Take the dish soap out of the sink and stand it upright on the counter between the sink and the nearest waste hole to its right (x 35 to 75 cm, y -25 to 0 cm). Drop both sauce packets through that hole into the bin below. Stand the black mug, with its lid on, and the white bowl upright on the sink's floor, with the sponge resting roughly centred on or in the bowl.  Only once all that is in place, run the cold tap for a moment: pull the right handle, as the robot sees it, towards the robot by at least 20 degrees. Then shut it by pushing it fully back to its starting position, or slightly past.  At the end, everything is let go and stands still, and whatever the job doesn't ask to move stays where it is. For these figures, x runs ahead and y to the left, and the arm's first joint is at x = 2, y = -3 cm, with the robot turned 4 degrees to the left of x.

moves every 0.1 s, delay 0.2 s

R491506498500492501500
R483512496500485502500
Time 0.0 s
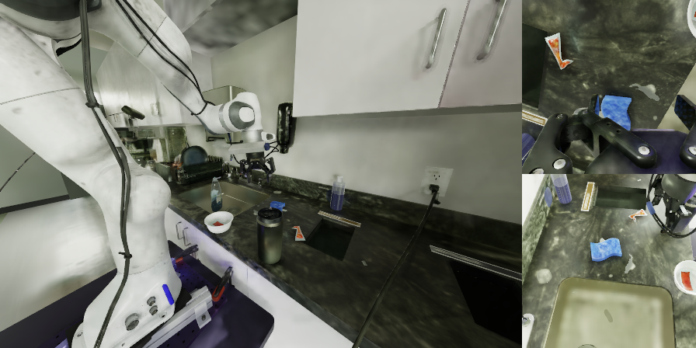C515 R498554407513599500408512536087e416449321

R475517495500478503500
R471519494501475504500
R468518493502474504491
R466516492503473504491
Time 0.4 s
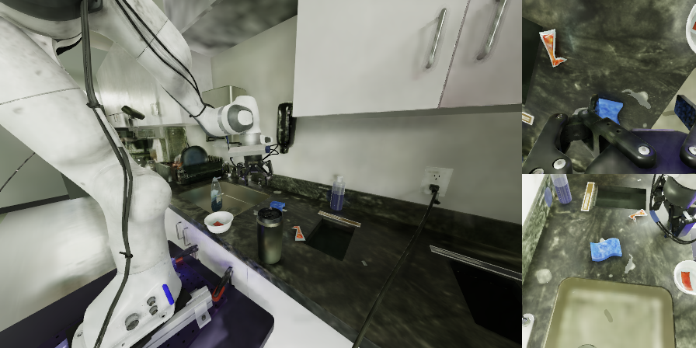C515 R494558406511599499403511523087e416449320

R465514492503473504486
R464513492504473504494
R464513492504474504489
R464513493503474504494
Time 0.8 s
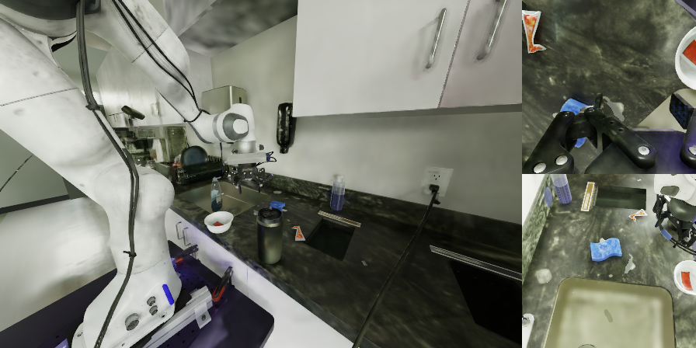C515 R486565404507600499400507496076e417450318

R464514493503474504489
R465514493502473504494
R466515493502473504484
R466515493502473504488
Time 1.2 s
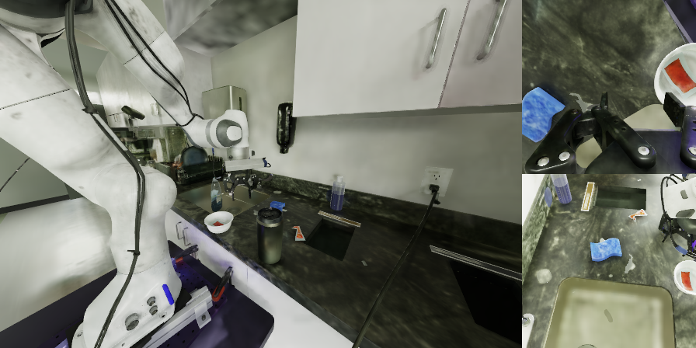C515 R478571402503600499404502471064e417451314

R467515493502473503489
R467515493502473503500
R469513493502475502500
R473511494502477502500
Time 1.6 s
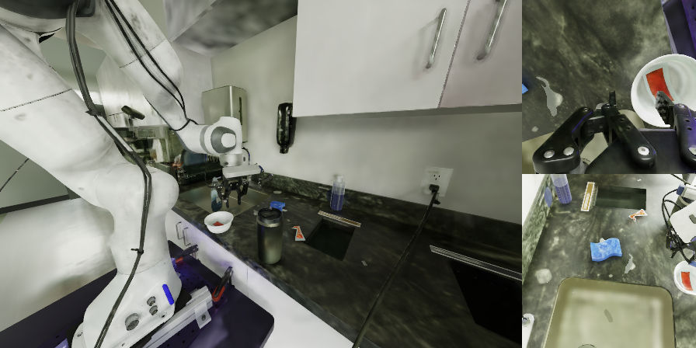C515 R469577400499600497415497447050e419451312

R477508494502480501500
R485504496502486500500
R488502496502489500500
R490501497503490500500
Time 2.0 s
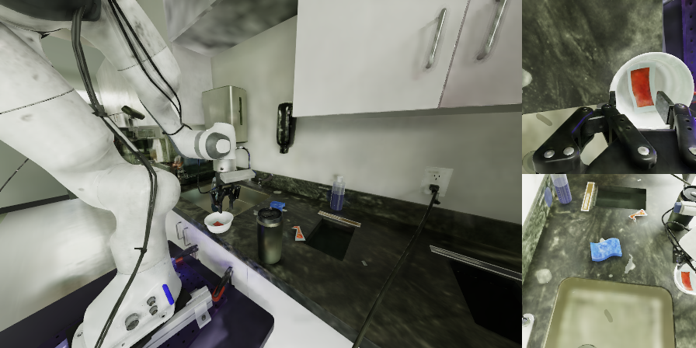C515 R461581398497600495429494430050e421451311

R491502497503490500500
R491502496502490500500
R490502496502490499500
R490502496502490499500
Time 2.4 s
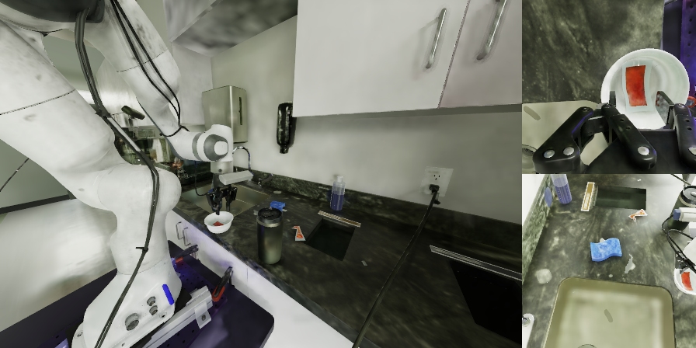C515 R459583398496600494434493425050e421451311

R491502497503491499500
R494500498503494500500
R496498498503496500500
R498497499503497499500
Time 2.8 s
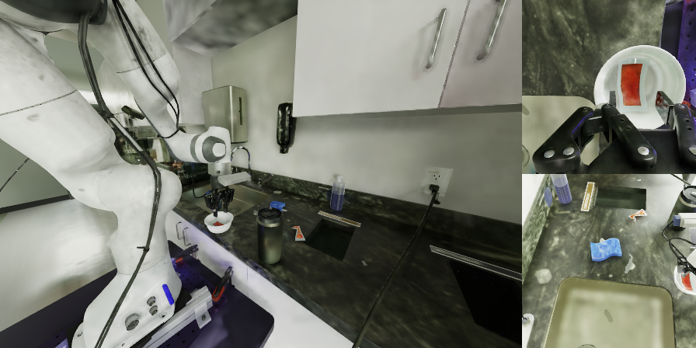C515 R456585397497600492441492420050e422451311

R498497499503498499500
R498497499503498499500
R498497499503498500500
R498497499
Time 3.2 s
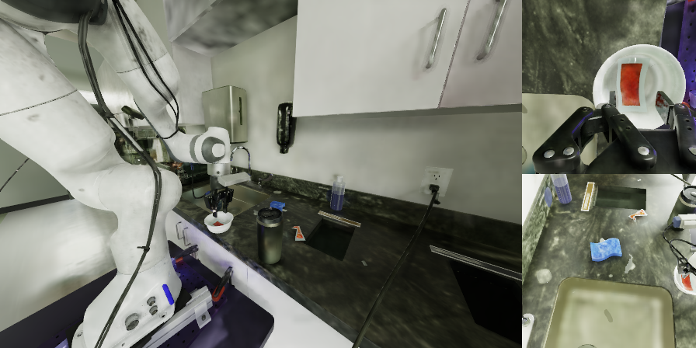C515 R456585397497600493442492419050e422451311

R499497499
hold
hold
hold
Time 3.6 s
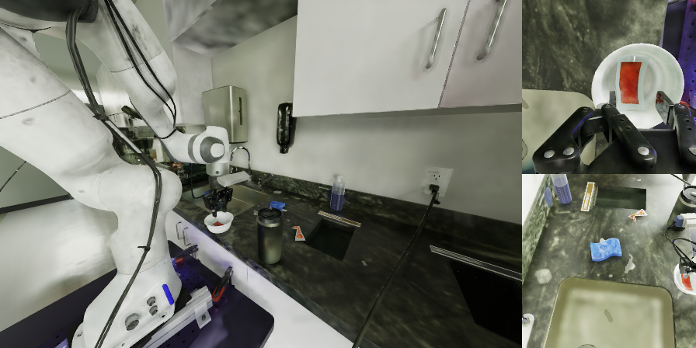C515 R455584397497600495443494418050e422452308

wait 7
R501513499
R501524498
R501535498
R501542498
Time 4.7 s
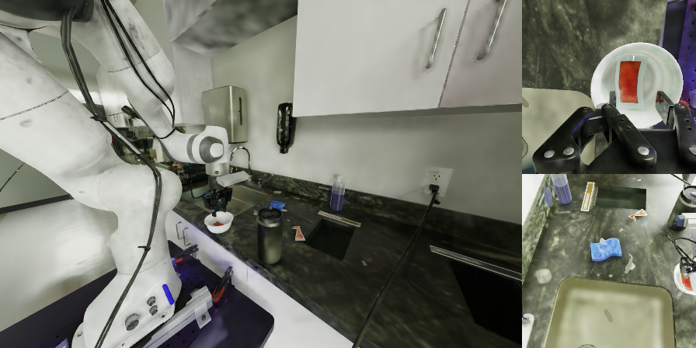C515 R455584396497600496444495418050e421453306

R501537498
R501529499
R501519500
R501512501
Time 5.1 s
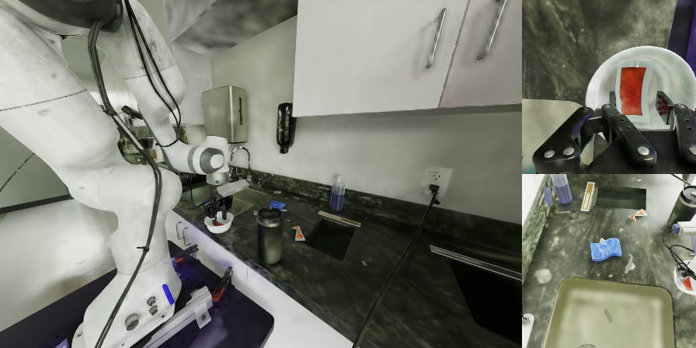C515 R455593396497600496443495418050e424450316

R501506502
R501503503
R501502503501499500460
R501502503501499500460
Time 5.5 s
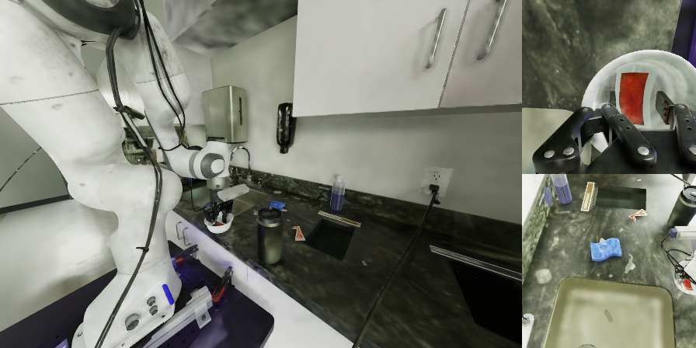C515 R455597395497600494443493418050e426449322

R501502503501499500460
R500502503501499499465
R500502502500500500468
R500502501500500500468
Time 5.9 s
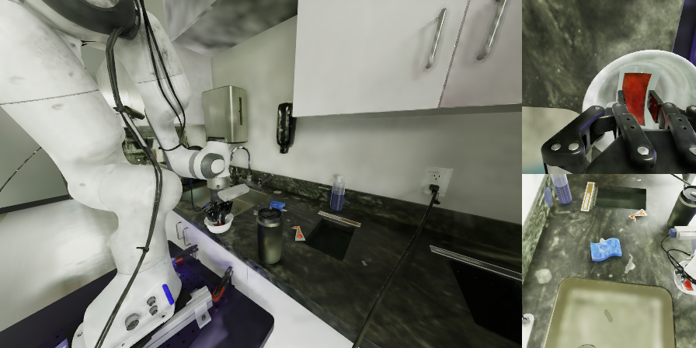C515 R455597395497600495444494417031e426449322

R500502500500500500468
hold
hold
hold
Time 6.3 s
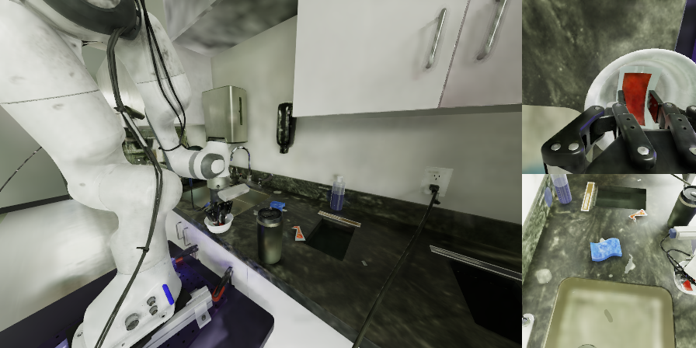C515 R455597396497600495444495417031e426449323

hold
R500487499
R500473499
R500458499
R499445500
R498450502
R496462501503500499490
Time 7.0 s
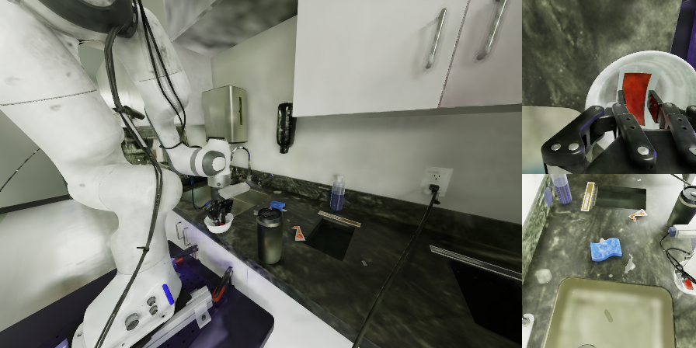C515 R456594395496600493444492417031e426449320

R496476498
R496486496
R496490495
R496491495
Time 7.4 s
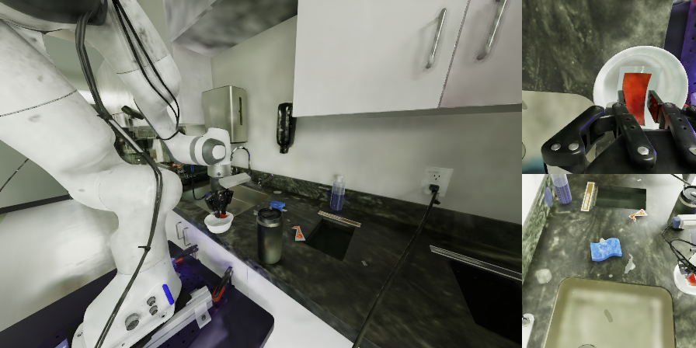C515 R456586397497600495444494417031e423452310

R497491497
R498491498
R499493499
R499496499
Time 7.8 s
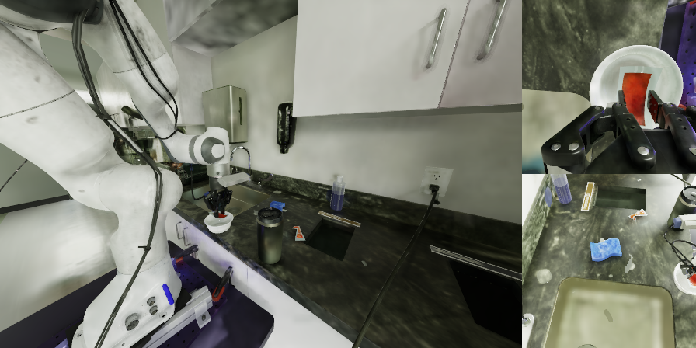C515 R455585396497600493445493416031e422452308

hold
hold
R500502501
R500502501
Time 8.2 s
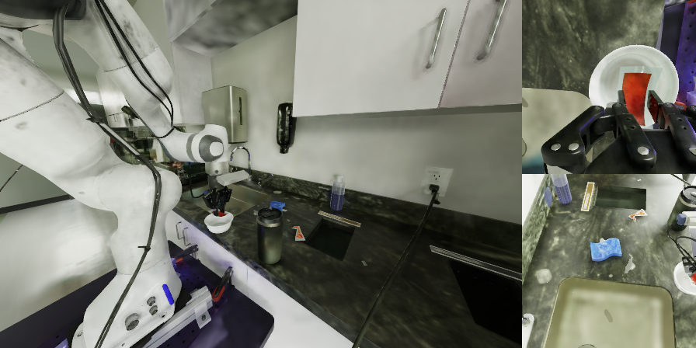C515 R455583396497600495444495417031e421453305

R501502502
R501502502
R501502502
R501502502
R501502502
R501502502
R515500500499506500490
R529497498500512500490
R542495497500517500490
R551493496500520500490
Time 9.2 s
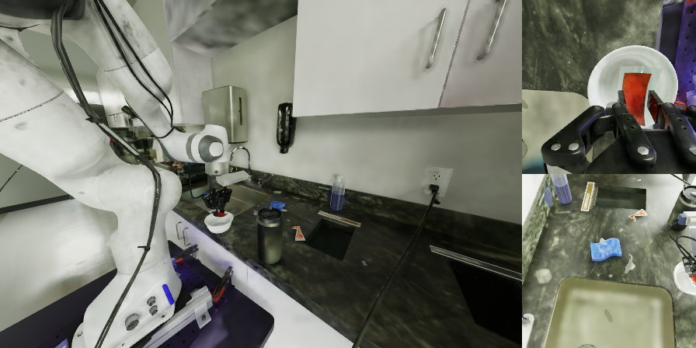C515 R456583395497600495442495419031e420453305

R554494496500521500490
R554495495500521500490
R554498495500521499490
R554499495500520499490
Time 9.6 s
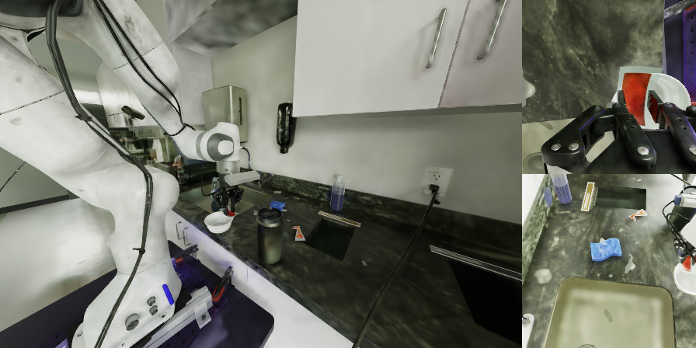C515 R466581394497600497429495429031e419452308

R554502495499520499490
R554504495499520500490
R554505494499521500490
R554506493500521500490
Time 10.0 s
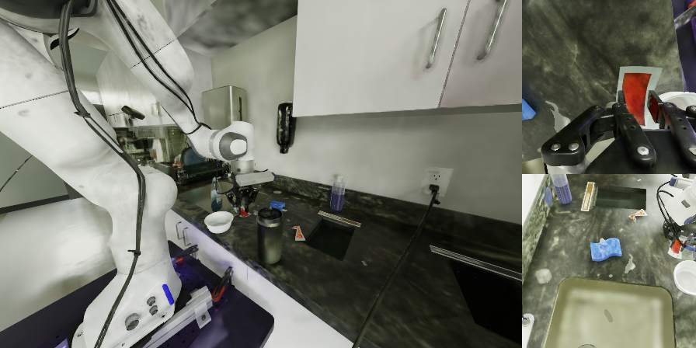C515 R482580392497600498415497447031e422450315

R553506492500521500490
R553506491500521500490
R553506491500522500490
R553506491499522500490
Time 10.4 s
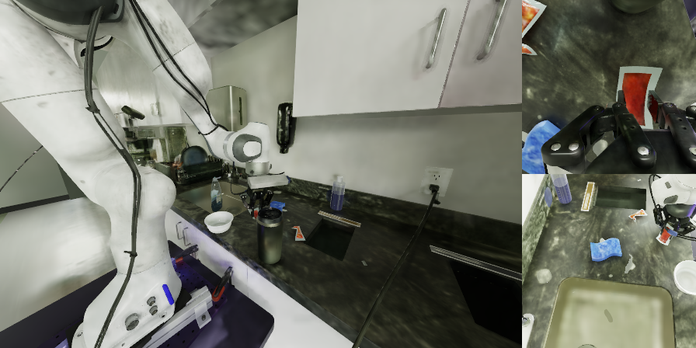C515 R496582390497600499406497466031e427449323

R554506490499521500490
R554507490499521500490
R555508490499521499490
R555509489499521499490
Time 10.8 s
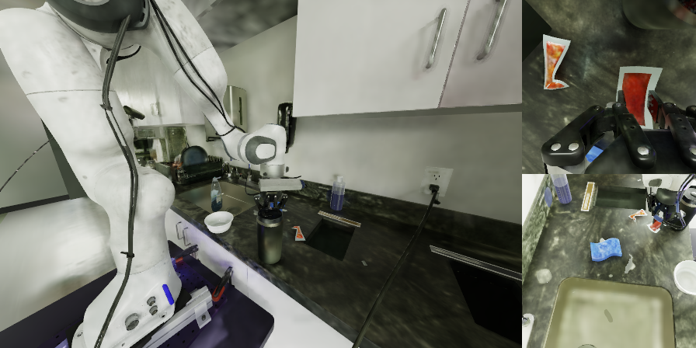C515 R510583387497600500401497487031e433449332

R555509489499521499490
R555509488499521499490
R556509488499521499490
R556509488499521499490
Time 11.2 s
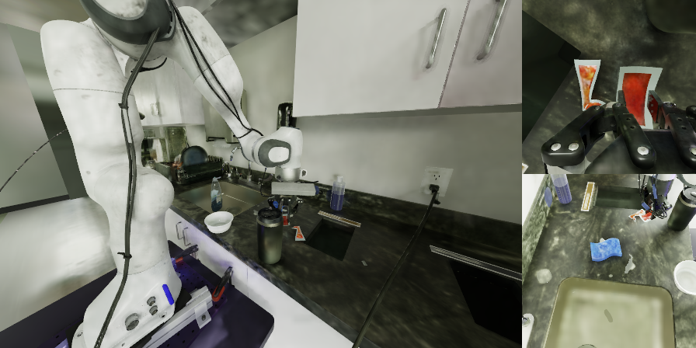C515 R523585384497600501400497508031e439450341

R556509487499521499490
R556509487498521499490
R555509487498521499490
R553509488498521499490
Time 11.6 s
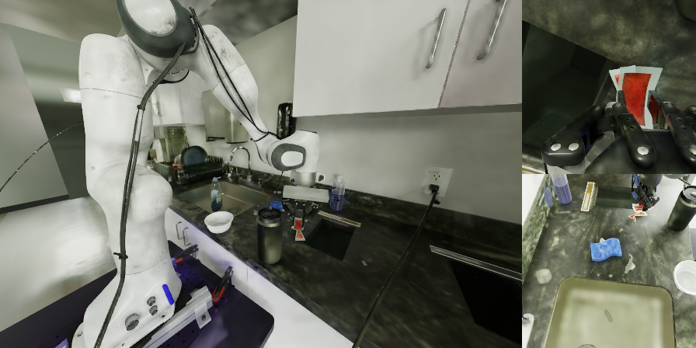C515 R537588382498600502404498529031e447454351

R540506491499515500490
R536505491499513500490
R532503493499512501490
R530502493500511501490
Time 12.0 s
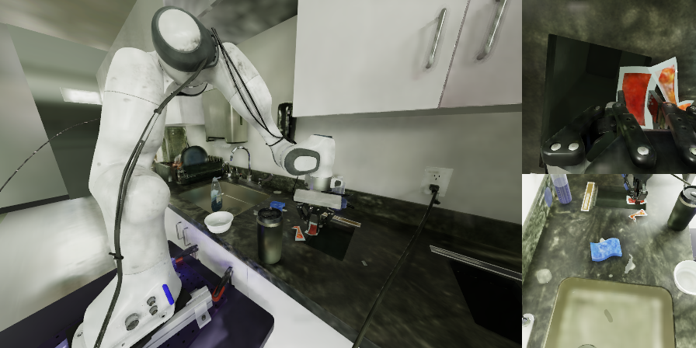C515 R550592379500600500411500546031e455459358

R527500494500510501490
R523502495500508500490
R519503496500507500490
R515503498500505500490
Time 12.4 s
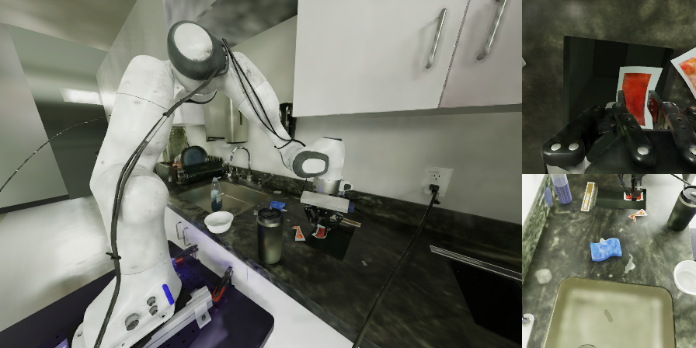C515 R557593377500600500416500555031e459462362

R514503498501505501490
R514502498501504501490
R514502498501504500490
R513501498500504500490
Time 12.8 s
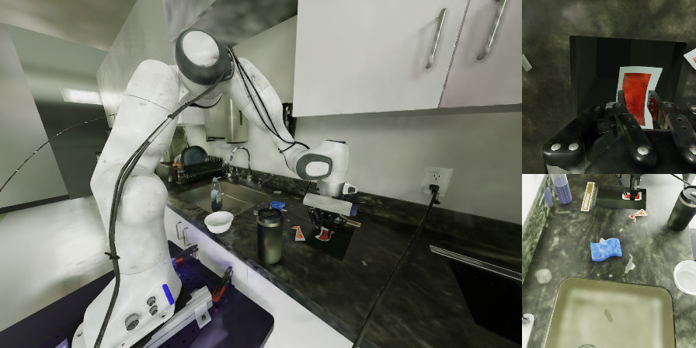C515 R560596376500600499419500559031e462465364

R510499499
R508497500
R507496500
R506495499
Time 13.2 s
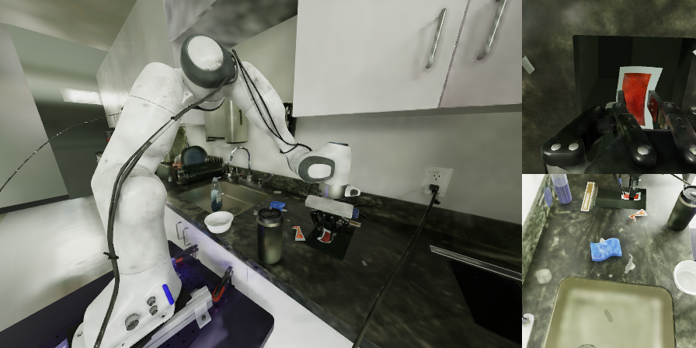C515 R562597376500600499421501561031e463466365

R506495499
R505495499
R504497499
R502498499
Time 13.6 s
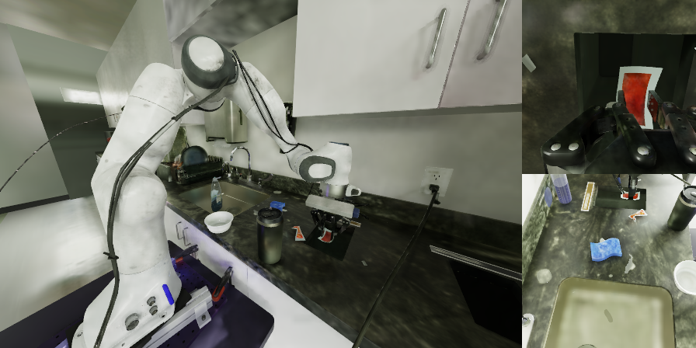C515 R563597376500600499422501562031e464467365

hold
hold
hold
hold
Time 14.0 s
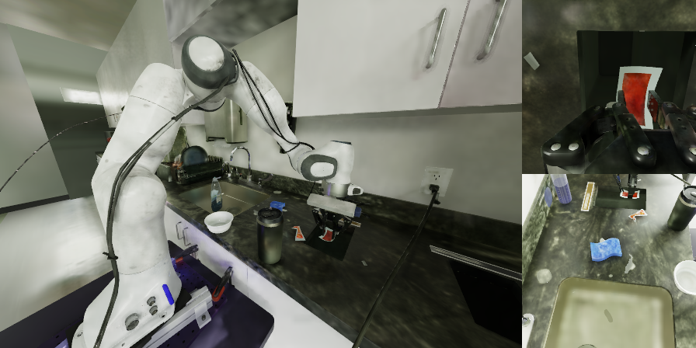C515 R563596376500600500422500562031e464467365

hold
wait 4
R499500500500499500523
R499500500500499500523
R499500500500499500523
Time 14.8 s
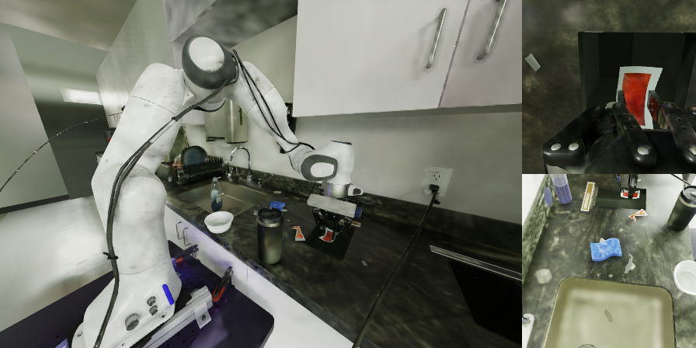C515 R563596376500600500422500563031e464467365

R499500500501499500517
R499500499501499500505
hold
hold
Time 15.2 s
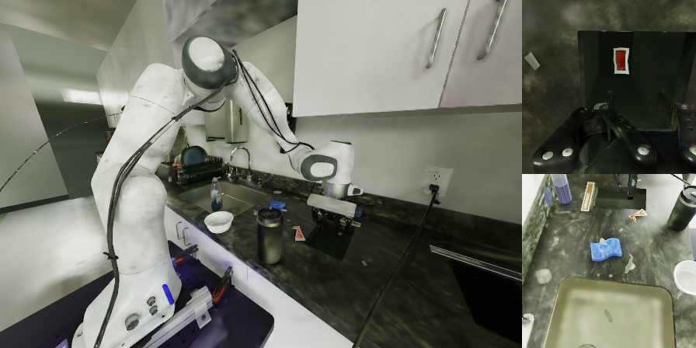C515 R563596376500600500422500562054e464467365

hold
hold
hold
hold
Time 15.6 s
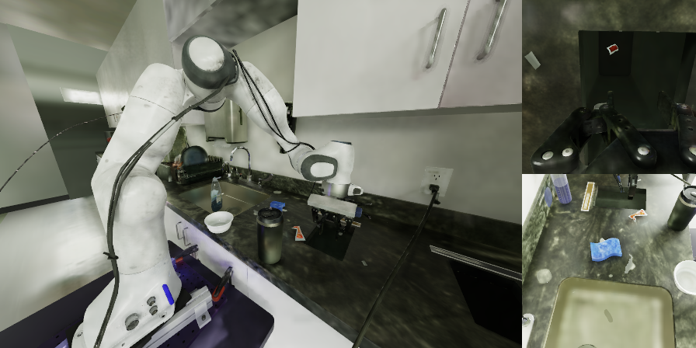C515 R564596376500600500421500562054e464467365

hold
R494487498500502500500
R490472498
R480462496500504500500
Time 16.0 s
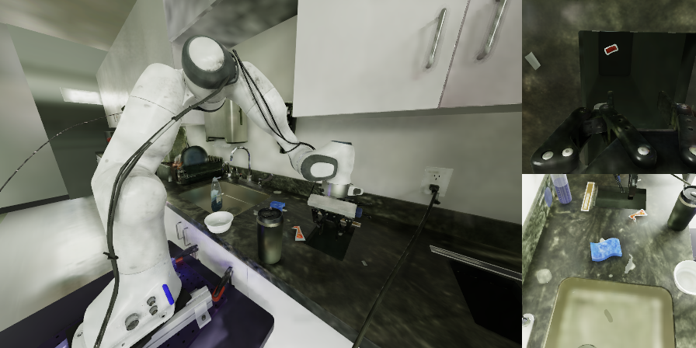C515 R564596376500600500421500562054e464466365

R469455494500506500500
R459455492499507500509
R452458492499507500509
R449461491500507500514
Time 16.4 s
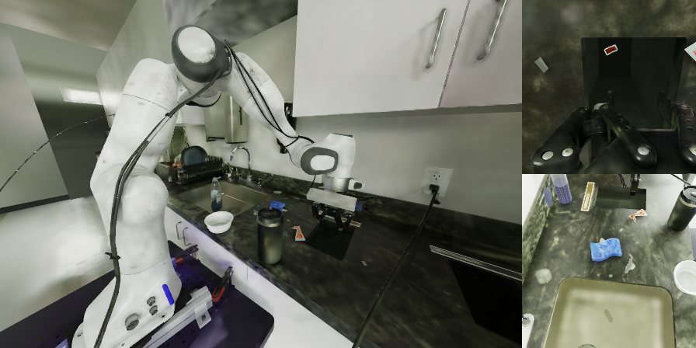C515 R561589374500600500423500564054e460463361

R449464491500507500506
R449465491500507500511
R450465491500507500506
R451465491501507499519
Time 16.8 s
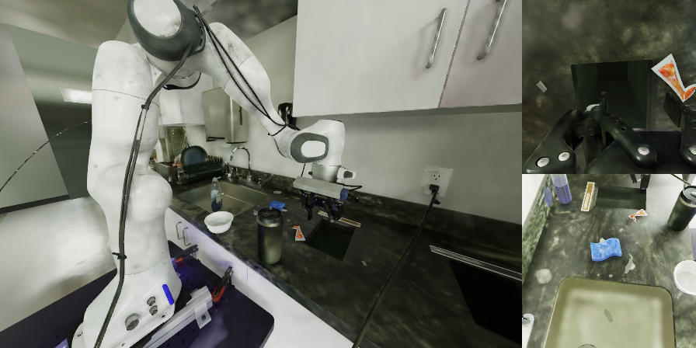C515 R550579371499600499427500569068e449454350

R452466490501507499514
R453466490501507498513
R453466490501507498500
R454466491501507497500
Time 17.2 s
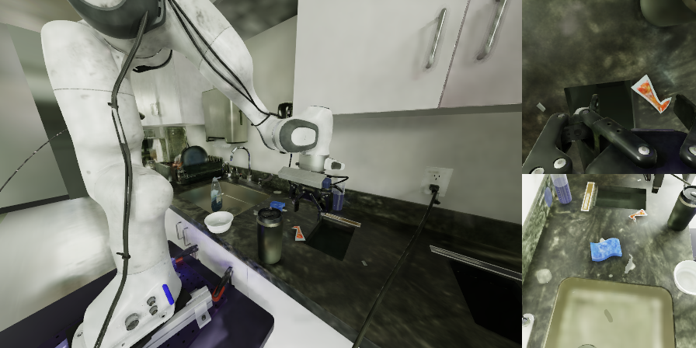C515 R539572369498600499431499573086e440450337

R455466490500507497500
R455466488500507496500
R456467487499507496500
R469474488499506495500
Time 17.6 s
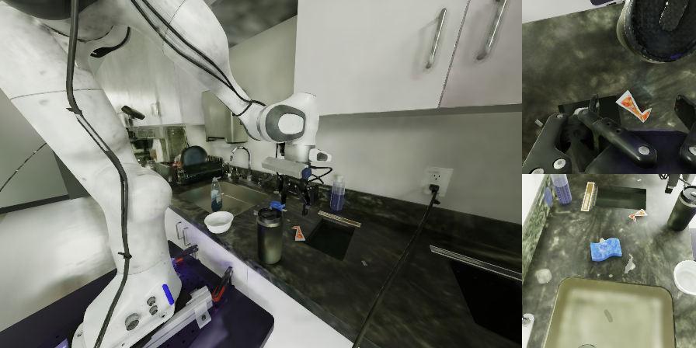C515 R524563366496600501436497577087e427449320

R482482491498504495500
R493490492498503495500
R499495493497503496500
R501496493496503496500
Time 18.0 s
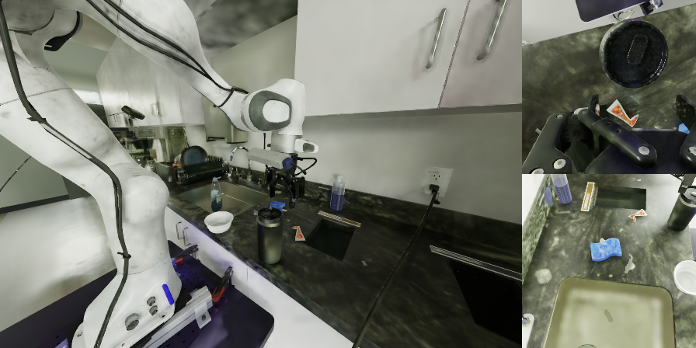C515 R515557365496600503438496579087e418452310

R503496493496503496500
R502496495497502497500
R501496497498502498500
R500497498
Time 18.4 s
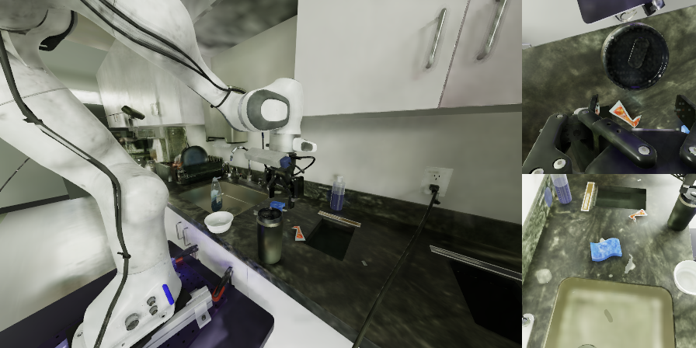C515 R515557364498600501439498580087e416452309

R499498499
R498499499
hold
hold
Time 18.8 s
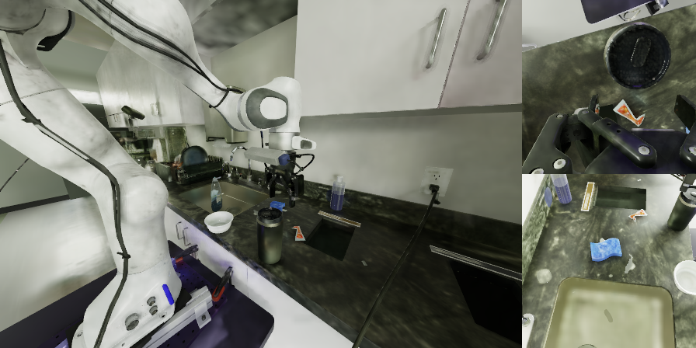C515 R515556363500600500441500580087e415452309

hold
hold
hold
R501510502
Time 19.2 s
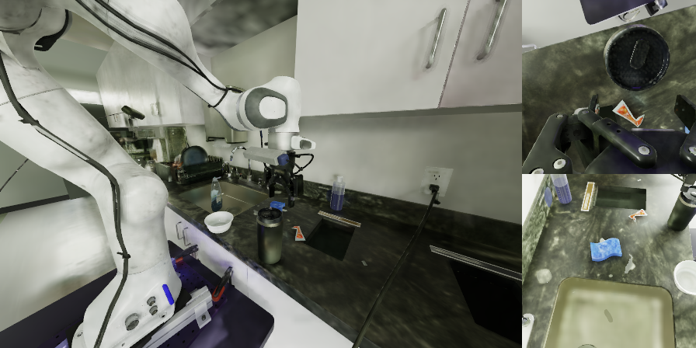C515 R515556363500600500441500580087e415452308

R501520504
R502528505
R506533505
R507534502
R507533499
R503529496
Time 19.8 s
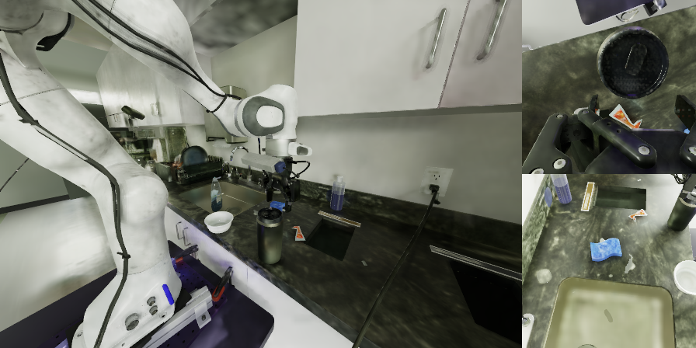C515 R513561364500600501440499580087e416452309

R499525493
R496521490
R495517489
R495514489
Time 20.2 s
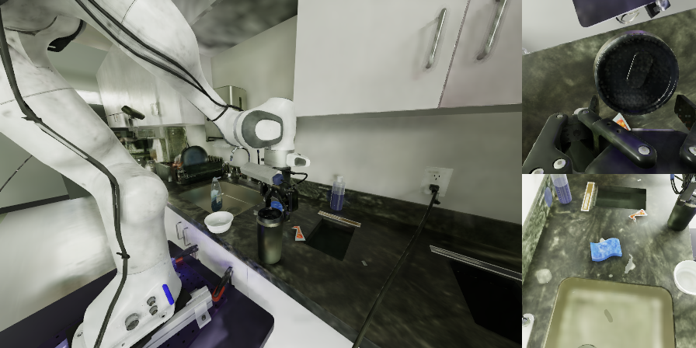C515 R512568363499600500440500580087e418451311

R497509493
R497506494
R497504495
R496503495502500498500
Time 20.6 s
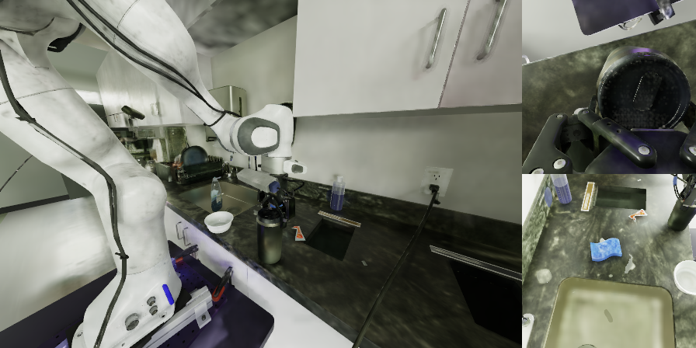C515 R509572360498600498440501580087e417451311

R495503495503500498500
R495503496503500498500
R496502497503500498500
R499501499502500498500
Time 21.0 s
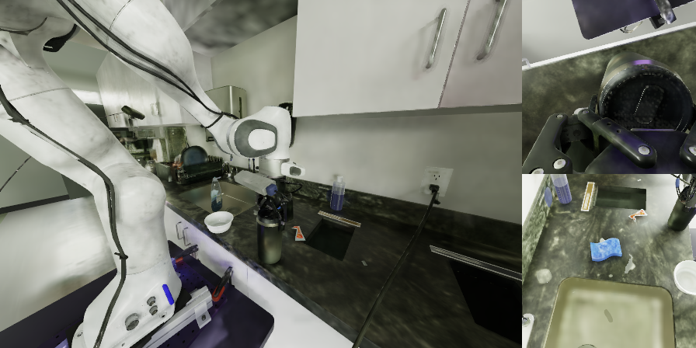C515 R508573359498600498440501580087e416452310

hold
R503500500
R503500500
R503500500
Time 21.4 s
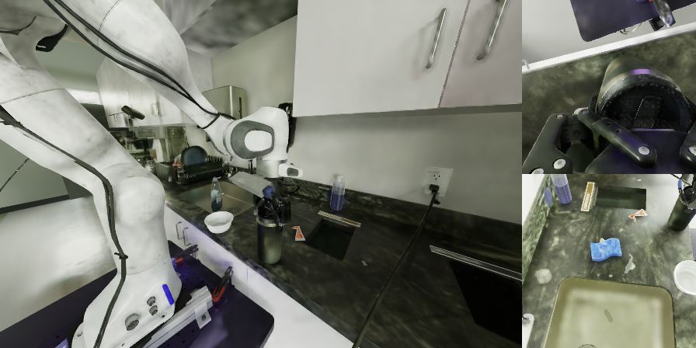C515 R506574358499600498440500580087e414452309

R502500500
hold
hold
hold
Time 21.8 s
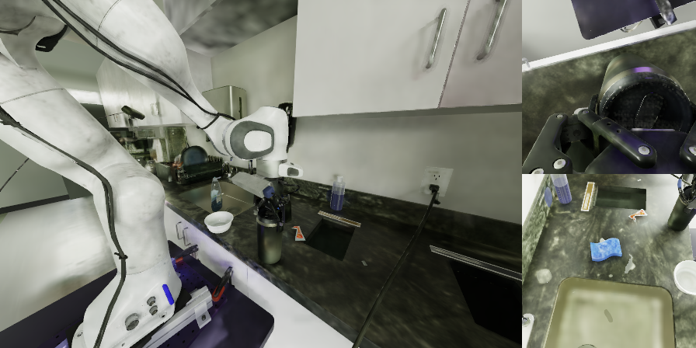C515 R507574358500600499440501580087e414452309

hold
hold
hold
hold
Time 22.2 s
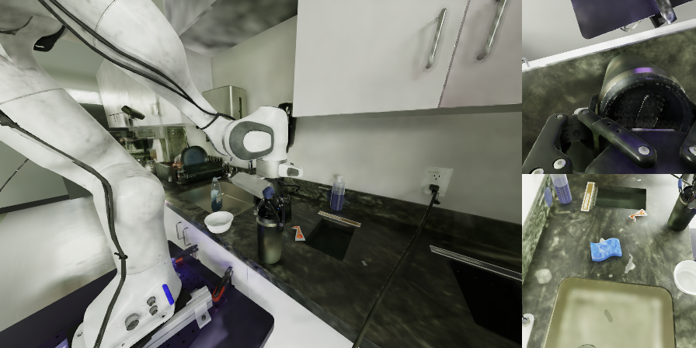C515 R507573358500600500440500580087e413453308

hold
R500500501500500500460
R500500501500500500460
R500500501500500500460
R500500501500500500460
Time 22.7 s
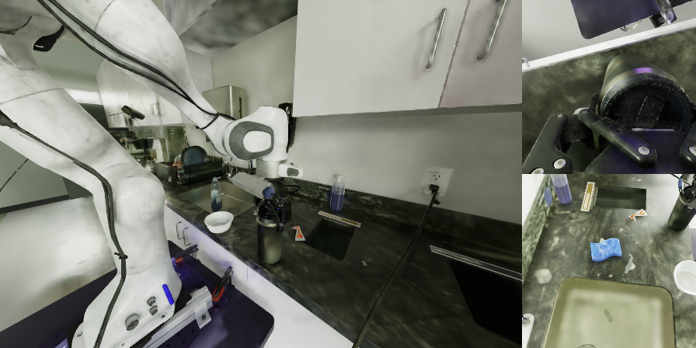C515 R507573358500600500440500580085e413453308

R500500501500500500460
R500500501500500500460
hold
hold
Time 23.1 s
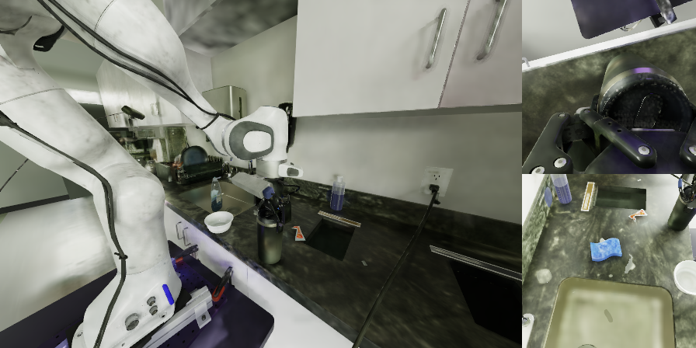C515 R507573358500600500440500580084e413453308

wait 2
R498489505
R496478509
R491477522
R486477534
R482480542
R479484547
R477488548
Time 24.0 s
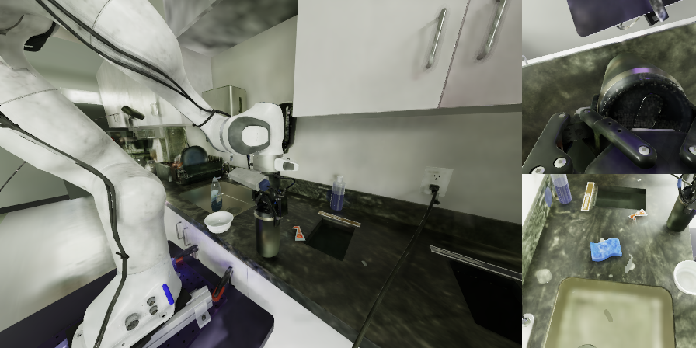C515 R504570363502600499440502580084e412453307

R476490548501501503490
R476491547501501503490
R476492546501501503490
R477493546500500503490
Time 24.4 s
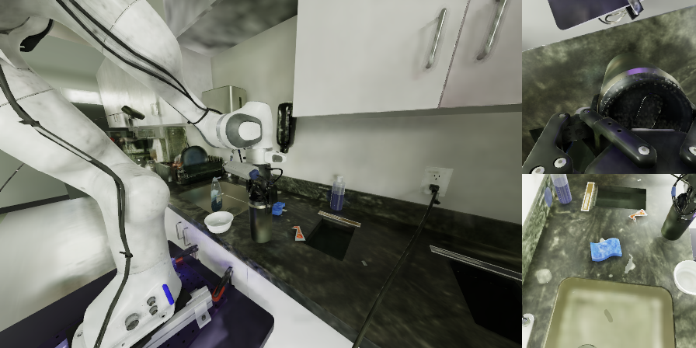C515 R498568376503600500440502580084e413453307

R478494547500500503490
R478495549500501503490
R480496550499501503490
R481496552499501503490
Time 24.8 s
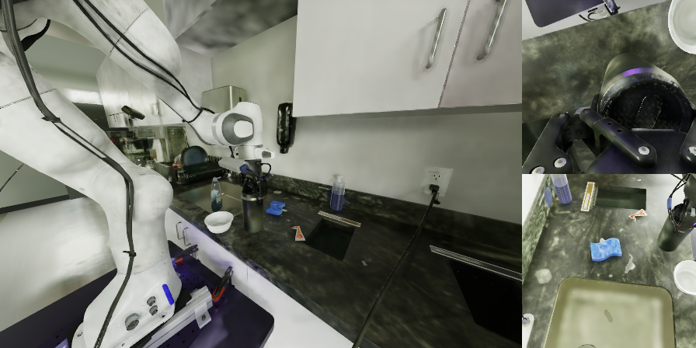C515 R490566388503600501440501580084e414453308

R482497553499500503490
R481498554499500503490
R480499554499500503490
R479500554499501503490
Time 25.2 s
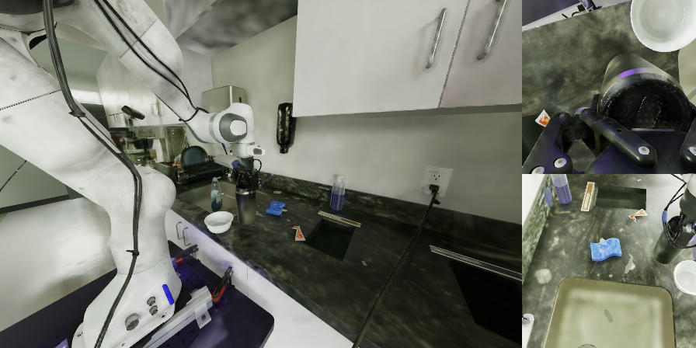C515 R483565400502600501440501580084e416451311

R477501554499501503490
R475502554499501503490
R473502553499500503490
R470504552499500503490
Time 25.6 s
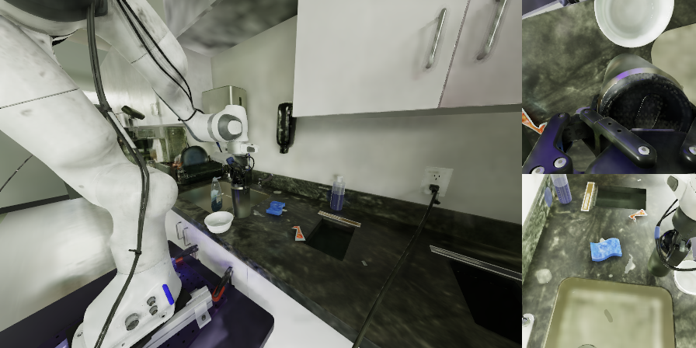C515 R476565412503600501440501580084e419450318

R468505550499500503490
R466510548500500504490
R464514545500500504490
R468523542499501504490
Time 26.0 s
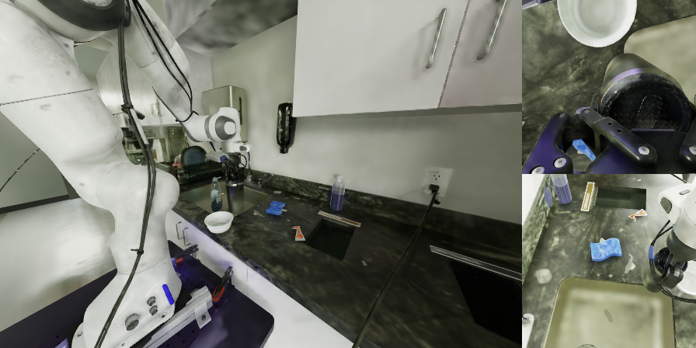C515 R467566423503600500440502580084e421448325

R472531540499501504490
R478539537499501504490
R482546535499500504490
R486550531499500504490
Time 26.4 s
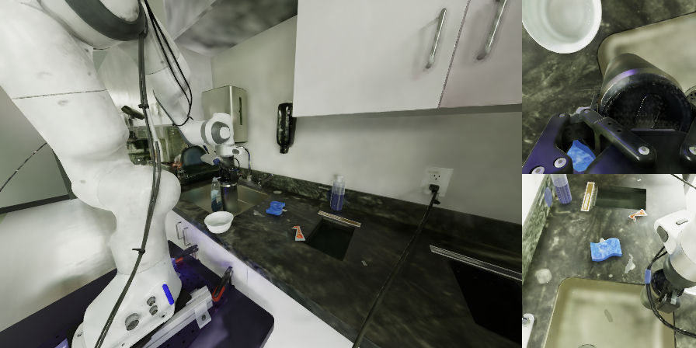C515 R459571432503600501440501580084e423448332

R488552529499501504490
R490553525499501504490
R491553523498501504490
R493539519498501504490
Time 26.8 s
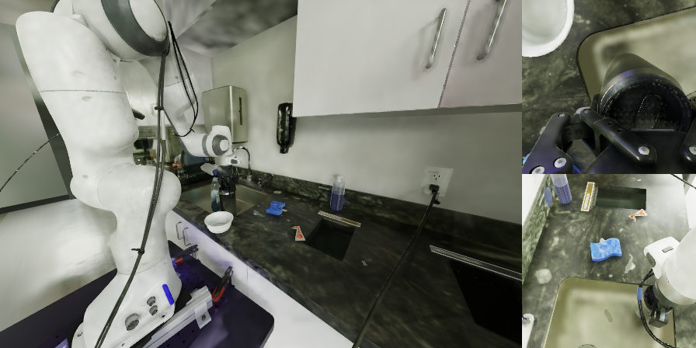C515 R456584437503600501439501580084e426449345

R494537517499501503490
R494533516499501503490
R494532514500501503490
R494526512499501503490
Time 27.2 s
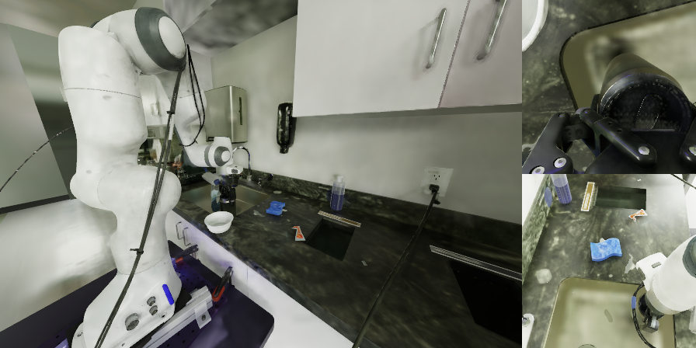C515 R455595439503600500439501580084e429451356

R494525511499501503490
R495522511499501503490
R495521511500501503490
R495520510500501503490
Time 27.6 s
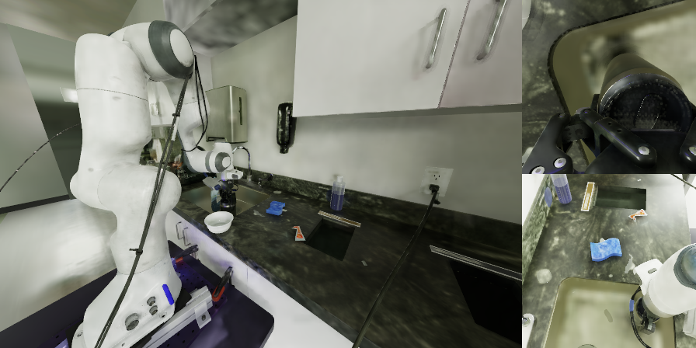C515 R455601440502600500439501579084e430453362

R495519510499501503490
R495518509499501503490
R495518509499501503490
R495518509500501503490
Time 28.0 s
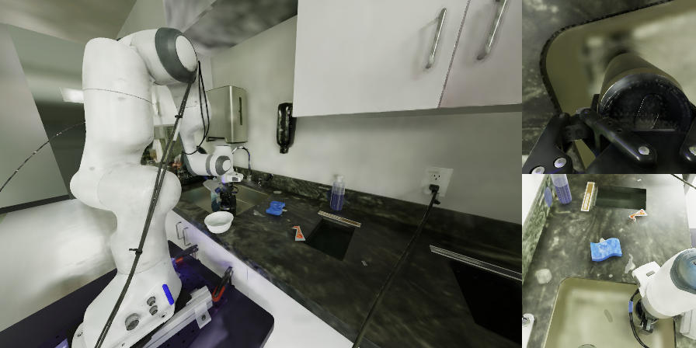C515 R455605440502600500439501579084e431455365

R495515509500501503490
R495513509499501503490
R495510508499501503490
R495509509499501503490
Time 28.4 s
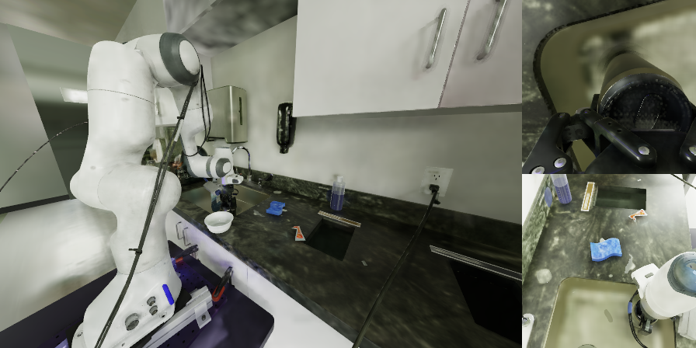C515 R455607440502600501439501579084e432456367

R495508508
R495508508499501503490
R496508506
R498507504
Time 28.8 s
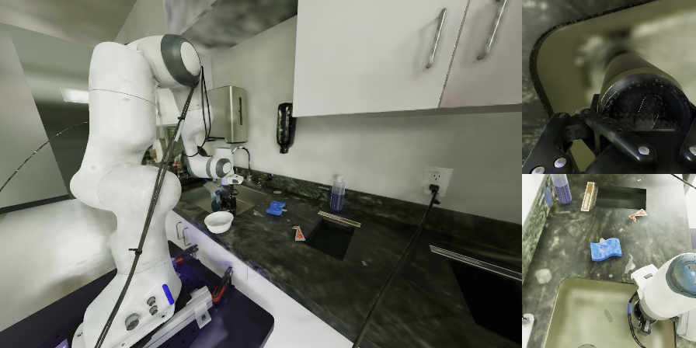C515 R455608441502600501440501580084e432456368

R500504501
R501501499
R500501497
R500502496
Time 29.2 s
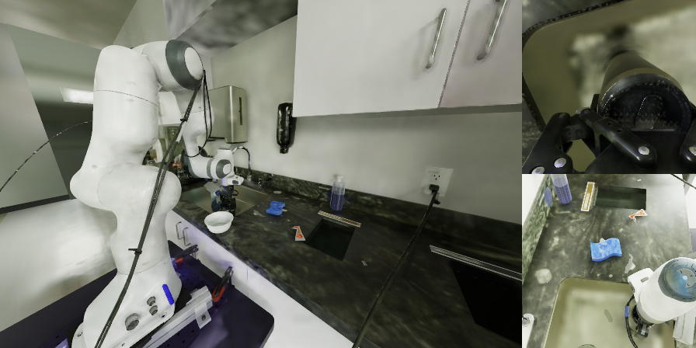C515 R453609443500600500441500580084e433457370

R500502496
R500502496
R500501497
R500502497
R500501497
R500501497
R500501497500500500514
R500501497
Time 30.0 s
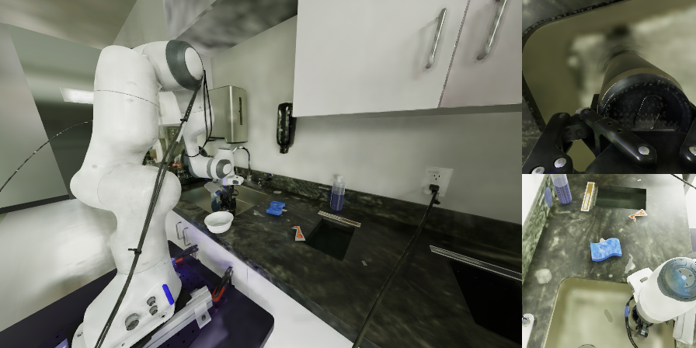C515 R453609443500600500440500580084e433457370

R500502497
R500501497
R500501497
hold
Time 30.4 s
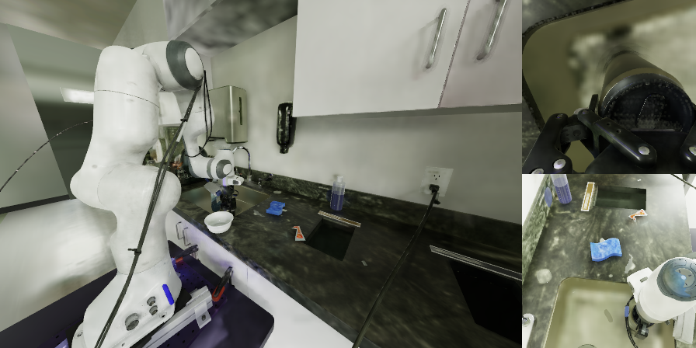C515 R453610443499600500440500580087e433457371

hold
hold
hold
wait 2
R500483500
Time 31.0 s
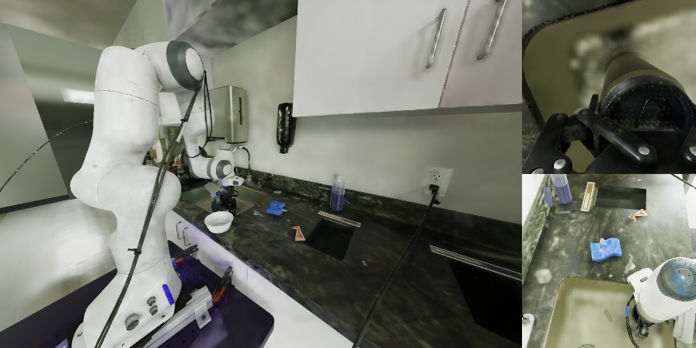C515 R453610442499600499440500580087e433457371

R500468500
R500452499500501499500
R499440498499500499500
R496440486496500496493
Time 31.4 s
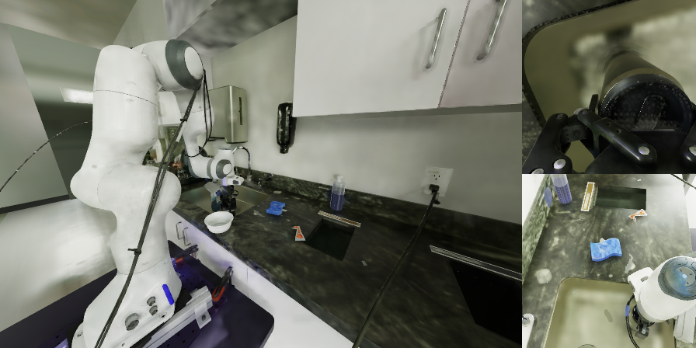C515 R454608443500600500440500580087e432456369

R493446475493500494493
R490459462490501491481
R488469454490501490487
R488476450490501489474
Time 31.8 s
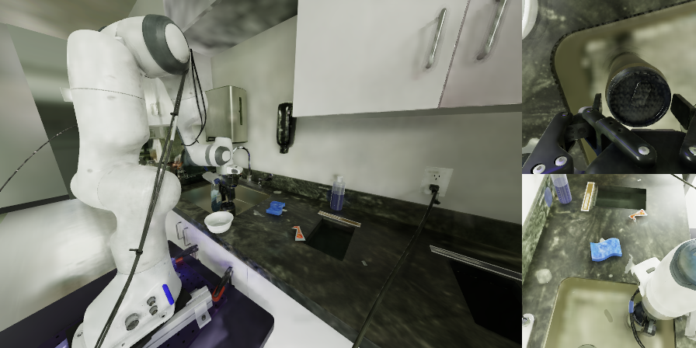C515 R453594440501600496439504579080e429452357

R489479449490501489486
R494482463493501491487
R496483467494501491487
R498483471494501491488
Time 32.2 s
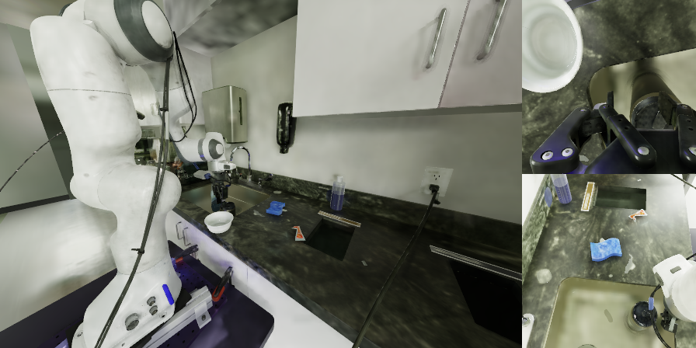C515 R448589426507599485440516578054e425449347

R498484471494501490488
R499486479496501491500
R500486482497500492500
R501486484498500492500
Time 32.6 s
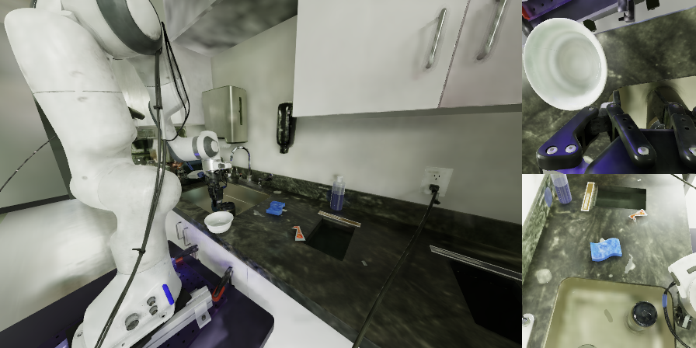C515 R446587418511597478441524577042e422448341

R502486485498501492500
R502487487498501492500
R502487488498501492500
R503487489498500493500
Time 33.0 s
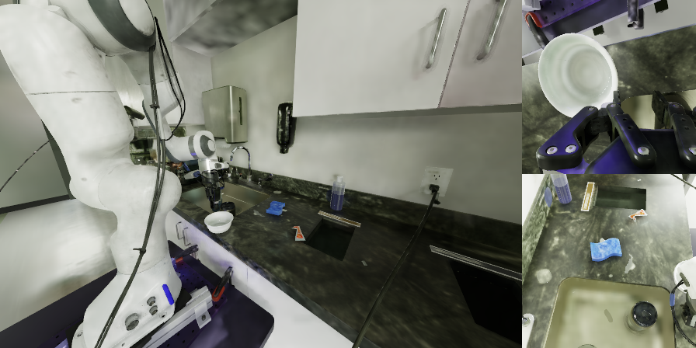C515 R445586413513596475441528576042e421448337

R503487490499500493500
R504487490499500493500
R504487493500500493500
R505488495500500493500
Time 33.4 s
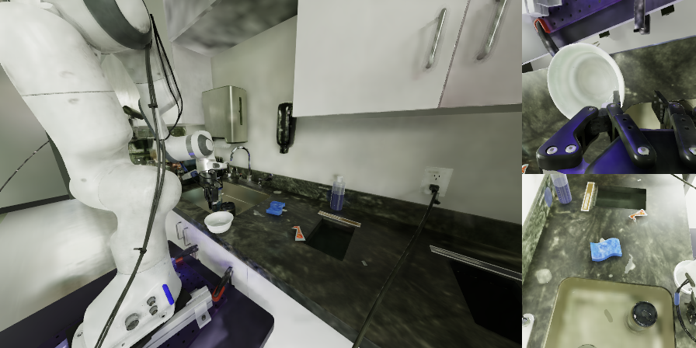C515 R444586410515595473442531575042e420448336

R505488498501501493500
R505489499501501494500
R505489500501501494500
R506489500501500494500
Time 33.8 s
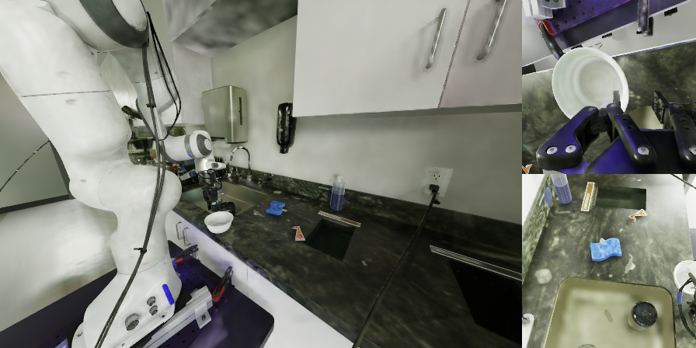C515 R444585408516595472442532575042e419448334

R504490500501500495500
R503492500501500497500
R502496500
hold
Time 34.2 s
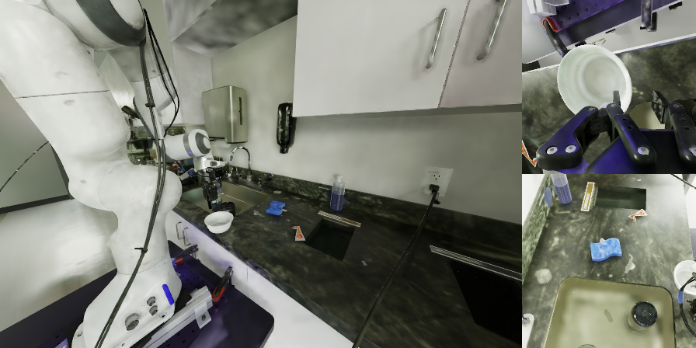C515 R445583408520594473443534575042e419448332

R502502499
R501503500
R500503501
R499502502
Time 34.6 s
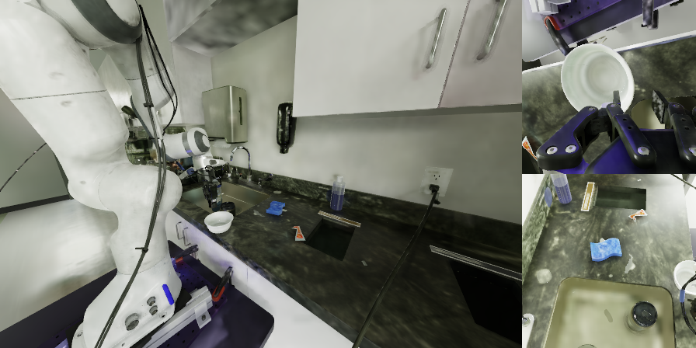C515 R445582408521594473444534575042e419448331

R499502502
R499502502
R500502502
R500502502
R500502502
R501510500
R503519497
R504526495
R506531492
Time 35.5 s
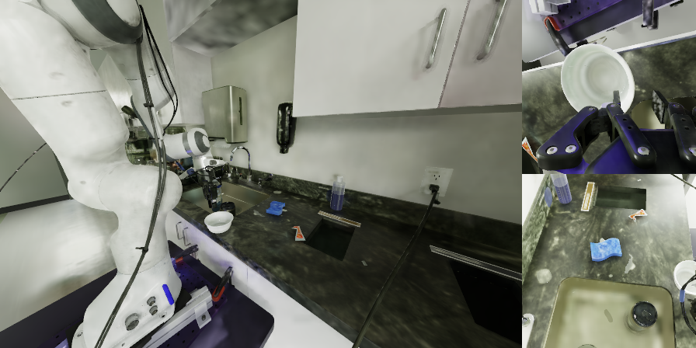C515 R445583408521594473444534575042e419448331

R506527493
R507522495
R506515497
R505510499
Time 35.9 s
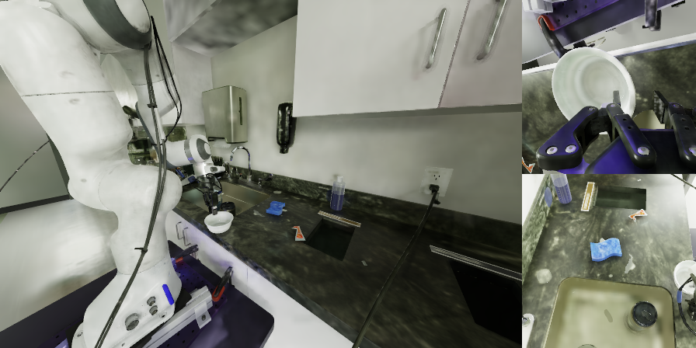C515 R446590406520594473443534575042e420448336

R504506499
R504503500
R504502500500502499460
R504502500500502499460
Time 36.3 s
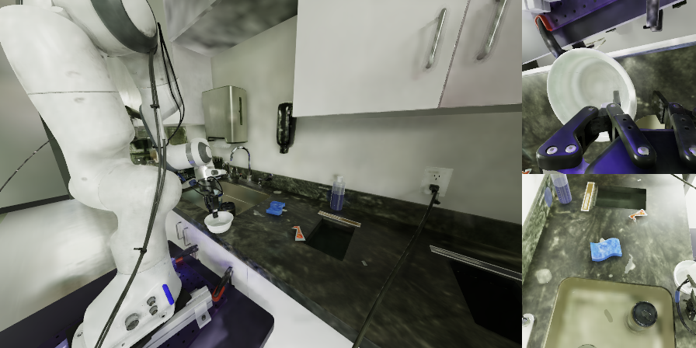C515 R446593405520594473443534574042e421448338

R504502500500501499460
R503502500500501499474
R501502500500501500489
R499499500500500500494
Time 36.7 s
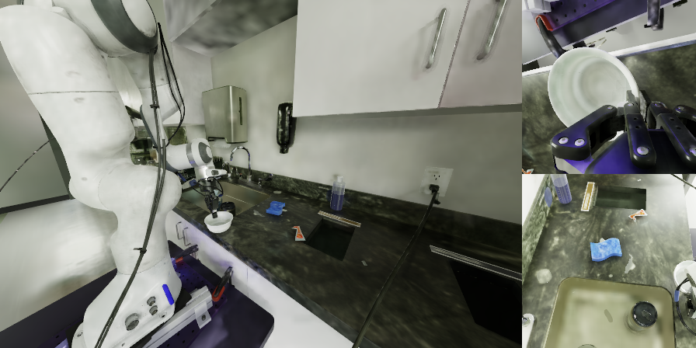C515 R447593405520594472443534575008e421448339

R499499500500500500494
R499499500500500500494
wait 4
R499479500
R499459500
R499460500
R497464501
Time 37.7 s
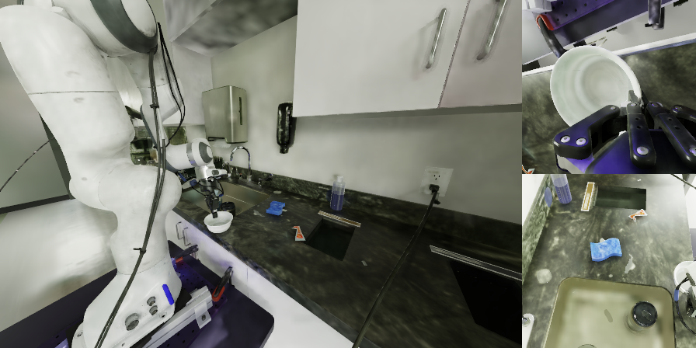C515 R448592405521594472444535575005e421448338

R494475500
R492485499501499503494
R491490498500499503494
R491493497499499504494
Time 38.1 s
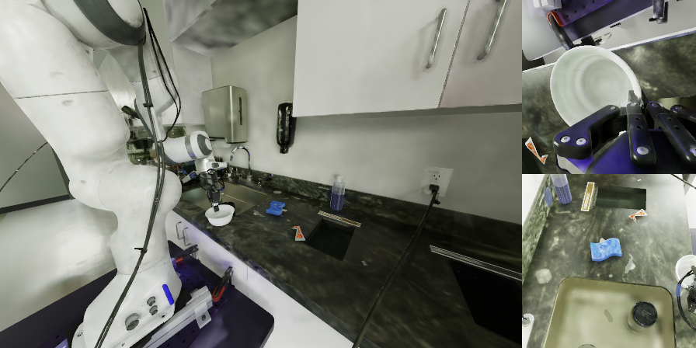C515 R449585406523593473445536576005e420448332

R493493497
R496493499
R498494500
R500497501
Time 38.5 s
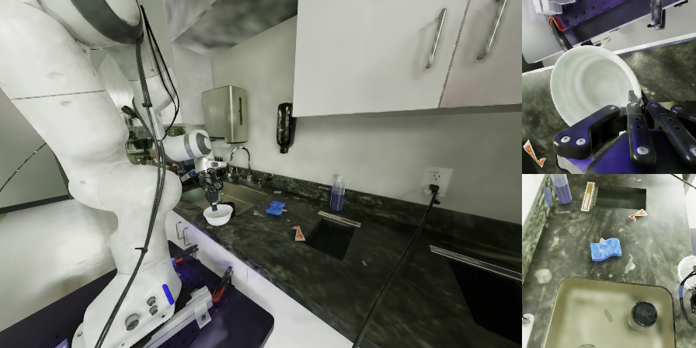C515 R447584405521594472444535575005e419448330

hold
hold
R500502500
R500502500
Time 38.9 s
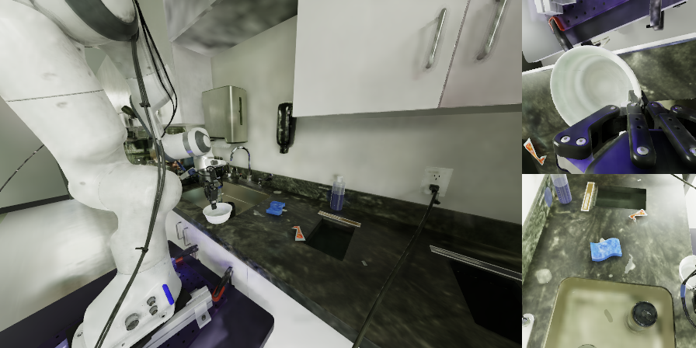C515 R447582405520594473443534575005e419448329

R500502500
R500502500
R500502500
R500502500
R500502500
R500502500
R504502514500498500494
R507501528500496500494
R511501542500494500494
R515501553500493499494
R519502558500492499494
R522504559499491498494
R525504558499491498494
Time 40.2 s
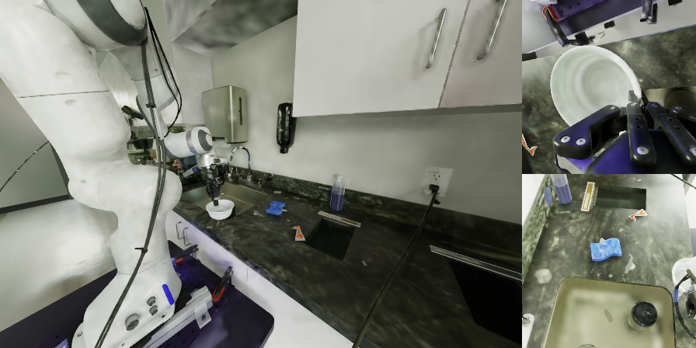C515 R448581413520595474440533573005e420448335

R527504557499491498494
R529503556500491497494
R530502556500491497494
R529502555500491497494
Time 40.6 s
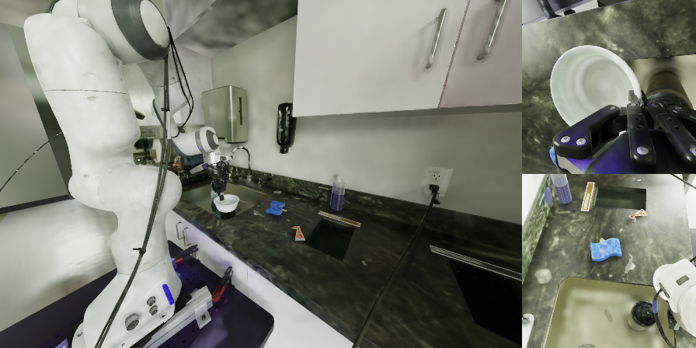C515 R451581428521595476435532568005e424449347

R528502555499491497494
R528503555499491497494
R527504555499491497494
R525508554499491497494
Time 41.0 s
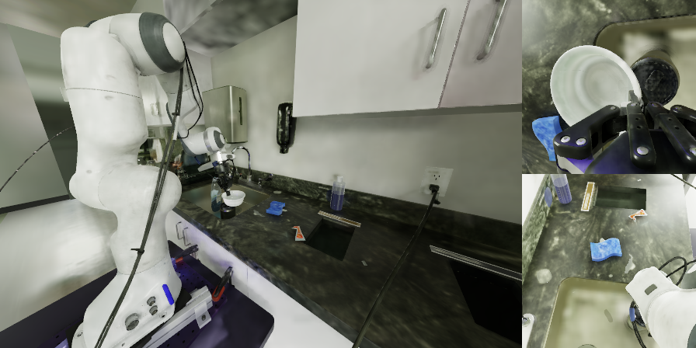C515 R456581442522595478430531564005e427452358

R524512554499491496494
R521519551499491496494
R518525550498491496494
R515532546499491497494
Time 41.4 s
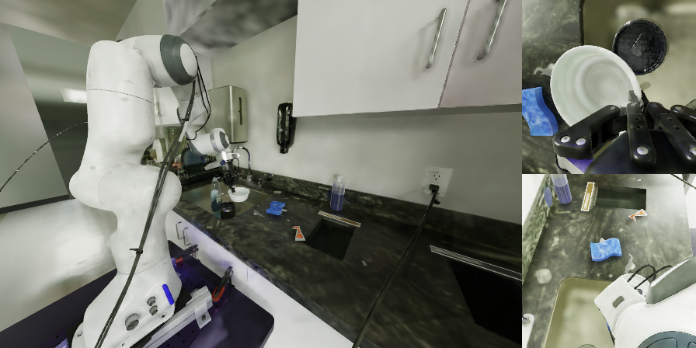C515 R460583456524595480425531558005e430456369

R512538544499491497494
R510542540500491497494
R509545537500491497494
R510546534501490497494
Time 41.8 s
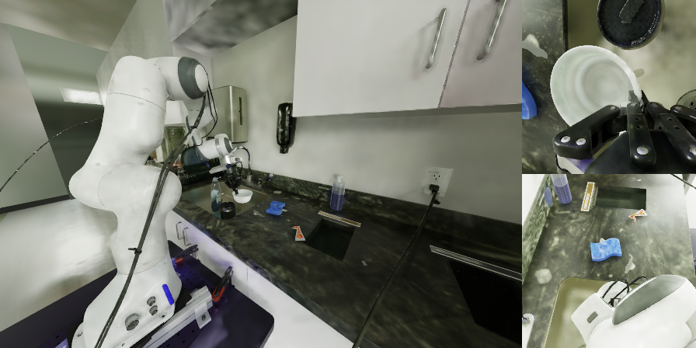C515 R463591466525595480421532553005e433463380

R510547532501490496494
R511547529501490496494
R511547527501490497494
R510534522501492497494
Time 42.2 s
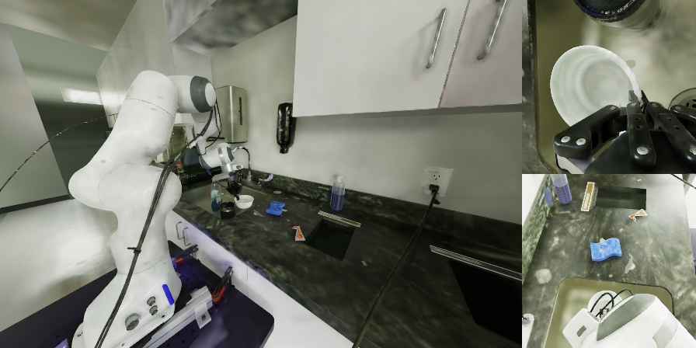C515 R463604473527595482418532547005e435471389

R510532519501492497494
R510529516502493496494
R509527515502493496494
R507522512502494497494
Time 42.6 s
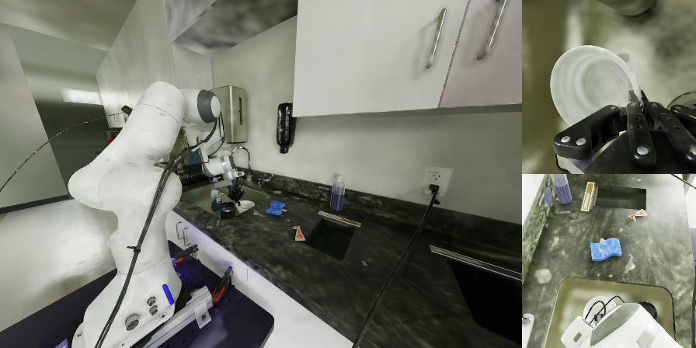C515 R464615477527595483415532542005e437478396

R506520511501495497494
R506517510501496497494
R507516510502496497494
R507515509502496497494
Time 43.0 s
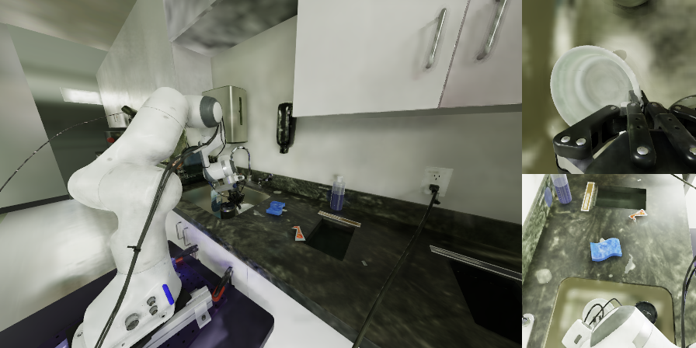C515 R464621478528595484414532540005e437482399

R507514509502496497494
R506513508501496497494
R506512508502497497494
R506513508502497497494
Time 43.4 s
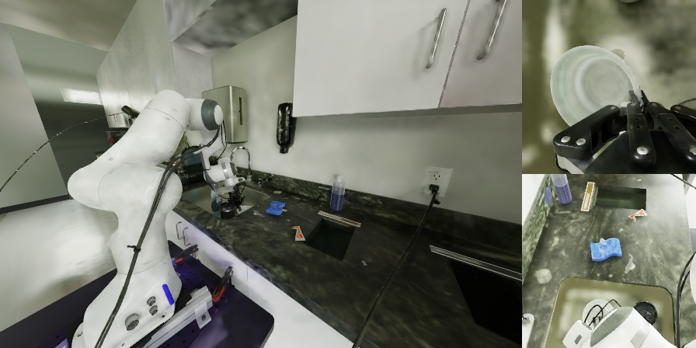C515 R464625478528595484414532539005e437484400

R506510508502497497494
R506508508502497496494
R506505508502497496494
R505504508502497496494
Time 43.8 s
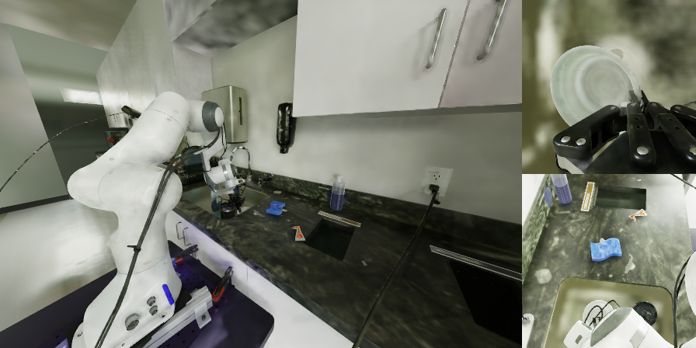C515 R465628478528595484414532539005e437486401

R505503508502498497494
R505503507502498497494
R505504506501499497494
R503504504
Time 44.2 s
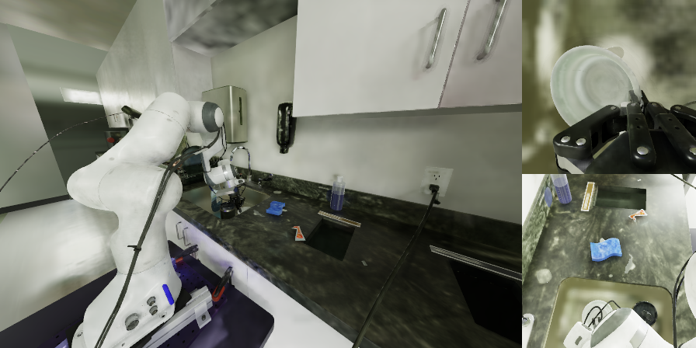C515 R465628479529594485413533538005e437486401

R501503502
hold
hold
hold
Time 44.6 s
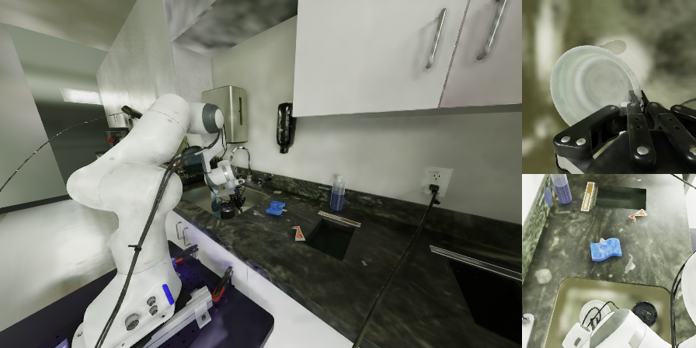C515 R466629480532594486414535537005e437487402

hold
R500500499500500501526
R500500499500500501526
R499500499500500501526
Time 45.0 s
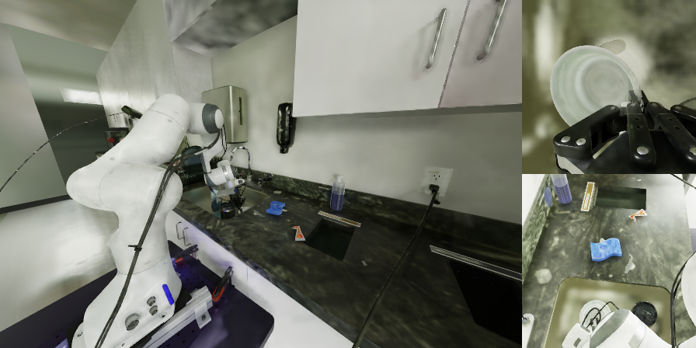C515 R466629480532594486414535537005e437487402

R499500499500500501515
hold
hold
hold
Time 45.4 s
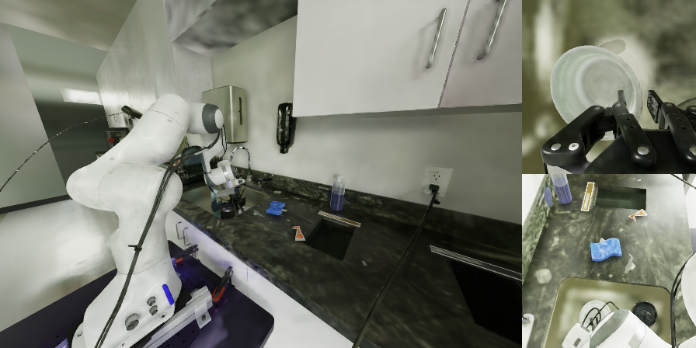C515 R466629480532594486414535537031e437487402

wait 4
R498500499
R493487501
R489473503
R493462496
R500453488500499502500
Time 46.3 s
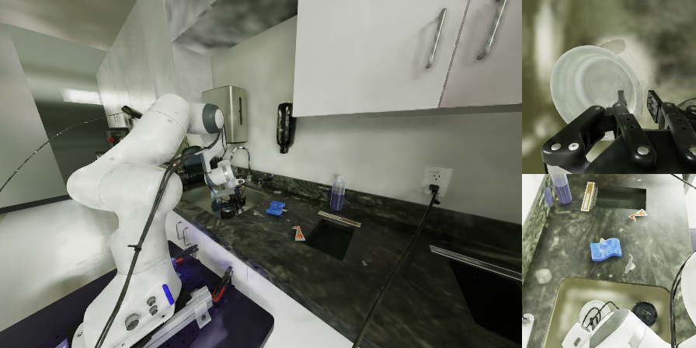C515 R466628481532594487414534537031e437487402

R508452475499498503500
R513454464499497504500
R516457457499497505500
R515460455500497505500
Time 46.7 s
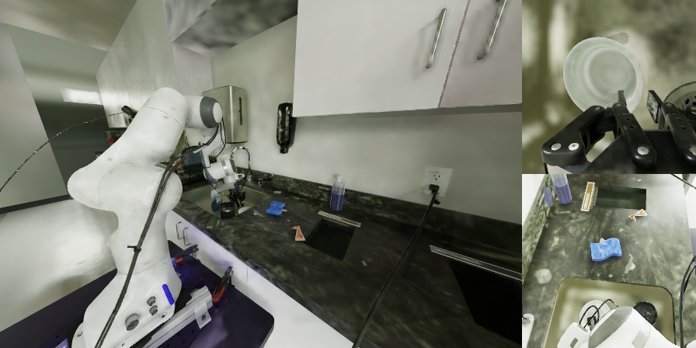C515 R467618482531594489413533536031e437481398

R514463455500497505500
R513465456501497505500
R513467456501497506506
R513468456501496506506
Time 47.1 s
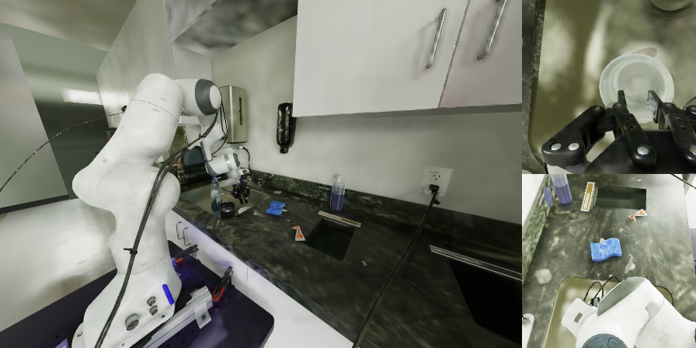C515 R474608472529595490411531534031e439471388

R514469456501496506509
R515470456501496505500
R516473456502497505506
R516475456502497505500
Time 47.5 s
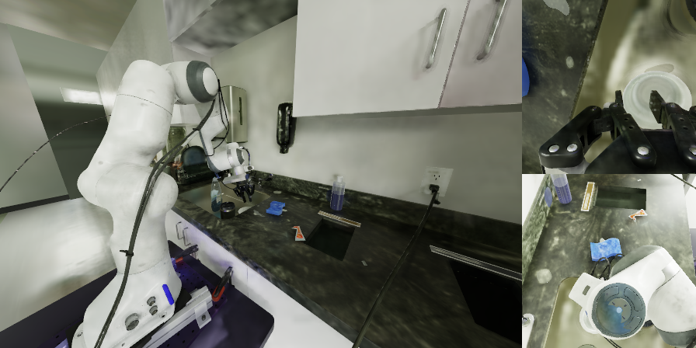C515 R481601461525596491409527531038e441464378

R517478455502497505505
R518479455502496505500
R519482455502496505505
R520484456502496505500
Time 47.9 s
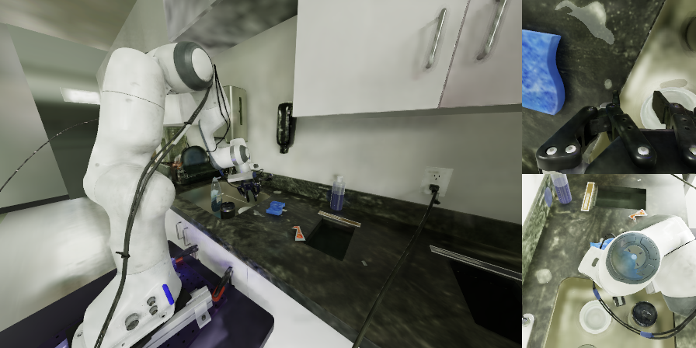C515 R488595450522597493407523528044e441458369

R521487456502497504505
R521490456502497504500
R521492457502497504505
R522494457502497504500
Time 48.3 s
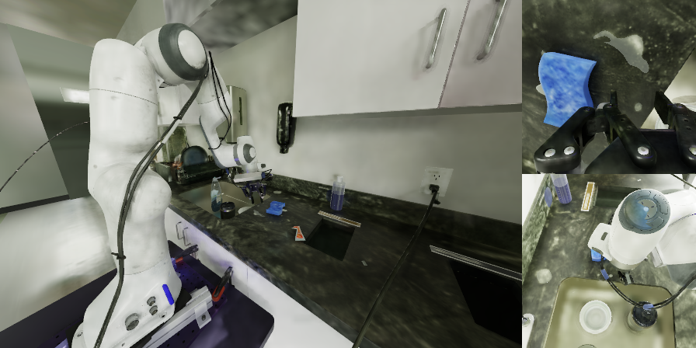C515 R496592439518598494405519524049e441455362

R522495458502497504514
R523496459502497504512
R523497459502497504512
R523497460503496504500
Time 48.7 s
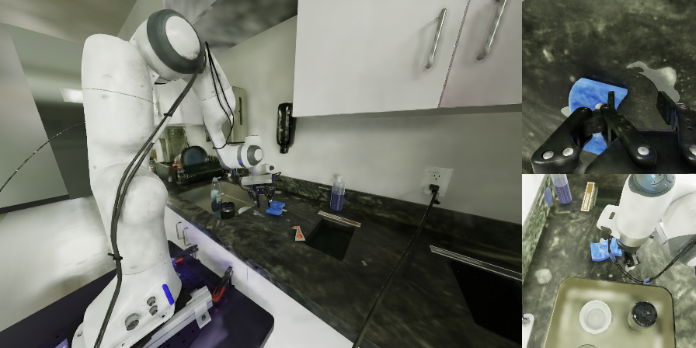C515 R504593427515599495404515521058e441454357

R523496460503496504500
R523494461503497504500
R523492461502497504500
R523491462502497504500
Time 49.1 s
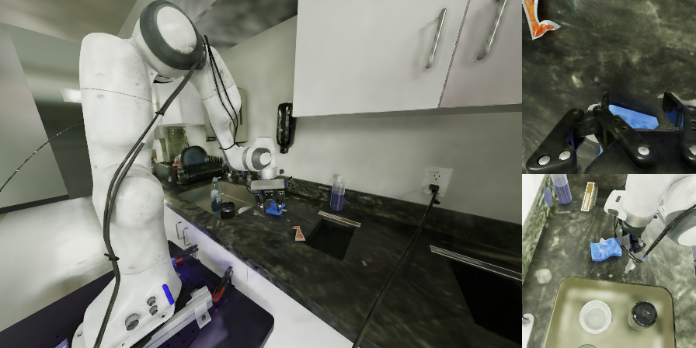C515 R513594416511599497402511518064e443453355

R523489462502497504500
R522488462502497504500
R523487462501497504500
R523487463501496505500
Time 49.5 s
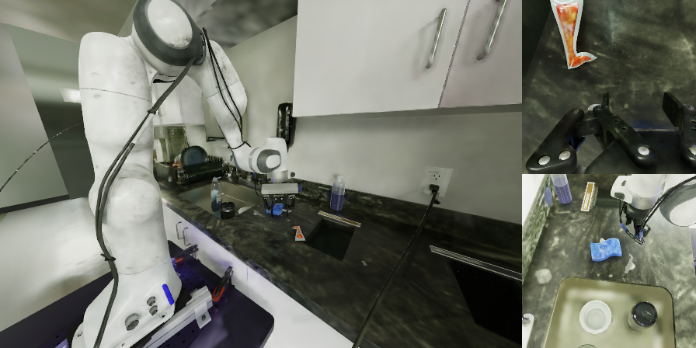C515 R522594404508600498401508515064e445453352

R523487467501497505500
R521488472502497505500
R518490478502498504500
R511493487501498503500
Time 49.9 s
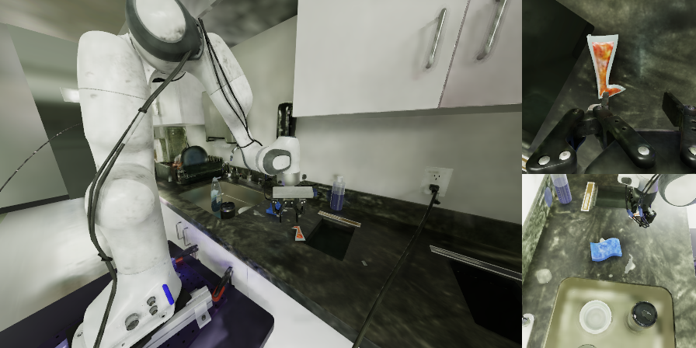C515 R530592392505600499401505512064e447453349

R508495490501498503500
R507497493501499503500
R508497492501499504500
R509498492501499503500
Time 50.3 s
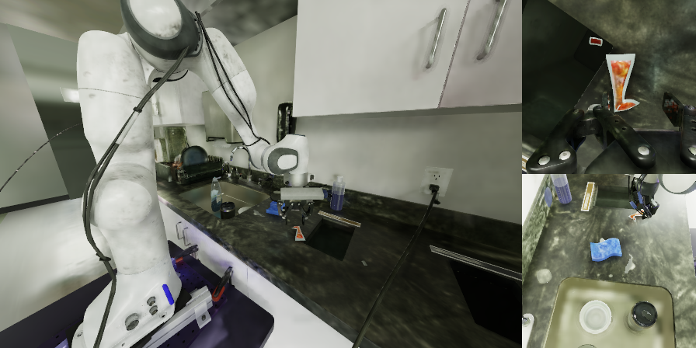C515 R533591387504600499401504510064e447453348

R509498493501499503500
R509500494501499503500
R508501494501499503500
R508501495501499503500
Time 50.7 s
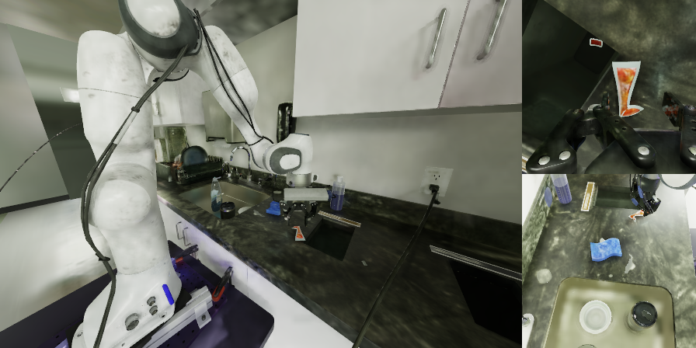C515 R535590384503600499400503509064e448453347

R507501497501500503500
R505500499501500503500
R504499501
R503499502
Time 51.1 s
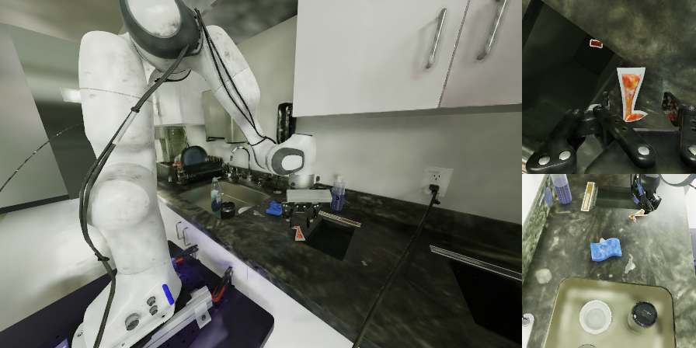C515 R537590382502600499400502508064e449453347

R503499502
R502499501
R503500501
R502500501
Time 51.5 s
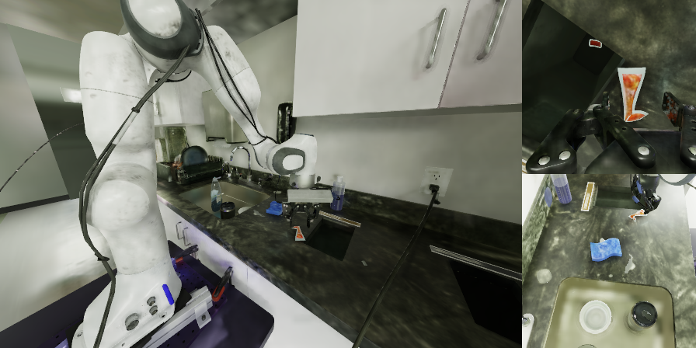C515 R537590382502600500400502509064e449454347

R501501502
R499501502
R499500502
hold
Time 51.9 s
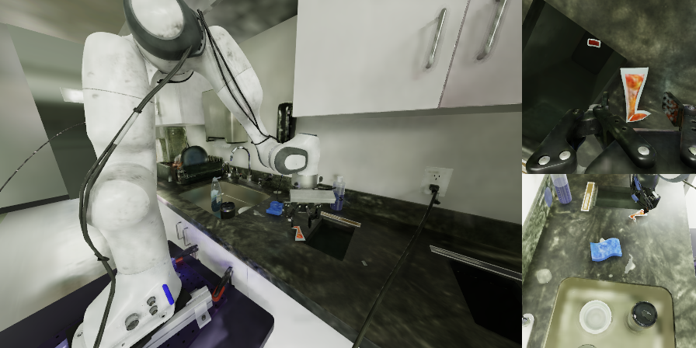C515 R538590382500600500400500508064e450454348

hold
hold
hold
R498507499
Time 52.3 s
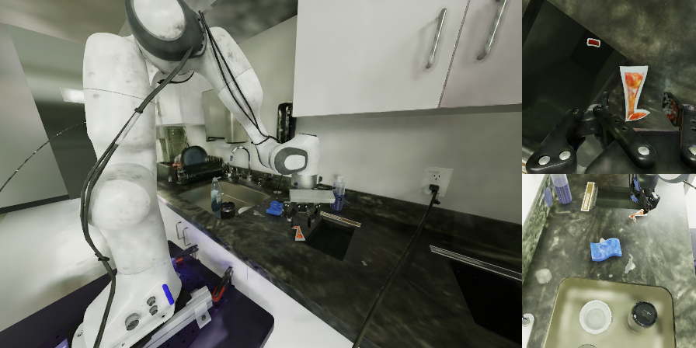C515 R538591383500600500400500508064e450454348

R497514499500502500500
R497521499
R498527499
R499526499
R499523500
R499517500
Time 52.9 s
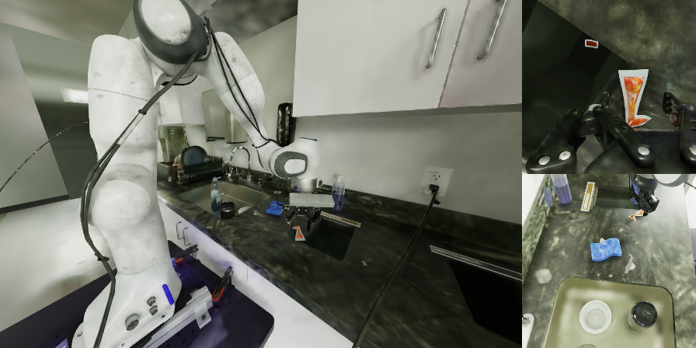C515 R537595382499600500400499510064e452455349

R499511501
R499506501
R499503502
R499502502501499498460
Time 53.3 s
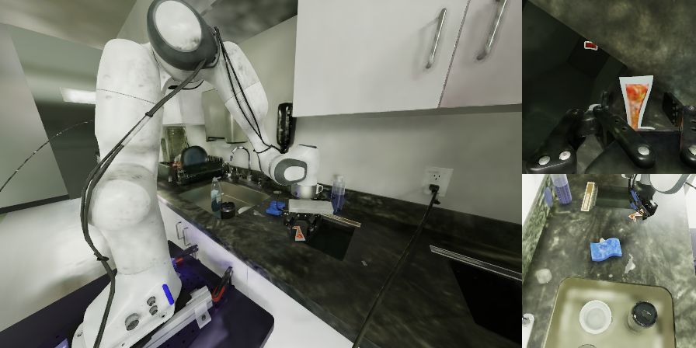C515 R537600382498600499401498511064e455457351

R499502502501499498460
R498502501501499499460
R497502501500500499460
R495502500500500500466
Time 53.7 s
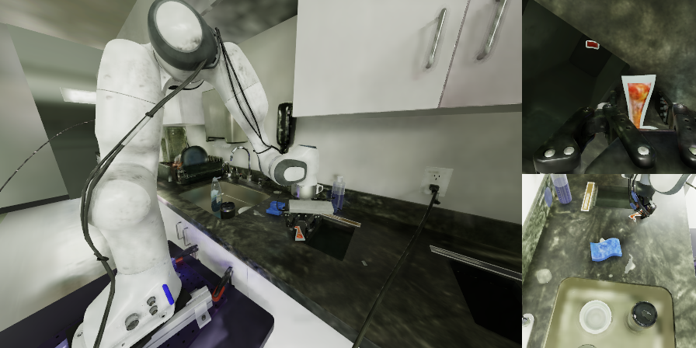C515 R538600382500600500401500510041e455457352

R500500500500500500469
R500500500500500500469
R500500500500500500469
hold
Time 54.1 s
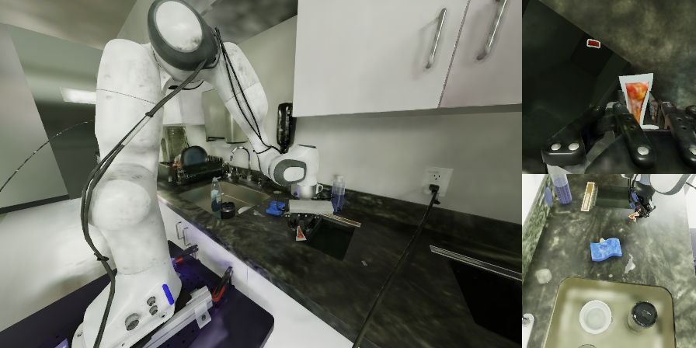C515 R538600382500600500400500510031e455457351

R500480500
R500460500
R500460500
R499465498
R498476496
R497487494
R496493493
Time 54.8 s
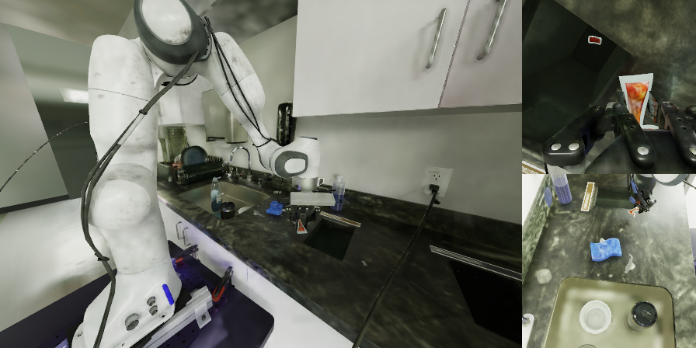C515 R539593384501600502400500510031e452455349

R496495493
R497494494
R498494496
R499495498
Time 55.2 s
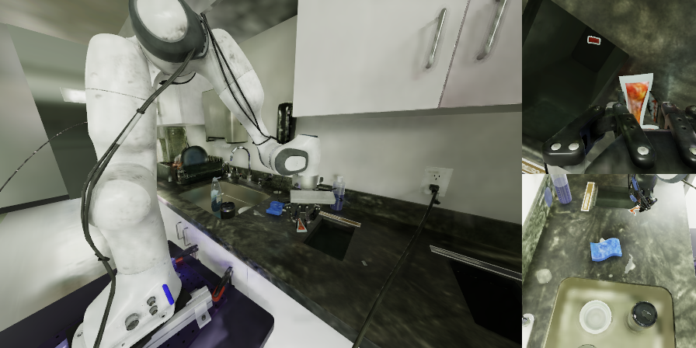C515 R539591383500600502400500509031e451454348

R499496499
hold
hold
R499502499
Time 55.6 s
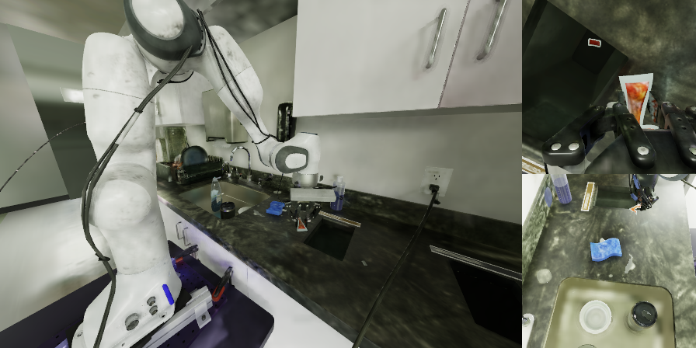C515 R539589383500600500400500509031e450454348

R499502499
hold
hold
hold
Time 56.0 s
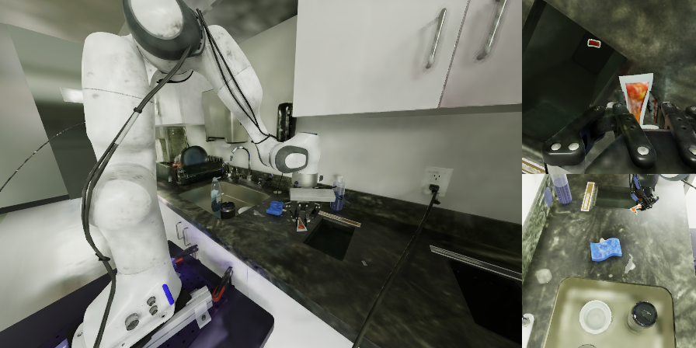C515 R538589382500600500400500510031e450454348

hold
R514501496
R527501492500501500490
R540502488
R549504486500501500490
R554509485
R554513486500500502490
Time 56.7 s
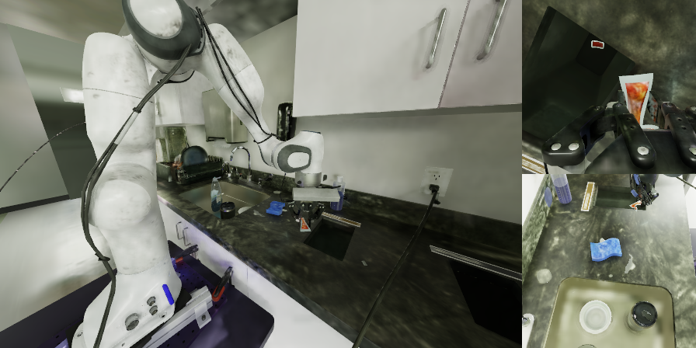C515 R543588380501600500401501512031e451454348

R542514492
R537517496501500503490
R533518499502500503490
R530517500503500503490
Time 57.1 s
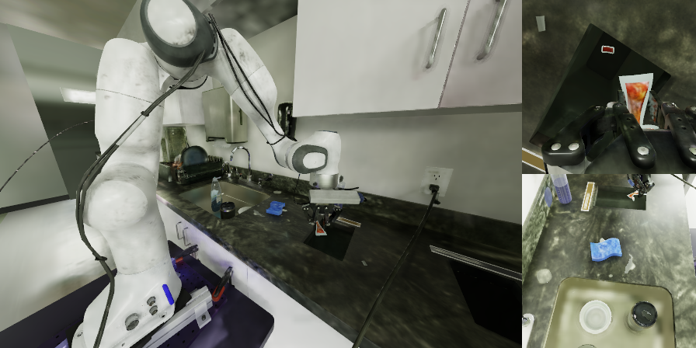C515 R554588374503600498401503514031e457457349

R527516501503499503490
R521518502503499503490
R517519504503499503490
R513519505503499503490
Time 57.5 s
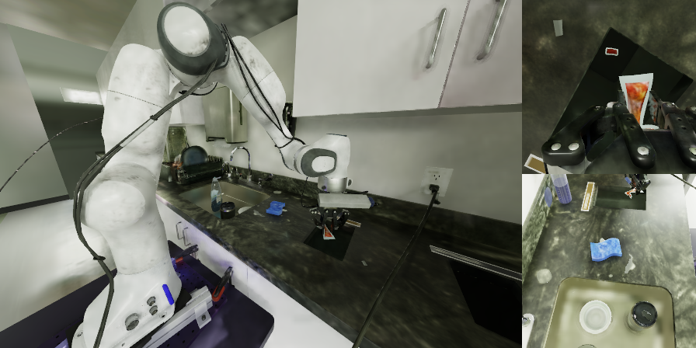C515 R561591372502600498401503515031e462461351

R512519506503499502490
R512519506503499502490
R512519506504499502490
R513518506504499501490
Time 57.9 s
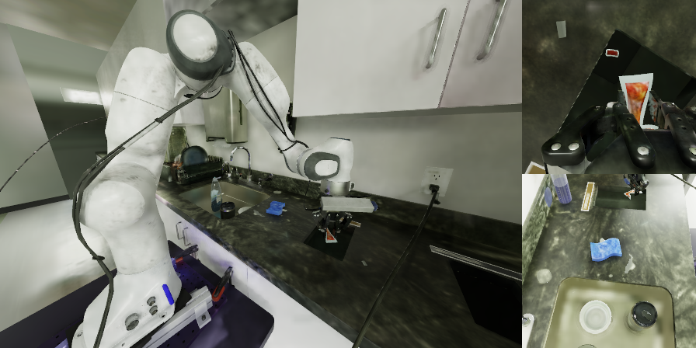C515 R562594371501600497401502515031e465462352

R513516506504499501490
R512514506504499501490
R511512507504499501490
R510510507504499501490
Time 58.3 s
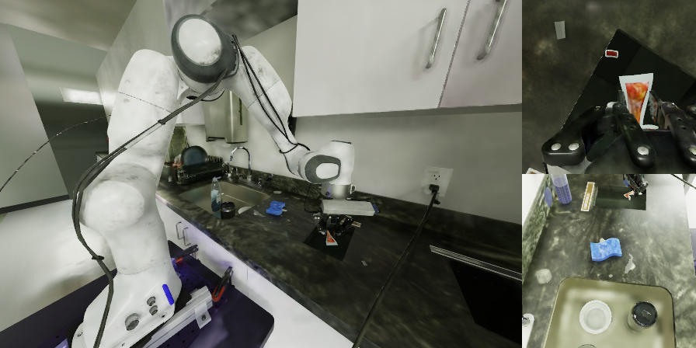C515 R563596371501600497401501516031e466464353

R510510507504498501490
R510510507504498501490
R509509506503499501490
R507508505
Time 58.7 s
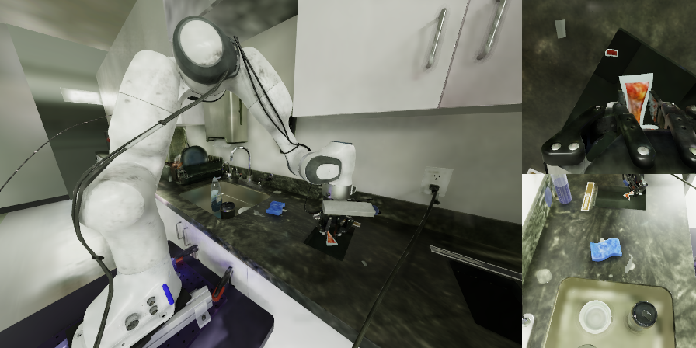C515 R563596371500600498401501515031e467464353

R504505504
R501501503
R499498501
R498496500
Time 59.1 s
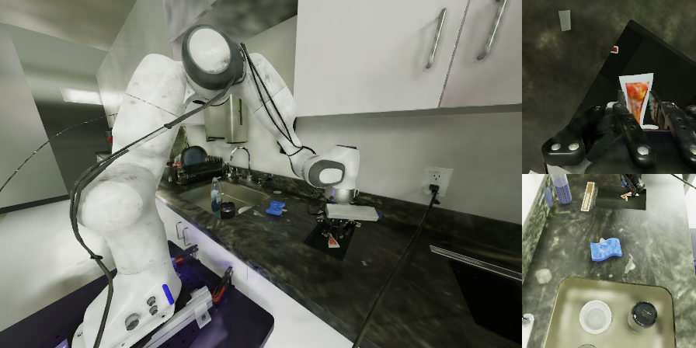C515 R566599373500600500401500515031e470467354

R497496499
R496496499
R496497499
R496497499
R496497499
R496497499
R496497499
R496498499
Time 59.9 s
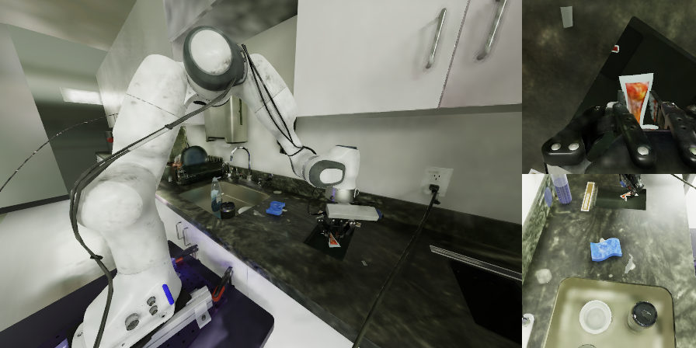C515 R566599373500600500401500515031e470467354

R495500498
R496500498
R497501499
hold
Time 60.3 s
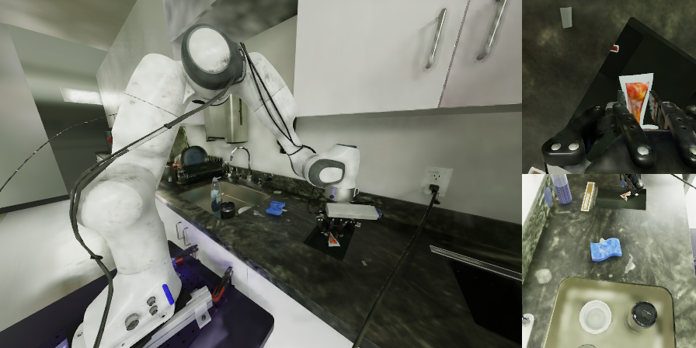C515 R566598373500600500401500515031e470466353

hold
hold
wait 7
R502500500500500499523
R502500500500500499523
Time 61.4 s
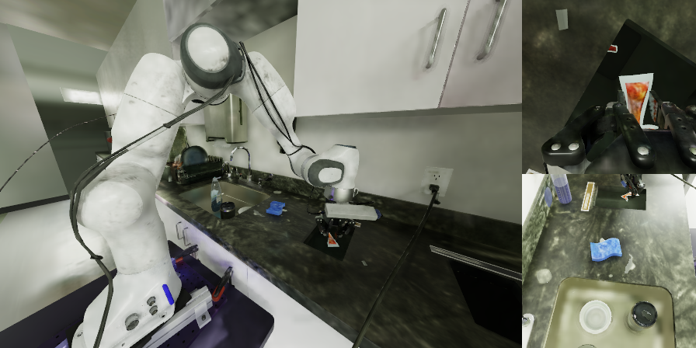C515 R565599373499600500401499515031e470466353

R502500500500500499523
R501500500500500499517
R501500500500500500505
hold
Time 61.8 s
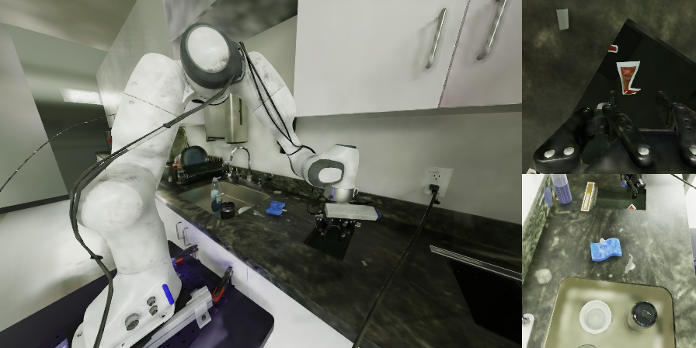C515 R565599373500600500401500515051e470466353

hold
hold
hold
hold
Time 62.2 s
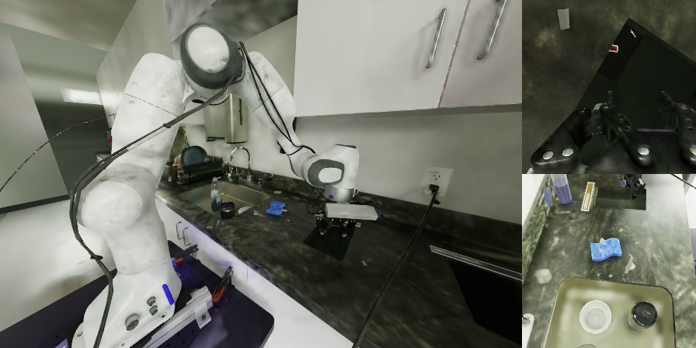C515 R565598373500600500401500515054e470466353

hold
hold
R497488504
R494475509
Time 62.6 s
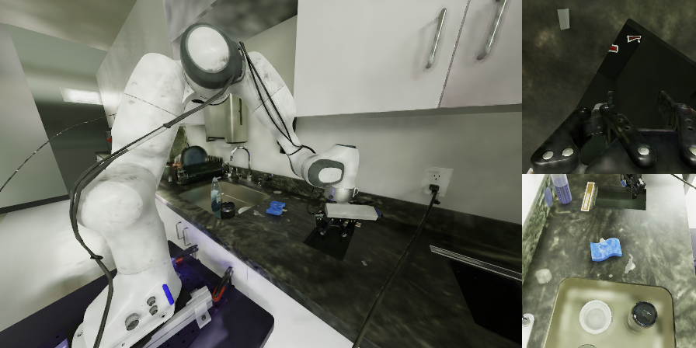C515 R565598373500600500401500515054e470466353

R486472520
R478472528499499500500
R472479534499499500505
R467487534498500500505
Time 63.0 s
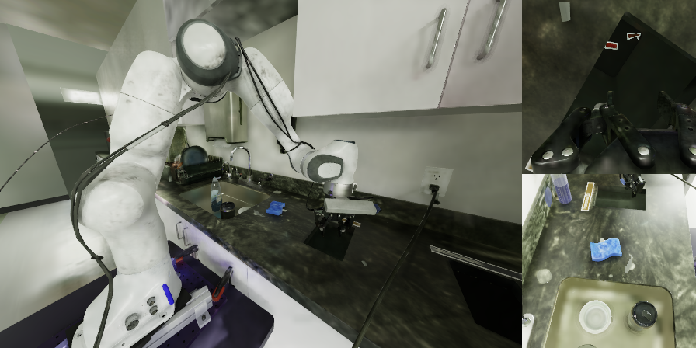C515 R565594376500600501401500514054e467464353

R465492533497500501509
R466495532
R468496532498500500508
R469496531
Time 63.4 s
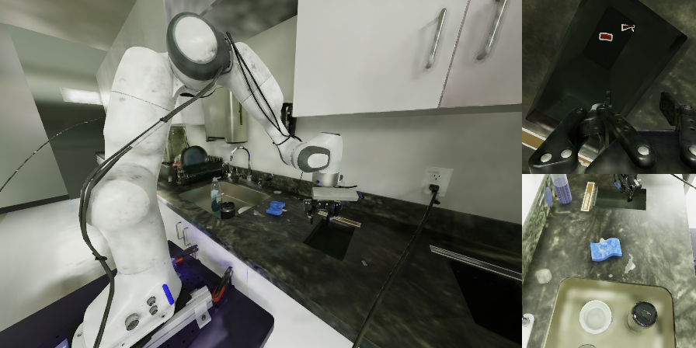C515 R557590388500600502401500513061e461461354

R469496531498500500508
R470496531498500499505
R470497532498500499509
R471498532498500499505
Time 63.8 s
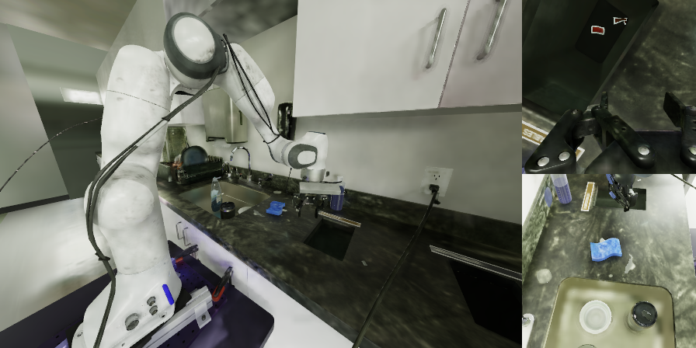C515 R548589399499600502401499512069e458460356

R472499532498500498516
R472499532498500498511
R473499532498500498511
R473500533
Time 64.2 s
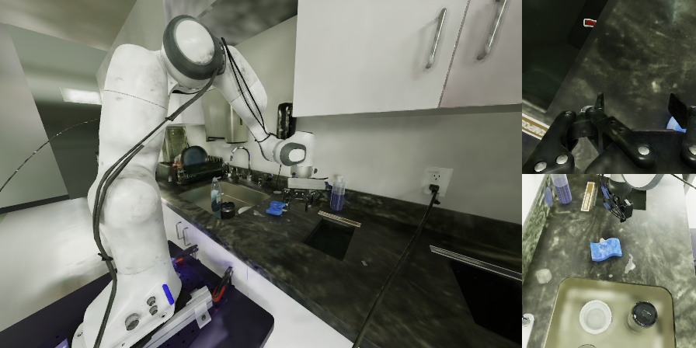C515 R540589410498600502401498511081e455459358

R473500533
R474501533498499498500
R482500522498500498500
R485501520
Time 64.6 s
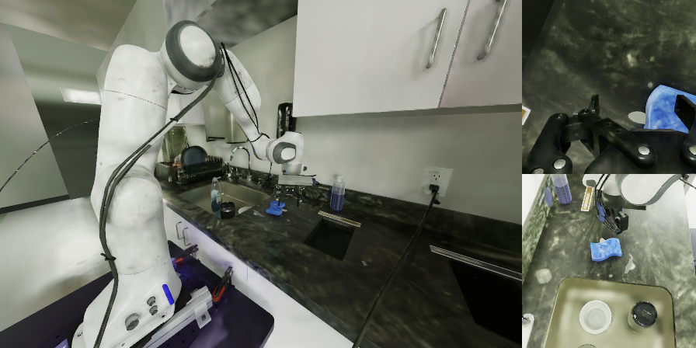C515 R531589421498600502401498511087e453459361

R488502517
R488502518499500497500
R492502514
R493502513
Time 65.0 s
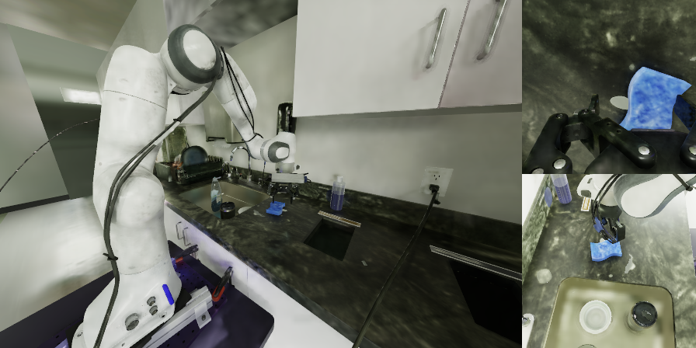C515 R525589428498600501401498510087e451459362

R494503511
R495503510
R495503509
R496503509
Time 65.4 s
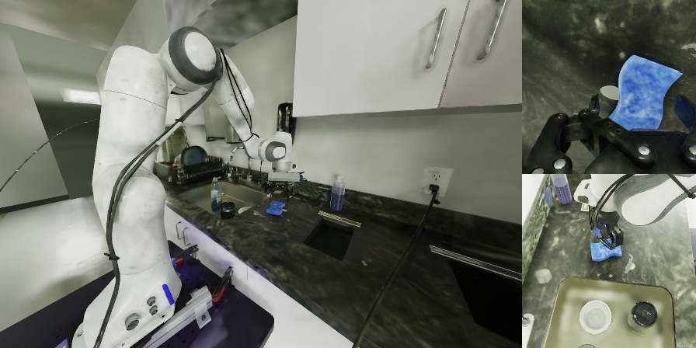C515 R522589432498600502400498509087e450459363

R497504509
R497504509
R498504509
R500504507
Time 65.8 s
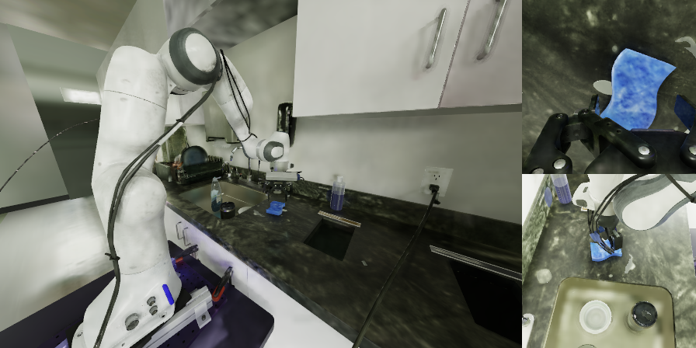C515 R520589435498600502400498509087e450459364

R502504505
R503504503
R504504503
R503504503
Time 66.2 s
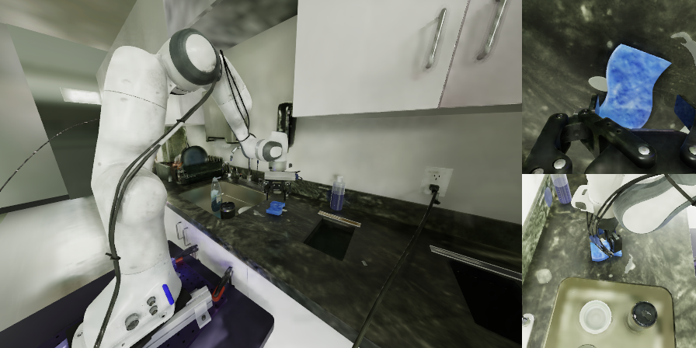C515 R519589436499600502400498509087e449459364

R502504503
R502503502
R503502501
R503500501
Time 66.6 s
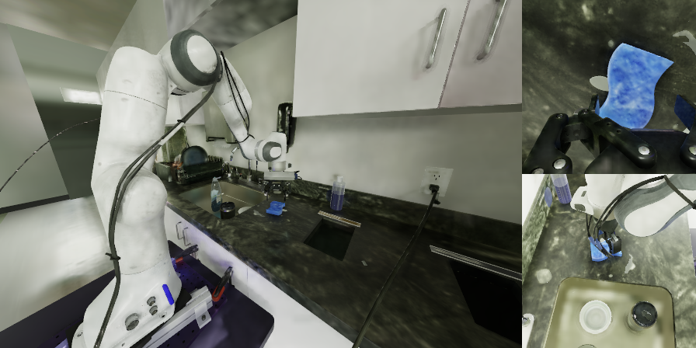C515 R519590436500600501400500510087e450459365

R503499501
R502499500
hold
hold
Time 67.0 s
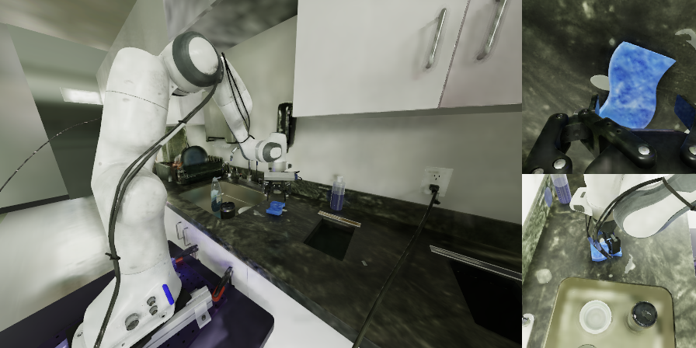C515 R519590437501600501400501510087e450460365

hold
hold
hold
hold
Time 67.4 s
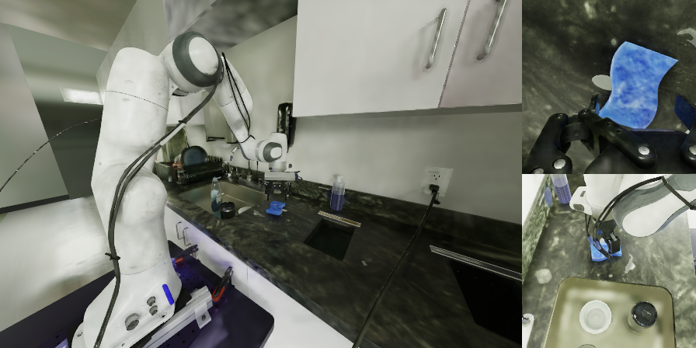C515 R520590437501600501401501510087e450460365

R499508499499499501500
R499515499499498501500
R499523499
R500527500
R502524501
R503520502
R503513502
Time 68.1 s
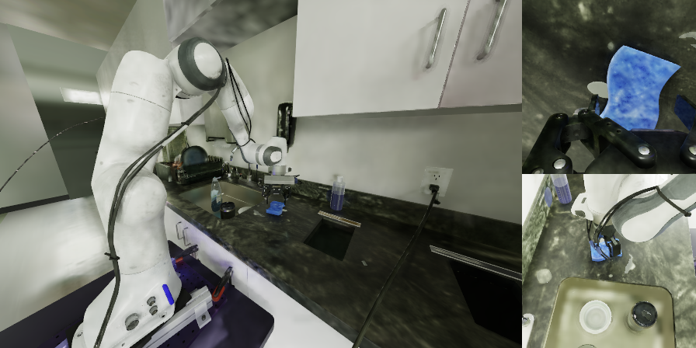C515 R519595436499600499400499510087e452461367

R503507502
R503502502
R503500502
R503499502502498499460
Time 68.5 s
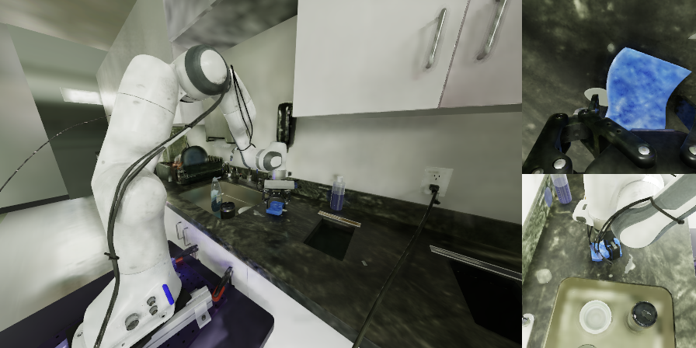C515 R519600436499600499400499510087e454463369

R502499502502498499460
R501500501501498499460
R500500500501499500460
R499501499500500500460
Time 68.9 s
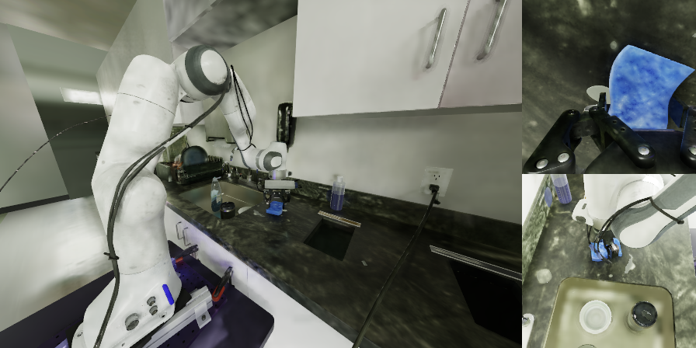C515 R520600436500600499400500509063e454463369

R499501499500500500460
R499501499500500500460
hold
hold
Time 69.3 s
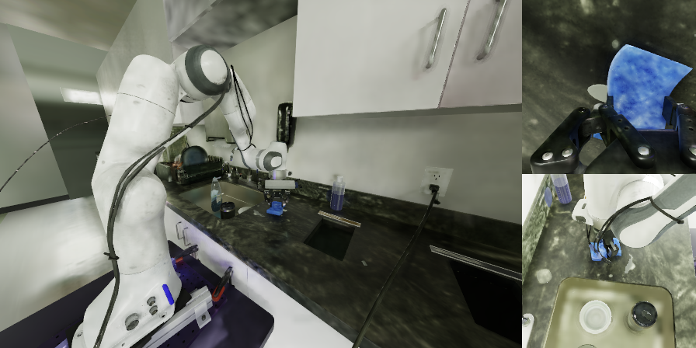C515 R520600437500600500400500508055e454463369

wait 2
R499480499
R499460499
R498460499
R498465498
R497475497
R497486496
R497492496
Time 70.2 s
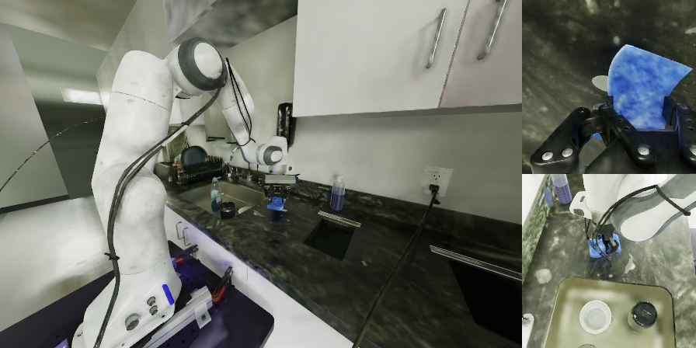C515 R520593437501600501400501508055e452461367

R497494496
R497493497
R499493498
R500494499
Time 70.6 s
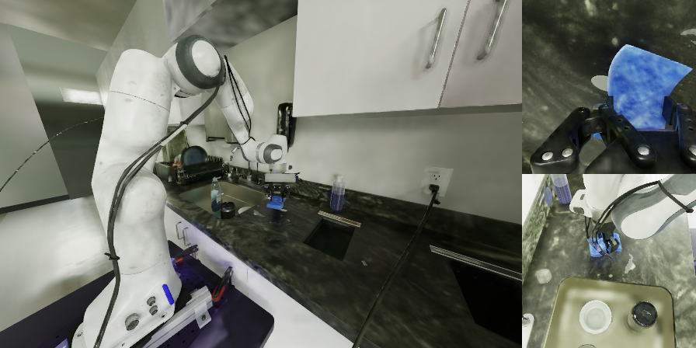C515 R520592437500600500400500508055e451460366

R500496499
hold
hold
R500502499
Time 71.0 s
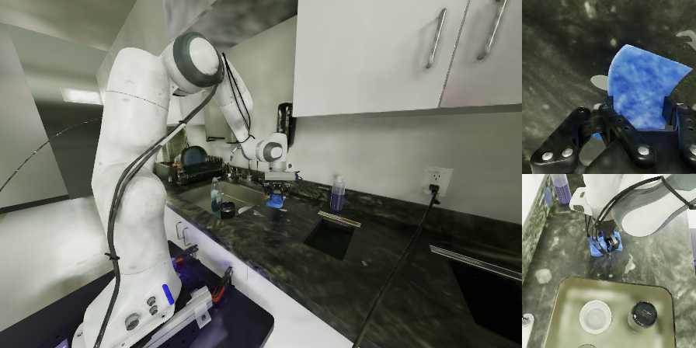C515 R520590437500600500400500508055e450460365

R500502499
R500502499
R500502500
R499502500
R500502501
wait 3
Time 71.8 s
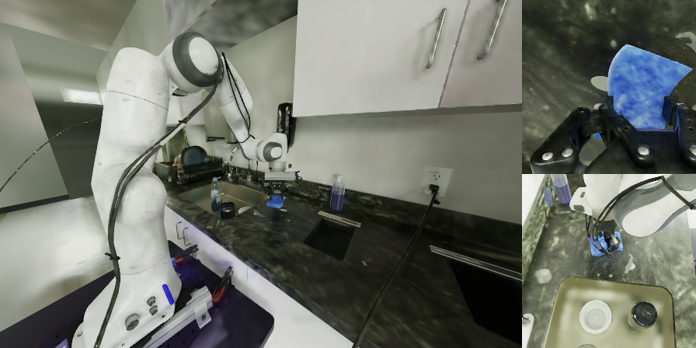C515 R519590436500600500400500508055e450460365

hold
R490502511501504500490
R479502521501507500490
R469503530501510500490
R463503535501510500490
R462504536501511500490
R463505535501511500490
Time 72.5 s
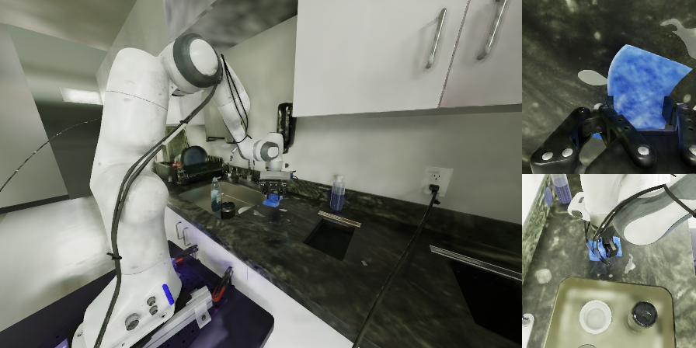C515 R514590441500600499401500515055e449460367

R465506535501511500490
R466507535501511500490
R467508537501511500490
R468507538501511500490
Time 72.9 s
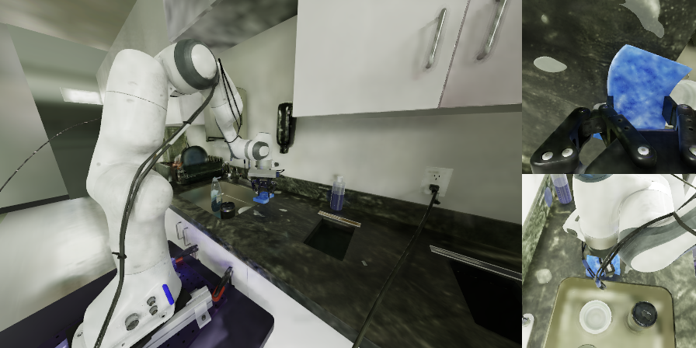C515 R502590450500600499403500526055e445460369

R469507540501511500490
R470507542501511500490
R470510542501511500490
R471513543501511500490
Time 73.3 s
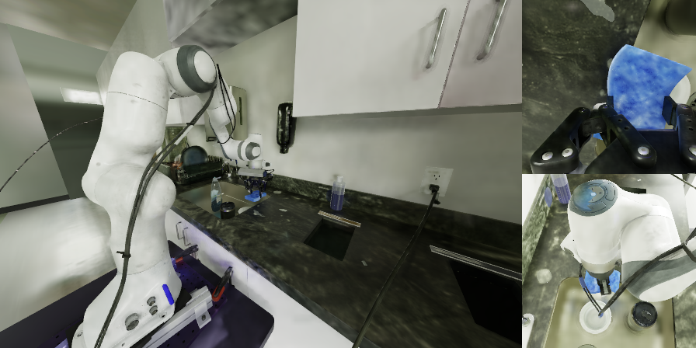C515 R490592459500600499407500536055e443461373

R475523539500511500490
R479532537500512500490
R487542531501512500490
R494549525501511500490
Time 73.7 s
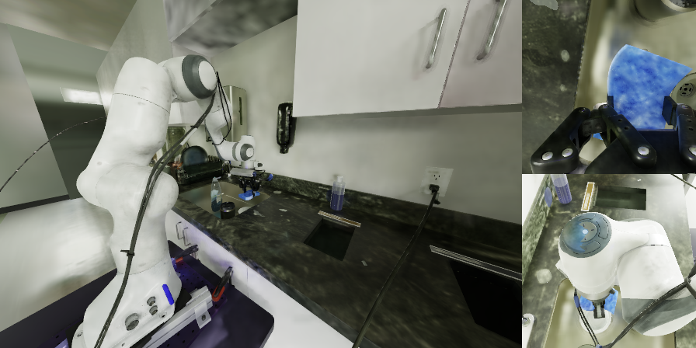C515 R480595468500600499411501547055e441464378

R500538519501508500490
R503535514501508500490
R504530513501507500490
R504527512501507500490
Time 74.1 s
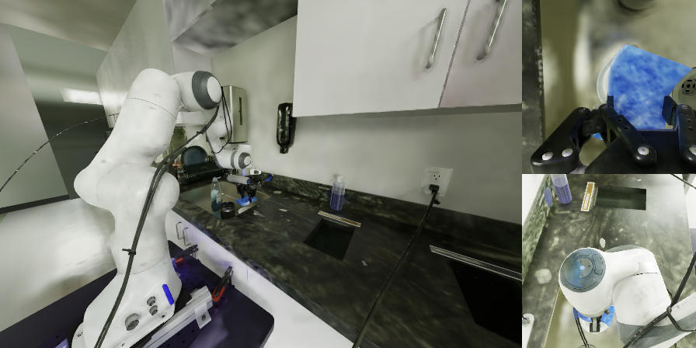C515 R477607472500600499417501555055e442470386

R503521511501506500490
R502520511501504500490
R502518510502503501490
R502516510
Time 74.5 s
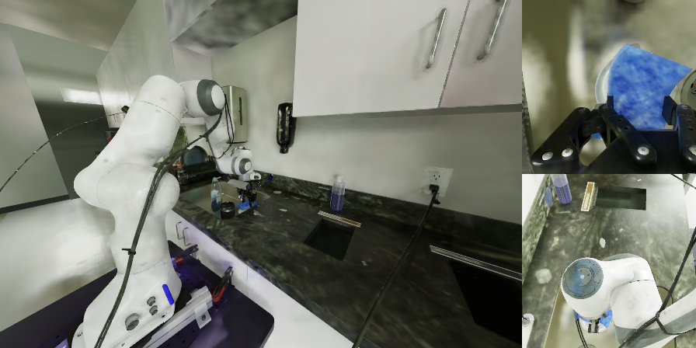C515 R477614473501600498420501560055e443474390

R502515509
R502514509501503501490
R502513510501503501490
R502513510
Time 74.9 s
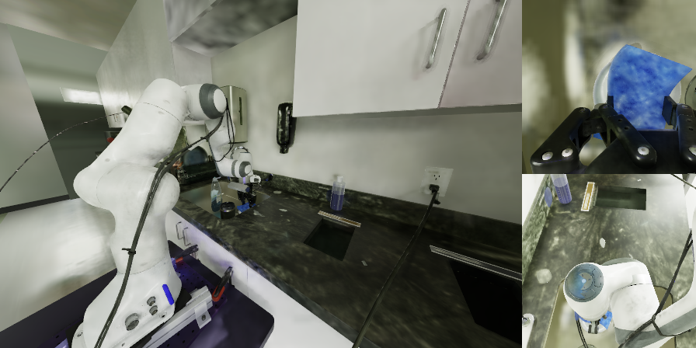C515 R477618473501600499420501560055e444476392

R502513510
R502511509
R502508509
R502506509
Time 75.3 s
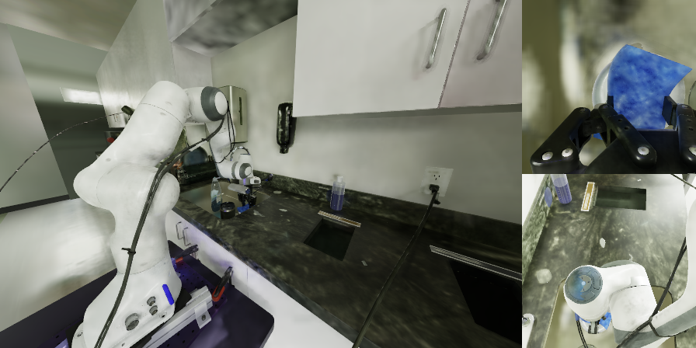C515 R477620473501600498421502561055e444478393

R502504509
R501503509
R501503509
R501504508
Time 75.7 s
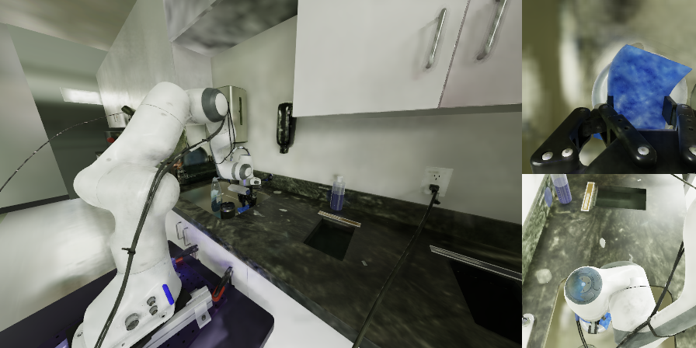C515 R477622474501600498421502561055e444478394

R500504506
R499503503
R499501501
hold
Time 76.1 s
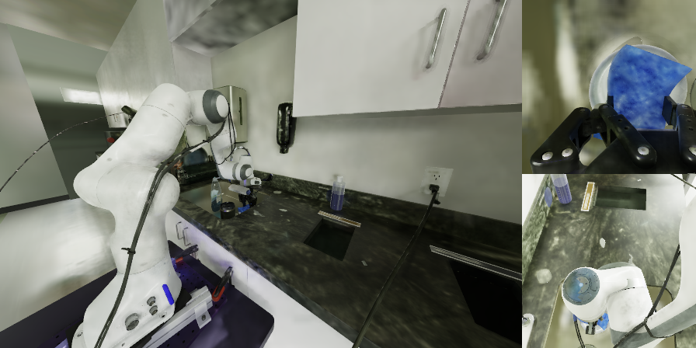C515 R478622475501600499421501562055e445480394

R499498499
R499498499
R499498499
R499498499
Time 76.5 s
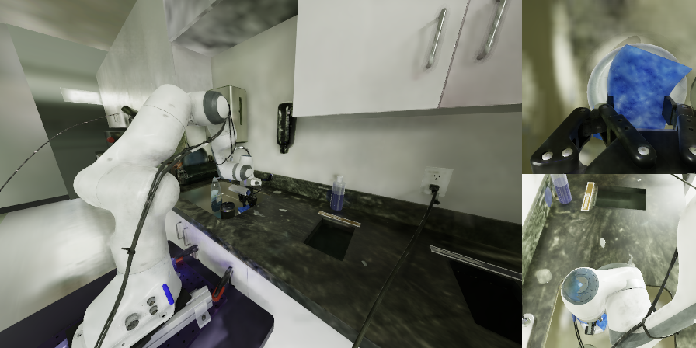C515 R478623476500600500422500563055e445480395

R499498499
R499498499
R499498499
R499498499
R499498499500499500522
R499498499500499500522
R499498499500500500522
R499498499500500500517
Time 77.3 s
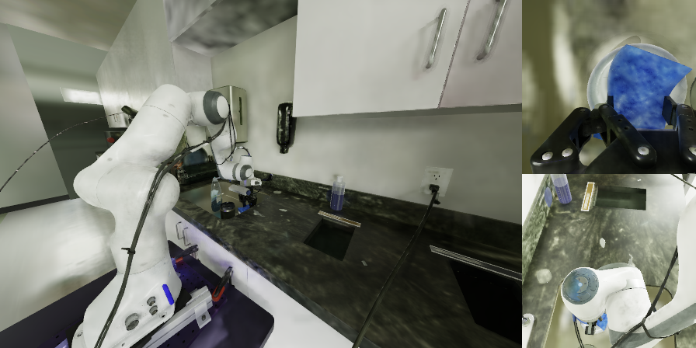C515 R478623476500600500422500562057e445480395

R499498499
R499499498
R499500498
R499500498
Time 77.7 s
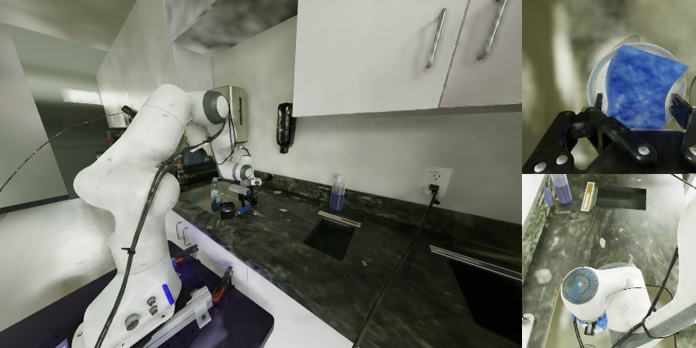C515 R478623476500600500421500562077e445480395

R499500498
R499500498
R499500498
R499500498
R499486498
R499471499
R493460502500501500500
R486454505500503500500
R479454507500504500500
R475457508499505500500
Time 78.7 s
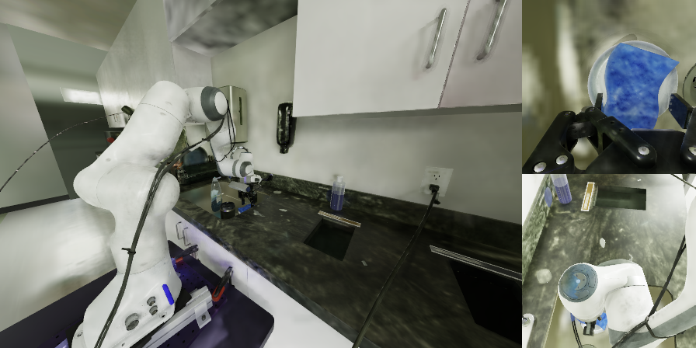C515 R477616477500600500421500562077e443477392

R473461509499506500500
R474463510499507500500
R476465511499507500495
R477465513499507500495
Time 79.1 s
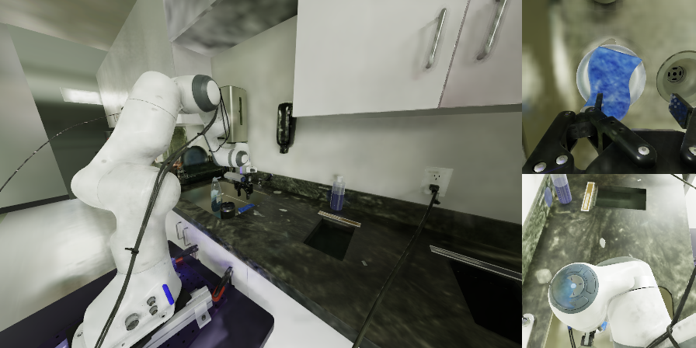C515 R470603480500600500423500564077e439470387

R477465515499507499486
R477464518500507499490
R476464520500507499491
R476465520500506499500
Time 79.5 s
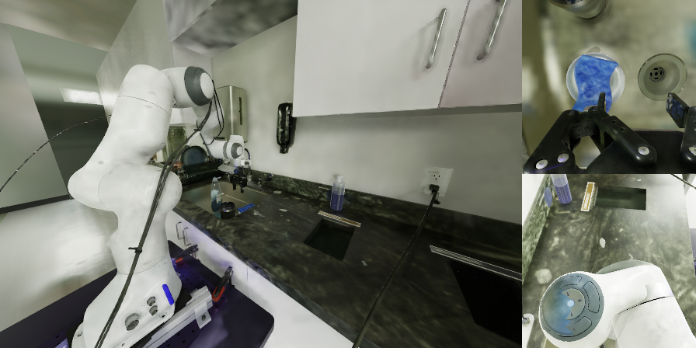C515 R463594482499600500426499567072e435466384

R476466521499506499500
R476467522499507499500
R476468523499507499500
R475469524499507498500
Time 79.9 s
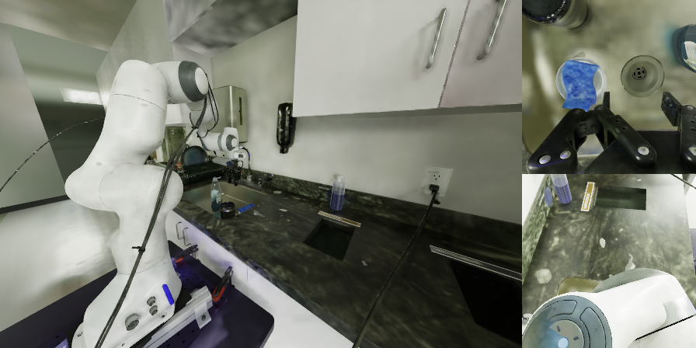C515 R453582487499600501429499570063e431464381

R473472524499507498500
R472474525499507498500
R470480525499507498500
R468484525499507498500
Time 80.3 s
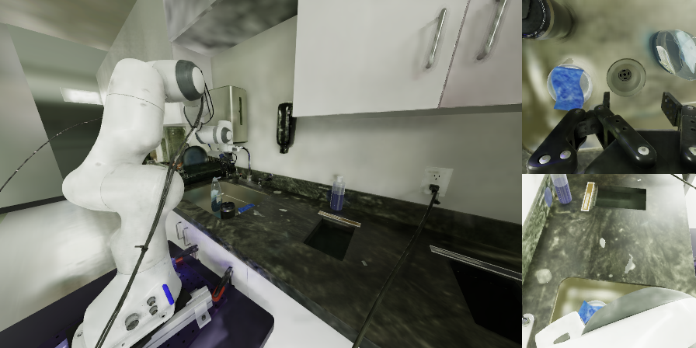C515 R443573491498600500432498573063e428463381

R469492524499506497500
R473498523499506497500
R479503523499505497500
R490506520499505497500
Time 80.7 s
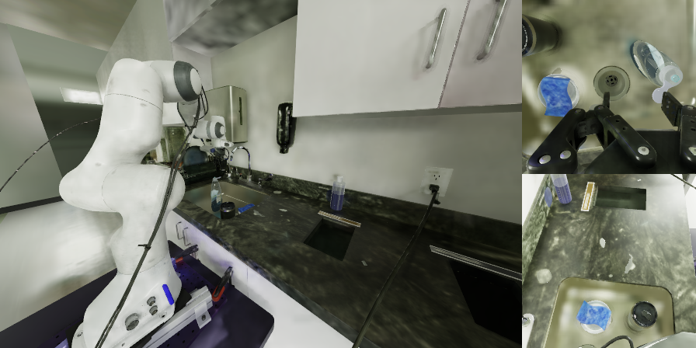C515 R431566495497600500435498576063e425463381

R495508520499504497500
R497508519499504497500
R496507518499504496500
R496506517499504496500
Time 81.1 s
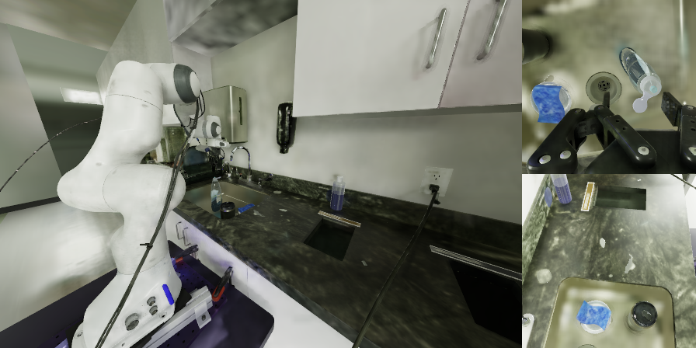C515 R424566498497600500437498577063e424464383

R496506517499504496500
R497506517500503496500
R498506517500503496500
R499506516500503496500
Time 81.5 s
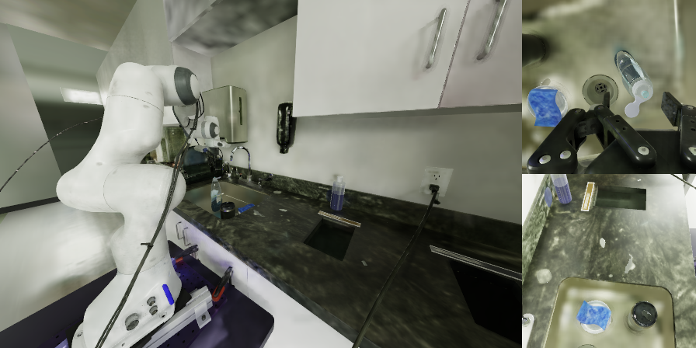C515 R421567499497600500438498578063e423465384

R502506516500503496500
R505506515499503496500
R507506514499503496500
R507505514499503496500
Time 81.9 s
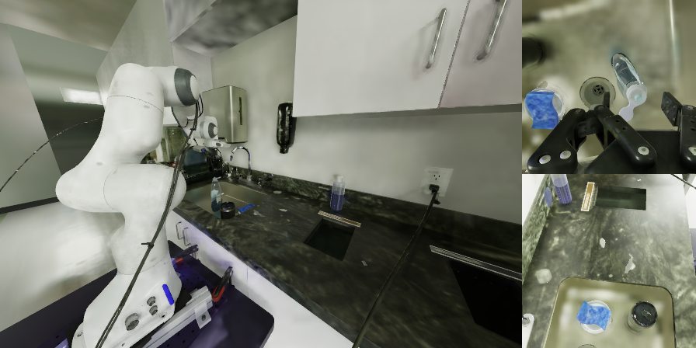C515 R419567500497600500438498579063e422465385

R507505513500503496500
R507505513500503496500
R507504512500502496500
R504502511
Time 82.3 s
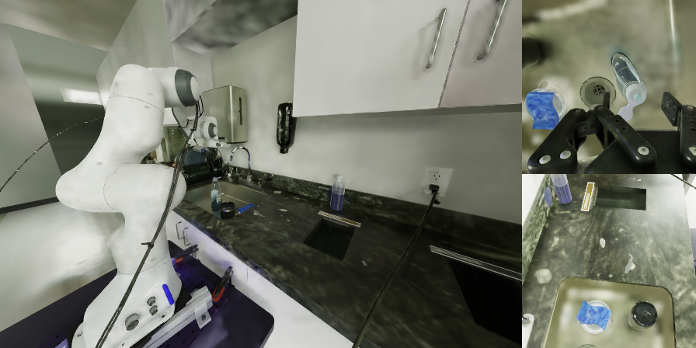C515 R419568500498600500439499579063e422466386

R502499508
R500497504
R500496501
R500497498
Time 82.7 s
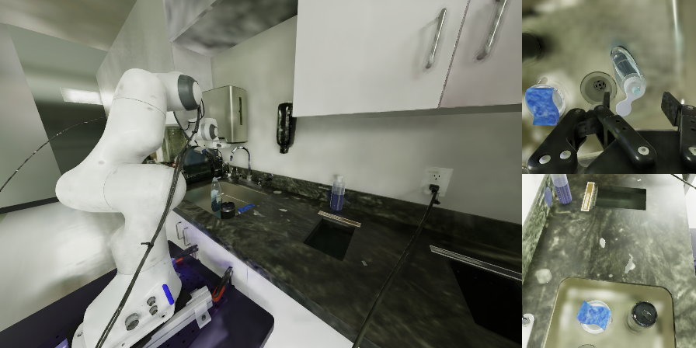C515 R420569503500600500440501580063e422469388

R500498497
R500499496
R500499496
R500499496
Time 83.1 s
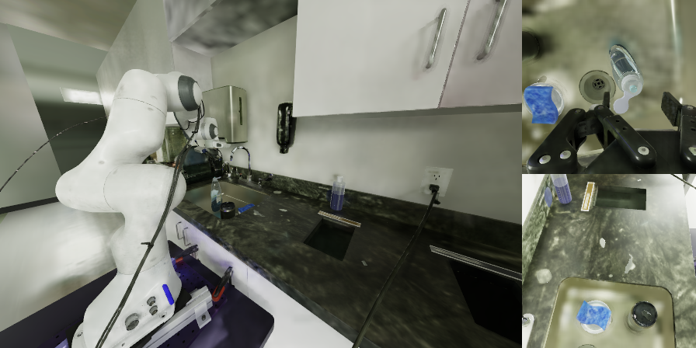C515 R420569504501600500440500580063e422469389

R500499496
R500499496
R500499496
R500499496
R500507498500502500500
R499515500500504500500
R499522502500504501500
R499528504501503500500
R500532507
R500534508
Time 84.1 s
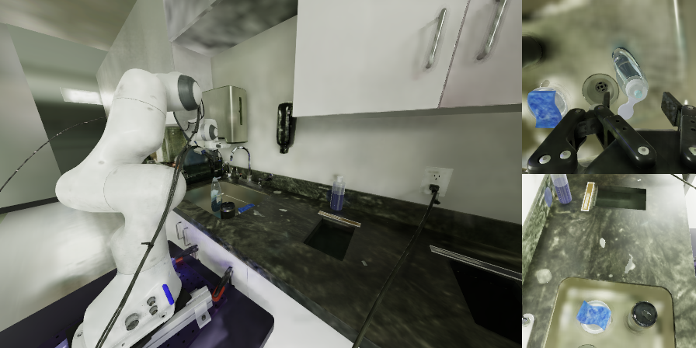C515 R420571502501600498442502582063e422469389

R500531509
R500526509
R501519510
R501514510
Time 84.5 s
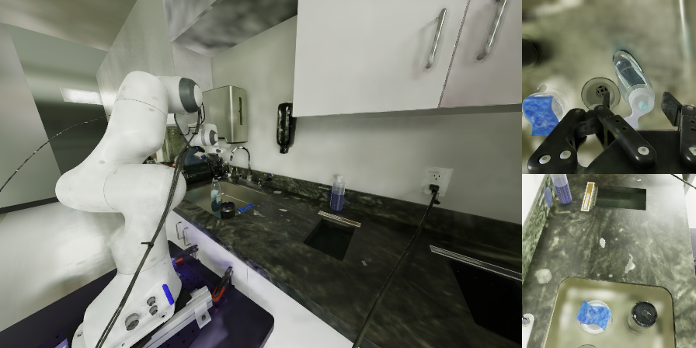C515 R420579501500600498443502582063e422470390

R501510509
R501508509
R501507509502501500460
R501507509502501500460
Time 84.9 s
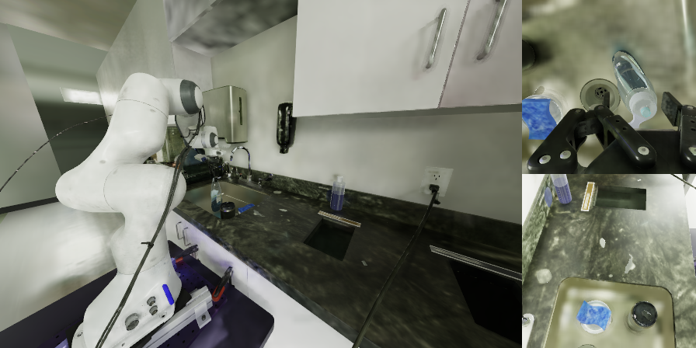C515 R420581502500600498443502582063e422471391

R501507509502501500460
R501507508501501500460
R501506506501500500468
R501505505500500500470
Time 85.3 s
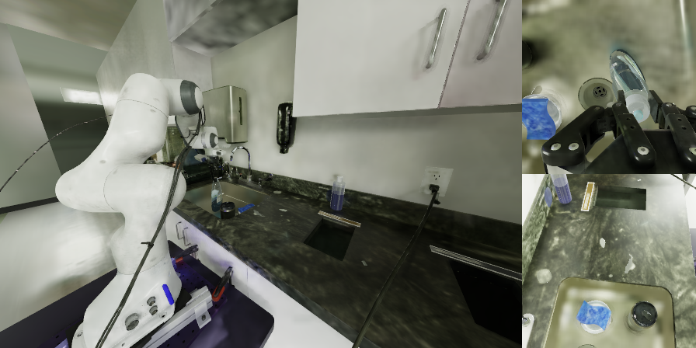C515 R420581503500600499443501582030e422471391

R501505505500500500470
R501505505500500500470
R501505505
R501505504
R501505504
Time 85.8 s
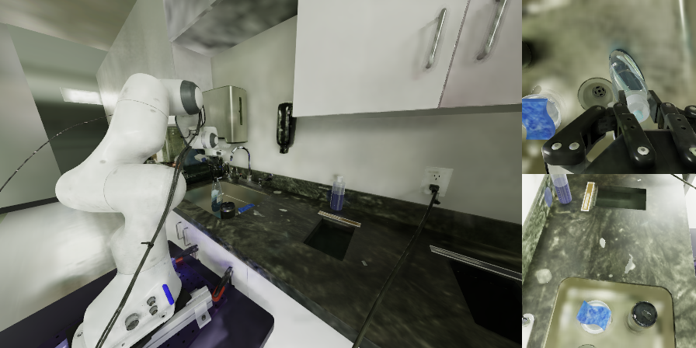C515 R419581503500600500443500582029e422472391

R501506503
R501487503
R501468503
R501450503
R500432501
R500420499
R500415495
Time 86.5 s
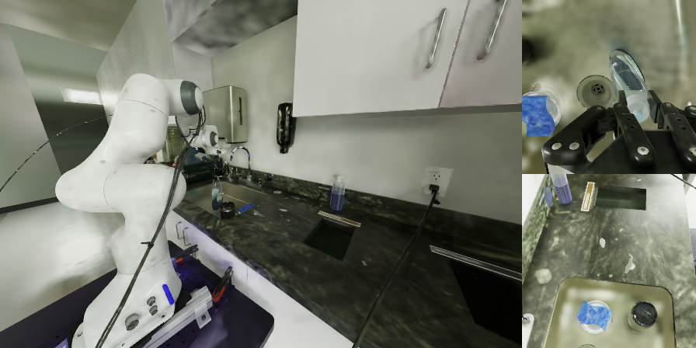C515 R420578505500600500444500583029e422471391

R499414493
R499417492
R499438492
R498458492
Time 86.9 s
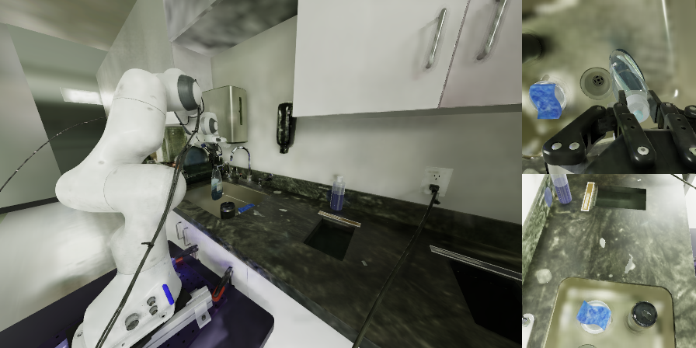C515 R420558506501600500444500583029e422468388

R498476492
R498485492
R498486492
R498486492
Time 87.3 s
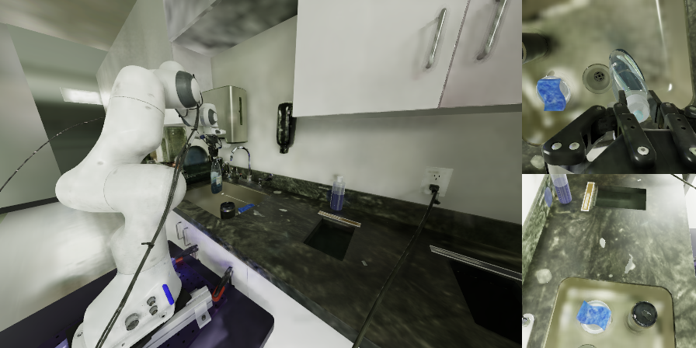C515 R420549506501600501444500583029e422467386

R498486493
R498486495
R499489496
R499494497
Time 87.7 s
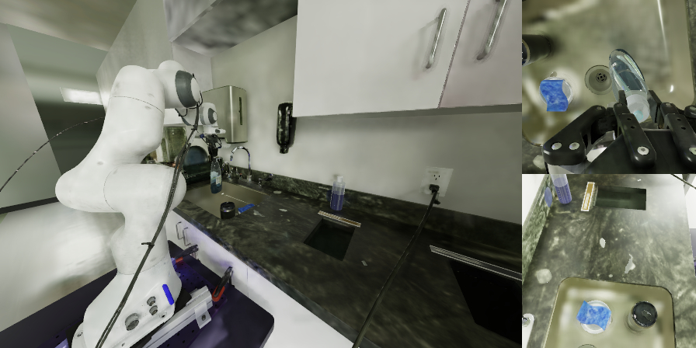C515 R420547505501600499444501583029e422466386

hold
R499503500
R499505500
R499505500
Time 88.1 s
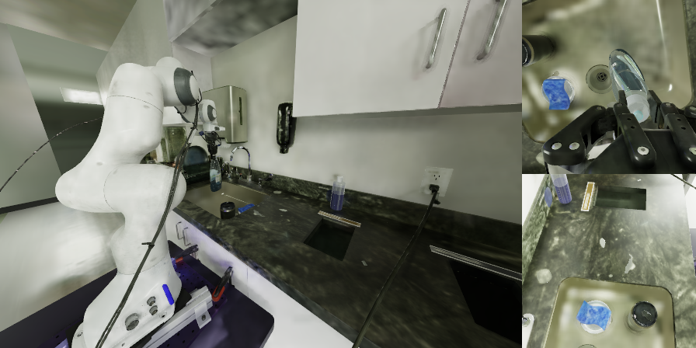C515 R420544504501600500444501583029e422465384

R499505500
R499504500
R499503501
R499502502
R499501503
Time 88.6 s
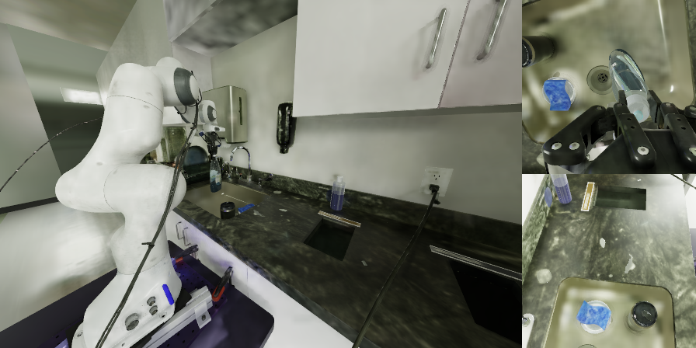C515 R420545503501600499444501583029e422465384

R499500503
R499500503
R500500502
R500500502
hold
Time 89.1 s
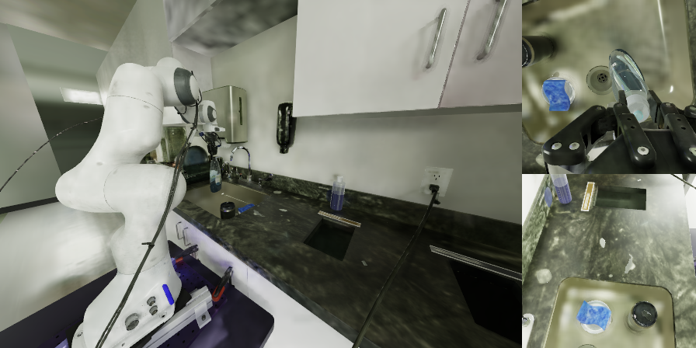C515 R420545504501600499443501582029e422465384

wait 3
R512497491
R522494482
R532492473
R537490465
R538488459
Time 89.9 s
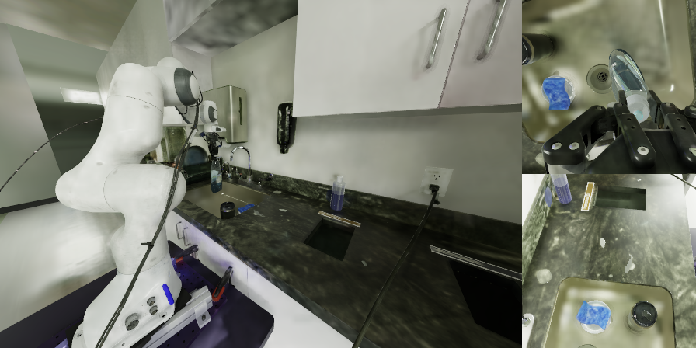C515 R423546503501600499443501582029e422465384

R536488456
R534490455501499501490
R532491455
R532492456
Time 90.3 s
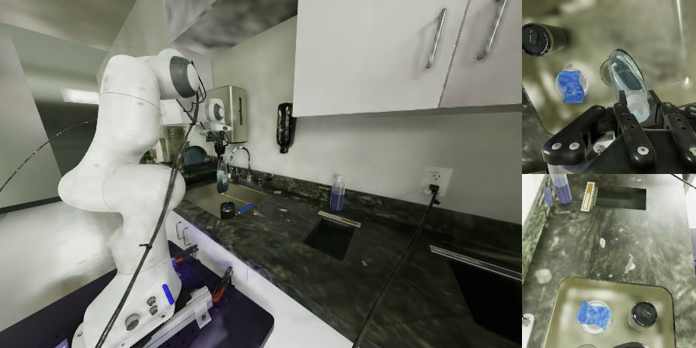C515 R435543496500600499443501582029e425461377

R533491458
R533491459
R533492460
R533493460
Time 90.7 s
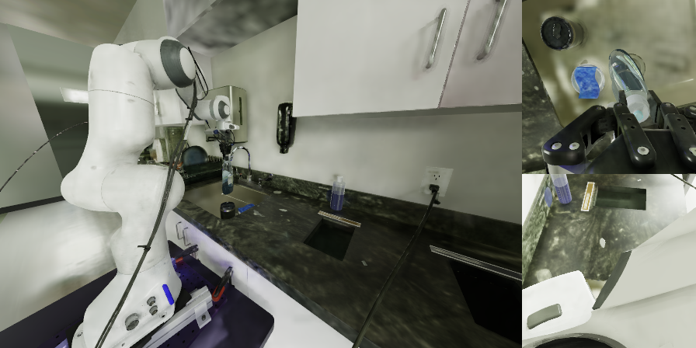C515 R445542487500600500443500582029e427456370

R532494460501499500490
R532494460
R531495460
R531495460
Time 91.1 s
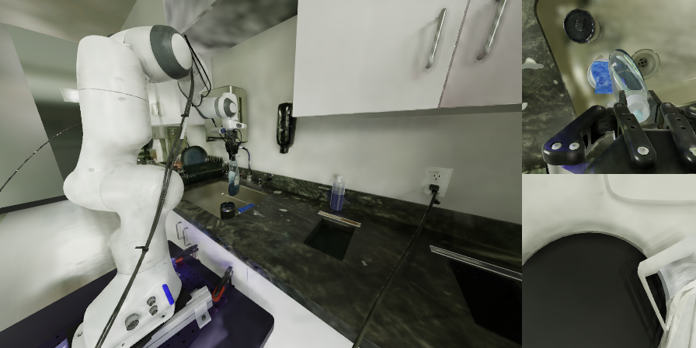C515 R456541478500600499443500582029e428454363

R532495461
R532496461
R532496461
R532496462500499499490
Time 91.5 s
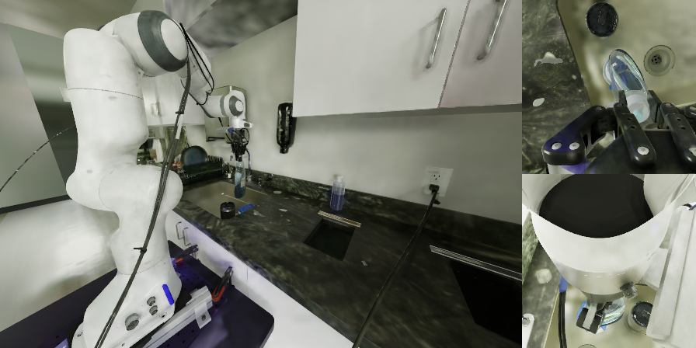C515 R469540468499600500442500582029e430451356

R532496462
R532496462
R533496462
R533497461501498498490
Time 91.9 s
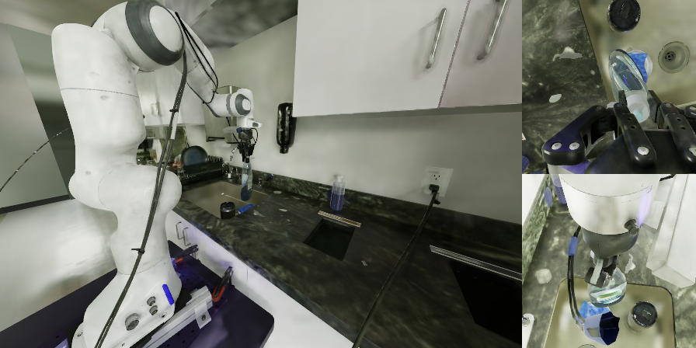C515 R480540458499600499442500582029e431450352

R533497461
R533497461
R533497461
R534497462
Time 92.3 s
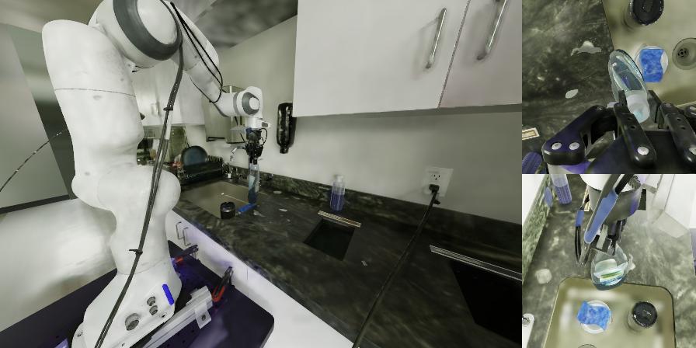C515 R489540451498600500442499581029e431450349

R533497463
R523497471499499497490
R520497473499498497490
R517498476499498497490
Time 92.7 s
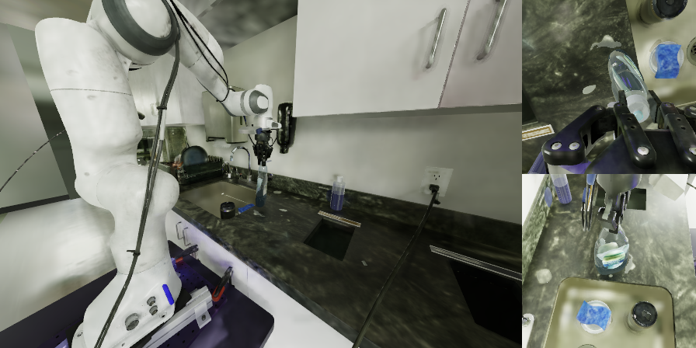C515 R501541440498600501442498581029e432449346

R517498477499498497490
R515497478499499497490
R510501482499499497490
R506504486499499497490
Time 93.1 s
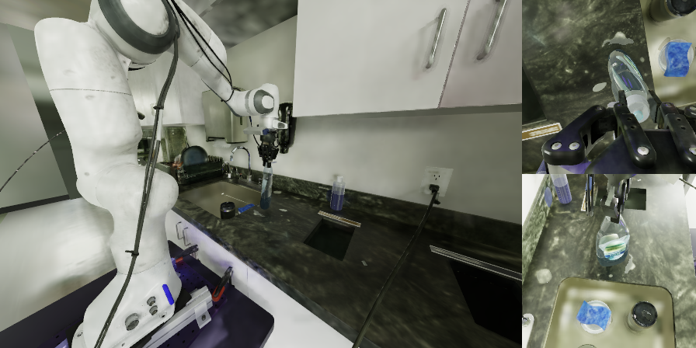C515 R507541436498600501441498581029e433449345

R502507489499499497490
R501508490498499497490
R502507490498499497490
R502507491498499497490
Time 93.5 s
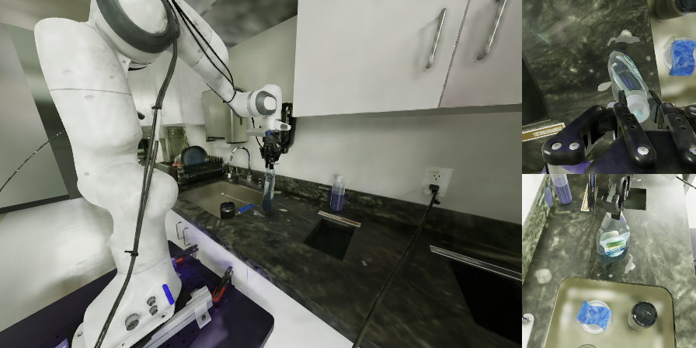C515 R509543434498600502441497581029e433449344

R503507492498499497490
R503505492498498497490
R502505492498498498490
R502505491498499498490
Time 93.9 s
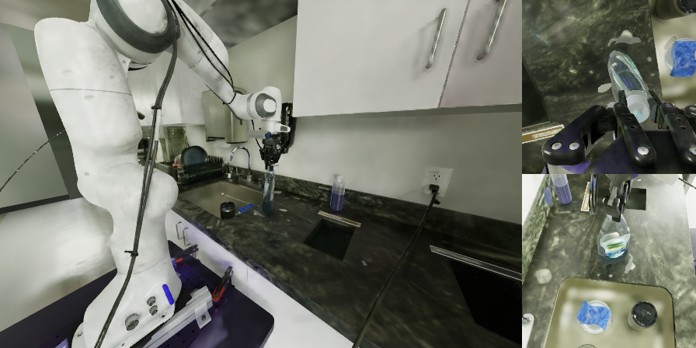C515 R509545433498600502441497581029e433449344

R502505491498499498490
R502505492498499498490
R502505492498499498490
R501505492498499498490
R501505492498499498490
R500505493
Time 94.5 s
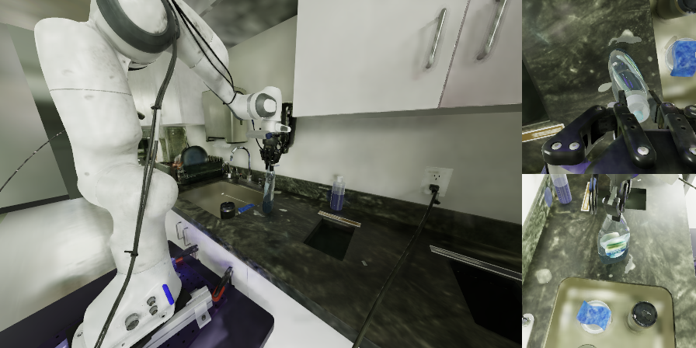C515 R510545433498600502441498580029e433449344

R500505494
R500505494
R500505495
R500504495
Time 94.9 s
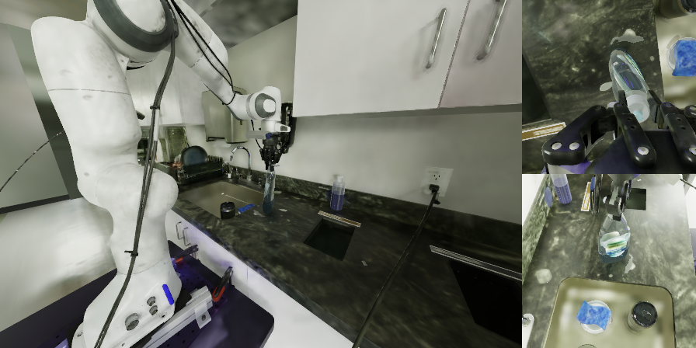C515 R510545432500600502440498580029e433449343

R500504496
R500504496
R500504496
R500504496
R500504496
R500504497
R500504497
R500504497
R500504497
R500504497499501500534
R500504497499501500534
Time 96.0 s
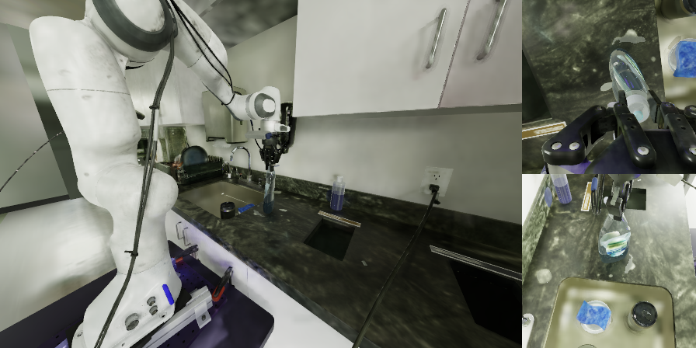C515 R510545432500600501439499580029e433449343

R500504497499501500534
R500502499500502501526
R499499503500501501513
R499496506
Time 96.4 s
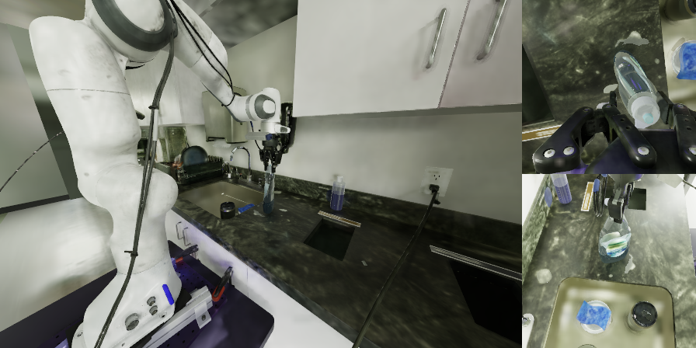C515 R510546430501600500439500579049e433449343

R499495507
R500496506
R501496505
R501496505
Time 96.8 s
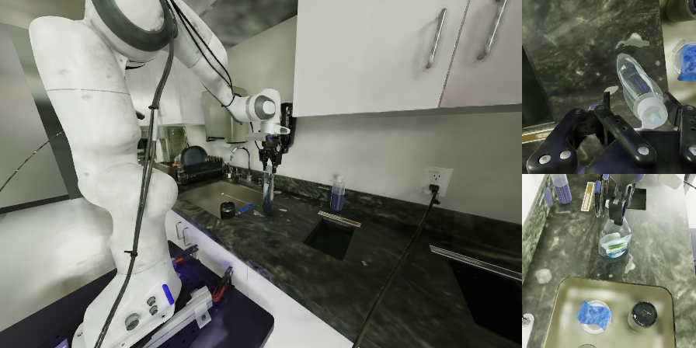C515 R509547430500600499439501579062e433449343

R501496504
R501497504
R500498503
R499484502
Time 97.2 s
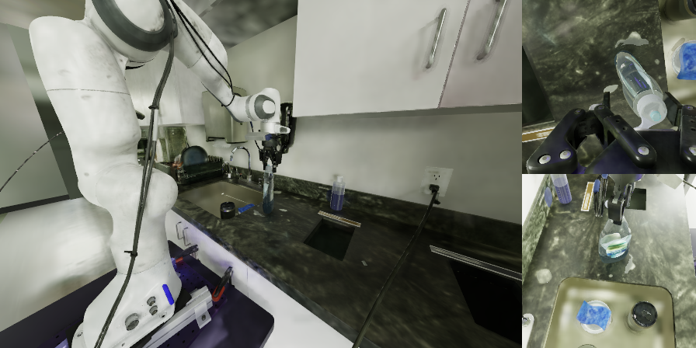C515 R510546430501600500440500580062e433449343

R499471501
R499459505501503501500
R499453509502505501500
R500460520505509502500
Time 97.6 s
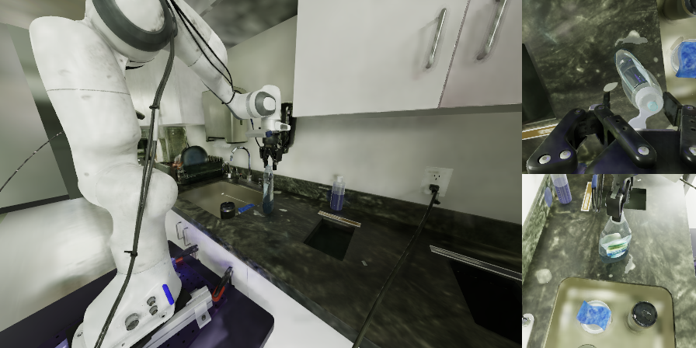C515 R510542431500600500440501580062e433449343

R499469530506512502500
R501485539507514503500
R503498545506515503500
R505510549506516502493
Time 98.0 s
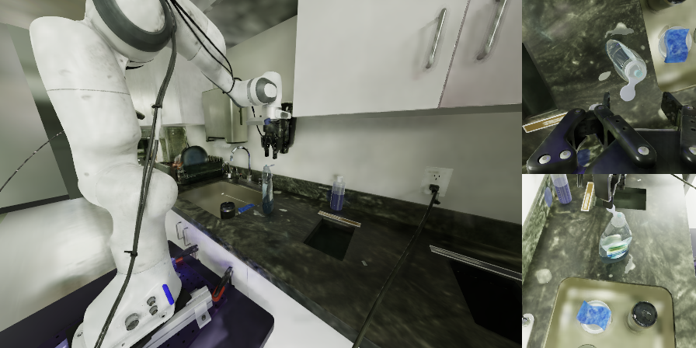C515 R511530437500600505448496585062e433449344

R508517551506516501493
R508522551507516501489
R507523550507516501500
R506523548507516500492
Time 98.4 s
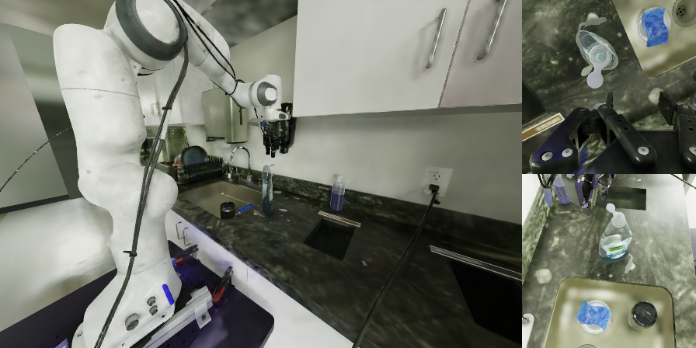C515 R512531450500599511463490592056e436451351

R505523546508516499500
R504524546508515499492
R503525544508515499500
R502525544508515499492
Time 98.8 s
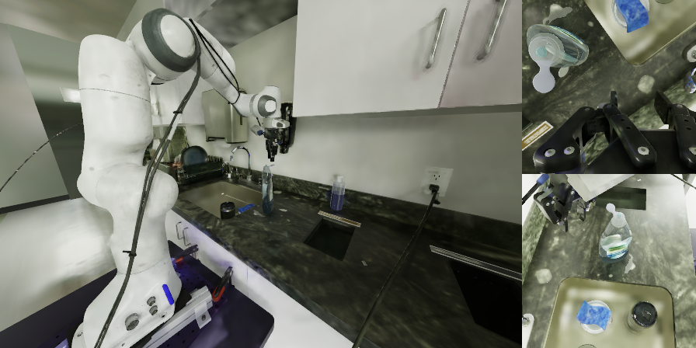C515 R513539464502598517478483596048e438454359

R502525544508516498500
R502525544508516498486
R502525545508516498490
R502525545508515498490
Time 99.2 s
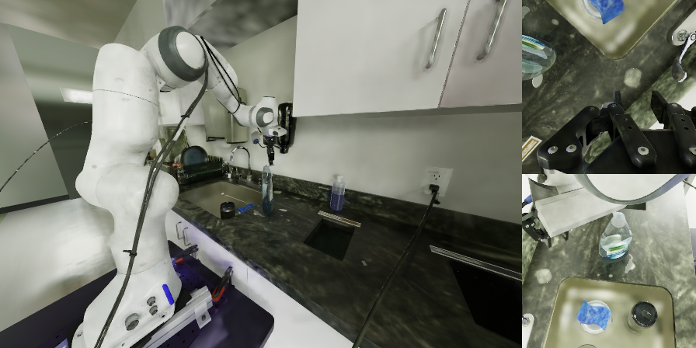C515 R514547476507597524494477597039e440457367

R503524545507515497500
R503524545507515496500
R504524546507515496500
R505516533505510496500
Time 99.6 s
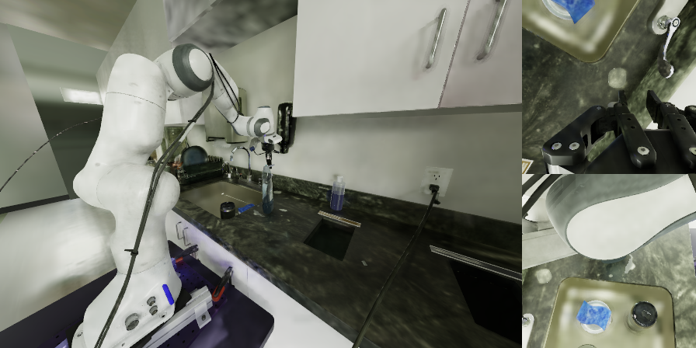C515 R513555489513595529509470595029e441461375

R507515529504509495500
R509512525503509495500
R509510524503509494500
R508506518502506495500
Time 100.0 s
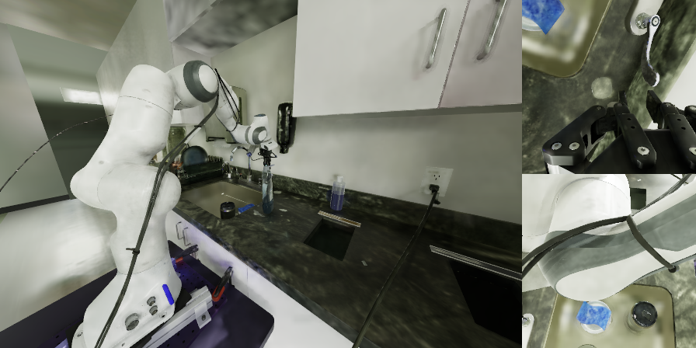C515 R513562499517593532521464591029e442467383

R508506516501505494500
R508504513501504494500
R509503512501504494500
R508503511501504494500
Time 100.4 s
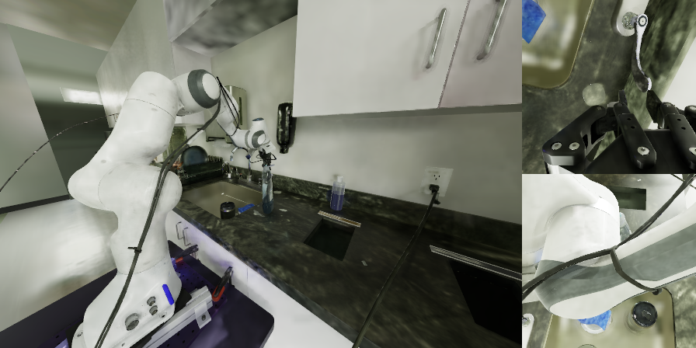C515 R513565505520592533527462588029e441471387

R507503510501503494500
R507502509500503494500
R507502509500502494500
R507501509500502494500
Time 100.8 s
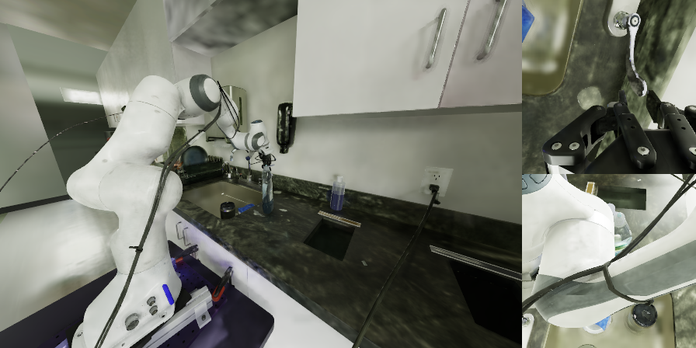C515 R513567508523591534531460586029e441473390

R507499507500501494500
R507498504500501495500
R507497502500500495500
R507495501500500495500
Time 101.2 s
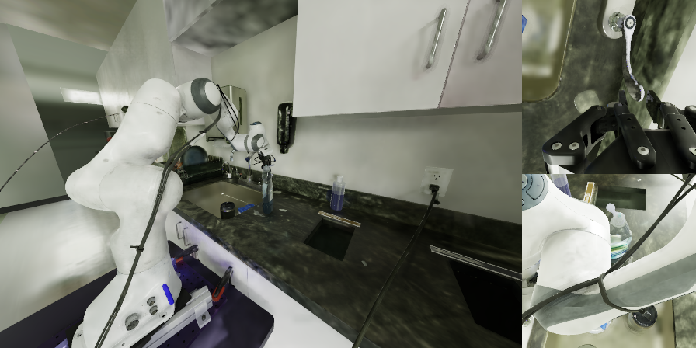C515 R513569510525591534533459585029e440475392

R506495500499499495500
R506495500499499495500
R504496500499499496500
R502498500
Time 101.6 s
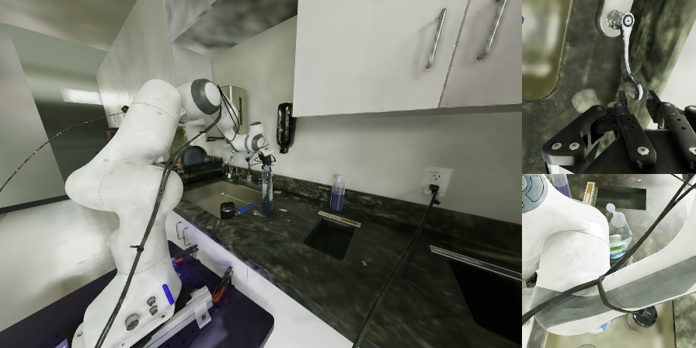C515 R514569510526590534533459585029e440475392

hold
hold
hold
hold
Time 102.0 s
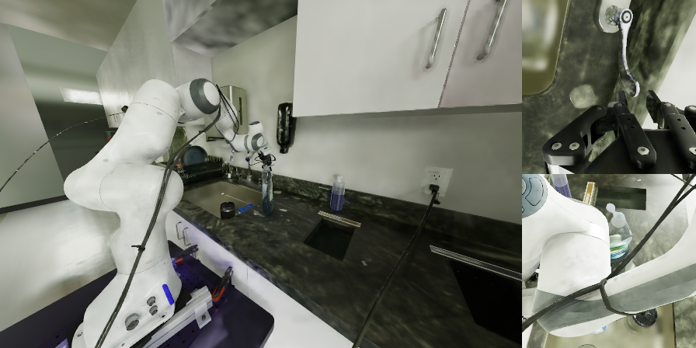C515 R515568511528590533531458586029e439475393

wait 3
R502507503
R504513506500501500500
R505513506
R506515508
R507513508
R507511508
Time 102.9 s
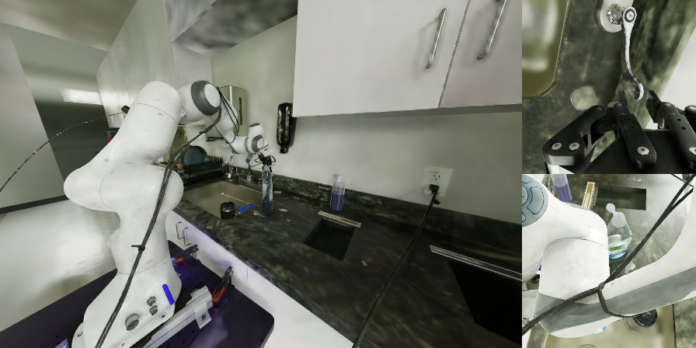C515 R515571511529590533531459586029e440477394

R506510507
R505508507
R504507506
R504507507
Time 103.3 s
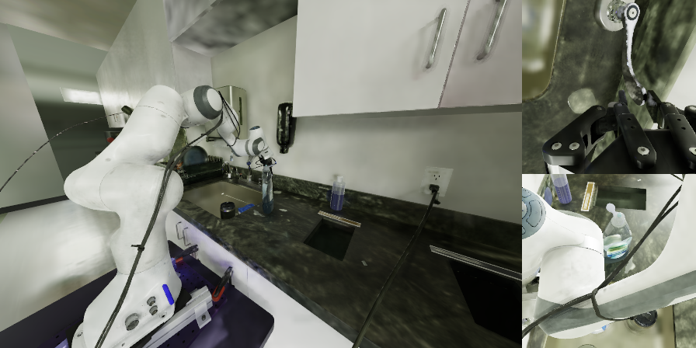C515 R517575512530590532531459586029e440480396

R503507507
R502505506
R501504505
R500502504502500502500
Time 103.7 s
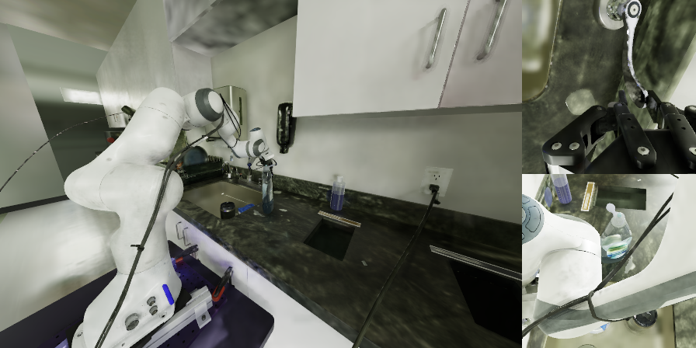C515 R518576513530590532531459586029e441481397

R500500504502500503500
R500500504502500503500
R499500503502500503500
R499500503
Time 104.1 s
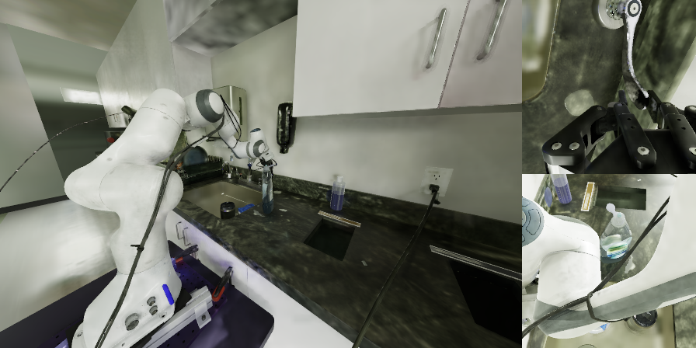C515 R518577513531590532531459586029e441482398

R498501502
R498501502
R498501501
hold
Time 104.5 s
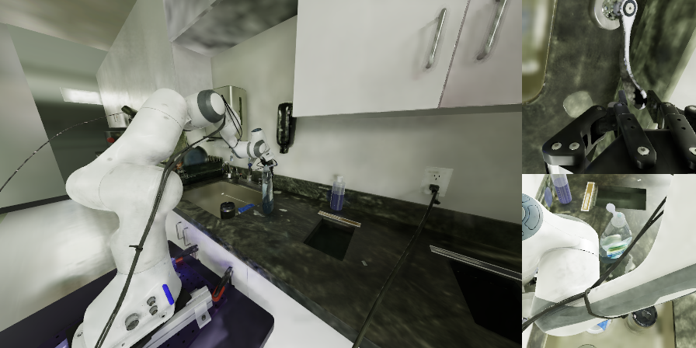C515 R519577514529590533532458585029e442482397

hold
hold
hold
R500500500500500499470
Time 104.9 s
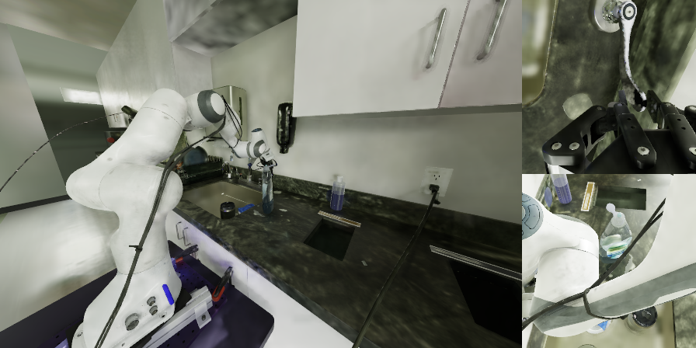C515 R518577514528590534532458585029e442482397

R500500500500500500470
R500500500500500500471
R500500499499500500484
R500500499500500500484
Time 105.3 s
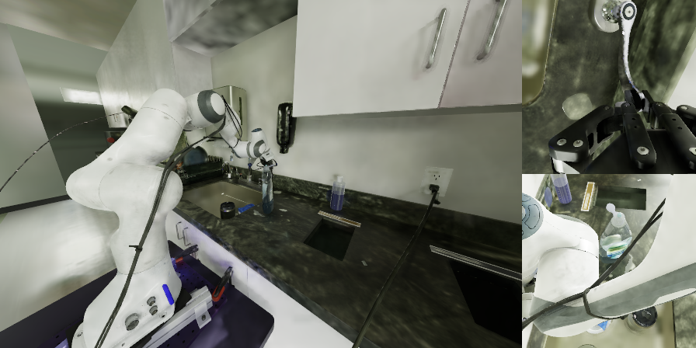C515 R518577514528590534531458585016e442482397

R500500499500500500484
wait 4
R497500494500508500490
R495500488500517500490
R491500483500525500490
R488500479500530499490
R486500478500531499490
R485500480499529499490
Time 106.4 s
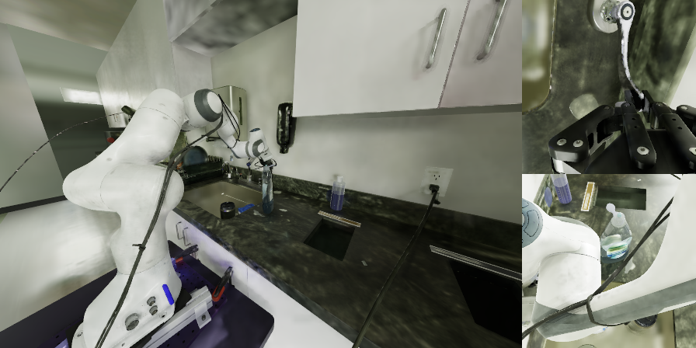C515 R517577512532590530542458581016e439482398

R487500484499523499490
R487500486499520499490
R488500488500517498490
R487500489500517498490
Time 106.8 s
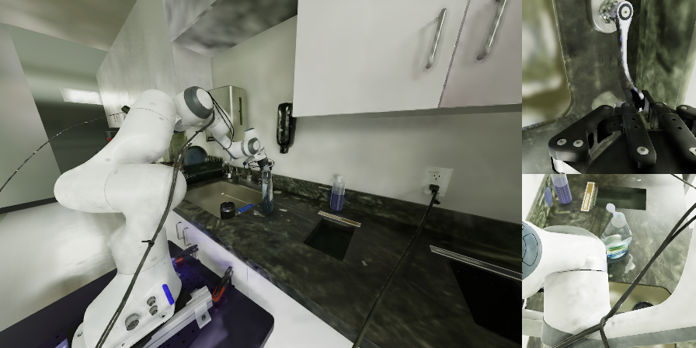C515 R514577508538590521561459568015e431481399

R487500489500517498490
R489500491500513498490
R489500492500512498490
R489500493500512498490
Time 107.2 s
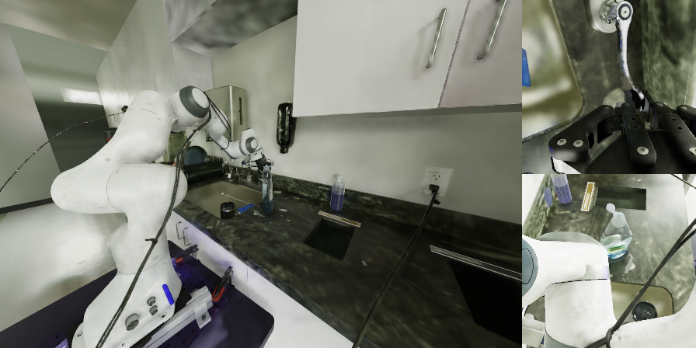C515 R512577506540591515570459559015e428482400

R490500494499510498490
R492500495499507498490
R493500496499505497490
R494500497499504497490
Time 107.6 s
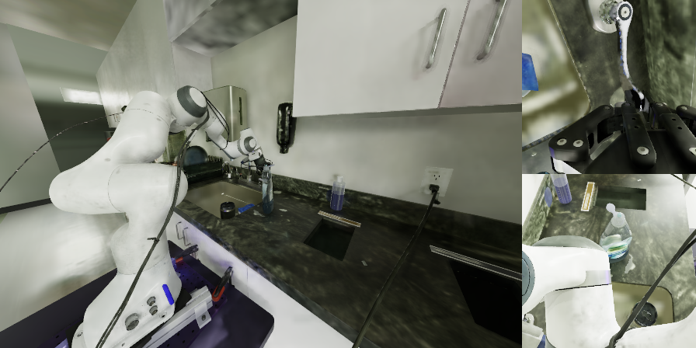C515 R511577504540591512574460553015e426482400

R494500497499504497490
R494500497499503497490
R495500497499502497490
R496500498
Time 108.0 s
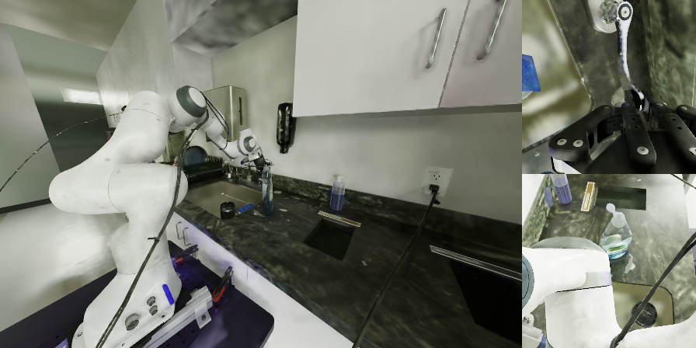C515 R511577504541591511576459551015e425482400

R496500499
R497500499
R498500500
hold
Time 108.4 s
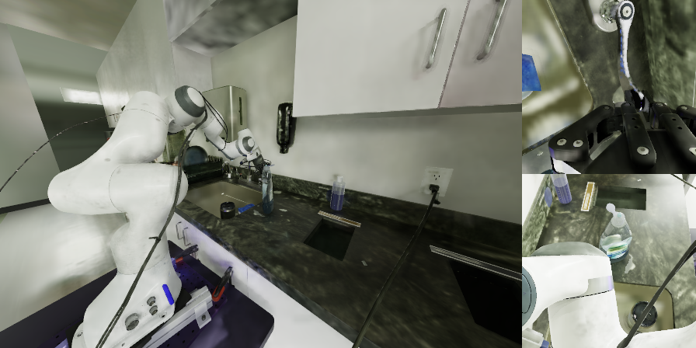C515 R510577504543590510575458550016e424482400

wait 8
R503500504500492501490
R508500507500484501490
R513500511501477501490
R516501515502473502490
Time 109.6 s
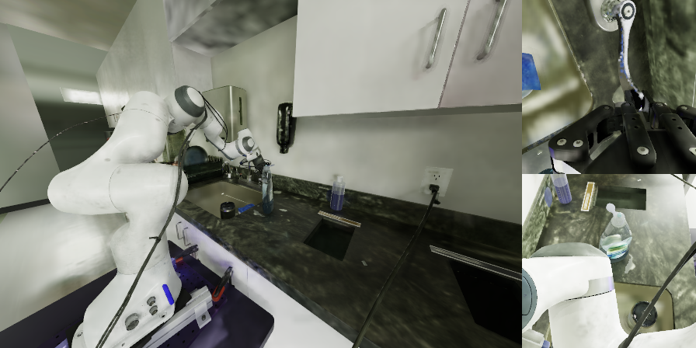C515 R510577504544589510574458553016e424482400

R516501517502472502490
R515501518502472503490
R513501518502473503490
R512501517502475503490
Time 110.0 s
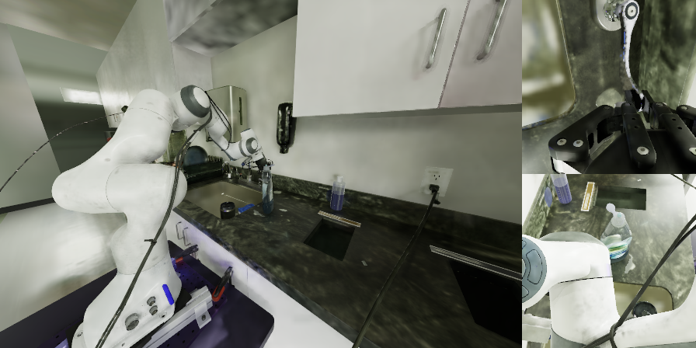C515 R513577507541589518560458568015e429481399

R509501514501480503490
R507501513501484503490
R506501511501485503490
R506501512501485503490
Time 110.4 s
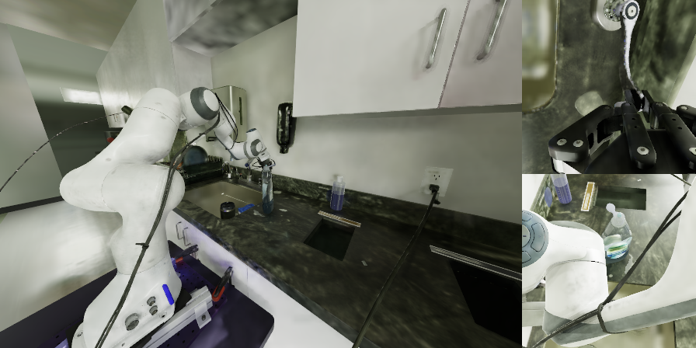C515 R517577511535589529540458582015e437481398

R506501513501485503490
R506501513502487503490
R506501512502488503490
R505501511502491503490
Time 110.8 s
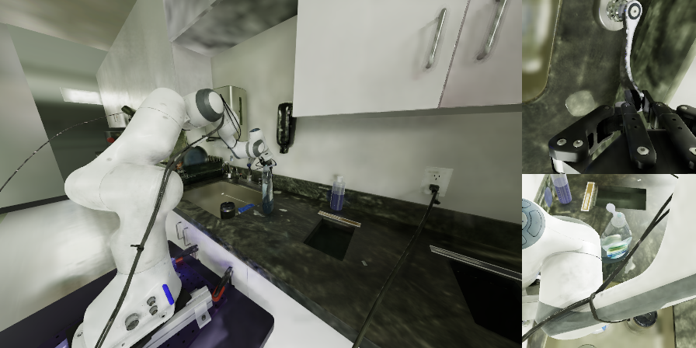C515 R518577513531590532529459586016e441482397

R504501509502494503490
R504501507502497503490
R503501506502498503490
R503501506502498503490
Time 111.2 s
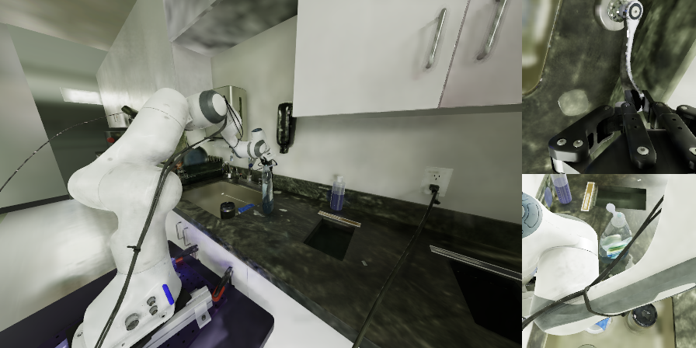C515 R518577515528590534523459588016e444482397

R503501506502498503490
R503501506502499503490
R503501504502500503490
R502501503
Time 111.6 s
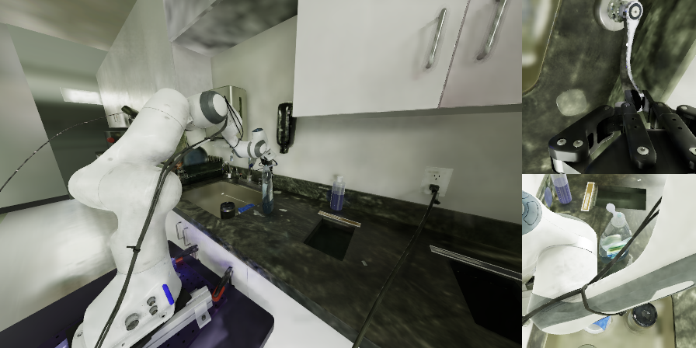C515 R518577515527590535521459589016e444482397

R502501502
R502501501
R502501500
R502501500
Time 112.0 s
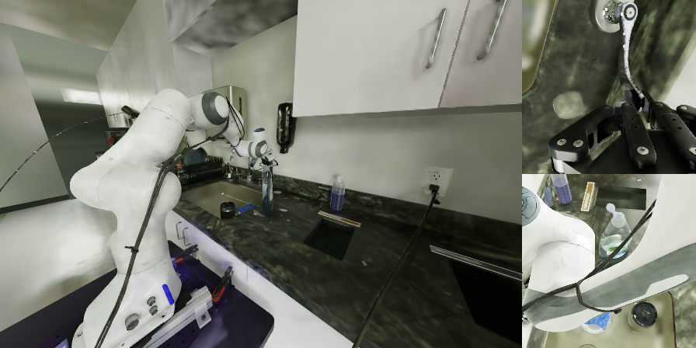C515 R518577516524590537522458588015e445483397

R502501500
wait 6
R501501500500501500514
R501501500500500500514
R501501500500500500514
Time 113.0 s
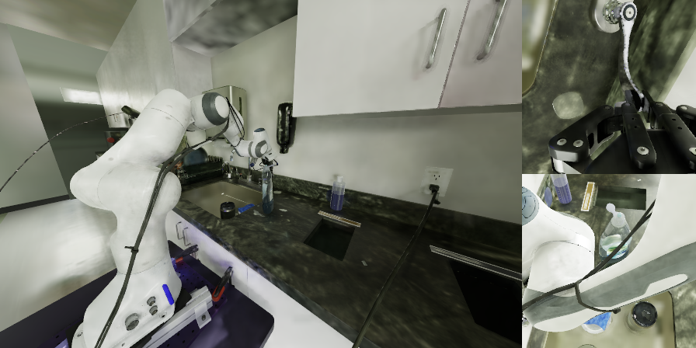C515 R518577516524590537522458588015e446483397

R502500499500500499508
R502486492
R500473485
R494465478
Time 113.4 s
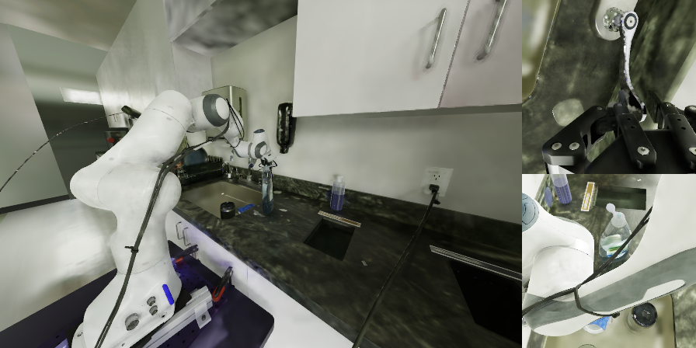C515 R517579517523590537522458588029e445484397

R489461470
R485468466
R484476464
R486484466497500499500
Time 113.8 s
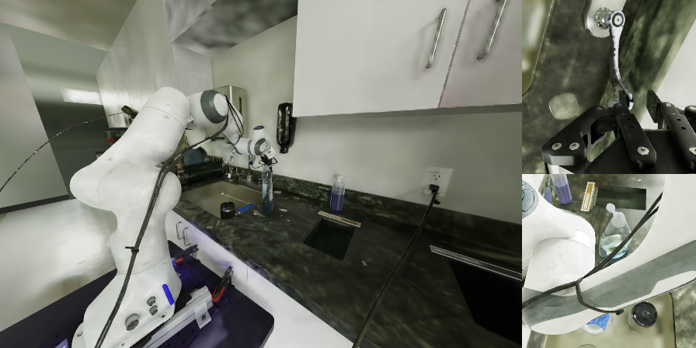C515 R517572517524589539522456587029e445481395

R489489469497500499500
R491491471497500498500
R492491472497500498500
R492490473497500497500
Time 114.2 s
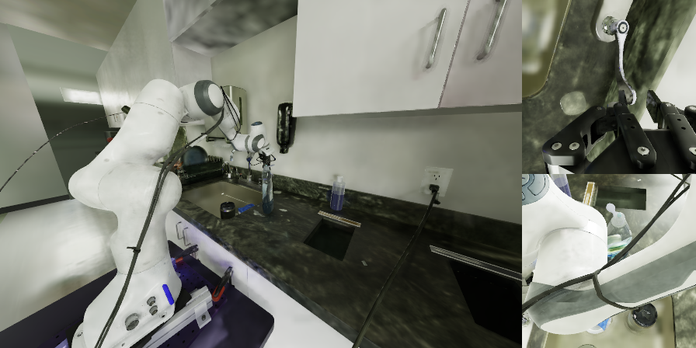C515 R513568513523589539523456587029e442475392

R494491475498500497500
R496491477498500497500
R498493479498500497500
R499493480498500497500
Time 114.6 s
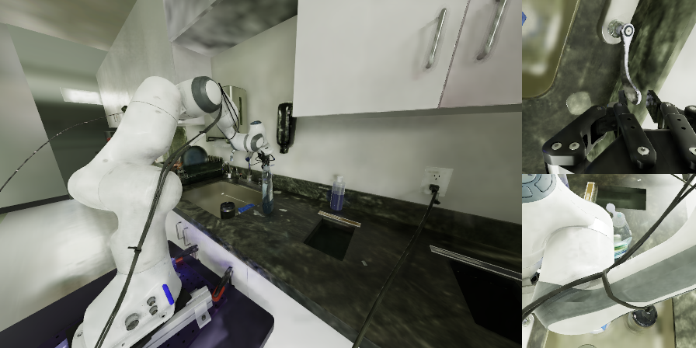C515 R511567511522590538523457587029e441473390

R499494481498500497500
R499493482498500497500
R498495482
R496499484
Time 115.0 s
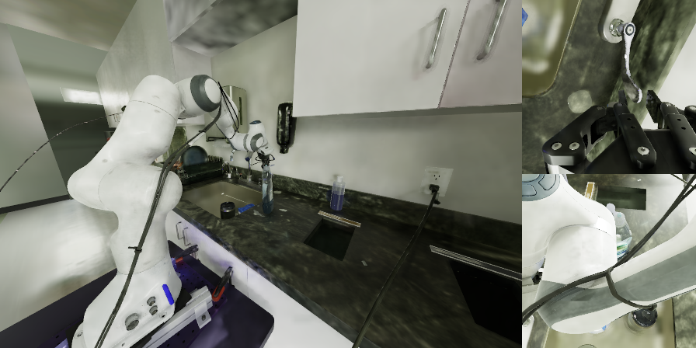C515 R512566510523589538522457588029e441472389

R496504488
R498507493
R500507498
R502505502
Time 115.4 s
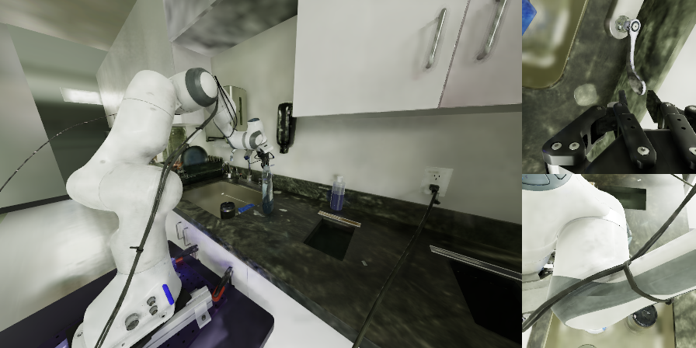C515 R511564506524590537521458588029e439469386

R502502504
R502501505
R502501505
R502501505
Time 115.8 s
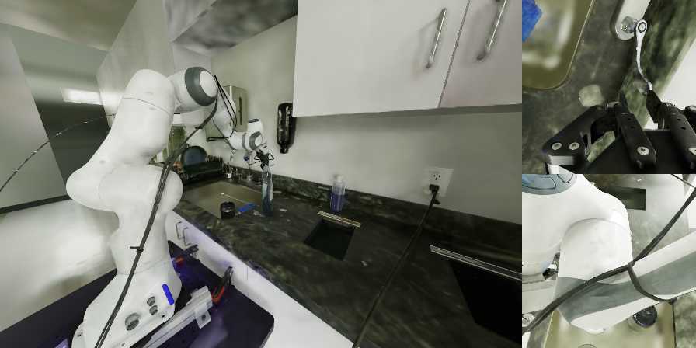C515 R510565505524590537522458588029e439469386

R502501504
R502501504
R503501504
R502501504
R502500503
R502500502
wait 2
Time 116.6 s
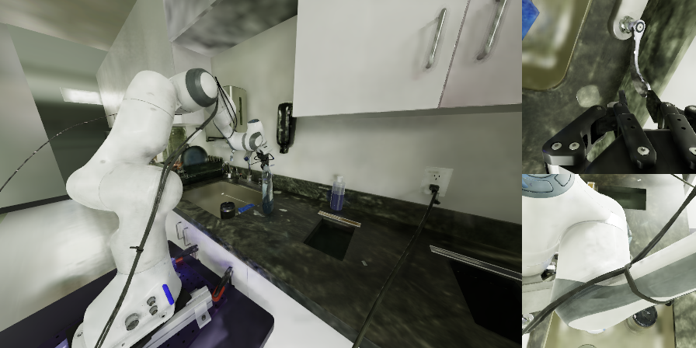C515 R511565506525590537521458588029e439470387

hold
hold
hold
hold
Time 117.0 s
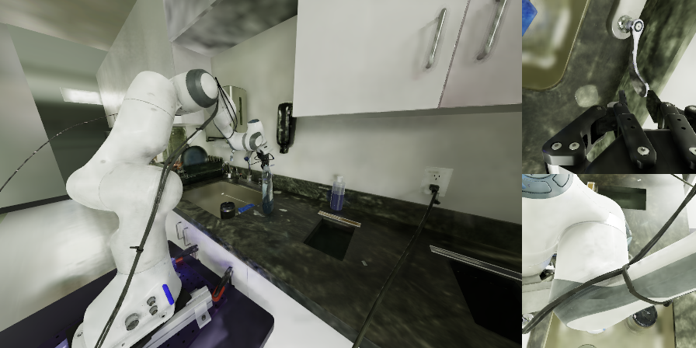C515 R511565507525590537521458588029e440470387

hold
hold
hold
hold
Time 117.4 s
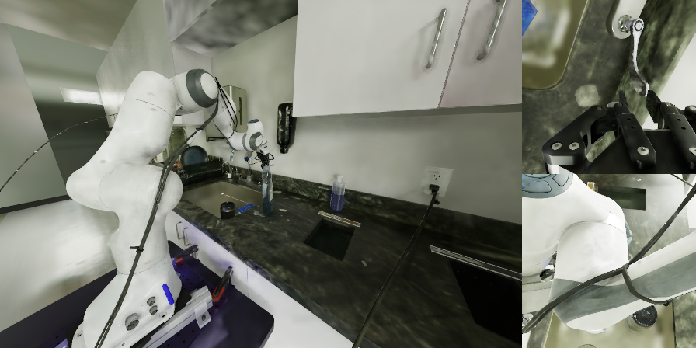C515 R511565507525590537521458588029e440470387

hold
hold
hold
hold
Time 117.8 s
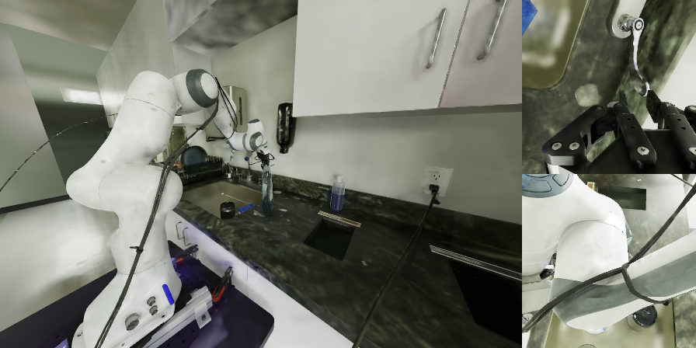C515 R511565506525590537522458588029e440470387

hold
hold
hold
hold
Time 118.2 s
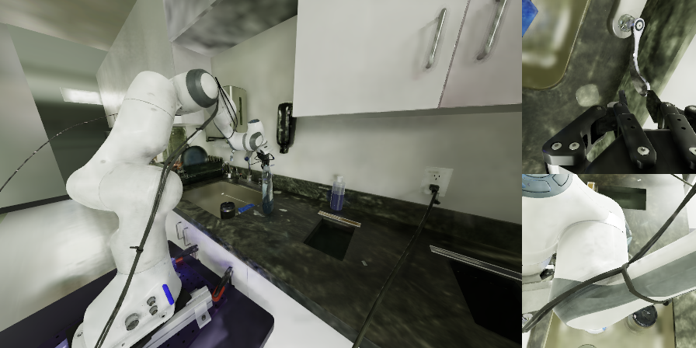C515 R511565506525590537522458588029e440470387

done
